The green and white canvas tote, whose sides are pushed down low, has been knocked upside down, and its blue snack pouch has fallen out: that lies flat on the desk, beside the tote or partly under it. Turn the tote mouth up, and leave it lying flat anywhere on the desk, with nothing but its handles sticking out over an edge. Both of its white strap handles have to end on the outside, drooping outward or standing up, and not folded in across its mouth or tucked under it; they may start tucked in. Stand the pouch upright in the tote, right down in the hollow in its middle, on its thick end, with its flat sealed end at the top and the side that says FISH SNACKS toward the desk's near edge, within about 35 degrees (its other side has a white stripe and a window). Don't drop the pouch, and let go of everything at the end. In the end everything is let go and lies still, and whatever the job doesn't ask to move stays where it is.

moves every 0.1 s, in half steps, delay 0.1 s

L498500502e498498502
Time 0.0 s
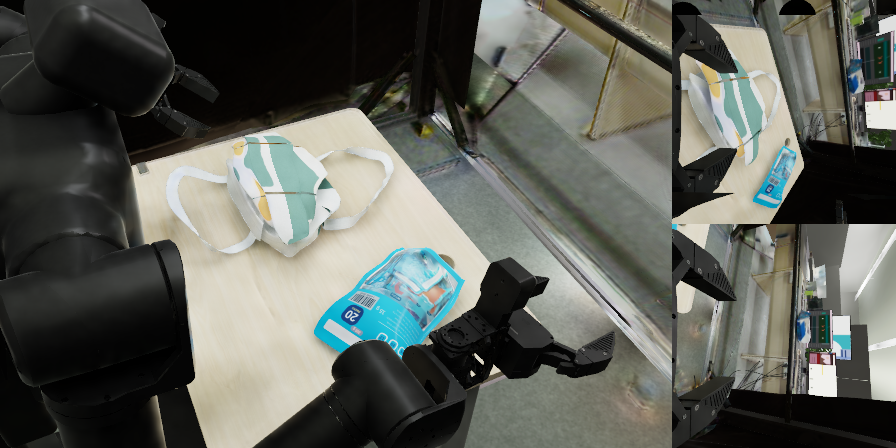C544 R587681397581524554555499417108e458679325 L448686515582558498497501400108e357667444

L491500507504504502500e491492509
L481498515510508505500e483484519
L470498522512512507500e476476528
L462496529515516509500e469468538
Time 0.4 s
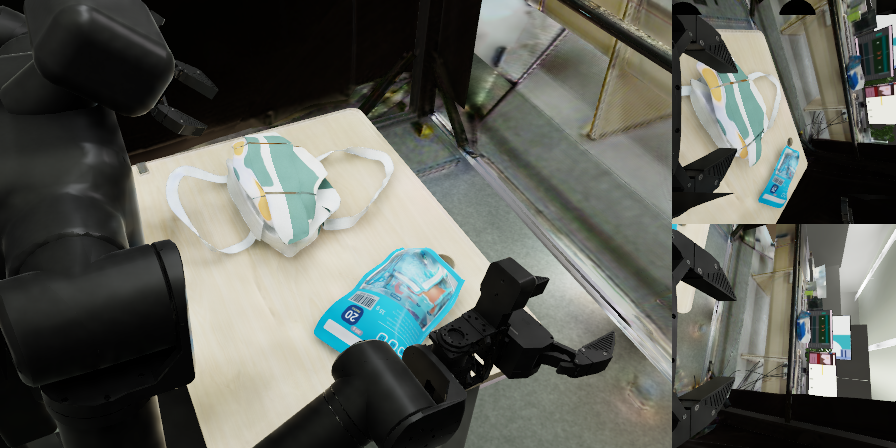C544 R587681397581524554555499417108e458679325 L446685517581559497493506400108e355665447

L457492537519520511500e466460546
L453486541521522512500e466452552
L451480542523526512500e466444558
L449474544525530514500e469438564
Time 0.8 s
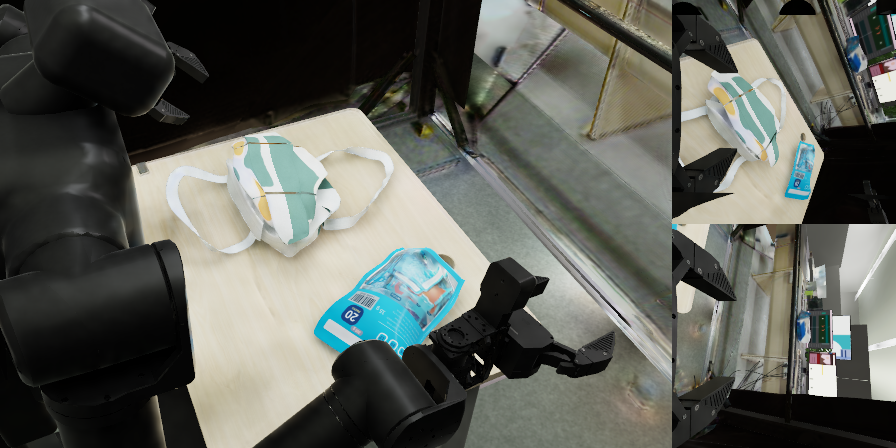C544 R587681397581524554555499417108e458679325 L437682524575565493473521406108e348655458

L453466545525532514500e475432568
L458460545525534514500e481428571
L465456543527536514500e489426571
L473454542527538512500e499426570
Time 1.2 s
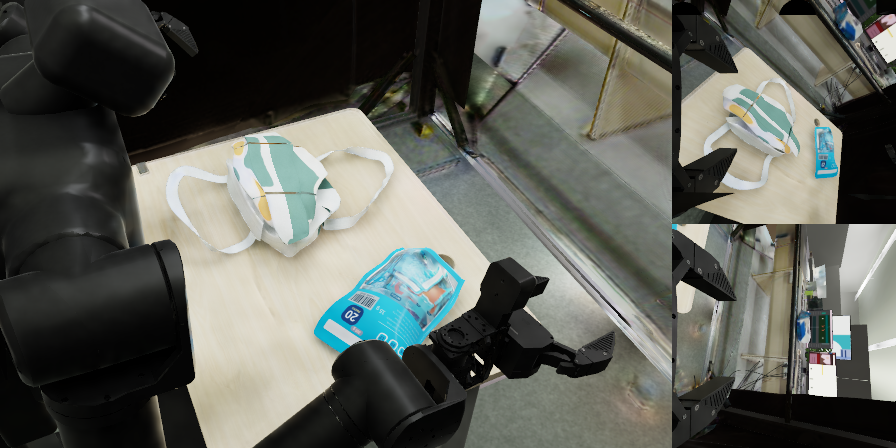C544 R587681397581524554555499417108e458679325 L430673533567574488448535422108e345641472

L479452539527540510500e507428571
L485452535527542510500e517430569
L494452532525540510500e523434566
L502456528523540508500e531440563
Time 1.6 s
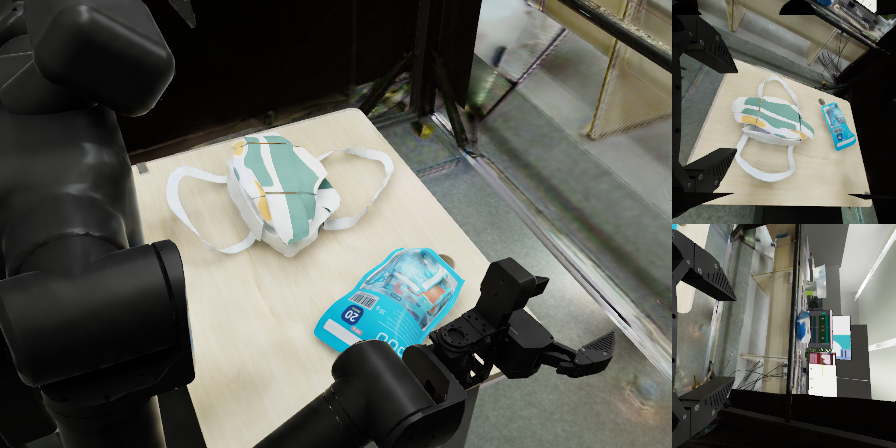C544 R587681397581524554555499417108e458679325 L428663539558580484426544449108e348628486

L508460525524538506500e536446557
L512466521522536506500e538454551
L515472517518534505500e541460545
L517478513516530503500e539468539
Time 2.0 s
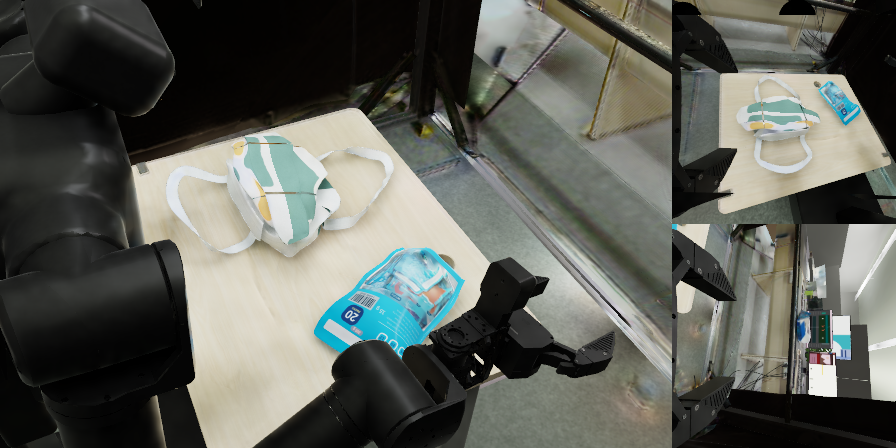C544 R587681397581524554555499417108e458679325 L431655543550585482414547479108e355618497

L515484511514526501500e534476531
L513488509510520501500e528480524
L510492507508514503500e523486518
L506496504504508502500e513492509
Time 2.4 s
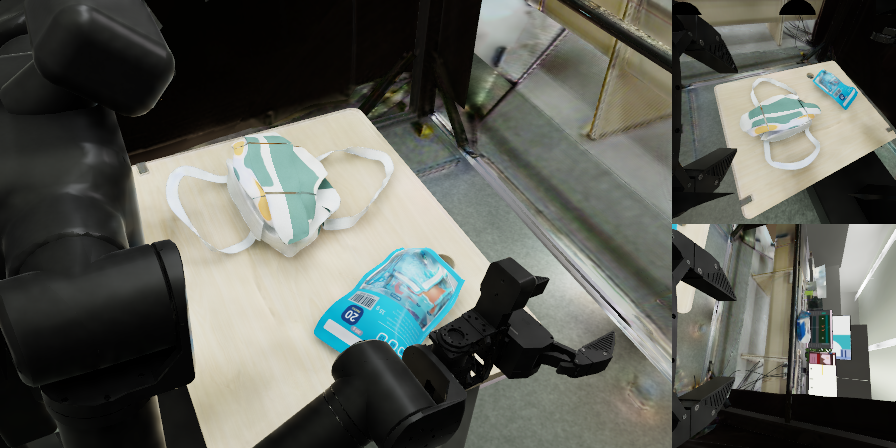C544 R587681397581524554555499417108e458679325 L434653545547586482412547496108e360614502

Le506498504
hold
hold
hold
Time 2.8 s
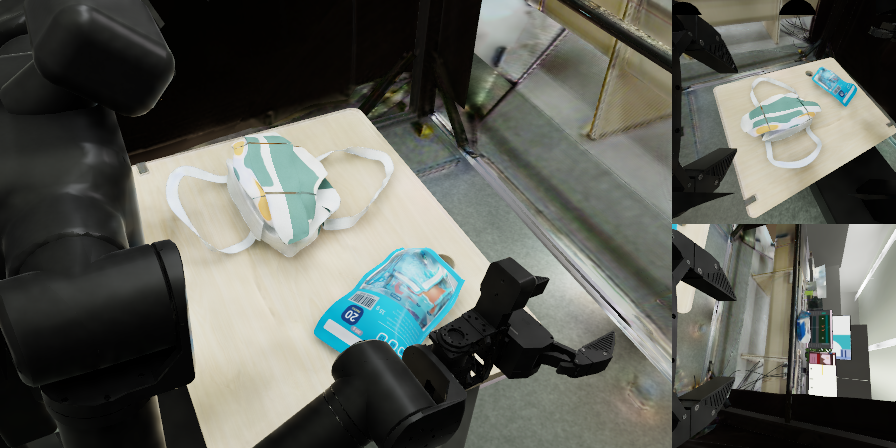C544 R587681397581524554555499417108e458679323 L434652545546587481412547498108e362613503

hold
R473508514497492492495
R448514526491482481495
R444528526491482485500e485486431
R442528524491484485492e495482427
R436524529487480481494
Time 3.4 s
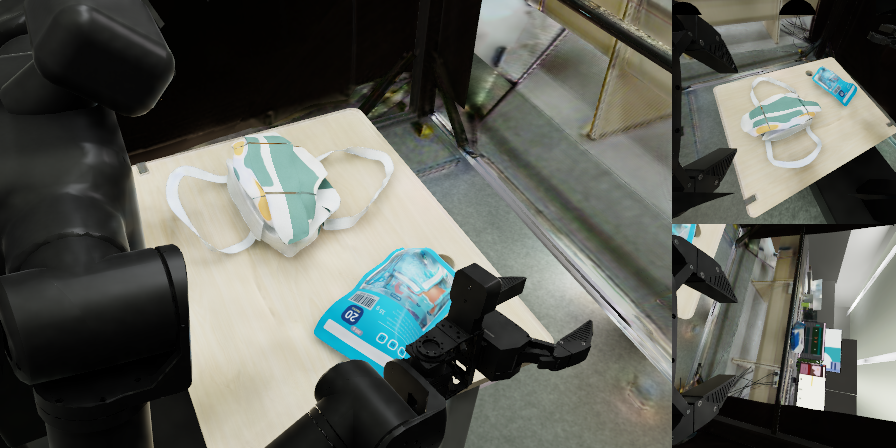C544 R578682402578516561563487423103e455678315 L434652545546587481412547498108e362613503

R442528528489482485500
R444526526491482485493
R438524529491480481494
R444526526491484485500e500488468
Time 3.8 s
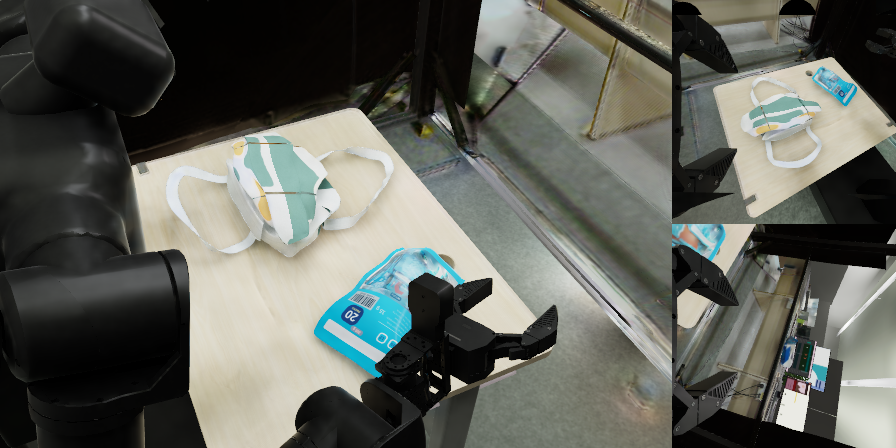C544 R566685408571510570570473434095e453675307 L434652545546587481412547498108e362613503

R444526526491484485493e502488472
R438520529489480481494
R444526526491482485500
R444524526491482485493
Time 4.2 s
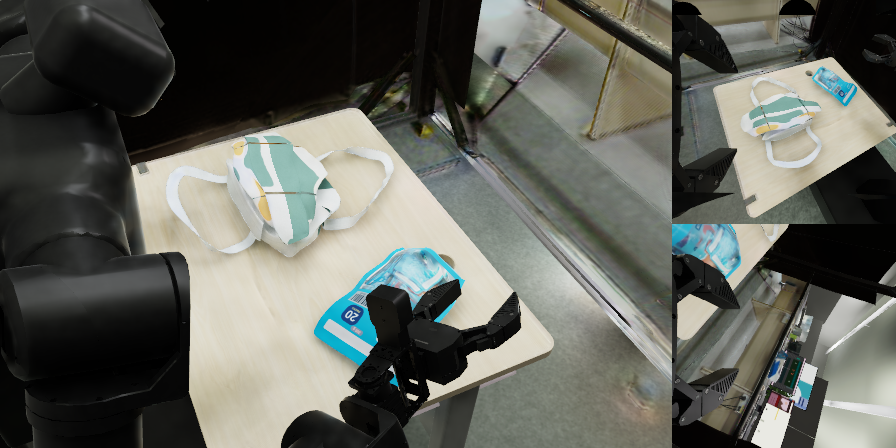C544 R555689413563507578573461444089e454673303 L434652545546587481412547498108e362613503

R438522529489480481494
R446520524491484483500
R446522524491484483493
R438520527491482481494
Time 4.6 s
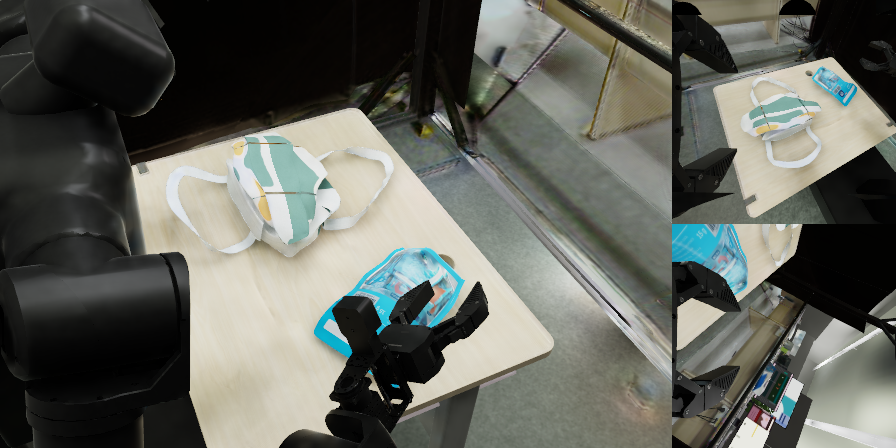C544 R544692418553504584573448456083e455672300 L434652545546587481412547498108e362613503

R448518526491484485500
R448516526491482483493
R442516530492480479494
R448516524493484483500
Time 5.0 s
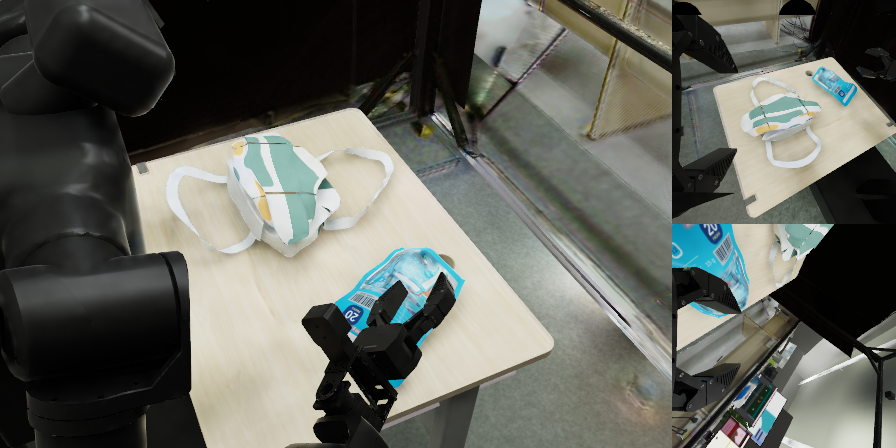C544 R532696424542503590570435469075e457672300 L434652545546587481412547498108e362613503

R448516524493484483493
R442516530492480479494
R450516526491484483500
R450514524491484483493
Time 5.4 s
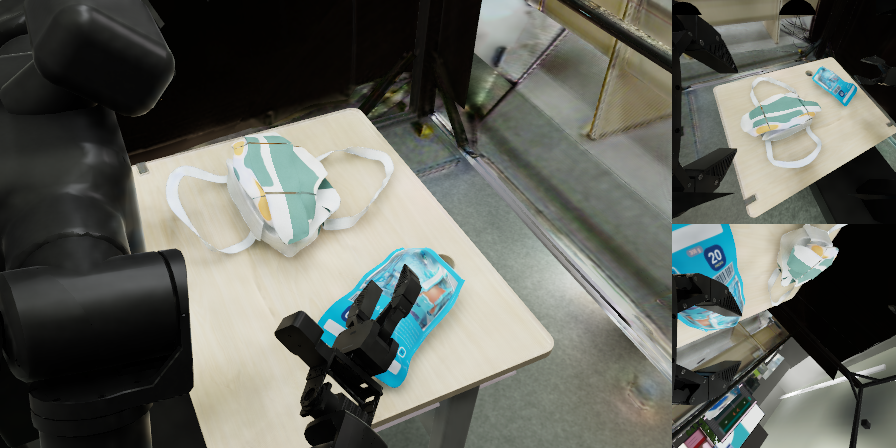C544 R522699429532504595564426481069e459672300 L434652545546587481412547498108e362613503

R440516528491480481494
R448512526493482483500
R448514526493484483493
R442516530492482479494
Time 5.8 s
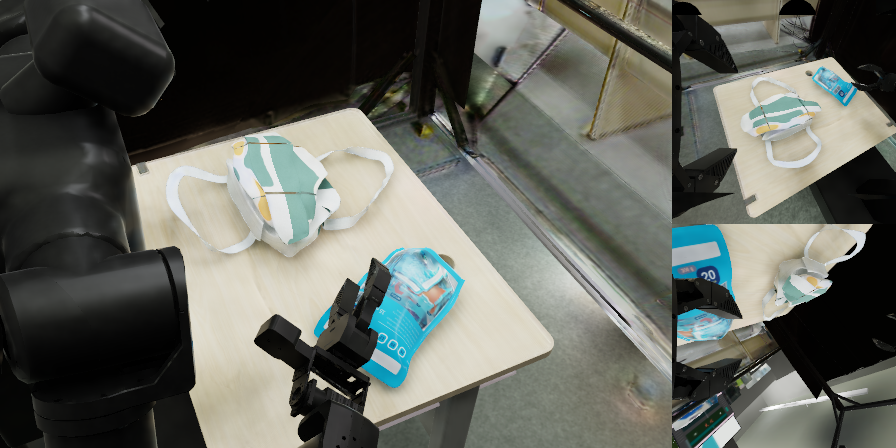C544 R511702434521506598555417493063e461672301 L434652545546587481412547498108e362613503

R446514526493482483500
R448512526493482483493
R442516528492480479494
R446512524493484483500
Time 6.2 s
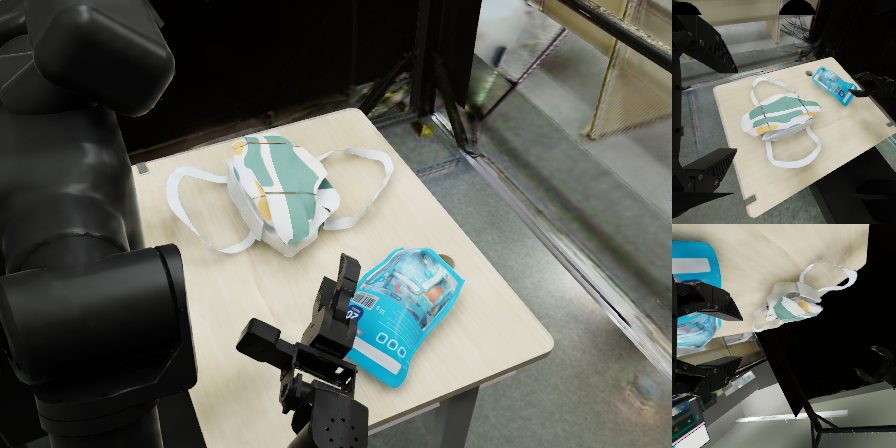C544 R499706440509510599543410506055e463672303 L434652545546587481412547498108e362613503

R450512530493484483493
R443518536492480479494
R455514533493484483500
R465520539495484484495
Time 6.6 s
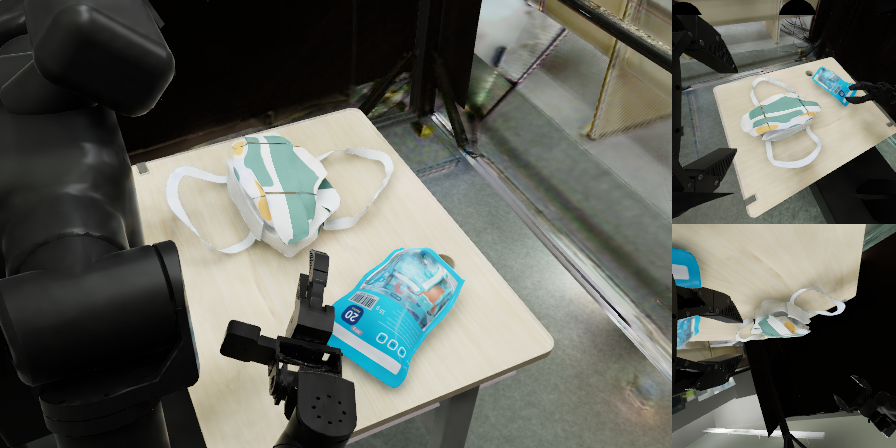C544 R489709446499515599531406515049e466674307 L434652545546587481412547498108e362613503

R468528548497482482500
R472524548501482484500
R483522541501486486500
R491520535501488488500
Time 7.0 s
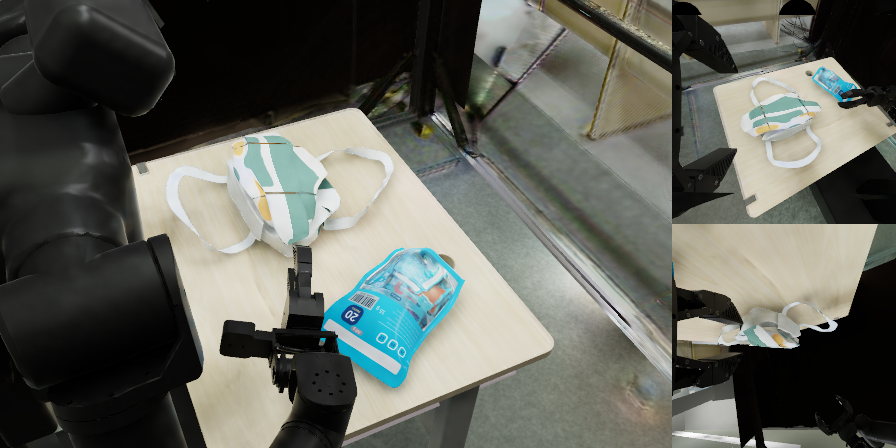C544 R483715454489517598518403519046e470675315 L434652545546587481412547498108e362613503

R494514530501490492500
R496512524500492494500
R495510520500494494500
R495508516500496494500
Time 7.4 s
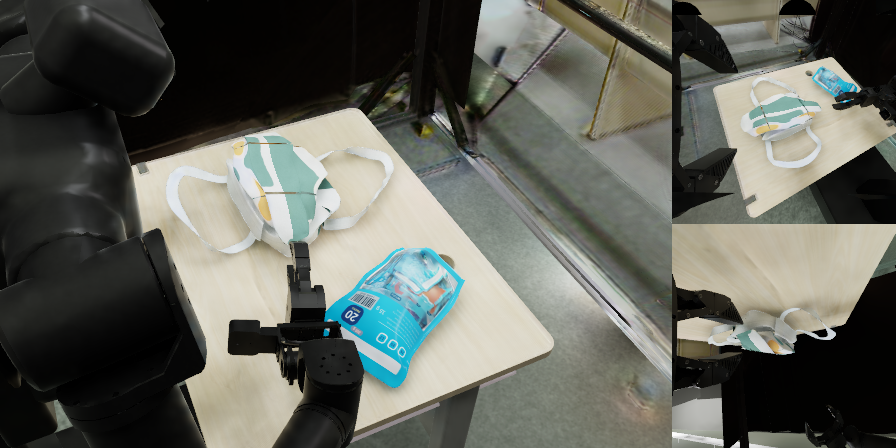C544 R482718459485517597512403519046e474676321 L434652545546587481412547498108e362613503

R495506514502496496500
R497508514500496496500
R497508514500496496500
R495506514500496496500
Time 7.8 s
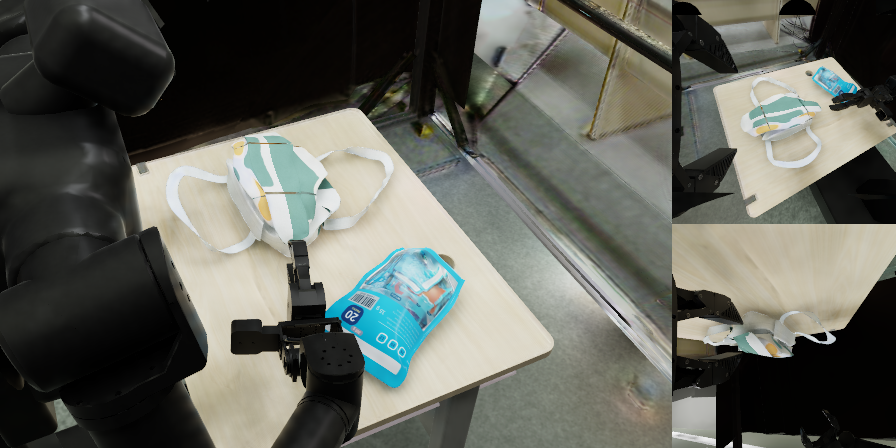C544 R482719461483517597508402519046e475676324 L434652545546587481412547498108e362613503

R497504508
hold
hold
hold
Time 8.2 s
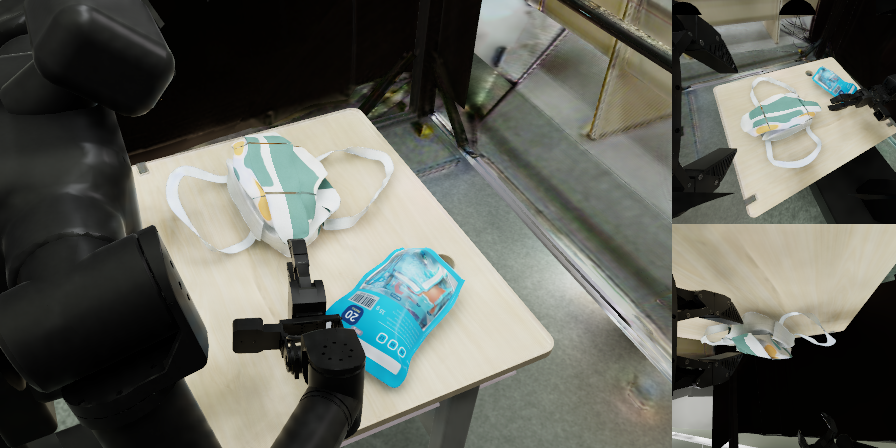C544 R482720462482518597507402519046e476676328 L434652545546587481412547498108e362613503

hold
R492504523
R488508547
R487506559
R492506554
R495504536502498500500
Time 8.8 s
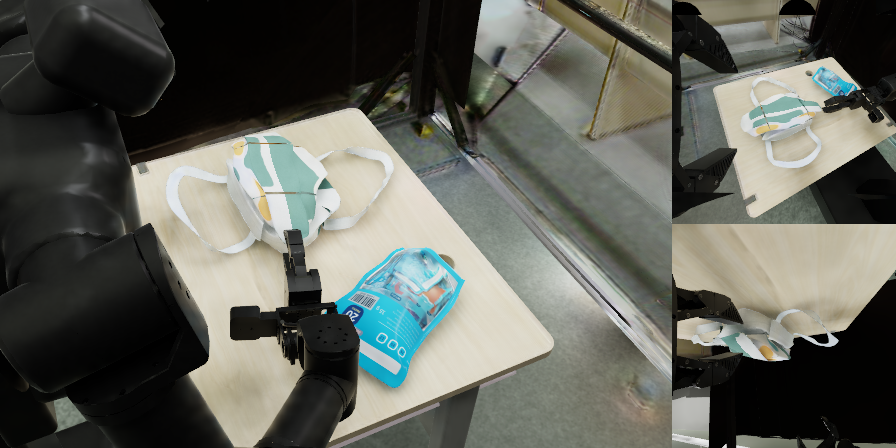C544 R479721472482517597507402519046e476676335 L434652545546587481412547498108e362613503

R496500528e518492527
R498500526e518492521
R494496526
R497496516
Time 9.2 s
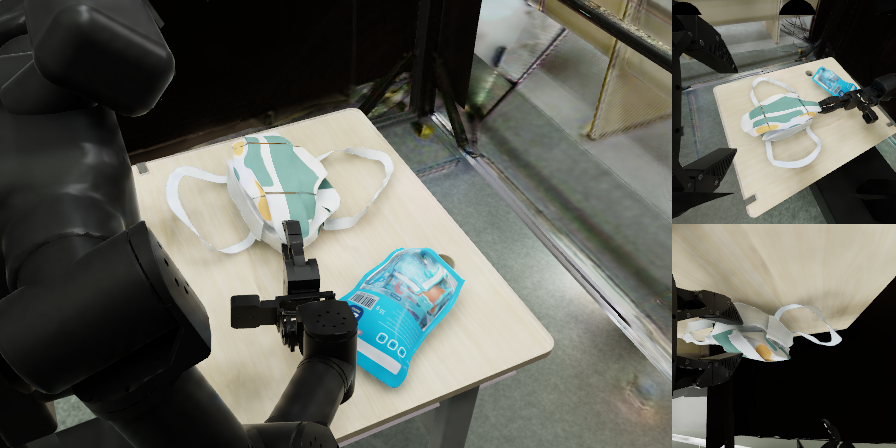C544 R478721477481517597507402518046e478675340 L434652545546587481412547498108e362613503

R499484512503502508493
R501470510505504512493
R502478506503502508494e508496497
R500492502e512496497
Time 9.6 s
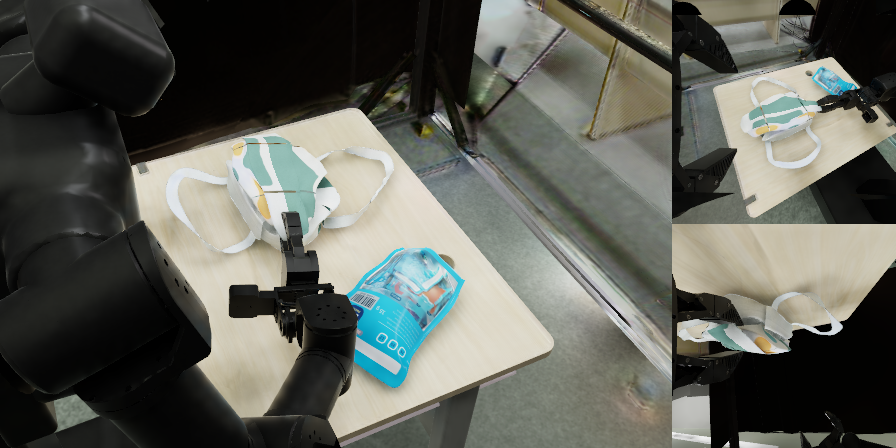C544 R477717480481513597514402515040e478675342 L434652545546587481412547498108e362613503

hold
hold
hold
hold
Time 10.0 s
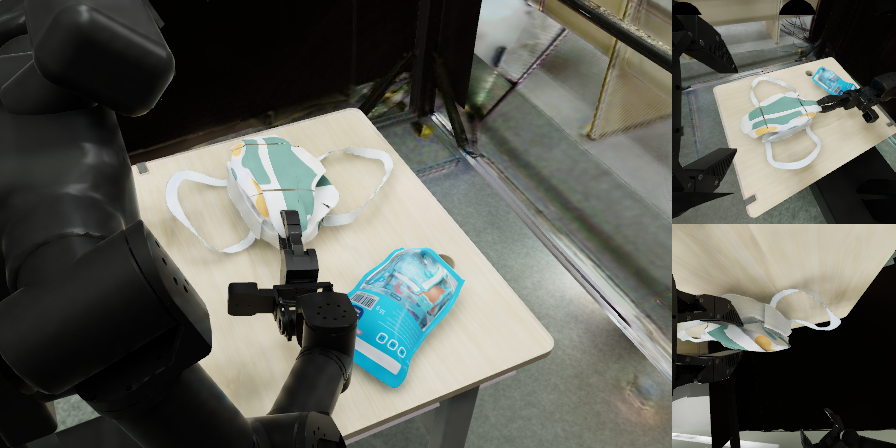C544 R477717479481513597513402516039e479675341 L434652545546587481412547498108e362613503

R502500498500500500462
R502500498500500500462
R500500500500500500471
R498506498498500500486
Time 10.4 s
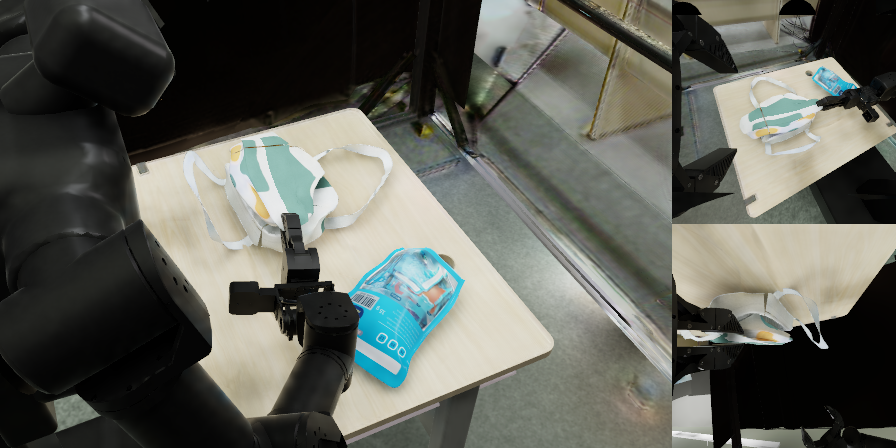C544 R478716480481513597513402515015e479675341 L434652545546587481412547498108e362613503

R498504498498500500486
R498504498498500500486
R498504498
R500504498
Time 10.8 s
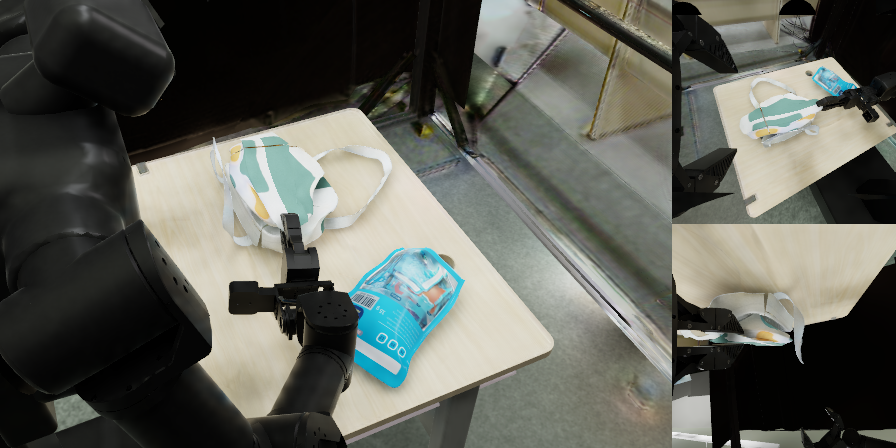C544 R478716480481513597513402516015e479675341 L434652545546587481412547498108e362613503

R500504498
R500504498
hold
hold
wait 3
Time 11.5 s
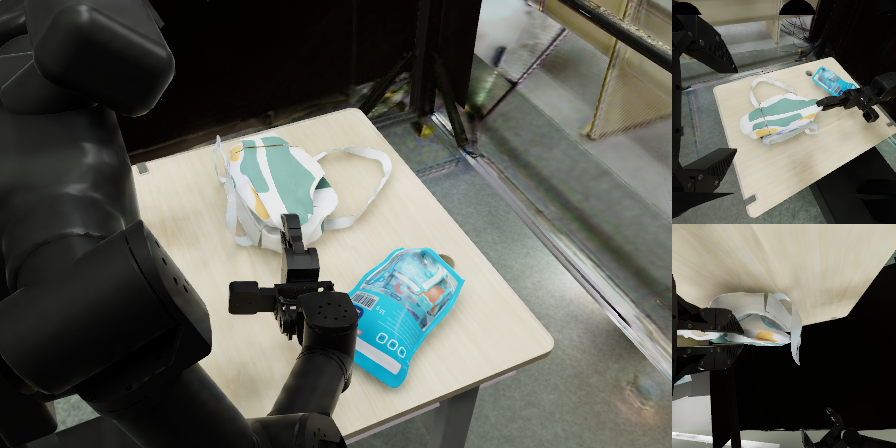C544 R478716479481513597513402516015e479675341 L434652545546587481412547498108e362613503

hold
hold
R509458493508500507490
R519416483515500513490
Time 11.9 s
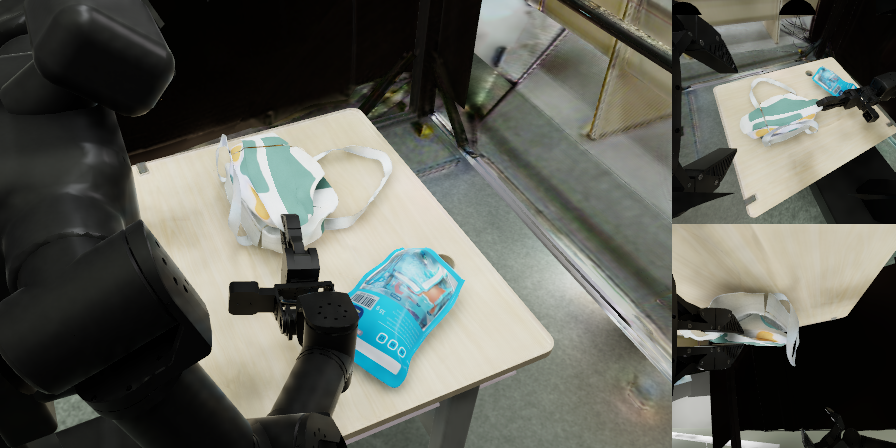C544 R478716478480513597514402516015e479675339 L434652545546587481412547498108e362613503

R529382482521502518490
R531372486523502518490
R527372484523502516490e521490467
R529374484523502516490e522490470
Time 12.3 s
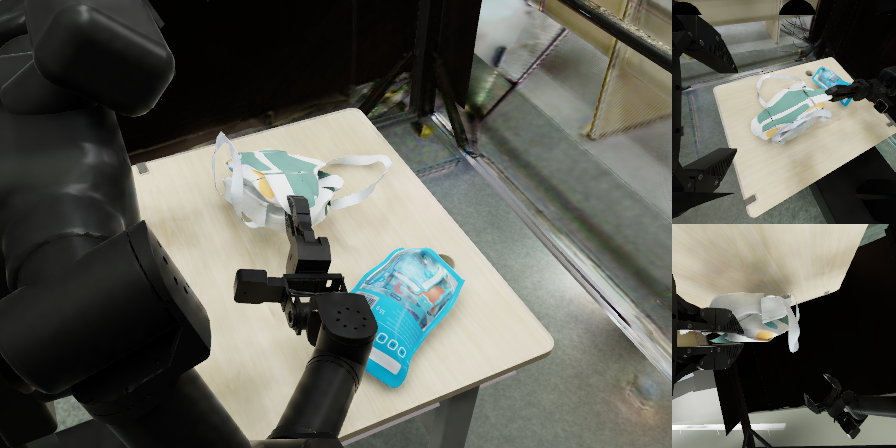C544 R483695474481499598527404505015e481674333 L434652545546587481412547498108e362613503

R527384484521500516490
R525388486521500518490
R527414488514498525490
R523436490506494533490
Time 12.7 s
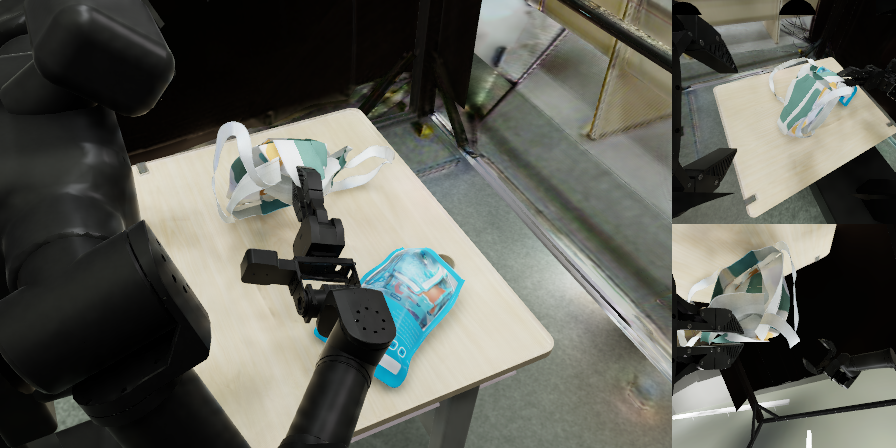C544 R488678470481488597540409496015e484673329 L434652545546587481412547498108e362613503

R525454492501494536490
R529456492503494536490
R525462492501494536490
R527462494501494536490
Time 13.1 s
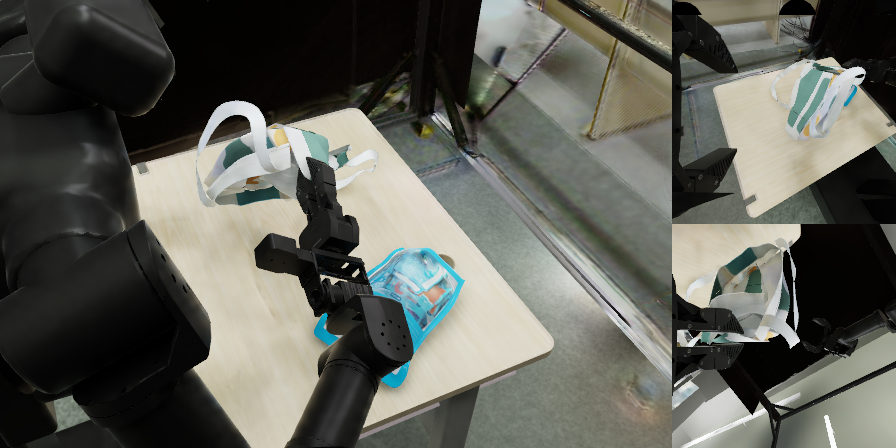C544 R491674468479486597563422502015e484673328 L434652545546587481412547498108e362613503

R525462494501494536490
R525464494501494536490
R523462494501494536490
R523462494501494536490
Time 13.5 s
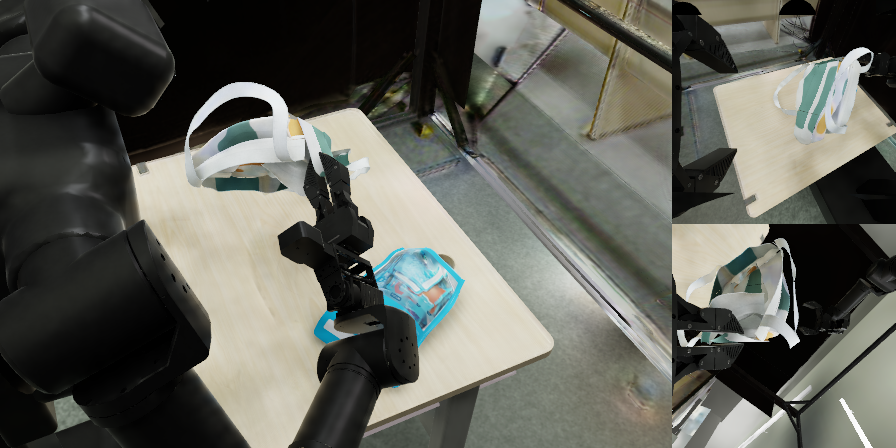C544 R496670466478482596581442508015e485672327 L434652545546587481412547498108e362613503

R523464494501494536490
R523466494501494536490
R523466494501494538490
R523466494499496538490
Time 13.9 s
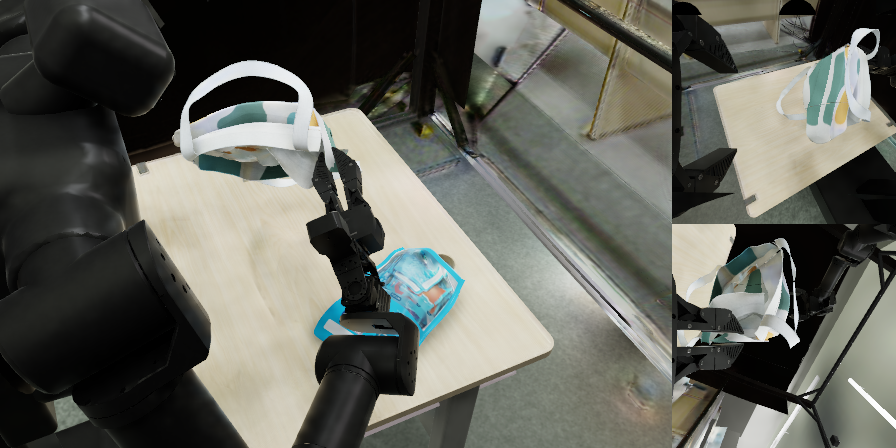C544 R500666464478479595593466514015e485672325 L434652545546587481412547498108e362613503

R521468492499494536490
R521466492499494536490
R524468496499496536490
R520468498499494536490
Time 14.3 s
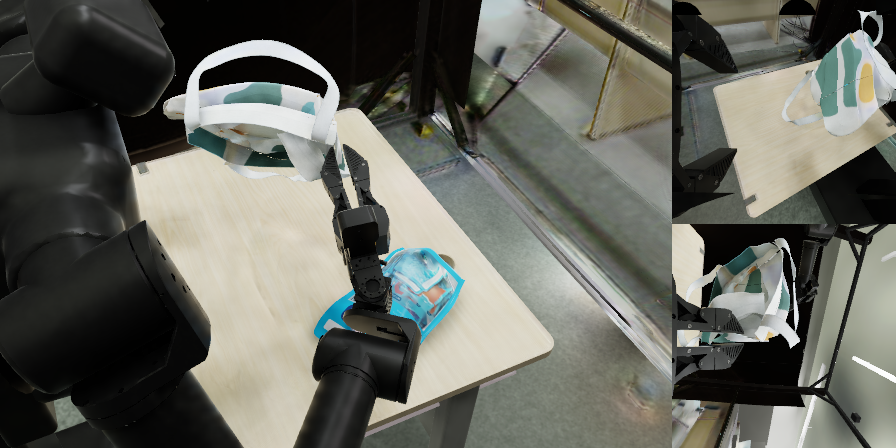C544 R503663462479477595598492519015e485671322 L434652545546587481412547498108e362613503

R518476505495492536490
R515480509493492534490
R513480513492492531490
R513480517491492533490
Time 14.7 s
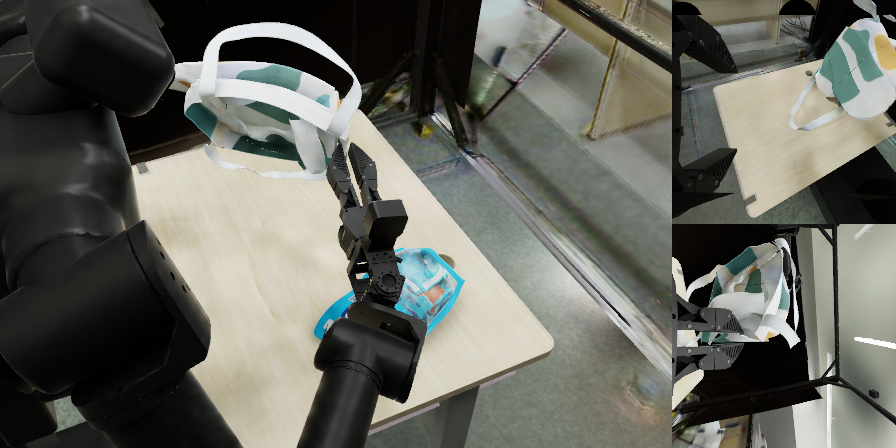C544 R505663464479478595595519526015e487670321 L434652545546587481412547498108e362613503

R515482517491492533490
R515482519492492531490
R513482519490492531490
R513480519490492531490
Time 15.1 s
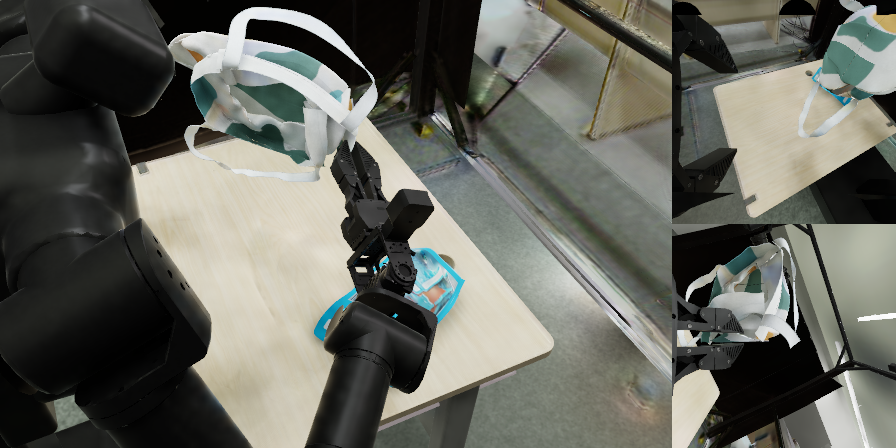C544 R506664466477482596585544529015e490669322 L434652545546587481412547498108e362613503

R513480519492492531490
R512482521491492533490
R512484521489492533490
R512484521490492531490
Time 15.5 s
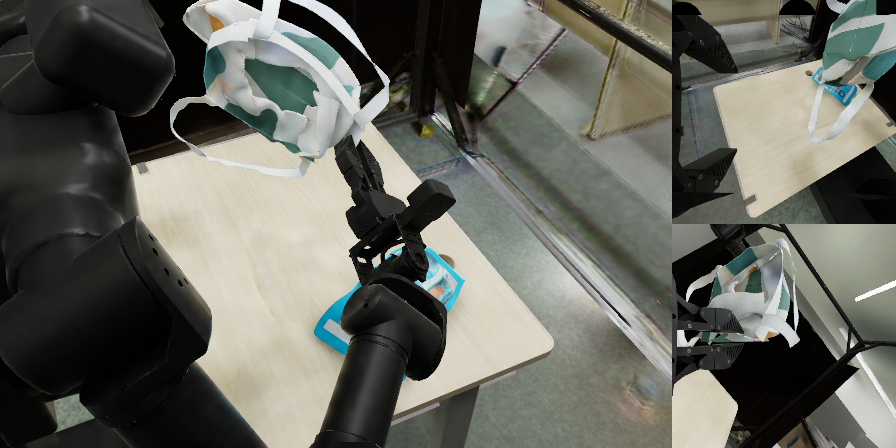C544 R507664469474484595569566530015e493667325 L434652545546587481412547498108e362613503

R513484519492490531490
R512486521490490531490
R514486521490492531490
R512484521489492533490e511494537
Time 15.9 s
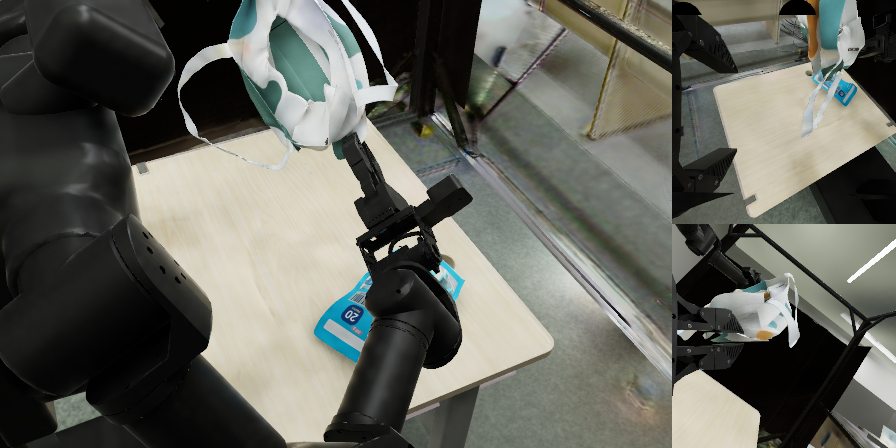C544 R508664472470486594549583528015e496665330 L434652545546587481412547498108e362613503

R510488521489490533490
R512484521490490531490
R511482515495496518490
R507478515497496518490
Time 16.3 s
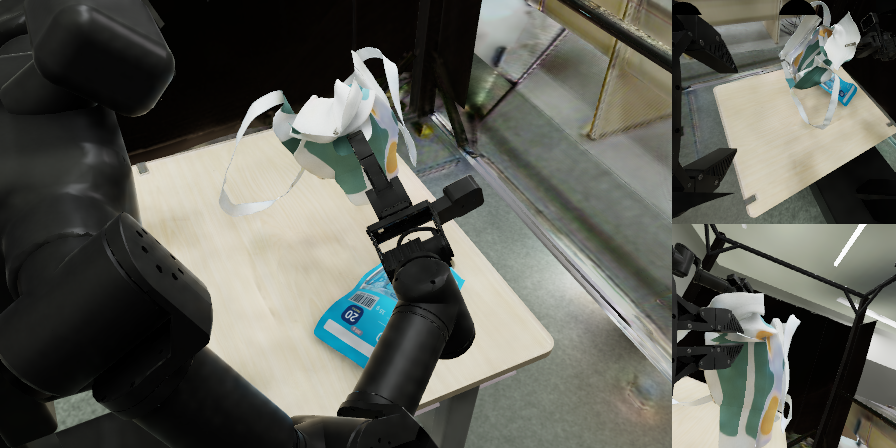C544 R510665475468487594529593523015e499664336 L434652545546587481412547498108e362613503

R505488516492492525490
R505486516495494518490
R509484517495494520490
R505488516492490527490
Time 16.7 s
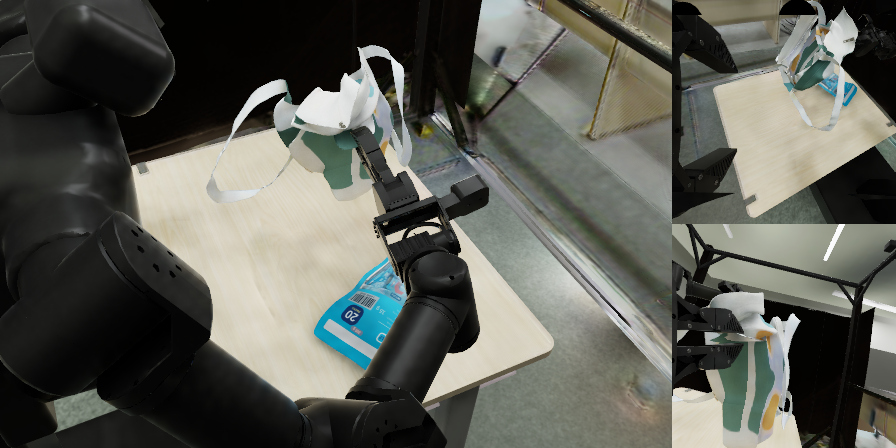C544 R510665476465487593512598518015e500662340 L434652545546587481412547498108e362613503

R505488514495494518490
R501486510e515486509
R498486506e512490501
R498486506
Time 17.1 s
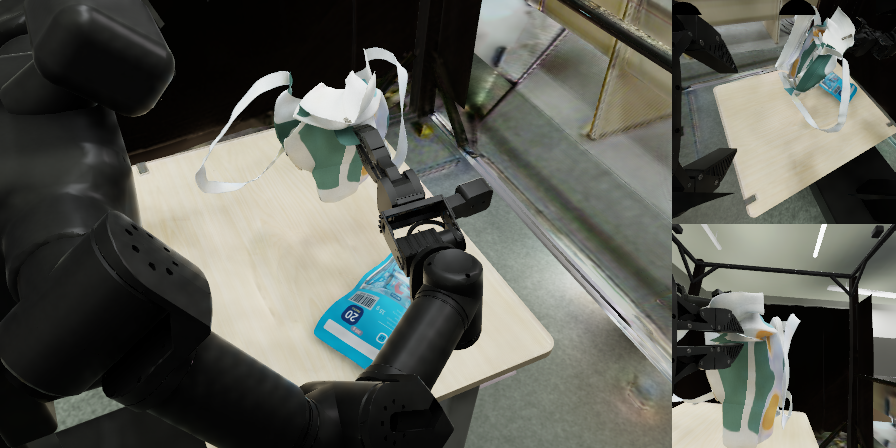C544 R511665477464487592503599515015e502660343 L434652545546587481412547498108e362613503

R500484506
R500486506
R500488504
R500492502
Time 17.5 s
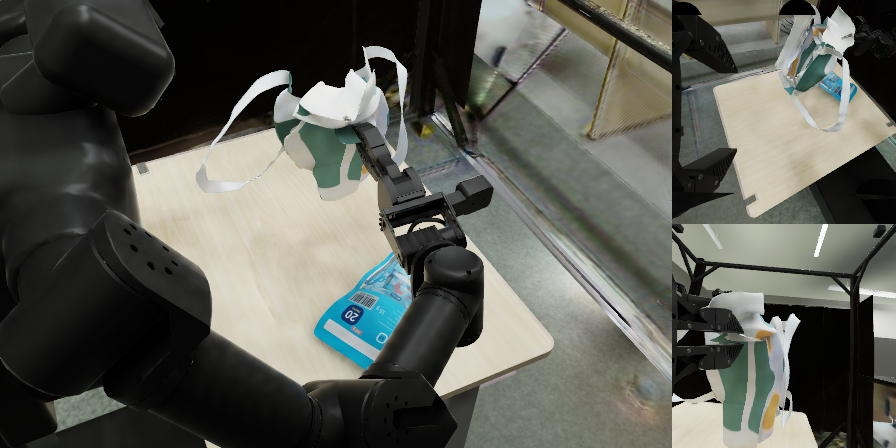C544 R511664478464487592504599516015e503659343 L434652545546587481412547498108e362613503

R500496502
hold
hold
hold
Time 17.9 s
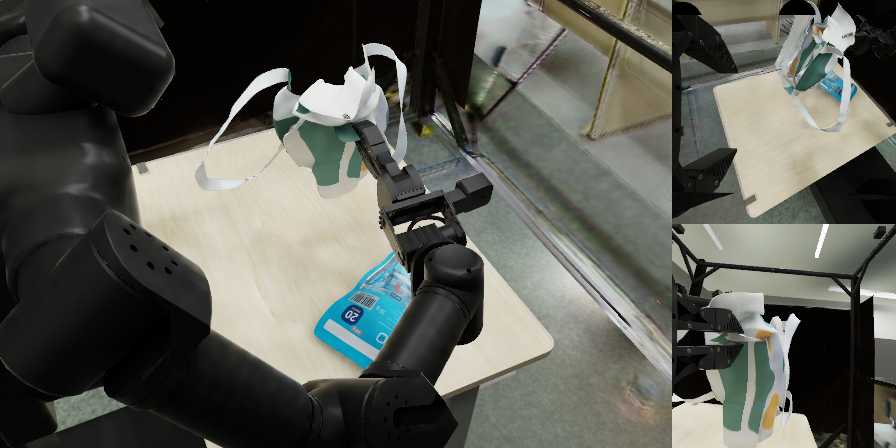C544 R511664478464486592504599516015e503659345 L434652545546587481412547498108e362613503

hold
R492520521496498500490
R485538543492496499490
R476544552492496499490
R476546550492496497490
R480552549490496497490
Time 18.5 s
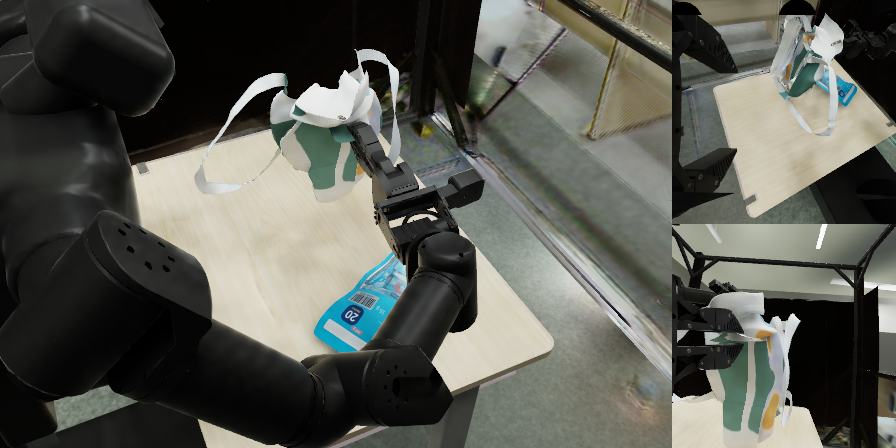C544 R508672487462491592504599511015e503657353 L434652545546587481412547498108e362613503

R483546541492496499490
R488554527488498497490
R491570515483498493490e506480527
R493564508483498493490e507482519
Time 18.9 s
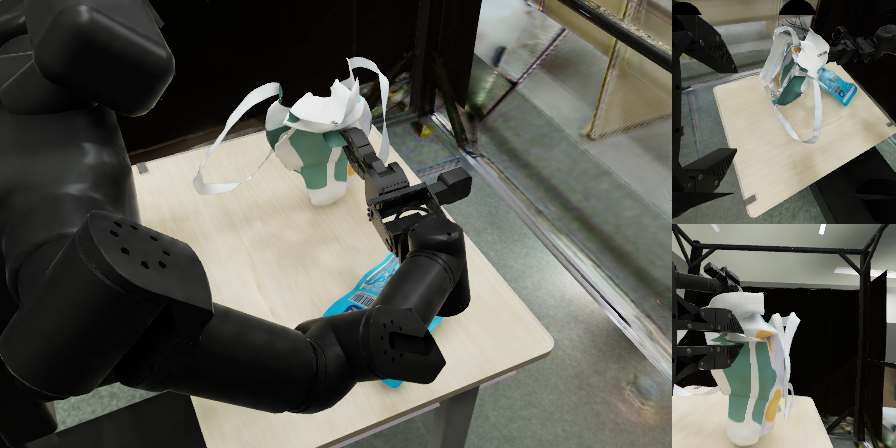C544 R506682494461499592506600503015e502654362 L434652545546587481412547498108e362613503

R494562494481498493490
R495568484479500490490
R496566480481500493490
R486566471484500495490
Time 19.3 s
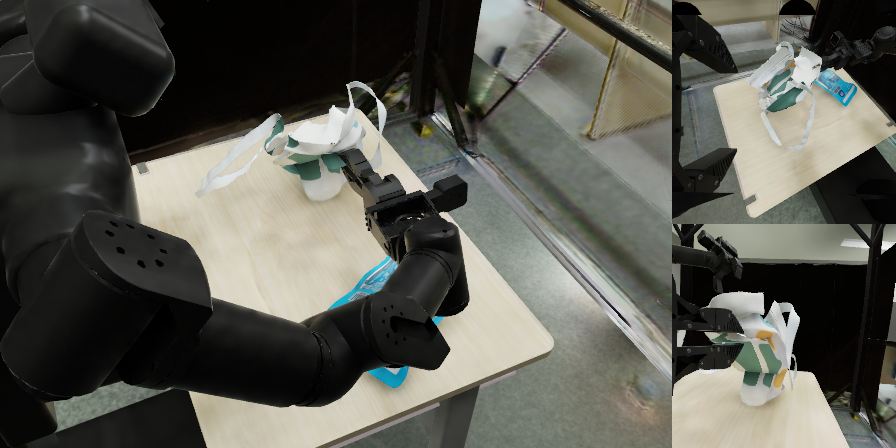C544 R505692493461511591511599493015e503653361 L434652545546587481412547498108e362613503

R475580460480498495490
R473588458478498494490
R460598451476498494485
R448600444476498496482e490530447
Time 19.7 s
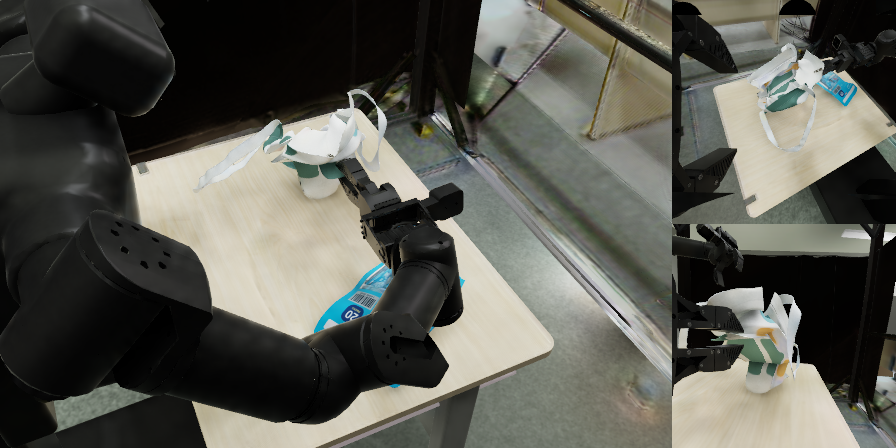C544 R502698489462518591513598486020e502656356 L434652545546587481412547498108e362613503

R454584450482498499481e493522455
R461550463490498499486
R459548463490500499486
R465544465492500501486
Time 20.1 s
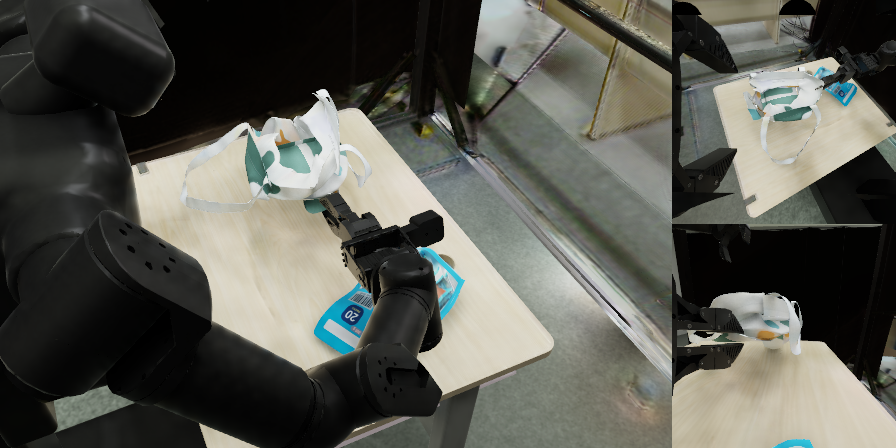C544 R495712480462528588515596476015e500661348 L434652545546587481412547498108e362613503

R468542468492500501490
R474542470492500499490
R472542470492500499490
R481530481494500500490
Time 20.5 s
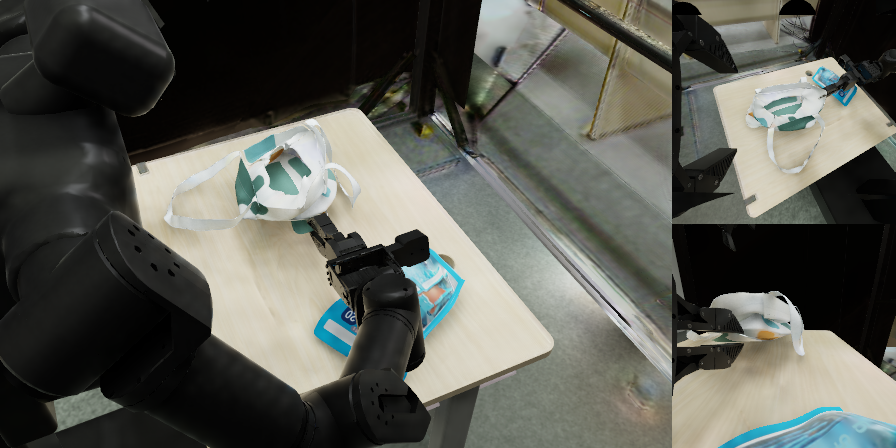C544 R490719475462532587515595471015e498664343 L434652545546587481412547498108e362613503

R485524483494500500490
R487524483
R485526483496500500490
R485522485
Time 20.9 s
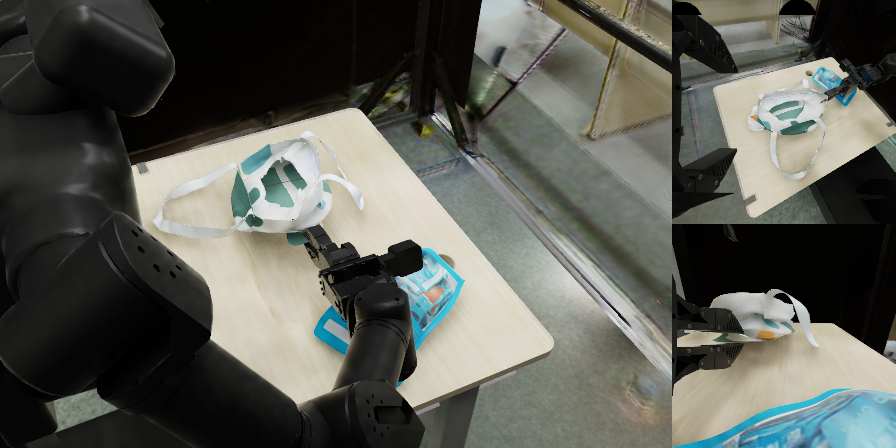C544 R488722472463535586515594469015e496665341 L434652545546587481412547498108e362613503

R487518487496500500490
R489518487e505498492
R489518487496498500490e504496494
R489518485
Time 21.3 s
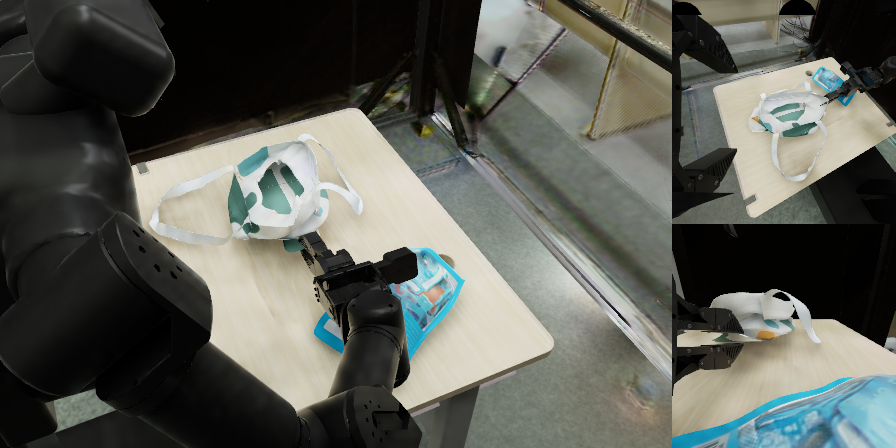C544 R486725471463536586515593467015e496666339 L434652545546587481412547498108e362613503

R493514489496500500490
R495512492
R494506496
R496504496
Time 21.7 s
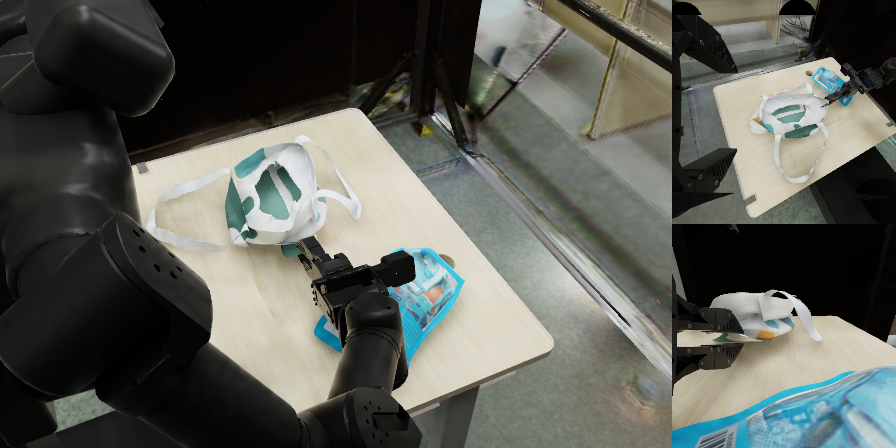C544 R485726470463537585515593466015e496666339 L434652545546587481412547498108e362613503

R496506496
R498506496
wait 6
R500500500500500500518
R500500500500500500518
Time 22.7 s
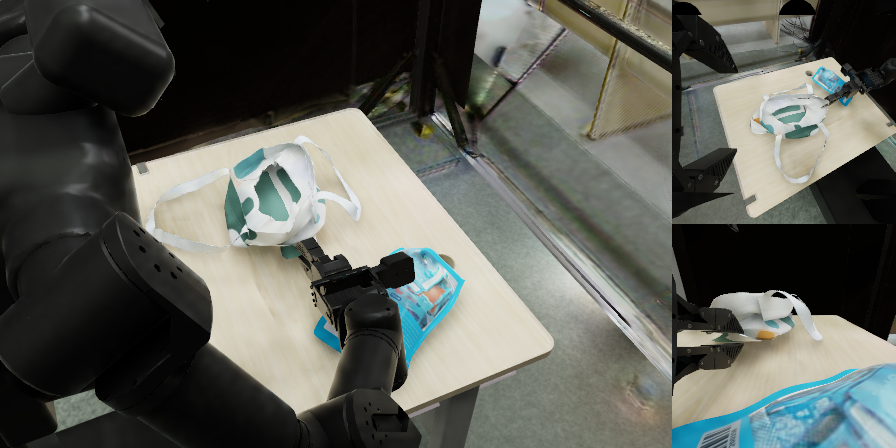C544 R485727469463537585515593466016e496666339 L434652545546587481412547498108e362613503

R500500500500500500516
R500500500500500500507
hold
hold
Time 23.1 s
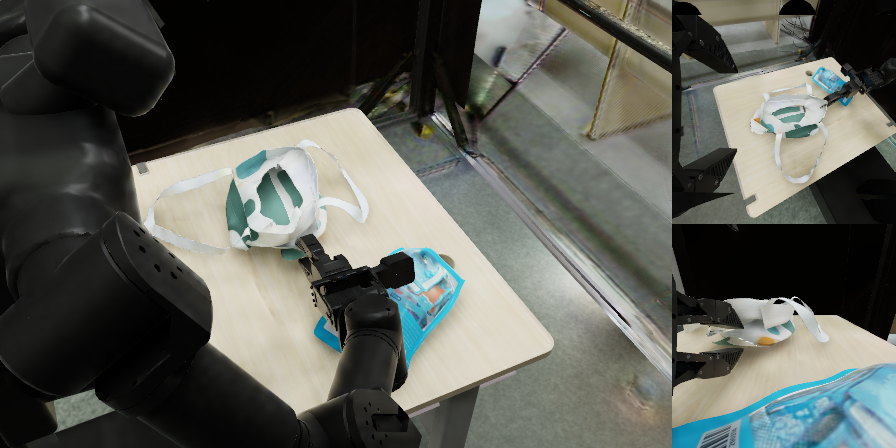C544 R485727469463537585515593466032e496666338 L434652545546587481412547498108e362613503

hold
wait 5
R512492475
R522486448
R531484434
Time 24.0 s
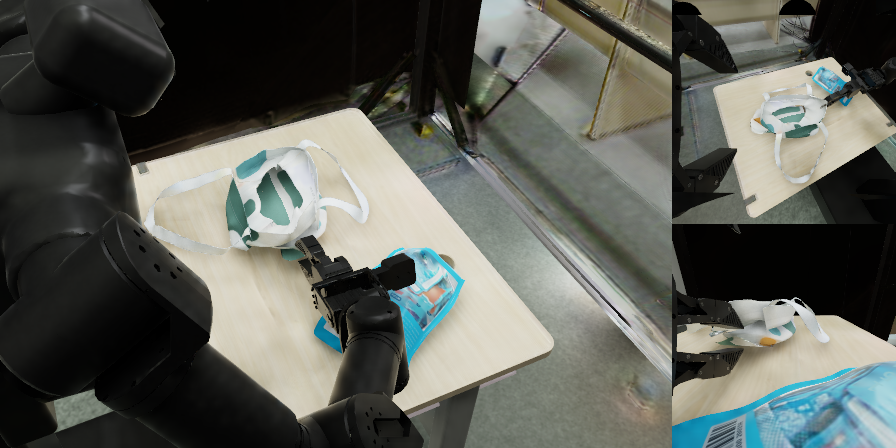C544 R487725464463537585515593466032e497665334 L434652545546587481412547498108e362613503

R529476438
R529468440
R528468442
R529460438500500500511
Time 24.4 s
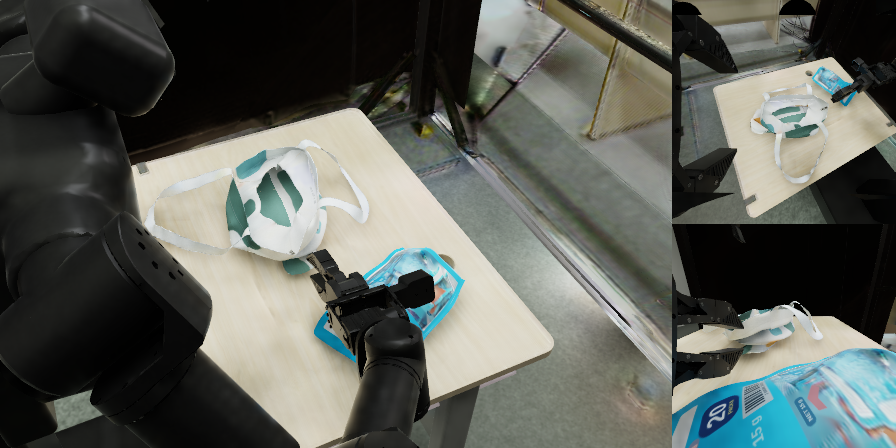C544 R493720452463537585515593466032e499661321 L434652545546587481412547498108e362613503

R529450432500500500511
R529460438498512500510
R522476448494524500505e466494419
R505492454492530501500e448504424
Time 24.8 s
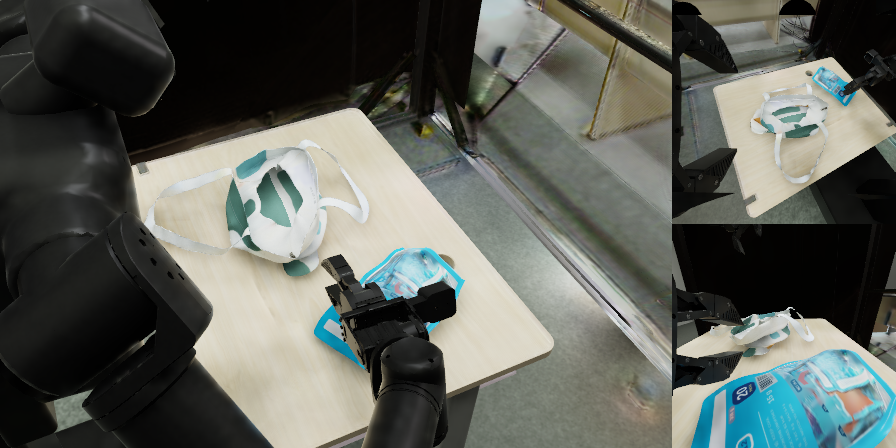C544 R499713440470540587512592462043e498657307 L434652545546587481412547498108e362613503

R505498460492534503500
R503506462492536503500
R501508464492536503500
R497508464490536503500
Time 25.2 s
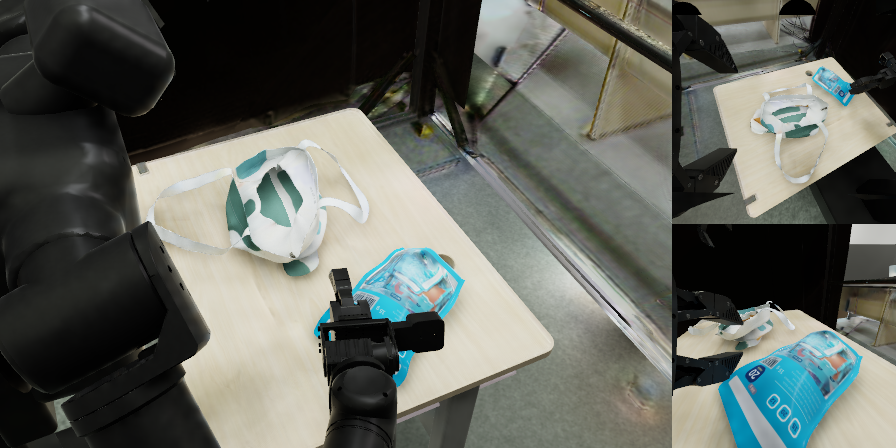C544 R501714432493545589500589455043e488658295 L434652545546587481412547498108e362613503

R499508464490536503500
R499506466492534503500
R499508466492534503500
R501508466492536503500
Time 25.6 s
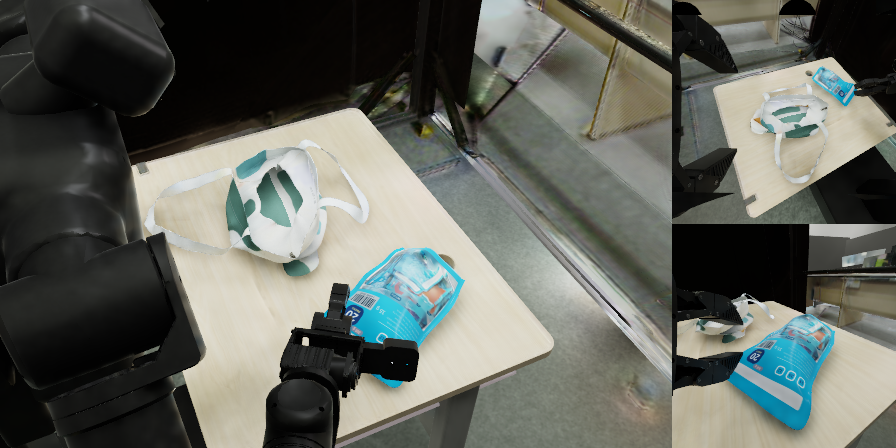C544 R503716425516552584487585450043e478659290 L434652545546587481412547498108e362613503

R498508468492536503500
R494510467492536503500
R496508470492536503500e427532515
R496514472492536505500e424534522
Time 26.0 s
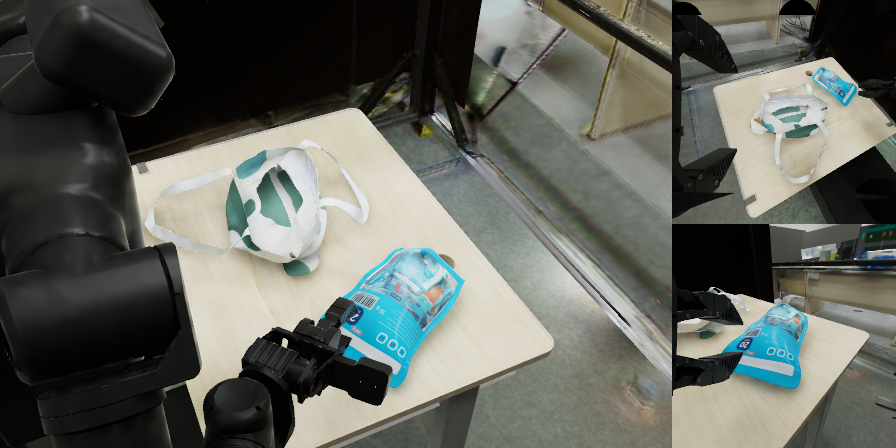C544 R505717418535557575475582449043e468663290 L434652545546587481412547498108e362613503

R500516472492536505500
R500532478494526504500
R495542490498516504500
R501534492498510502500
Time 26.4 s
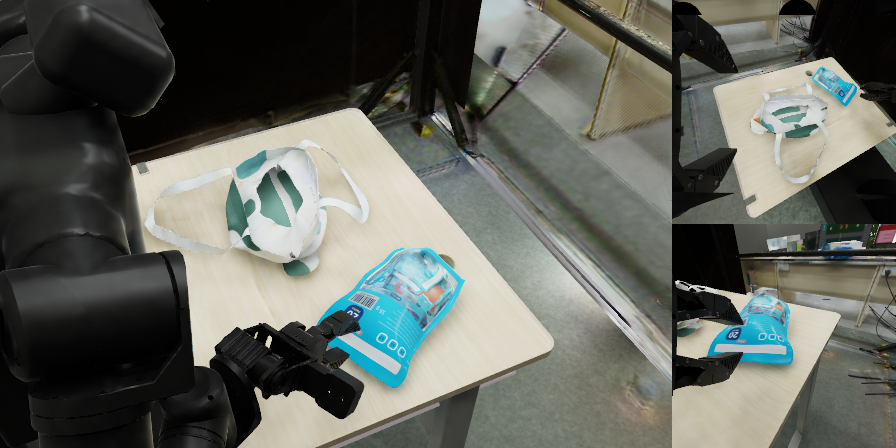C544 R505723413549561562462579452043e456669295 L434652545546587481412547498108e362613503

R500524498
R502524500
R500526498
R500520500
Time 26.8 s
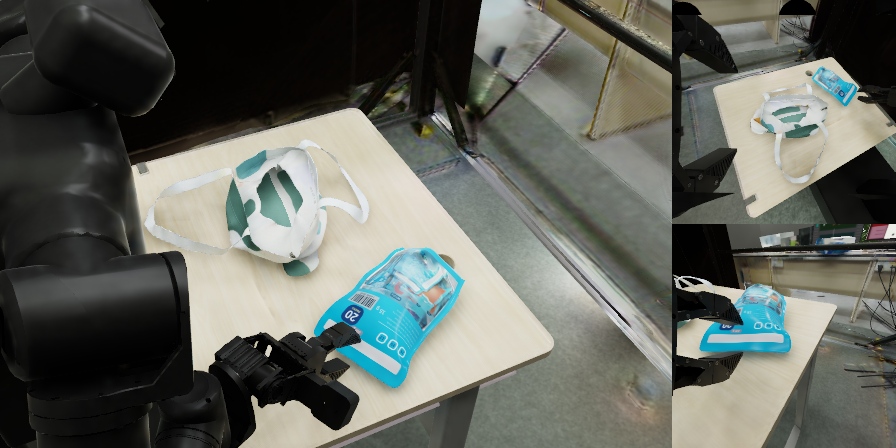C544 R505728413550561561461579452043e454670296 L434652545546587481412547498108e362613503

R500516502
R500514502
R502514500
R502514502
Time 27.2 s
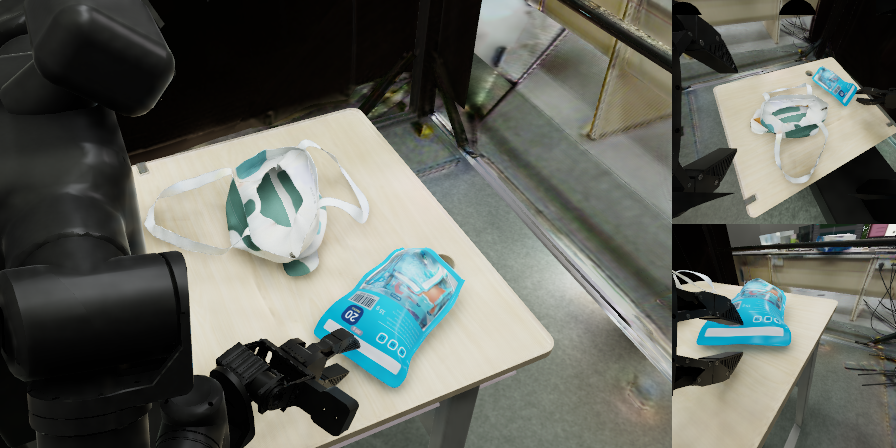C544 R505731413550562561461579452043e454670297 L434652545546587481412547498108e362613503

R502510502
R502502502
R504498502
R504498502
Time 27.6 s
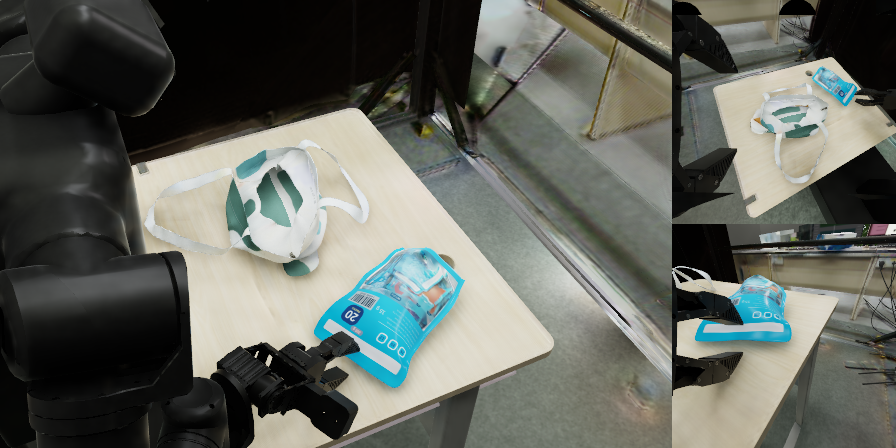C544 R505733413550562561461579452043e454670297 L434652545546587481412547498108e362613503

R504498502
R504498502
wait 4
R509506511
R517512519
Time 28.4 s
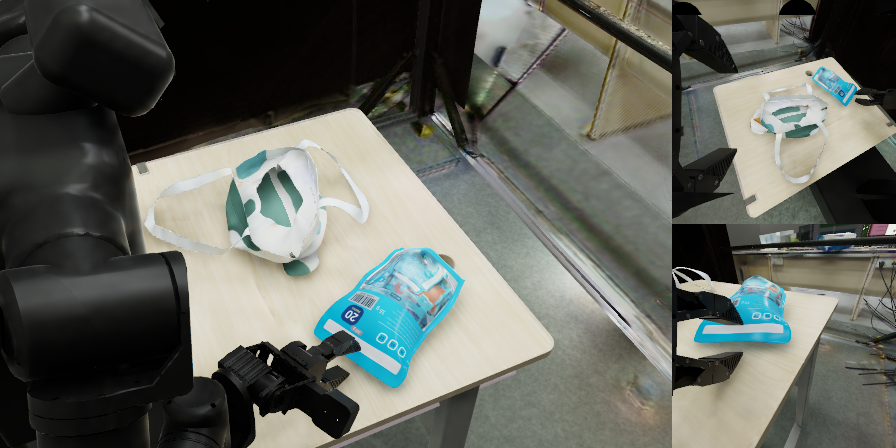C544 R506733414550562561461579452043e454671298 L434652545546587481412547498108e362613503

R515508515
R513502513
R511502513
R513502515
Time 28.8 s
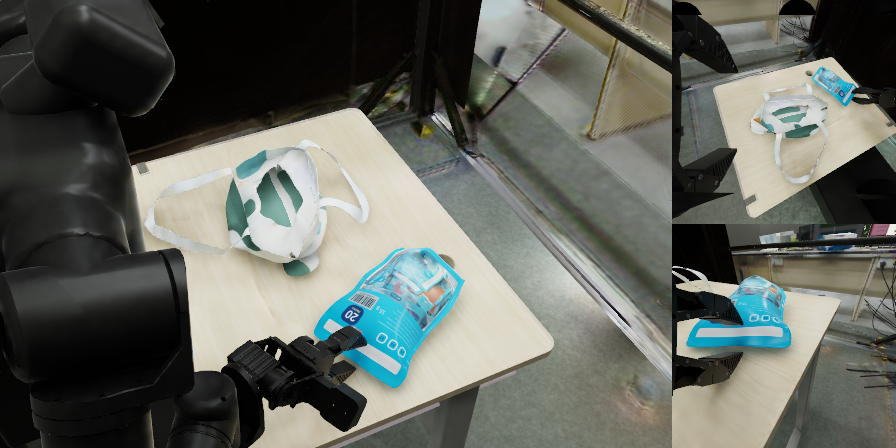C544 R509734417550561561461579453043e455672301 L434652545546587481412547498108e362613503

R511502513
R507502509
R509496509
R511490511
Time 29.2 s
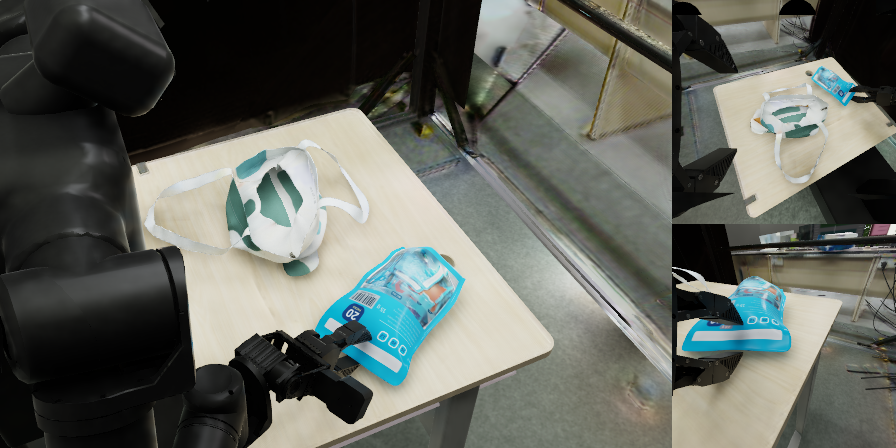C544 R511734419550562561461579452043e456673303 L434652545546587481412547498108e362613503

R509492509
R504494504
hold
hold
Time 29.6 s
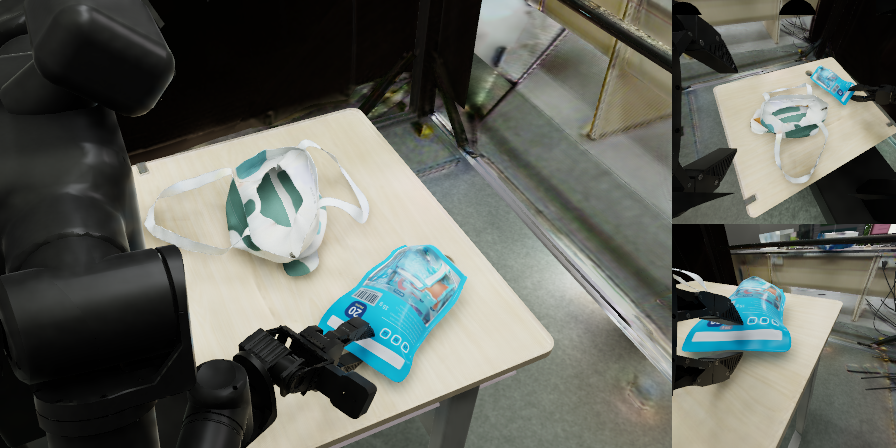C544 R511733420550562561461579452044e457674304 L434652545546587481412547498108e362613503

R502498500500500498460
R502498500500500498460
R500498500500500500465
R498500500500500500484
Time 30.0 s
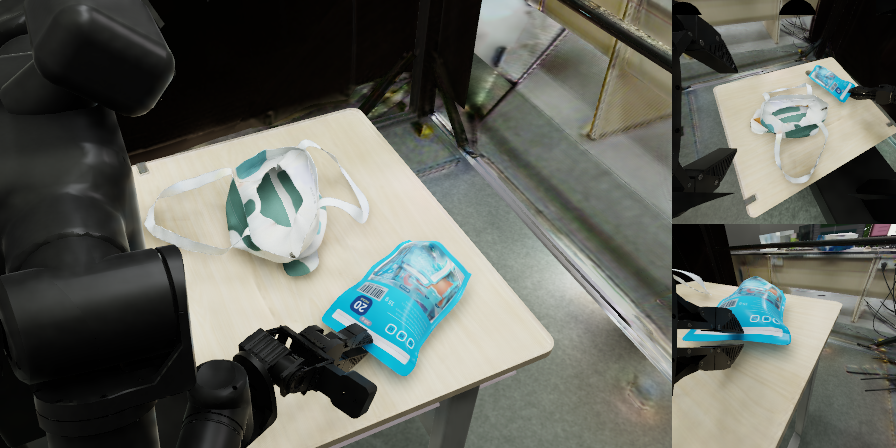C544 R512732420550561561461579452007e457674304 L434652545546587481412547498108e362613503

R498502500500500500494
R500502500500500500494
R498502498500500500494
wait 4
R506462506494500506494
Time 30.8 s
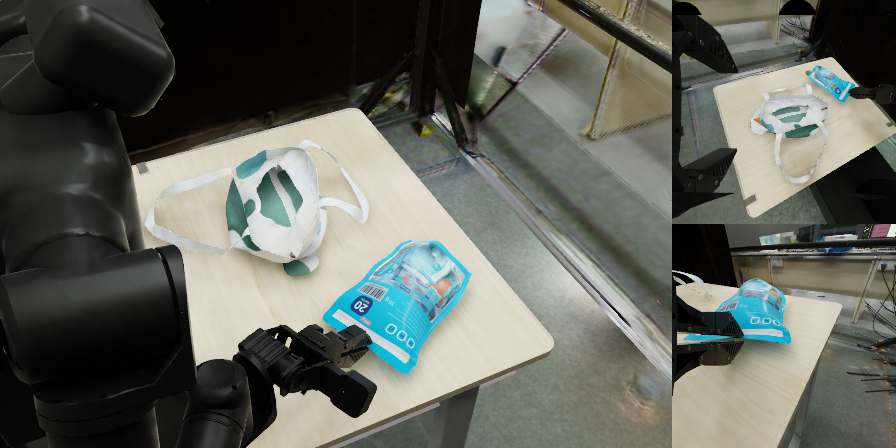C544 R512732420550561561462579453007e458674305 L434652545546587481412547498108e362613503

R513422515487500509494
R524390528491500507494
R528382532493502508495
R529386534493502508496e533514563
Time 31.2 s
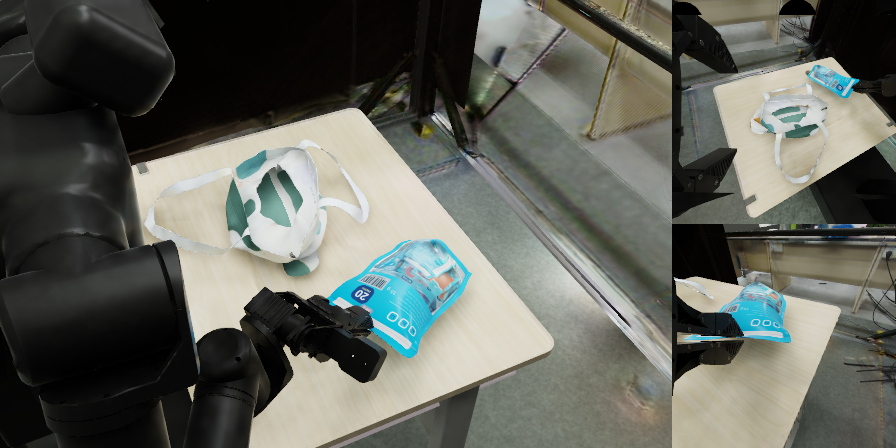C544 R512720422545571554455570445005e462675309 L434652545546587481412547498108e362613503

R533386541494500506496e538514577
R538398551494498506497
R545404562496496504497
R549410568494496504497
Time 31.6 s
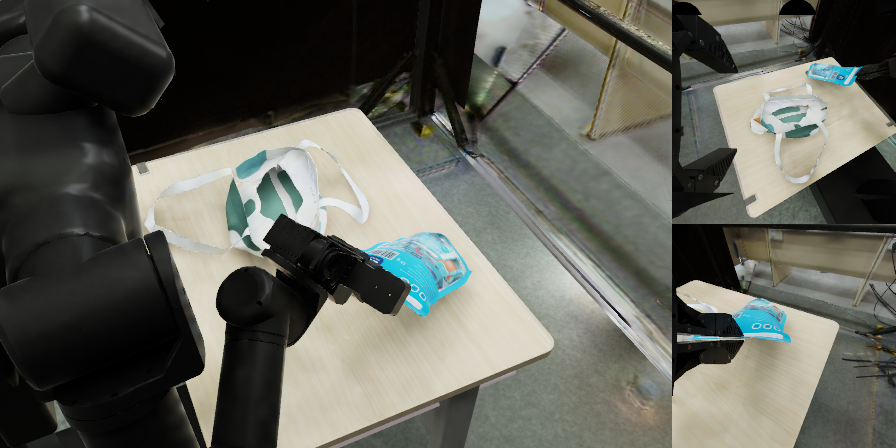C544 R518700430538579548450561438004e474675326 L434652545546587481412547498108e362613503

R549414572494496504497
R544420578494494504497
R540428577492494503498e728330565
R545438566484494497498e665346573
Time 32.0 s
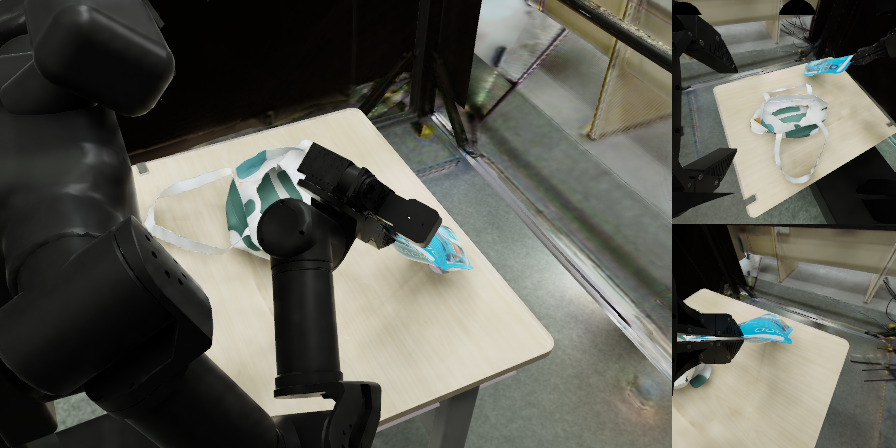C544 R523688444529584546448555434004e494665343 L434652545546587481412547498108e362613503

R541446563486496497498e587390575
R526456556494496498498
R511474545496496500498
R503482538496496502498
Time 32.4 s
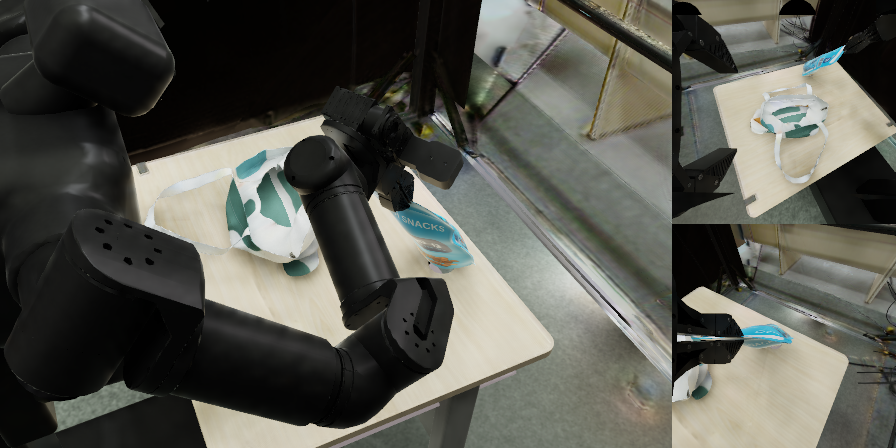C544 R528681455529587540450550429004e511647354 L434652545546587481412547498108e362613503

R502486532e520456530
R502490526498496502498e522452522
R505490518
R505492514498498500498
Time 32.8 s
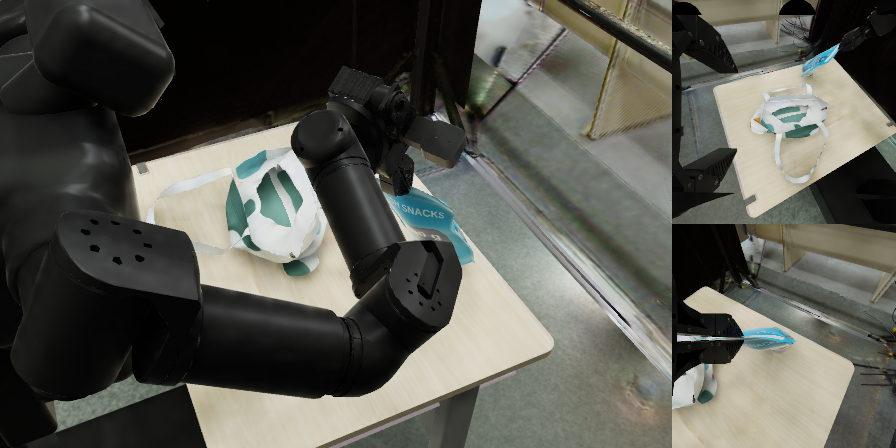C544 R528679460526588539450547427003e513641359 L434652545546587481412547498108e362613503

R501498514
R501504514e513470509
R499508514e515464509
R502510504
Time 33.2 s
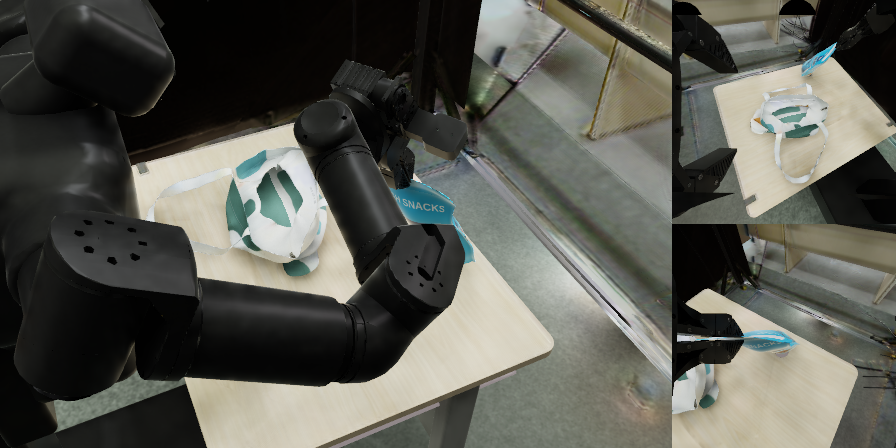C544 R529679463526588540451548427003e514638361 L434652545546587481412547498108e362613503

R500508500
R500508496
R498508496
R498506496
R500506496
R500506496
R498506496
R498506496
R498506496
R498506496
R498506496
R500506496
R500506496
R525506508496502502498
R551504520494504502498
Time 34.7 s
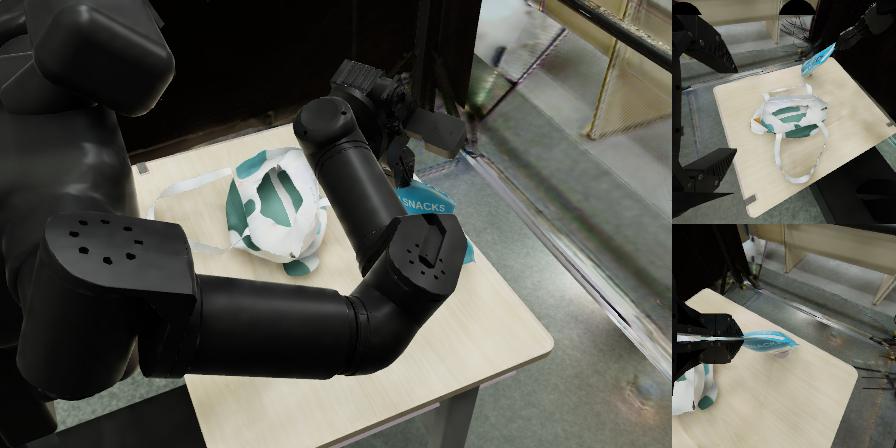C544 R530680464526588539451547426003e515635363 L434652545546587481412547498108e362613503

R566500525496506502498
R564502523496506502498e504462526
R537504511e507464515
R533506509
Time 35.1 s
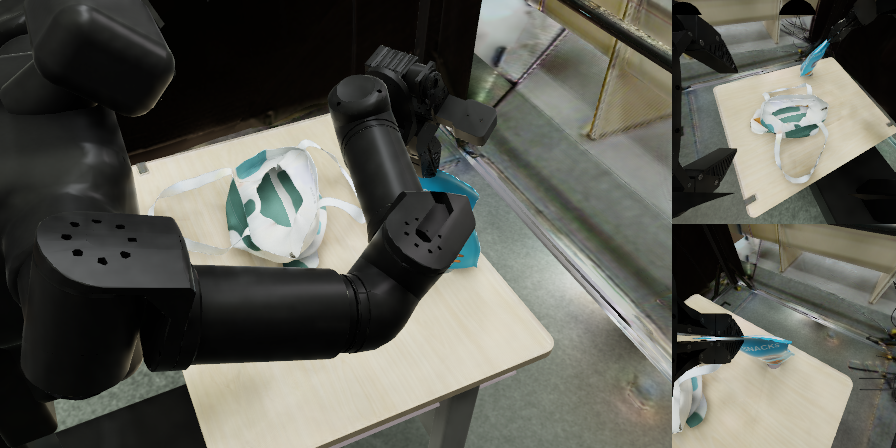C544 R542679469526589537448545428004e515630367 L434652545546587481412547498108e362613503

R533508513498502500498
R533508511
R516508505
R512508505e501480510
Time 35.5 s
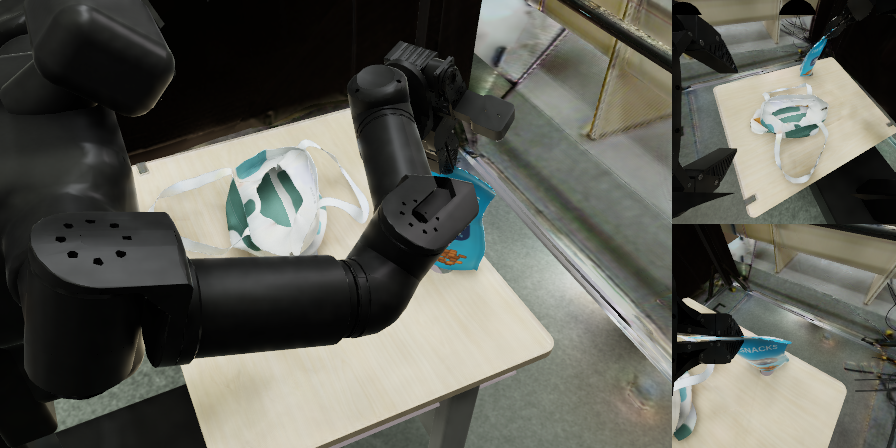C544 R548679471528589536447546428004e515627370 L434652545546587481412547498108e362613503

R512508507498502502498e501478512
R510508505
R508506507
R508506507
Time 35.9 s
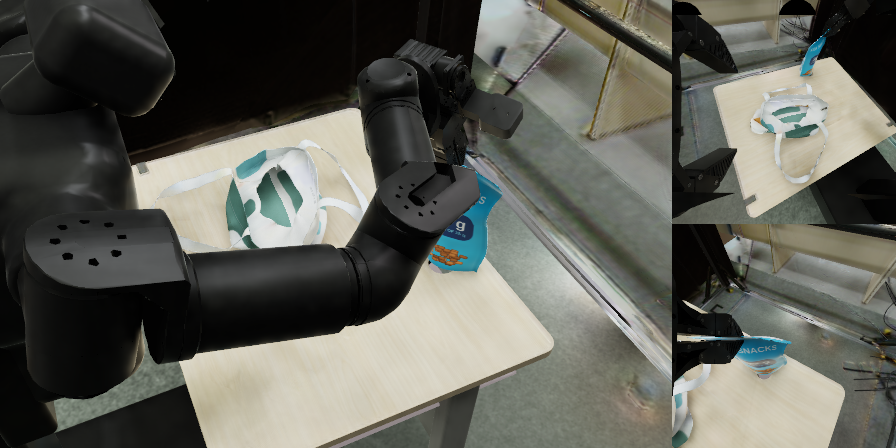C544 R552680473528589535446545429004e514624371 L434652545546587481412547498108e362613503

R508506507
R506506506
R502506506
R496504504
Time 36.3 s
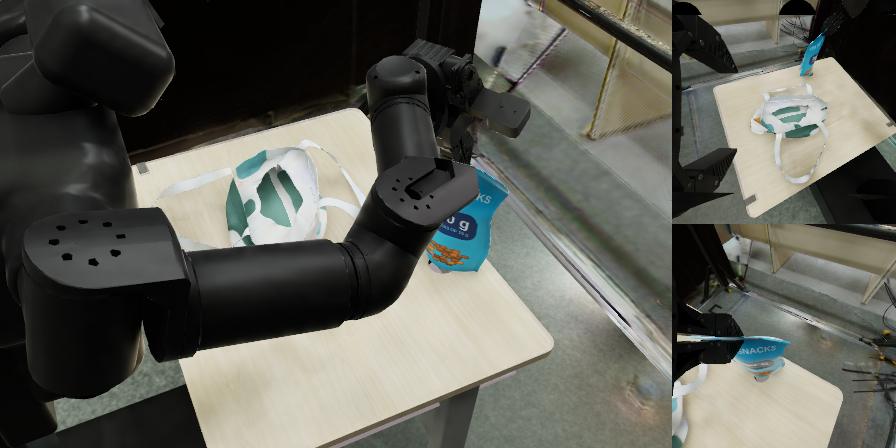C544 R554680474528589535446545429004e514624373 L434652545546587481412547498108e362613503

R492504501
R492504501
R492504501
R492504501
R492504501
R492504501
R492504501
R492504501
R492502501
R492504501
R494504502
R494504502
R492502501500500502528
R492502501500500500528
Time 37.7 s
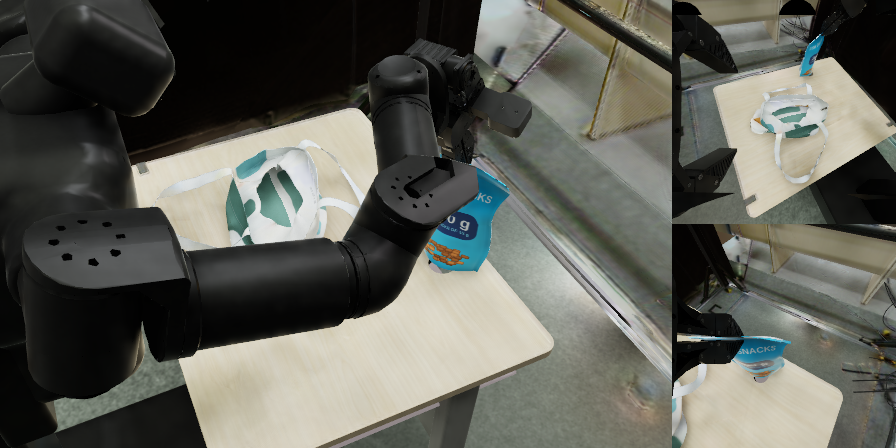C544 R554680474528589535446545429007e514624373 L434652545546587481412547498108e362613503

R494502502500500500522
R502498502500500500509
R506494500
R504494500
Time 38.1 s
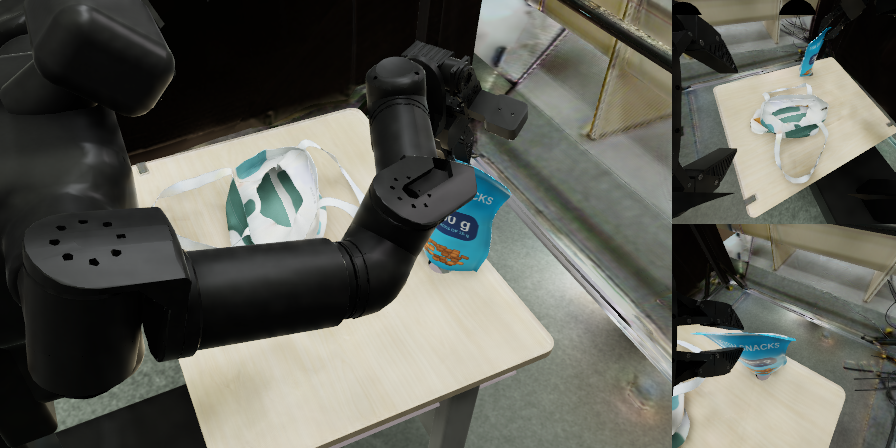C544 R553682474527590535446544428029e513624373 L434652545546587481412547498108e362613503

R504494500
R504496500
R504498500
hold
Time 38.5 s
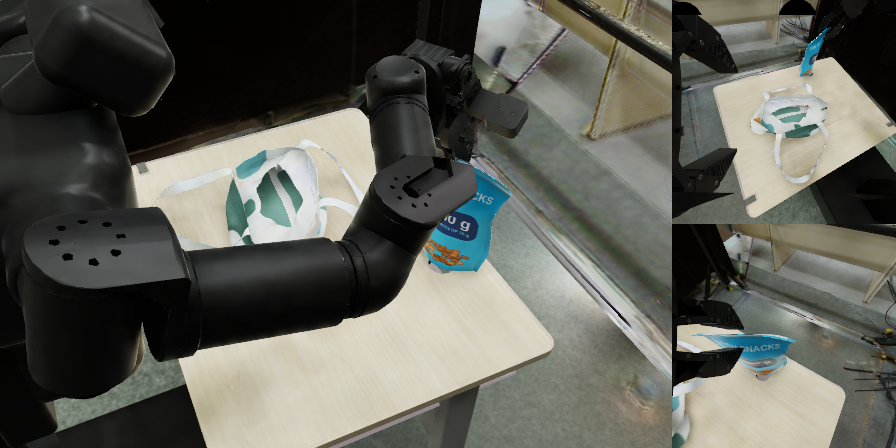C544 R553681474527590535446544428030e513624373 L434652545546587481412547498108e362613503

hold
hold
R498490494500500500505 L500500500500500500460
R495480488500500500505 L500500500500500500460
R495472486 L500500500500500500460
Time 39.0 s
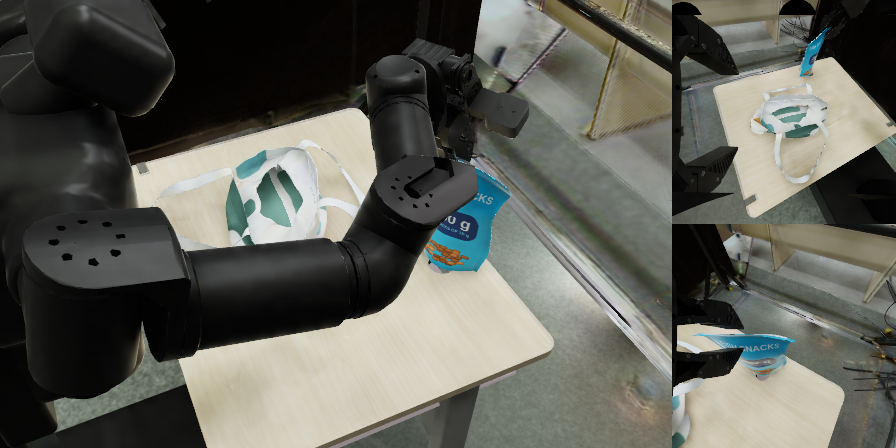C544 R553679473527590535446544428033e514623372 L434652545546587481412547498090e362613503

R495474486 L500500500500500500460
R497474486 L500500500500500500477e496482498
R497474484 L500500500500500500487e496478498
R497474484e515476483 L496502500500500502495
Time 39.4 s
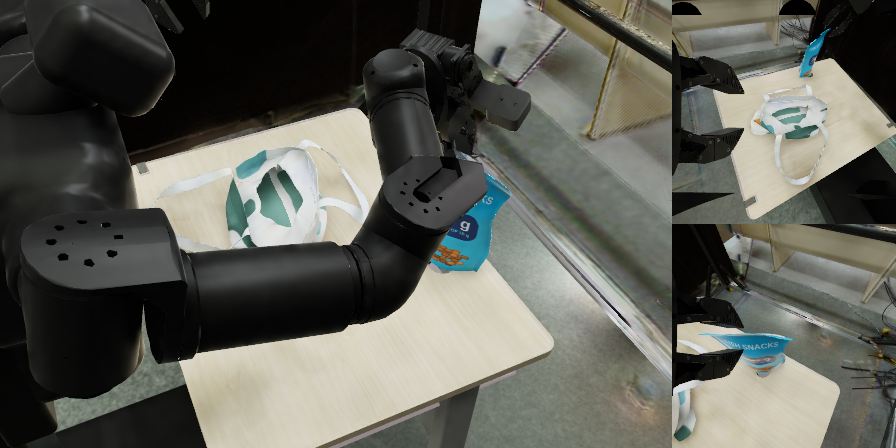C544 R552674470527590535446544428034e517621369 L434652545546587481412547498052e362612503

R498482480502500498505e518480475
R502486474502500496505
R502492470
R502494470
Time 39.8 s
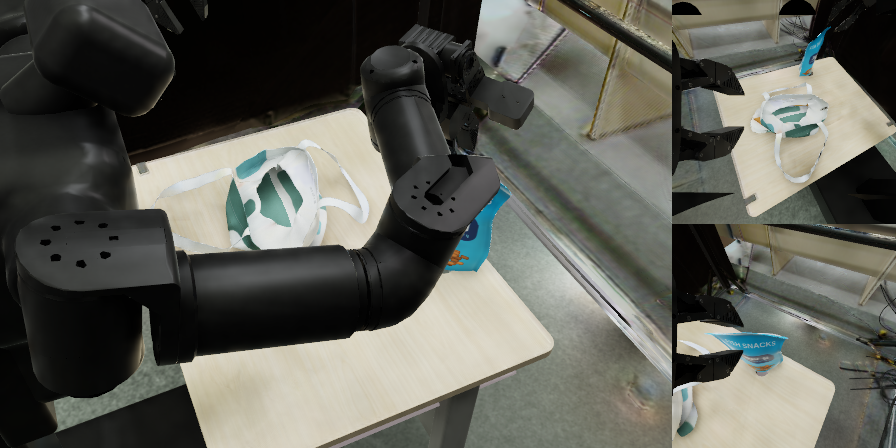C544 R552671465528589536446546429038e520619363 L434652545546587481411546498051e361610503

R502492470502500498500 Le498480500
R500490472 Le498478500
R500494476 L496502502
R500498474500500500505
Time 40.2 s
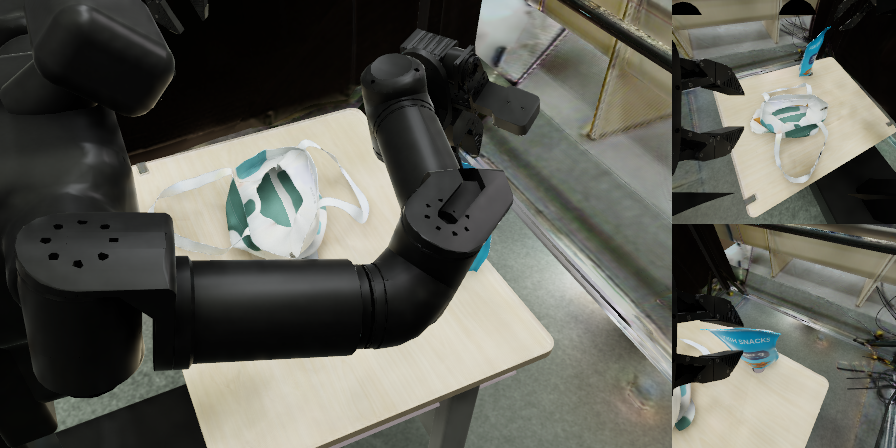C544 R552669460529588537447547430038e522619357 L434652545546587481411546498051e361609503

R502500470502500498505
R502502468
R502502470
R502500470502500498500
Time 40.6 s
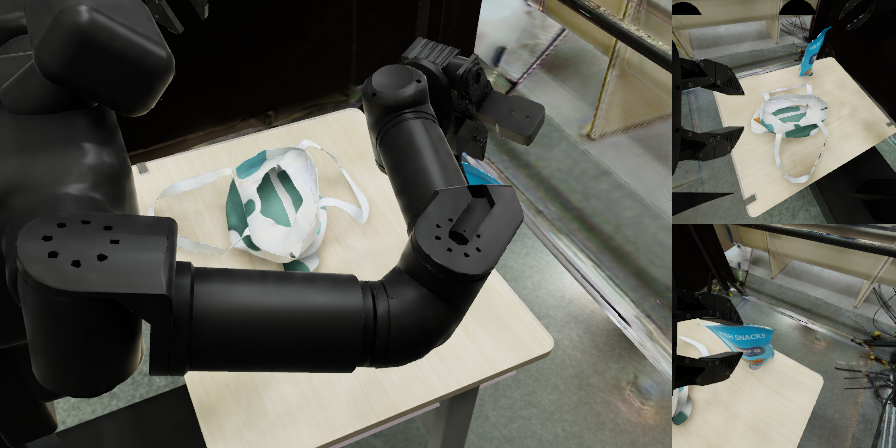C544 R553668455530588538447548430043e523619352 L434652545546587481411546498051e361608503

R502500470 Le498484498
R500504468e507496464 Le498484498
R502502476502500500500 L496502502
R504500474502500498505
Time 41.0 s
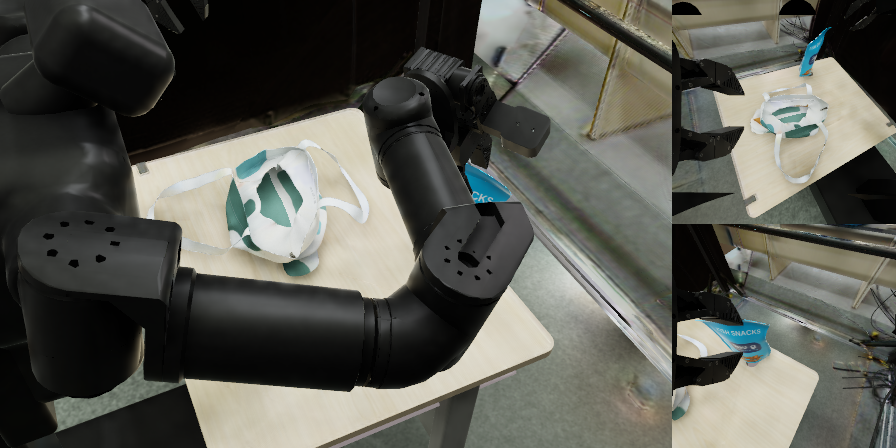C544 R554667449531587540448550431043e525619345 L434652545546587481411546498051e361606503

R502500472502500498505
R502502468
R502502470
R502502470502500500500
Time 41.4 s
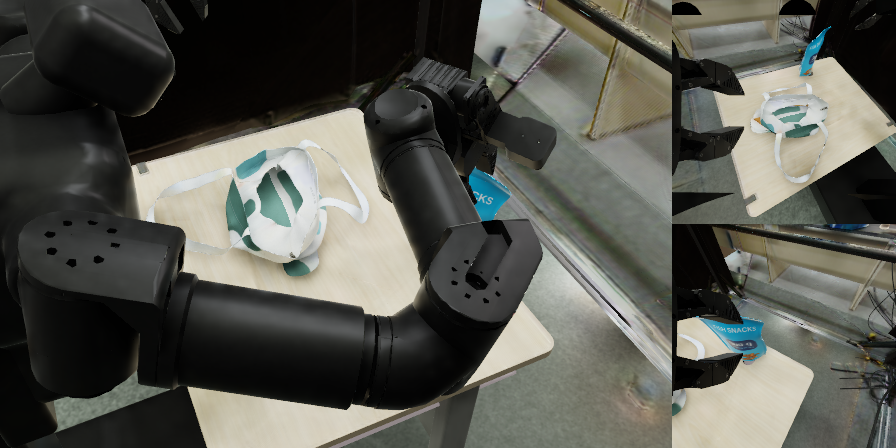C544 R555667443532586540448552432047e525620339 L434652545546587481411547498051e361606503

R502502470
R502502468502500498500
R500502474 Le498486498
R500504474502500500505 Le498486498
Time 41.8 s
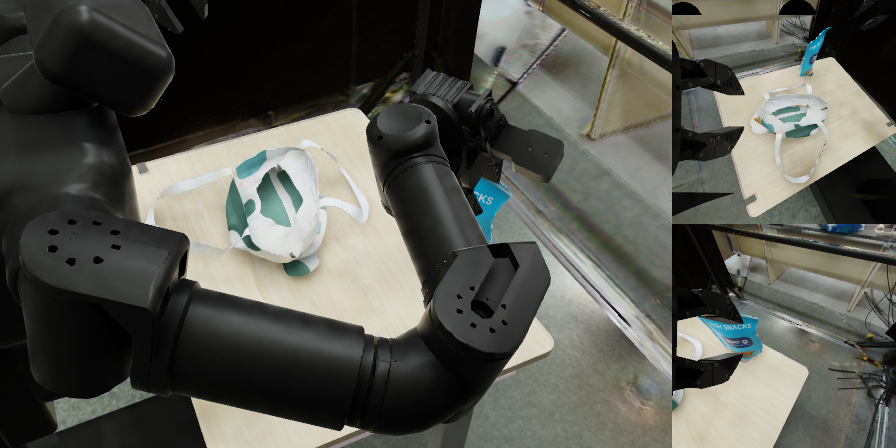C544 R555666437533585542449553432047e525620332 L435652545547586481412547498051e361606503

R502502472502500500505 L496502500
R502502468
R500502470502500500500
R502502470
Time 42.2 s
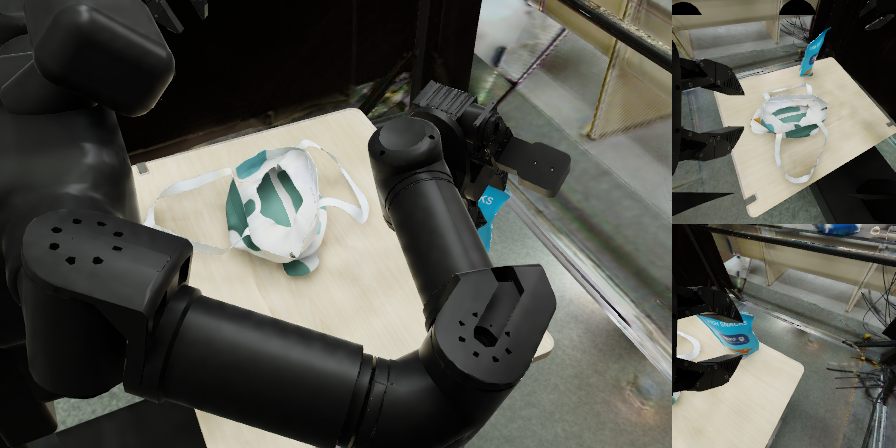C544 R557666432534584543449555434051e525620326 L434652545546587481412547498051e361605503

R500504470502500500500
R502502470
R500504474500500498500
R500502474
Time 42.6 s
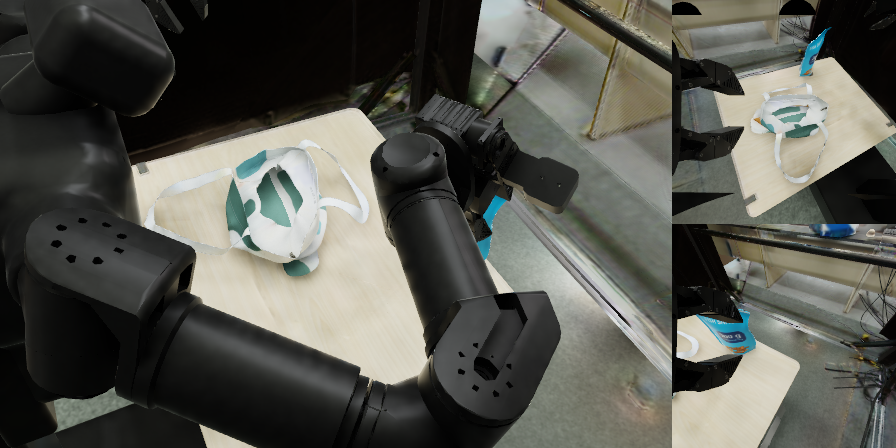C544 R558665426535583544450556434051e524621319 L434652545546587481412547498051e361604503

R500502472502500500500
R502504470502500500505
R502502470502500500505
R500502470
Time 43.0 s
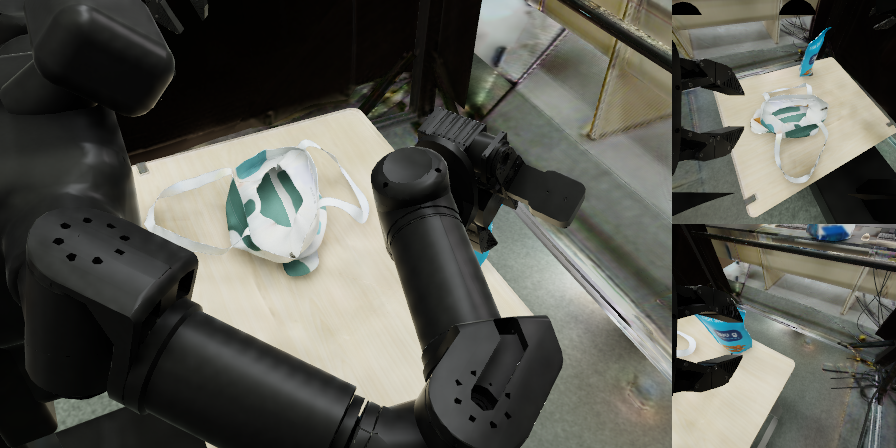C544 R558665421536582545450558435055e522621313 L434652545546587481412547498051e361604503

R502502468502500498500
R500502470e484512467
R498504474e486514471
R500504478
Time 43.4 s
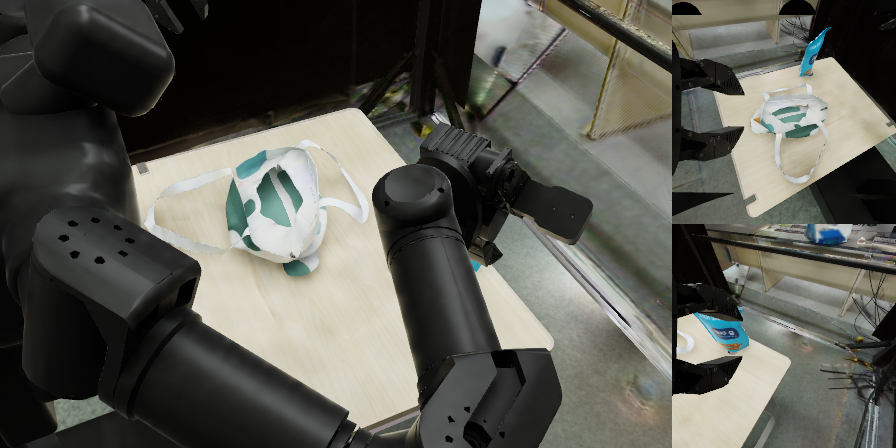C544 R559664415537581546451559436056e520621307 L434652545546587481412547498051e361604503

R500504478502500500500 Le500490498
R500502478 Le500488498
R498504480
R499502484
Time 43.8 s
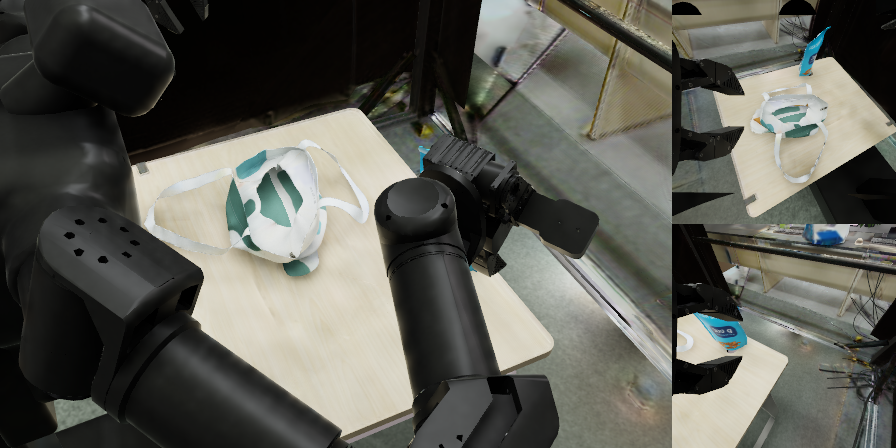C544 R560664411537580547451560437056e518622303 L434652545546587481411546498051e362603503

R499504486500498500500
R499504486
R499504486
R499502490502500500500e491510487
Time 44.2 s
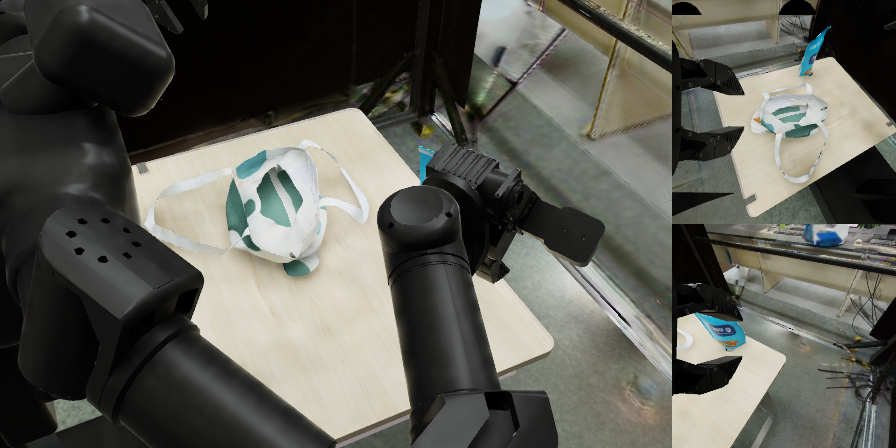C544 R560664408537580547452560436056e517621300 L434652545546587481411546498051e362603503

R499502490e491512489
R497506490
R497506490
R497504492
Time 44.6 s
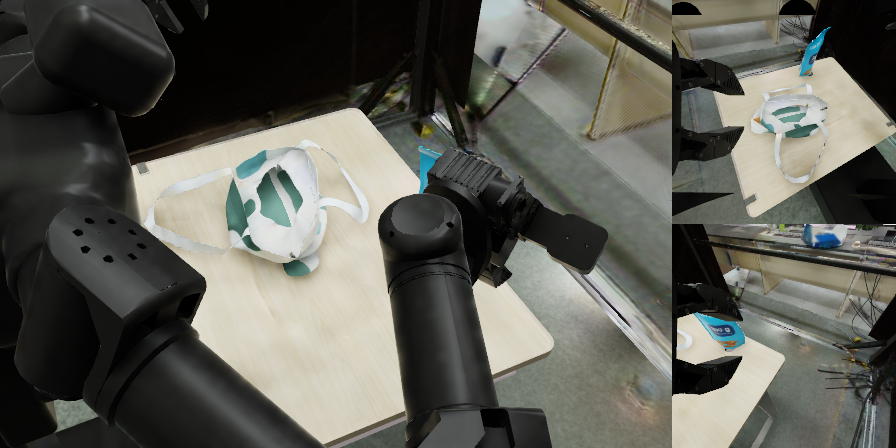C544 R560664407538579548452561437056e515622298 L434652545546587481412547498051e362603503

R499504492
R499502492
R499502490500500500500
R497502492
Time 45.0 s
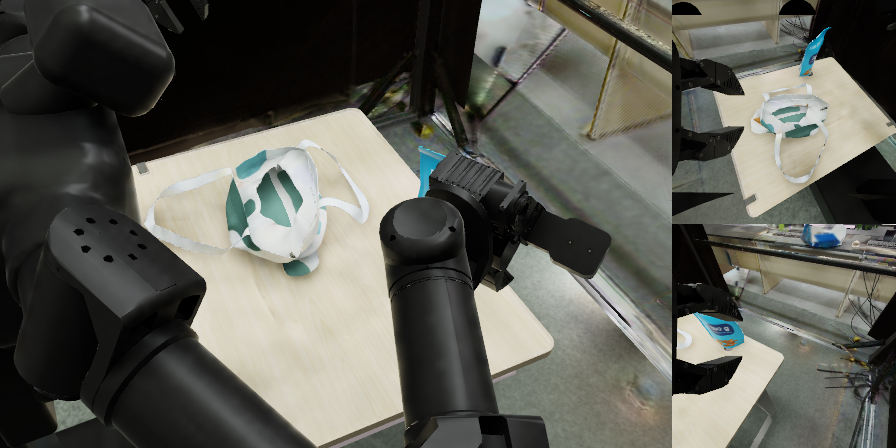C544 R561664405538579548452561437056e515622296 L434652545546587481412547498051e362603503

R497504492
R497504492e491510489
R499504492502500500500e491512491
R496506496
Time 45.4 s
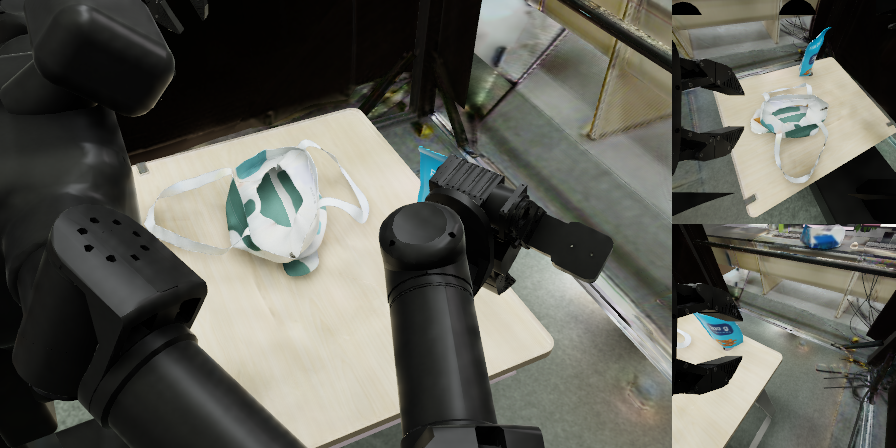C544 R561663403538578549452562438056e514622295 L434652545546587481412547498051e362603503

R496506498
R496504500
R498504500
R498504500
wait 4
L506500498e500500500
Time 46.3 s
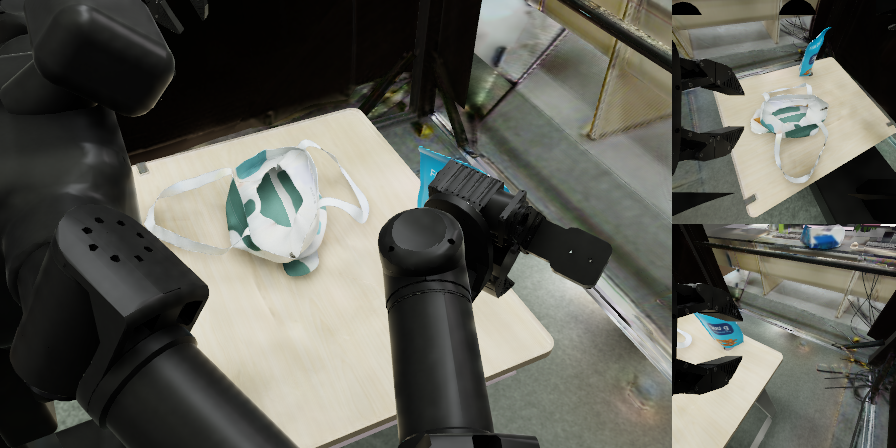C544 R560664403538579549452562438056e513623294 L434652545546587481412547498051e362603503

L522498496496498496500e504502502
L545494491493496491500e510506507
L569492485489496489500e517508511
L590488481485496485500e525510516
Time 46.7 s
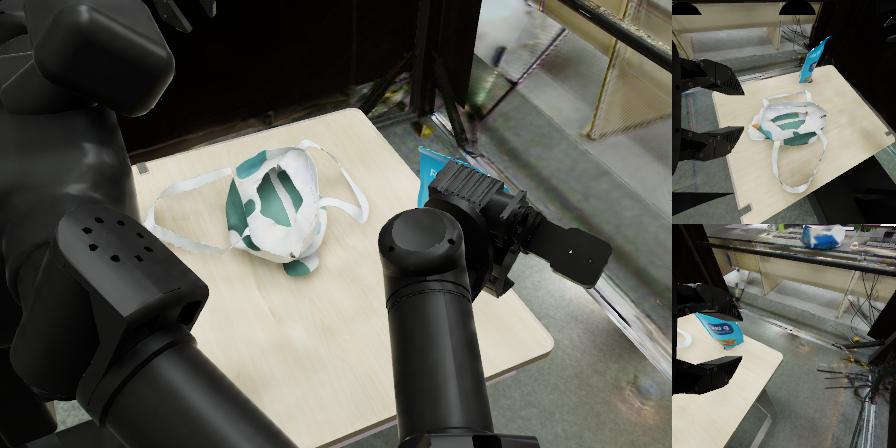C544 R560664403538579549452562438056e513623294 L442651544551583479414551493051e364604505

L608486476483494483500e531512518
L620482473481492483500e533514521
L633476466477490480500e539514521
L641474461473488480500e544514523
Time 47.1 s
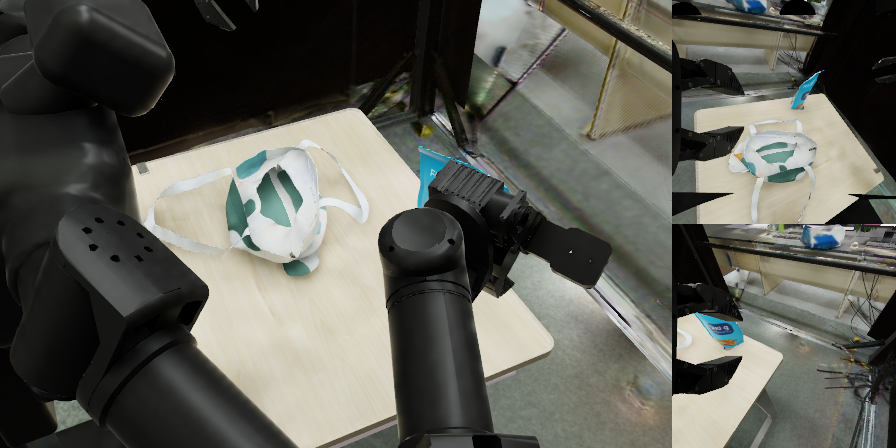C544 R560664403538579549452562438056e513623294 L467646539564571472423561479051e370606508

L646476457473488484500e550516524
L650478451473488486500e556516524
L652476447471486486500e560514523
L649482443471484490500e563514521
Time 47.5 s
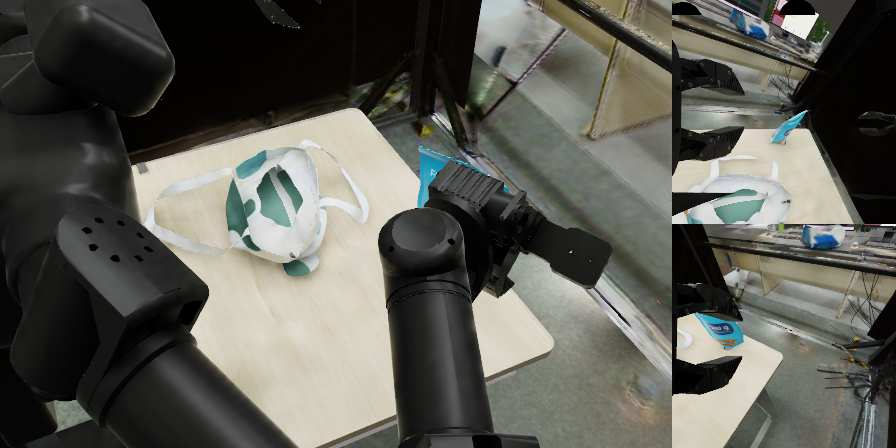C544 R560664403538579549452562438056e513623294 L498641531576556467435563457051e381609513

L645490439472484494500e565512517
L638496430474484496500e567512515
L628506425478484500500e567510511
L616516419479484506500e569508509
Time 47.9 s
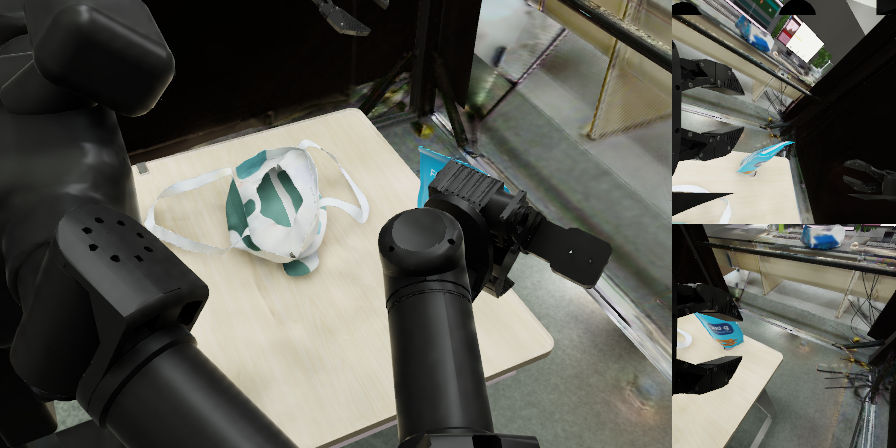C544 R560664403538579549452562438056e513623294 L527640520582548469445555437051e394612516

L607524414483484509500e572506505
L591534411489486511500e572506501
L575544407493488516500e570504499
L559548406497488518500e571502495
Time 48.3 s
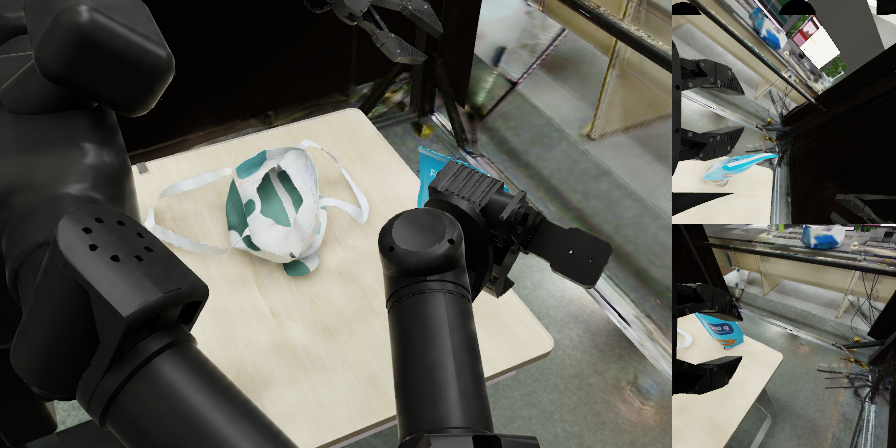C544 R560664403538579549452562438056e513623294 L546647504582552475450543425051e409613516

L545550407503490518500e567500493
L531552410507492519500e565498491
L516552417509494519500e561496489
L506548424513496517500e555496486
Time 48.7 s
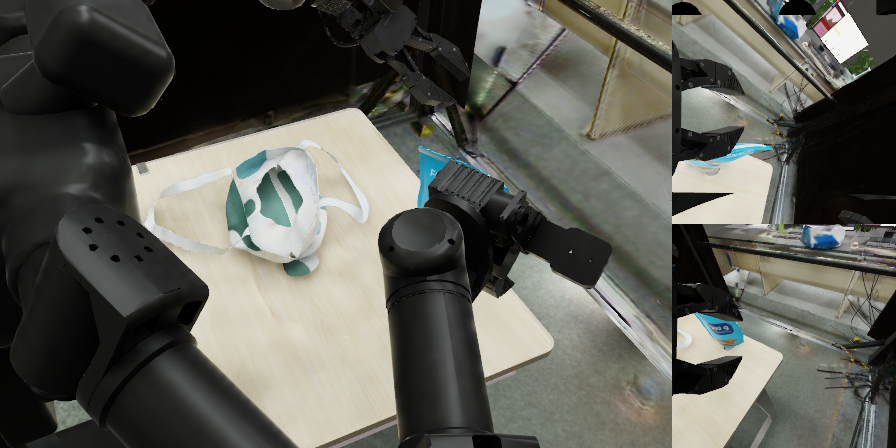C544 R560664403538579549452562438056e513623294 L553658487576563484451539422051e422613515

L497544434517498517500e553496486
L491538439517500515500e549496486
L488532451517500511500e541494485
L485528459517500511500e535494487
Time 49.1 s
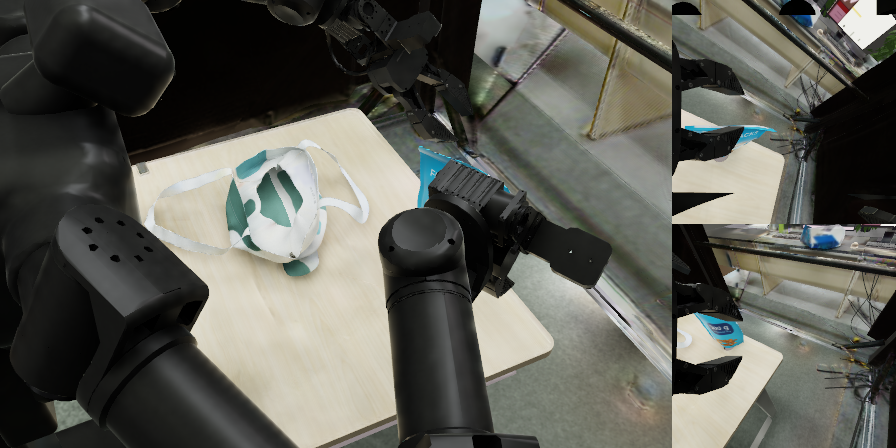C544 R560664403538579549452562438056e513623294 L552667477569572494448543426051e431612512

L484522467515502509500e531496488
L488514473512502507500e523496490
L489510483510502505500e517496493
L493504487506502502500e510498495
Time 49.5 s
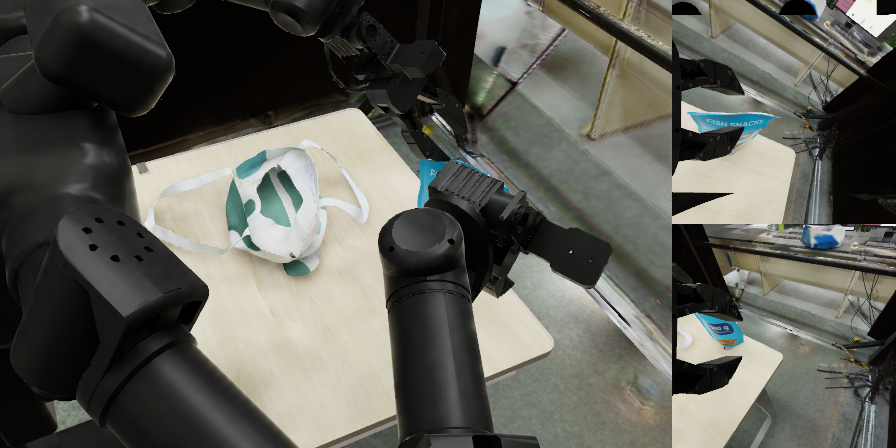C544 R560664403538579549452562438056e513623294 L549671471565576500446546430051e436612510

L496502496e504498498
hold
hold
L500498496
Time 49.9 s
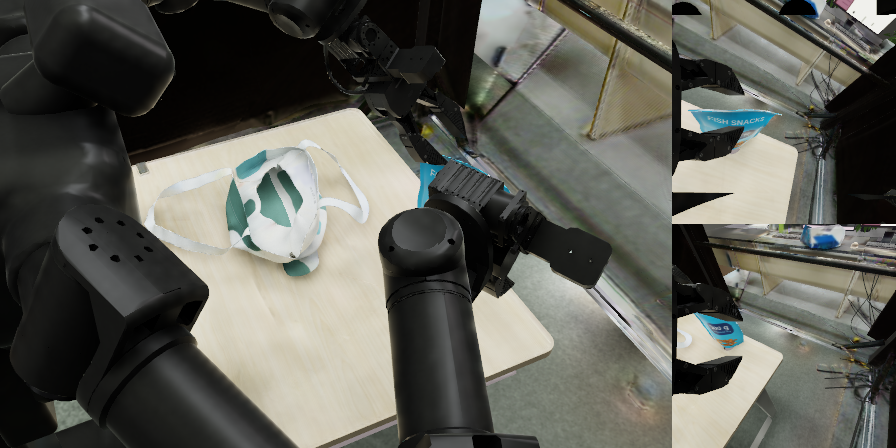C544 R560664403538579549452562438056e513623294 L549671471564577500445546430051e437611510

L500498496
hold
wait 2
L506510502502500500492
L512520505502500500492
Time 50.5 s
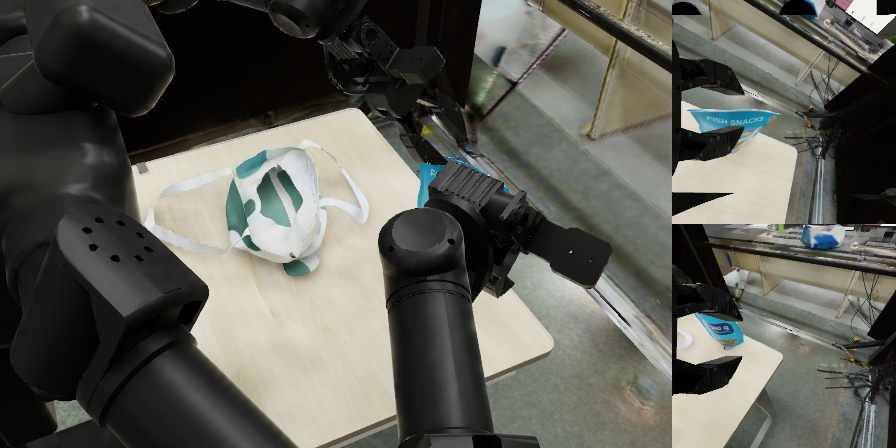C544 R560664403538579549452562438056e513623294 L549671471565576501445547431049e438612509

L516526507500500500493
L513530509
L511530509
L510526507
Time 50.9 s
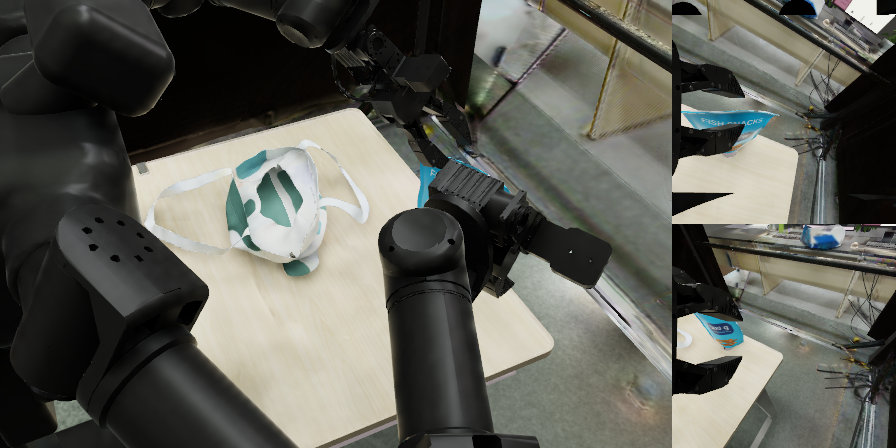C544 R560664403538579549452562438056e513623294 L553676472565576501445547431043e439613509

L510524507
L510522507500500502492
L508520507500500502492
L506518504500500500493
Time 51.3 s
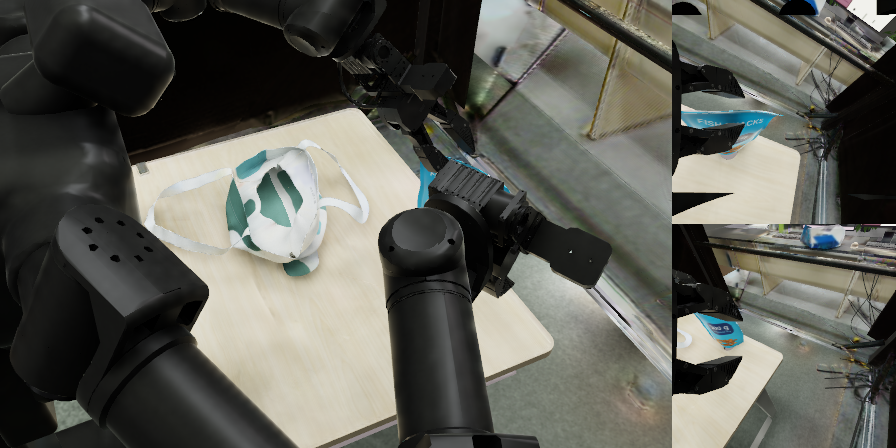C544 R560664403538579549452562438056e513623294 L555679473565576501445547431037e440614508

L506516504
L506516504
L506514504
L504514504
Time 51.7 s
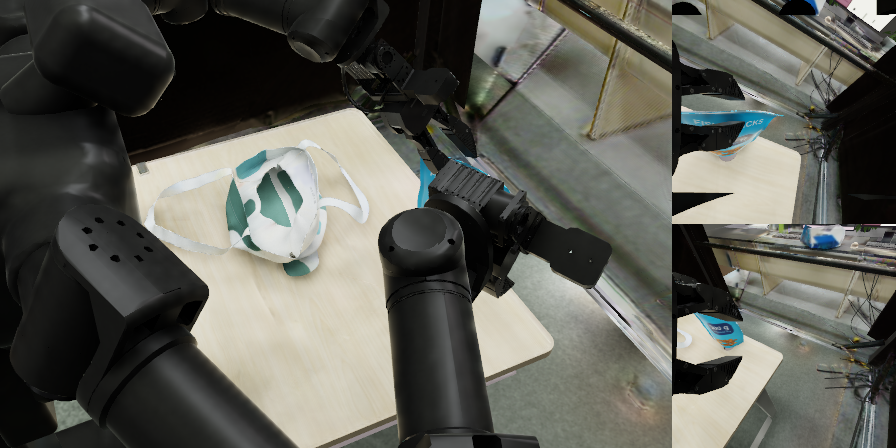C544 R560664403538579549452562438056e513623294 L556681474565576501445547431035e441615507

L504512504
L504512504
L504512502
L502512502
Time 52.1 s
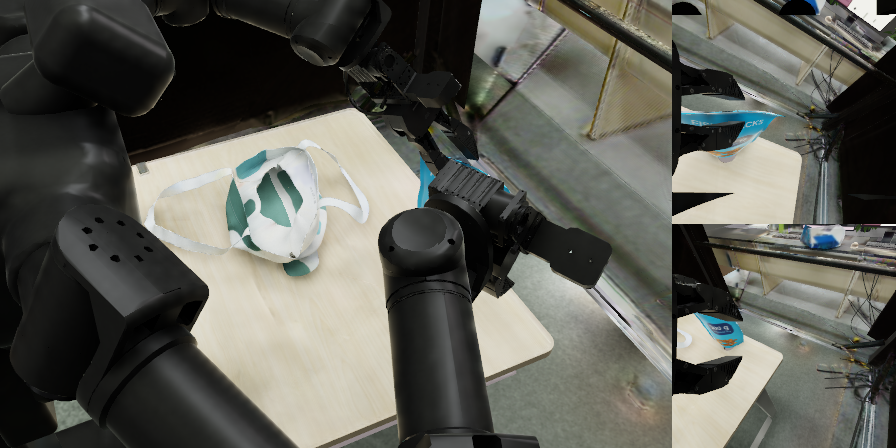C544 R560664403538579549452562438056e513623294 L557683474565576501445547431035e441616507

L504510502
L504512504
L504512504
L502512504
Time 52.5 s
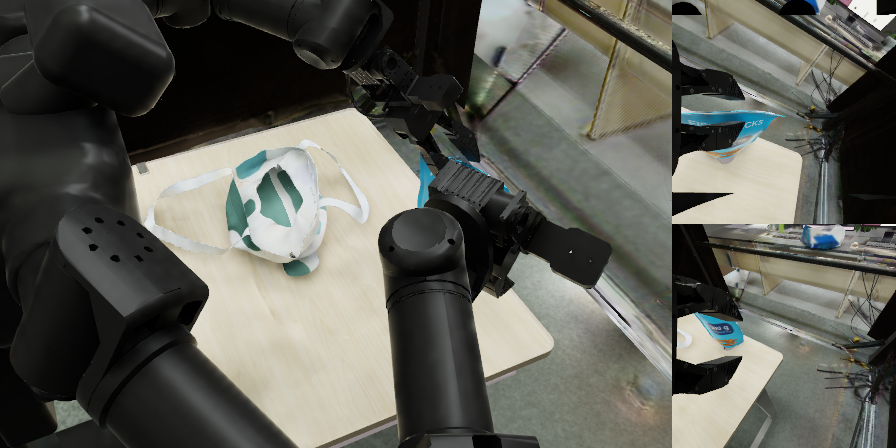C544 R560664403538579549452562438056e513623294 L558684474565576501445547431035e442617507

L502510502
L504512502
L502510502
L500508504
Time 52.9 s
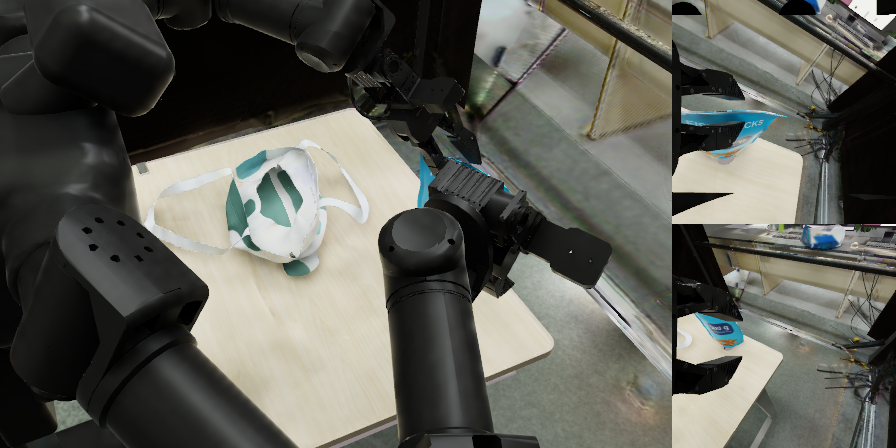C544 R560664403538579549452562438056e513623294 L558686474565576500445547431035e442617506

L500506504
L500504504
L498504502
L498504502
hold
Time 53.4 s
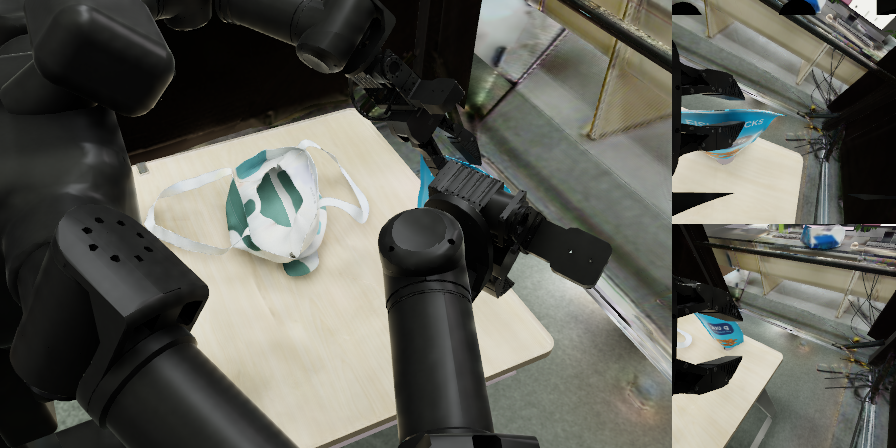C544 R560664403538579549452562438056e513623294 L558686475565576500445547431035e442617506

hold
L500500502500500500466
L500500502500500500466
L500500502500500500475
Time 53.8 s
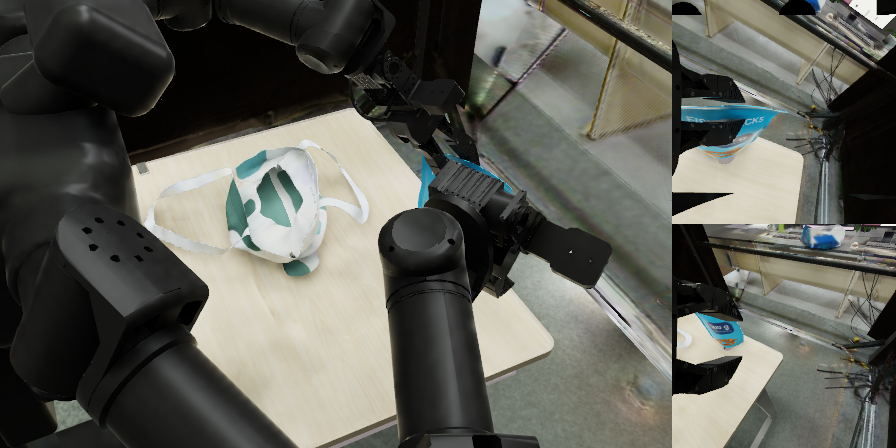C544 R560664403538579549452562438056e513623294 L558686474565576500445547431019e442617506

L500502502500500502489
L500502502500500502491
L500502502500500500491
L498502502500500500491
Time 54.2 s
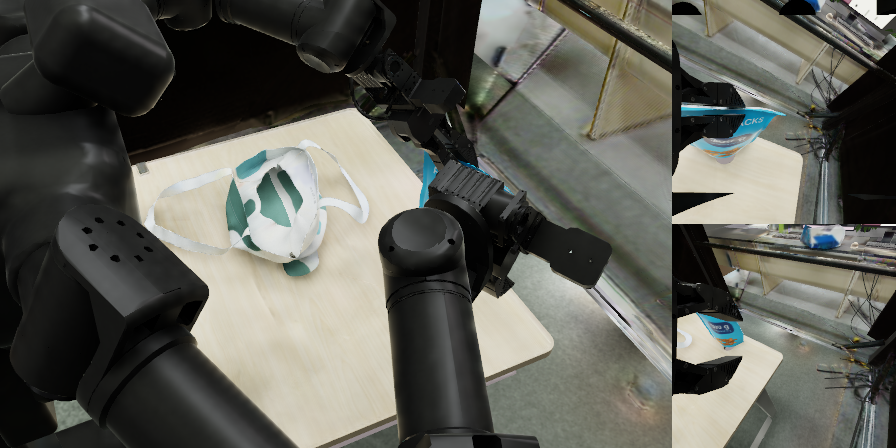C544 R560664403538579549452562438056e513623294 L559686474565576500445547431010e442617506

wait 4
L496490506e494494504
L483456515500504500491e477478516
L466412527500510498491e452458528
L455366535500514494492e429442537
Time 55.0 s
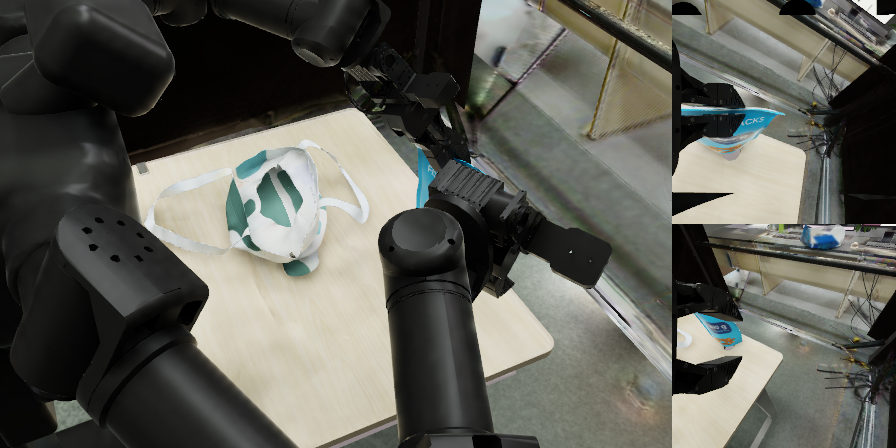C544 R560664403538579549452562438056e513623294 L554683477562578498442545432008e438615508

L444342526501516492493e415438534
L431346517500518494494e410444527
L427364509500516494494e412456521
L439390505503512492494e425470512
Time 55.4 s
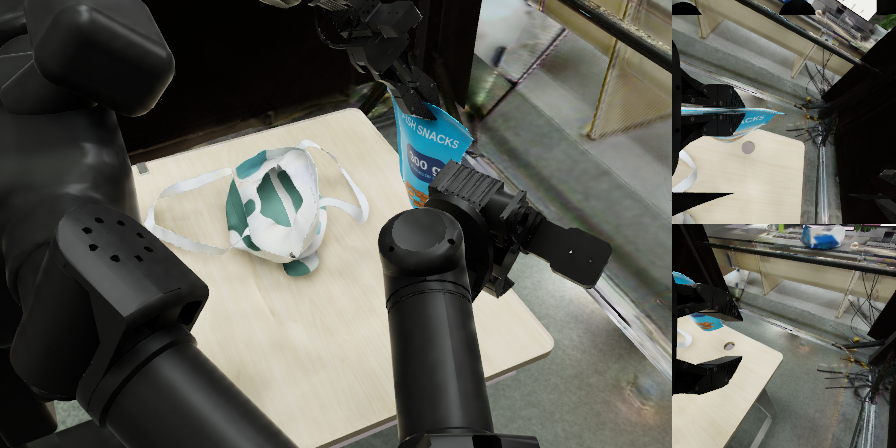C544 R560664403538579549452562438056e513623294 L537656484562578491435544439007e421604515

L460428497502510494494e451484506
L488460495500506494494e480492502
L502476494500502494494
L506482494
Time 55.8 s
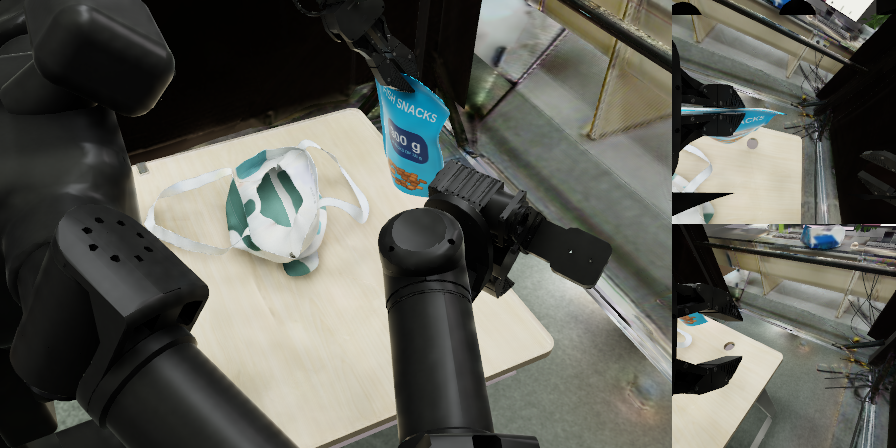C544 R560664403538579549452562438056e513623294 L532649484562577489433545441007e414602516

L506484494
L506484494
L506484494
L504486494
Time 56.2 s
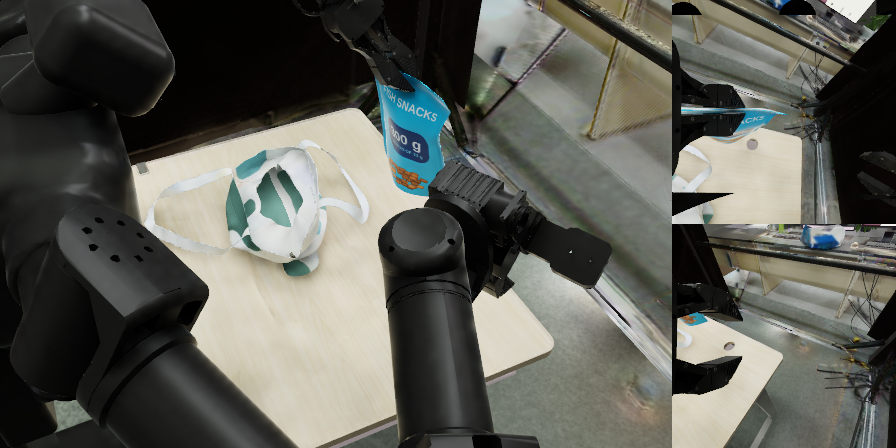C544 R560664403538579549452562438056e513623294 L532648484563577489434546441007e413602516

L504490496
L502494496
hold
hold
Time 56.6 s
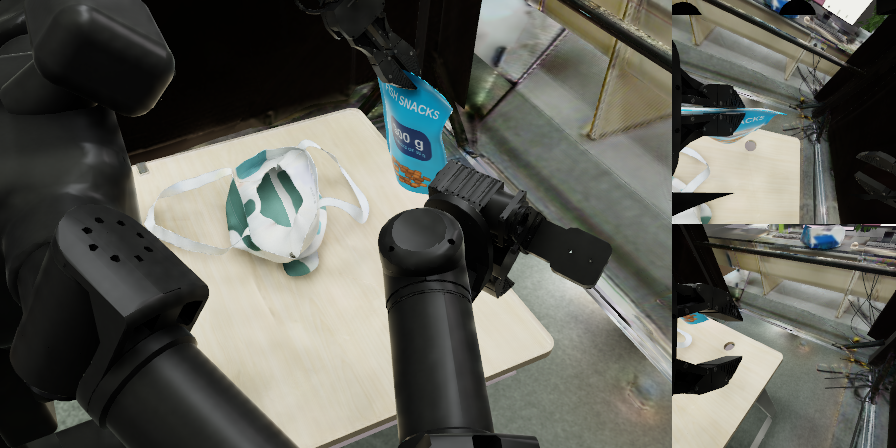C544 R560664403538579549452562438056e513623294 L532647484564576489434547441006e413601516

hold
L498498504498502500495e496500500
L491494509496504500495e482504503
L480490521494506498495e462508503
L466486529492508495495e442514504
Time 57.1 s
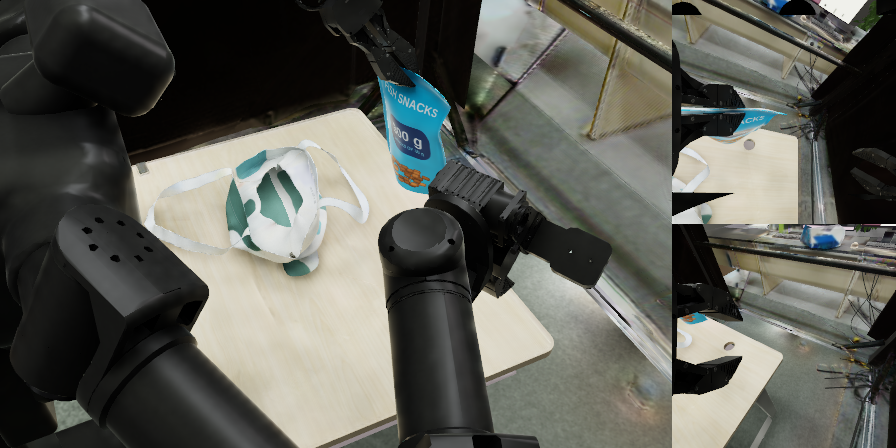C544 R560664403538579549452562438056e513623294 L531645484564575485432546443006e409602516

L451484538490512495495e426518502
L435486543492516495495e414520497
L420490546494518496495e406524491
L404494547496518496495e403526485
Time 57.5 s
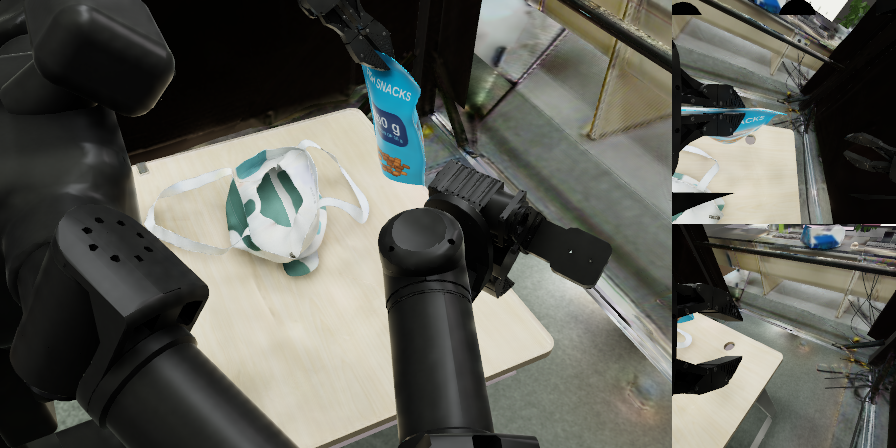C544 R560664403538579549452562438056e513623294 L518641492564572473427546449006e393606515

L390504546500518498495e401528476
L380514543504520500495e406528471
L379522535506520502495e412530465
L379526531506516502495e421528462
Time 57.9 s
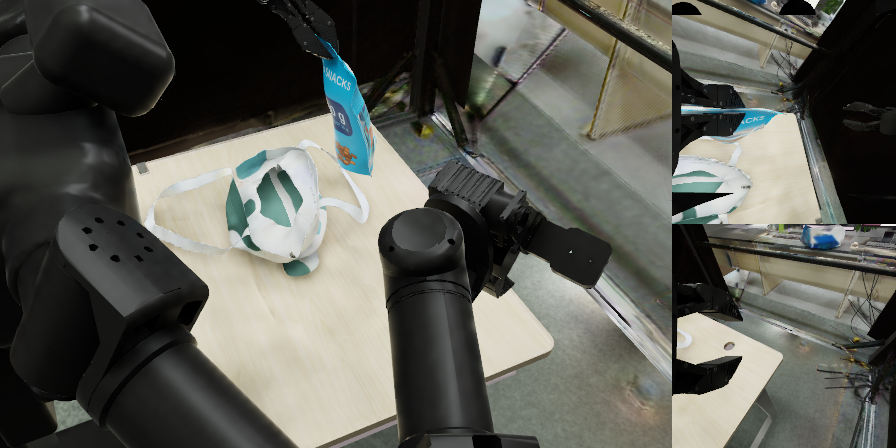C544 R560664403538579549452562438056e513623294 L494643500560572465420548463006e375611510

L388530526508514505495e431524463
L404530521508512507495e446520466
L427526513506510506495e464516475
L455516507502506502495e477510484
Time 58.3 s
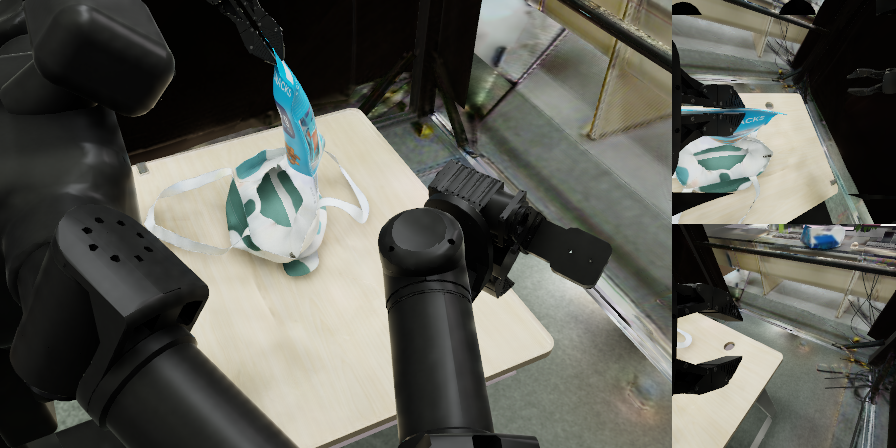C544 R560664403538579549452562438056e513623294 L474648504554576464416547474006e364615504

L484508503e490504493
L496504500
L496504498
L498504498
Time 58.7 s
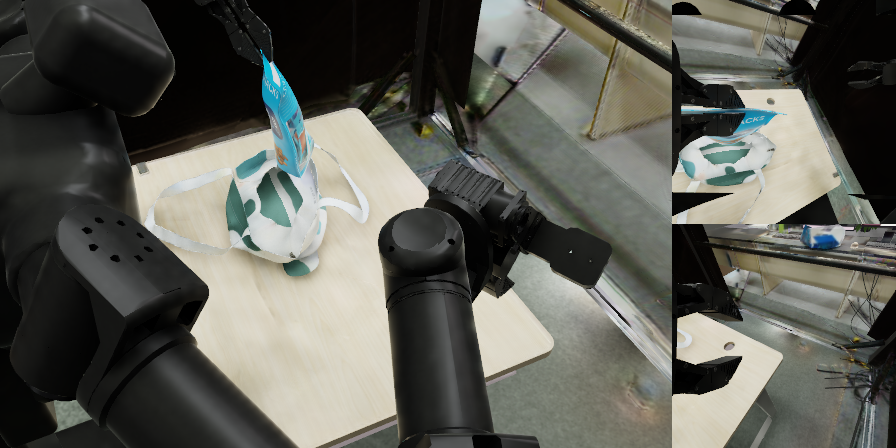C544 R560664403538579549452562438056e513623294 L472649504554576464416547474006e361617502

L498504498
L498504498
L498504498
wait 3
L490508497500496500495
L482516497500494502495
L478520496500494502495
L480520495500494500495
L480522495500494500495
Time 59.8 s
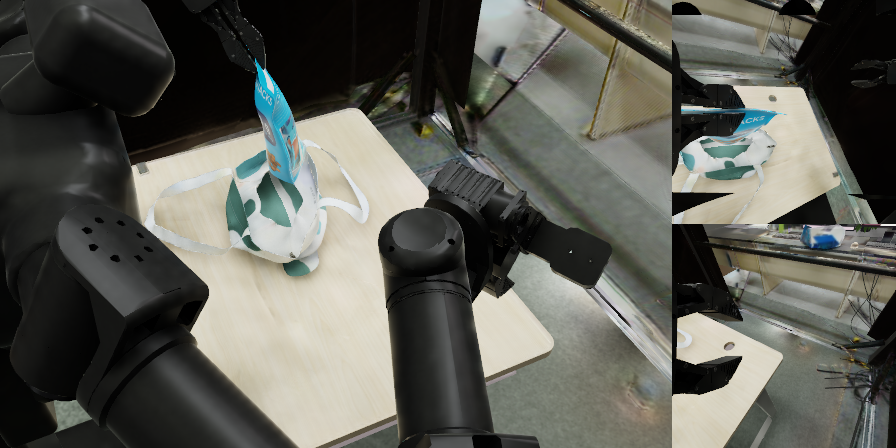C544 R560664403538579549452562438056e513623294 L468653503555577466417546470006e357618499

L480522495500494500495
L488512495
L494516498
L496524498
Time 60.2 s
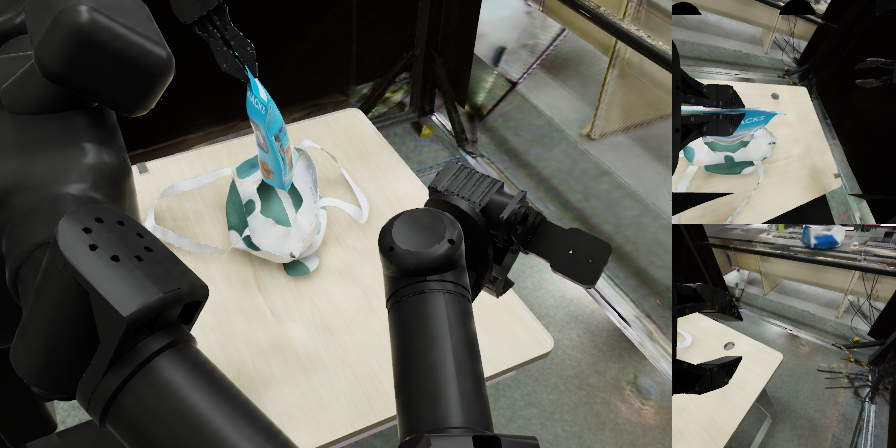C544 R560664403538579549452562438056e513623294 L465656503556576467417546468006e354619496

L492530499
L494530500
L494530500
L494530500
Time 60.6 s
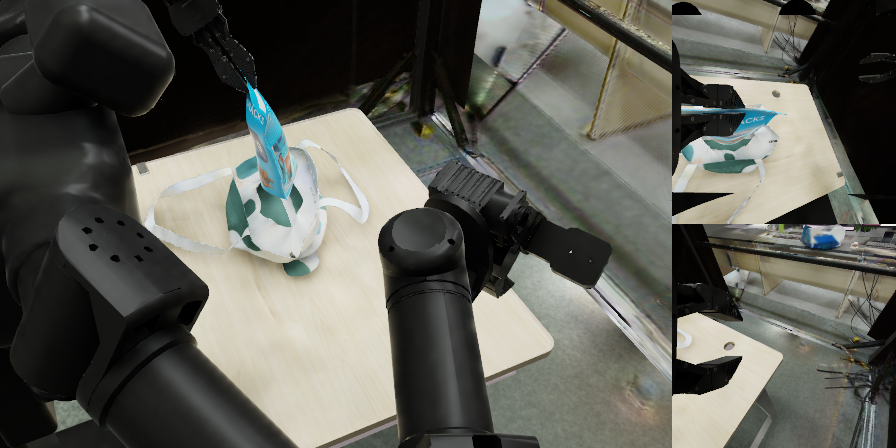C544 R560664403538579549452562438056e513623294 L464662502555577467417546468006e353619495

L494524502
L498524502
L500528502
L500532500
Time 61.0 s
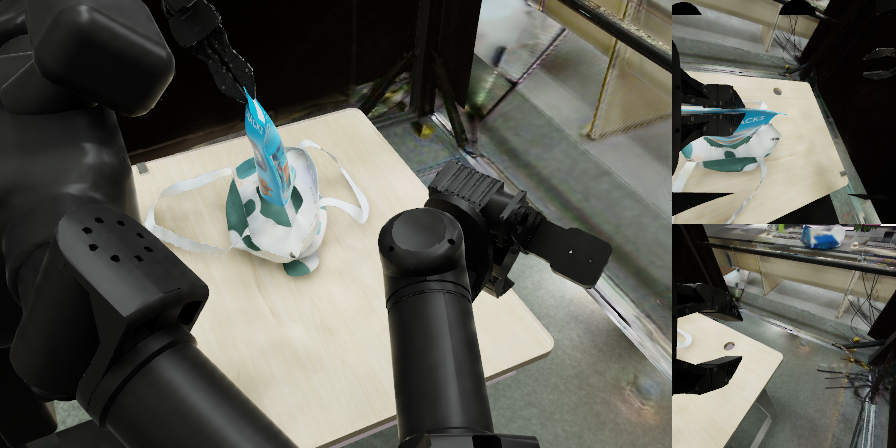C544 R560664403538579549452562438056e513623294 L464667502556576467417546468006e352620494

L500532500
L502530500
L502528502
L500526502
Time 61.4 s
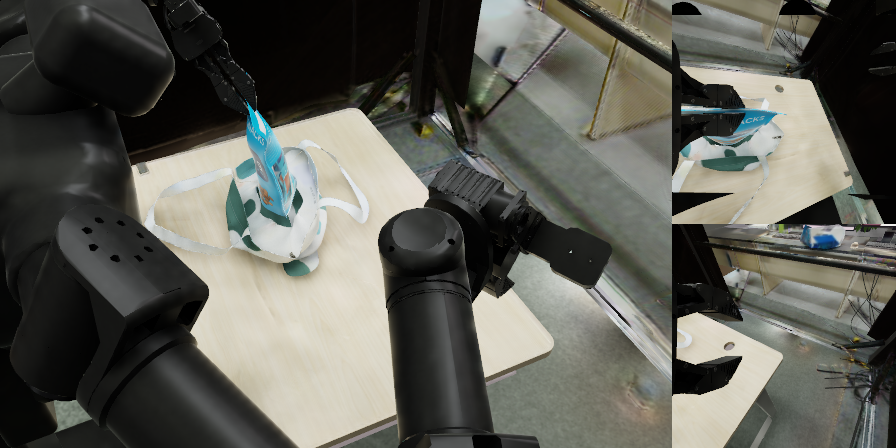C544 R560664403538579549452562438056e513623294 L464673502556576467417546468006e353620495

L500520500
L502518500
L504518500
L502518502
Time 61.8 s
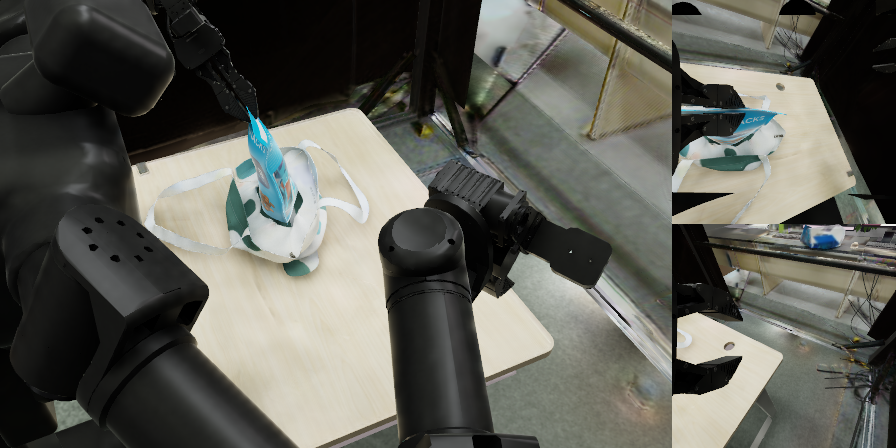C544 R560664403538579549452562438056e513623294 L464677502556577467417546468006e353620495

L502516502
L502514502
L502514500
L502512500
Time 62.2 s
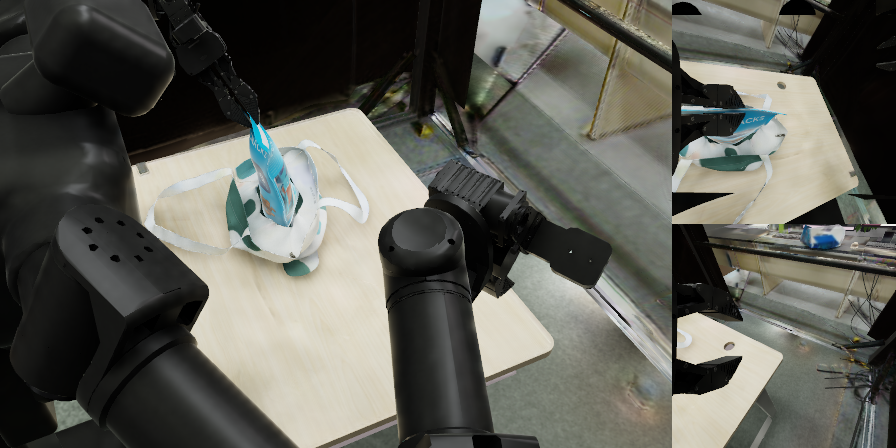C544 R560664403538579549452562438056e513623294 L464680502556577467417546468006e354620496

L502510500
L502510502
L502510502
L502510500
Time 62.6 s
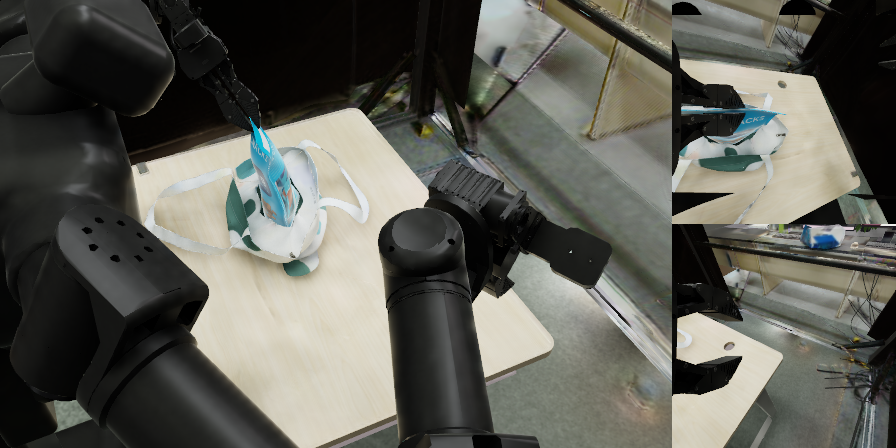C544 R560664403538579549452562438056e513623294 L464682503555577467417546468006e354620496

L502508500
L502508500
L502510500
L500512500
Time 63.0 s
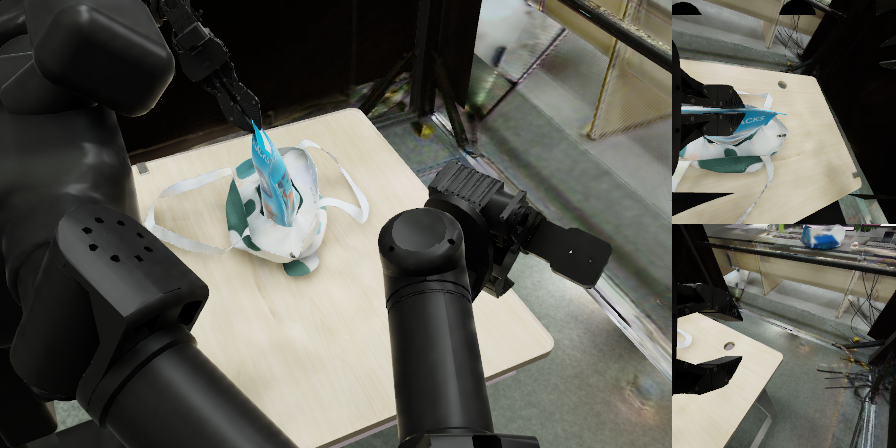C544 R560664403538579549452562438056e513623294 L465682503556576467418547468006e355620497

L498516500
L496518502
L494520502
L494518502
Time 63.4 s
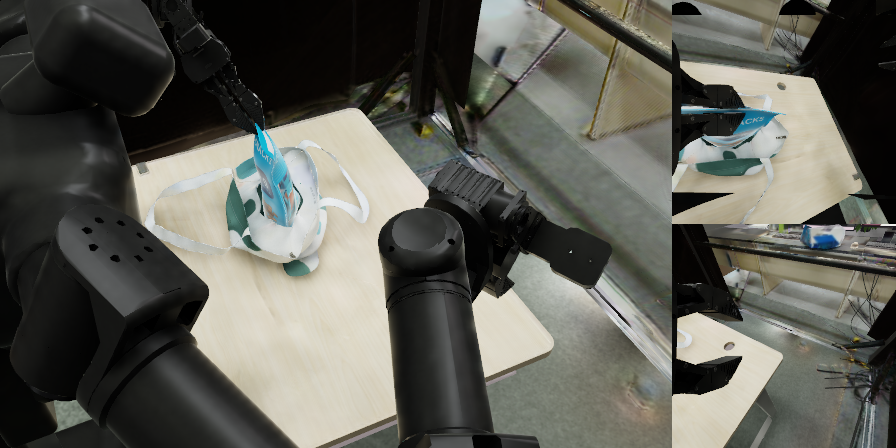C544 R560664403538579549452562438056e513623294 L466683502557575467418548468006e355620497

L492516501
L492514501
L492514501
L492514501
L492514501
L492514501
L492514501
L492514501
L492514501
L492514501
L492514501
L492514501
L492514501502498504540
L492514501502498504540
L492512501500500504540
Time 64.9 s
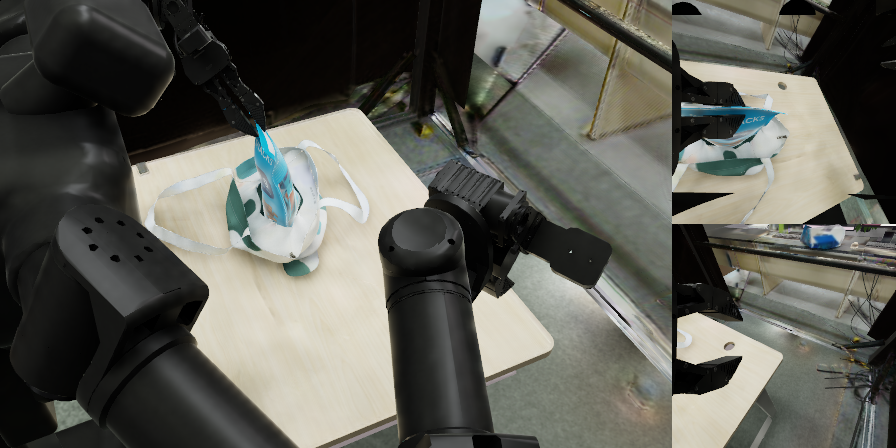C544 R560664403538579549452562438056e513623294 L466685503556576468418547468030e355620497

L498502500500500500522
L500500500500500500510
hold
hold
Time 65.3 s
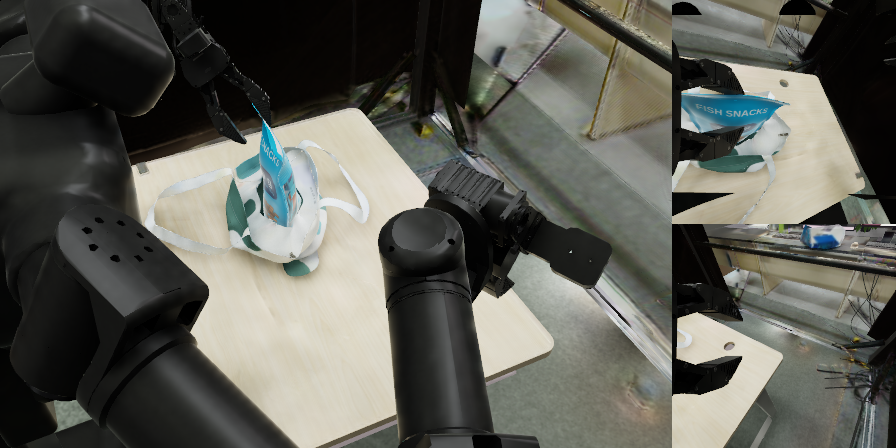C544 R560664403538579549452562438056e513623294 L465685503556577468418546468051e355620497

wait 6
L496488502500500500506
L490478503500500500506
L488472505500500498505
L488472505
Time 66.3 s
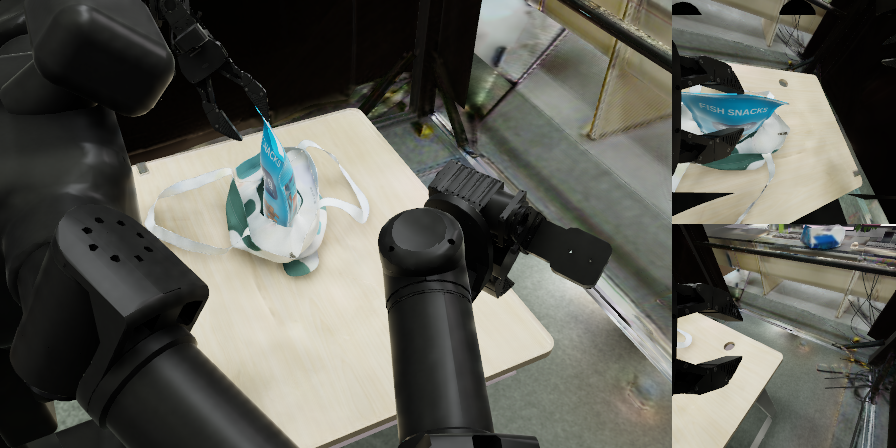C544 R560664403538579549452562438056e513623294 L463682503555577467417546468057e354620496

L490472503
L490470503
L490470503
L494482504
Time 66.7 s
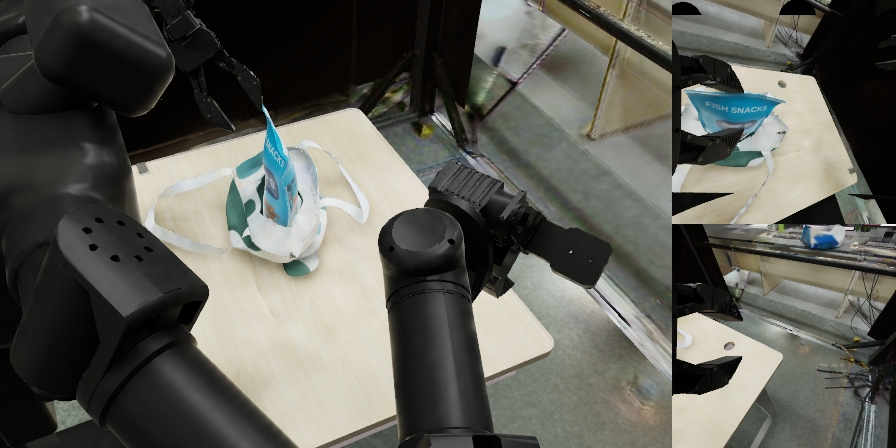C544 R560664403538579549452562438056e513623294 L461677504555577467417546468057e352620494

L492484505502500500510
L487478507502500500510
L485474509500498498508
L485474509
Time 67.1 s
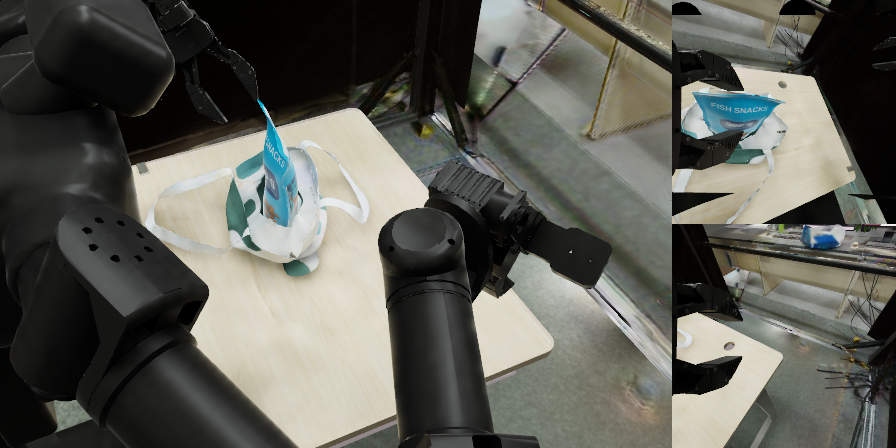C544 R560664403538579549452562438056e513623294 L458673505555577468417546467066e350620492

L483474509
L485474511
L485476511
L485478513502500498513
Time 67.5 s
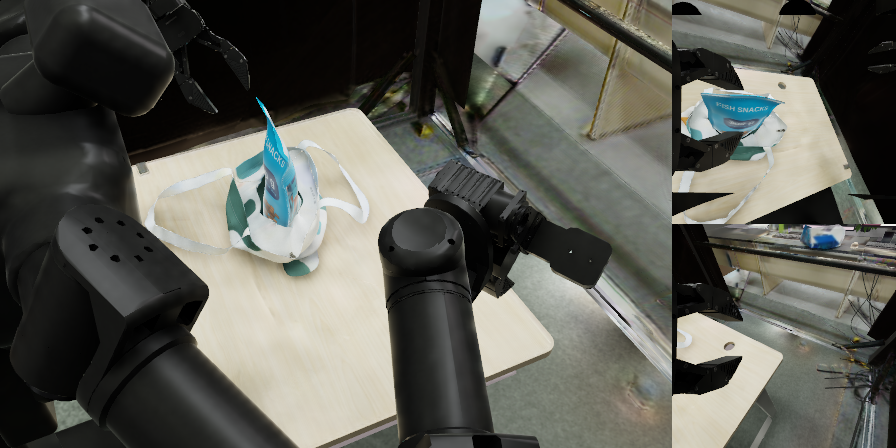C544 R560664403538579549452562438056e513623294 L455669506555577467417546467067e348620490

L483478515502500498513
L481478515500500498511
L481478515500498498505
L483478515
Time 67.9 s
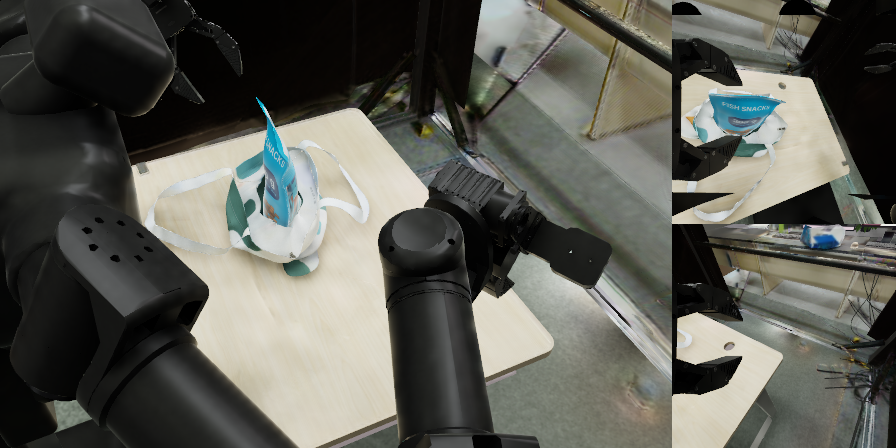C544 R560664403538579549452562438056e513623294 L451665508555577467417546468080e347620489

L483478515
L483478515
L489484511
L498492506
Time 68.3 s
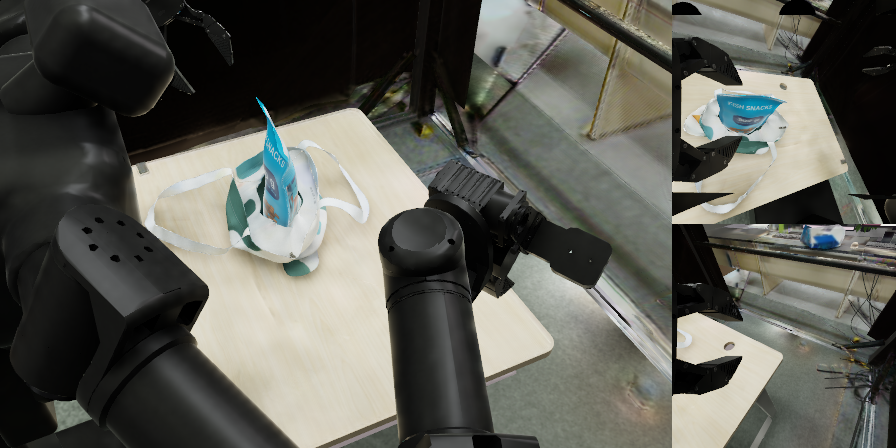C544 R560664403538579549452562438056e513623294 L447661510555577467417546467080e346620488

L500498504
hold
hold
hold
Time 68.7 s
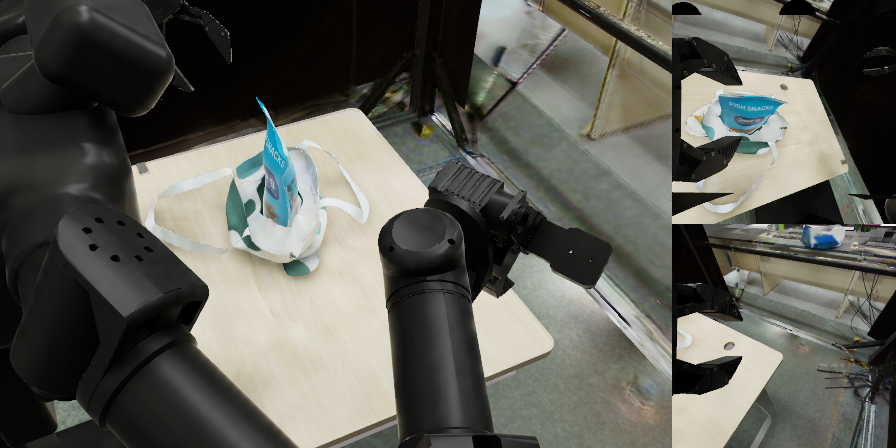C544 R560664403538579549452562438056e513623294 L447661510556577468418546467080e346620488

hold
hold
hold
hold
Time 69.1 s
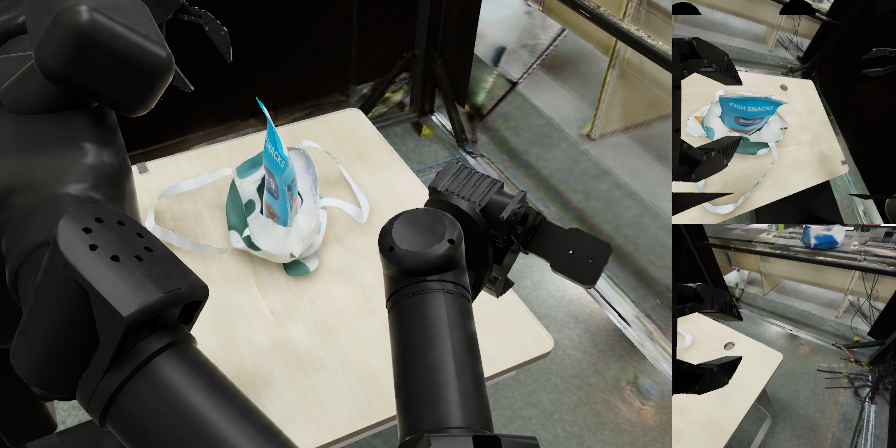C544 R560664403538579549452562438056e513623294 L447661511556576468418546467080e346620488

hold
hold
hold
hold
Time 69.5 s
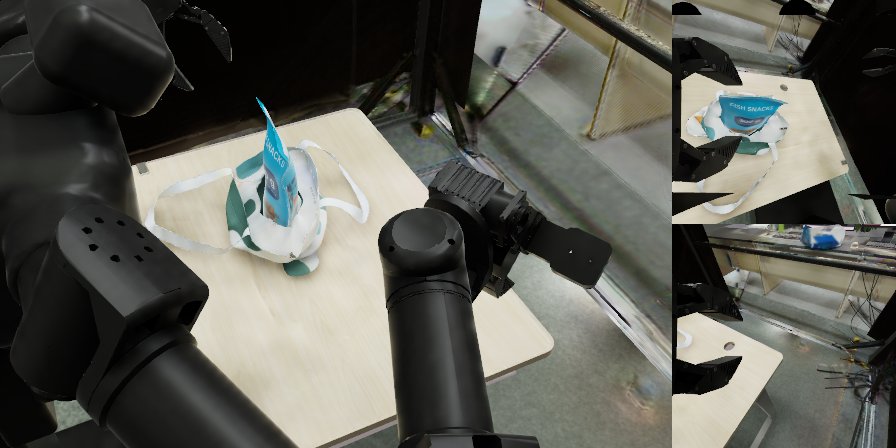C544 R560664403538579549452562438056e513623294 L447661511556576468418546467080e346620488

hold
hold
hold
hold
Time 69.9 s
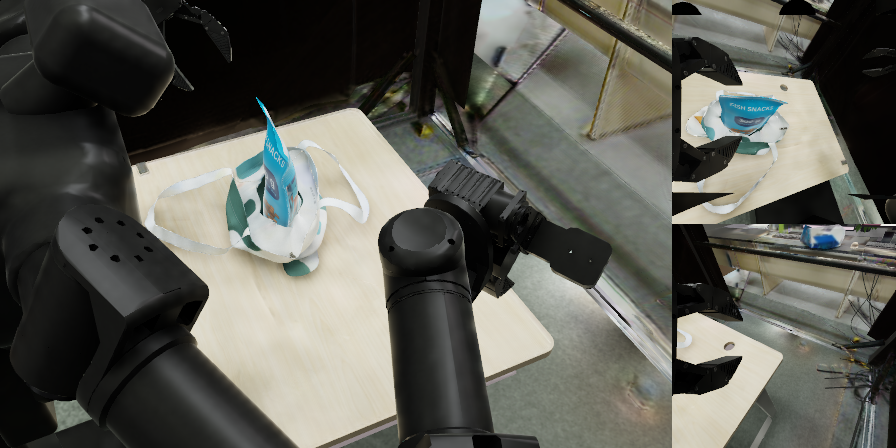C544 R560664403538579549452562438056e513623294 L447661511556576468418546467080e346620488

done
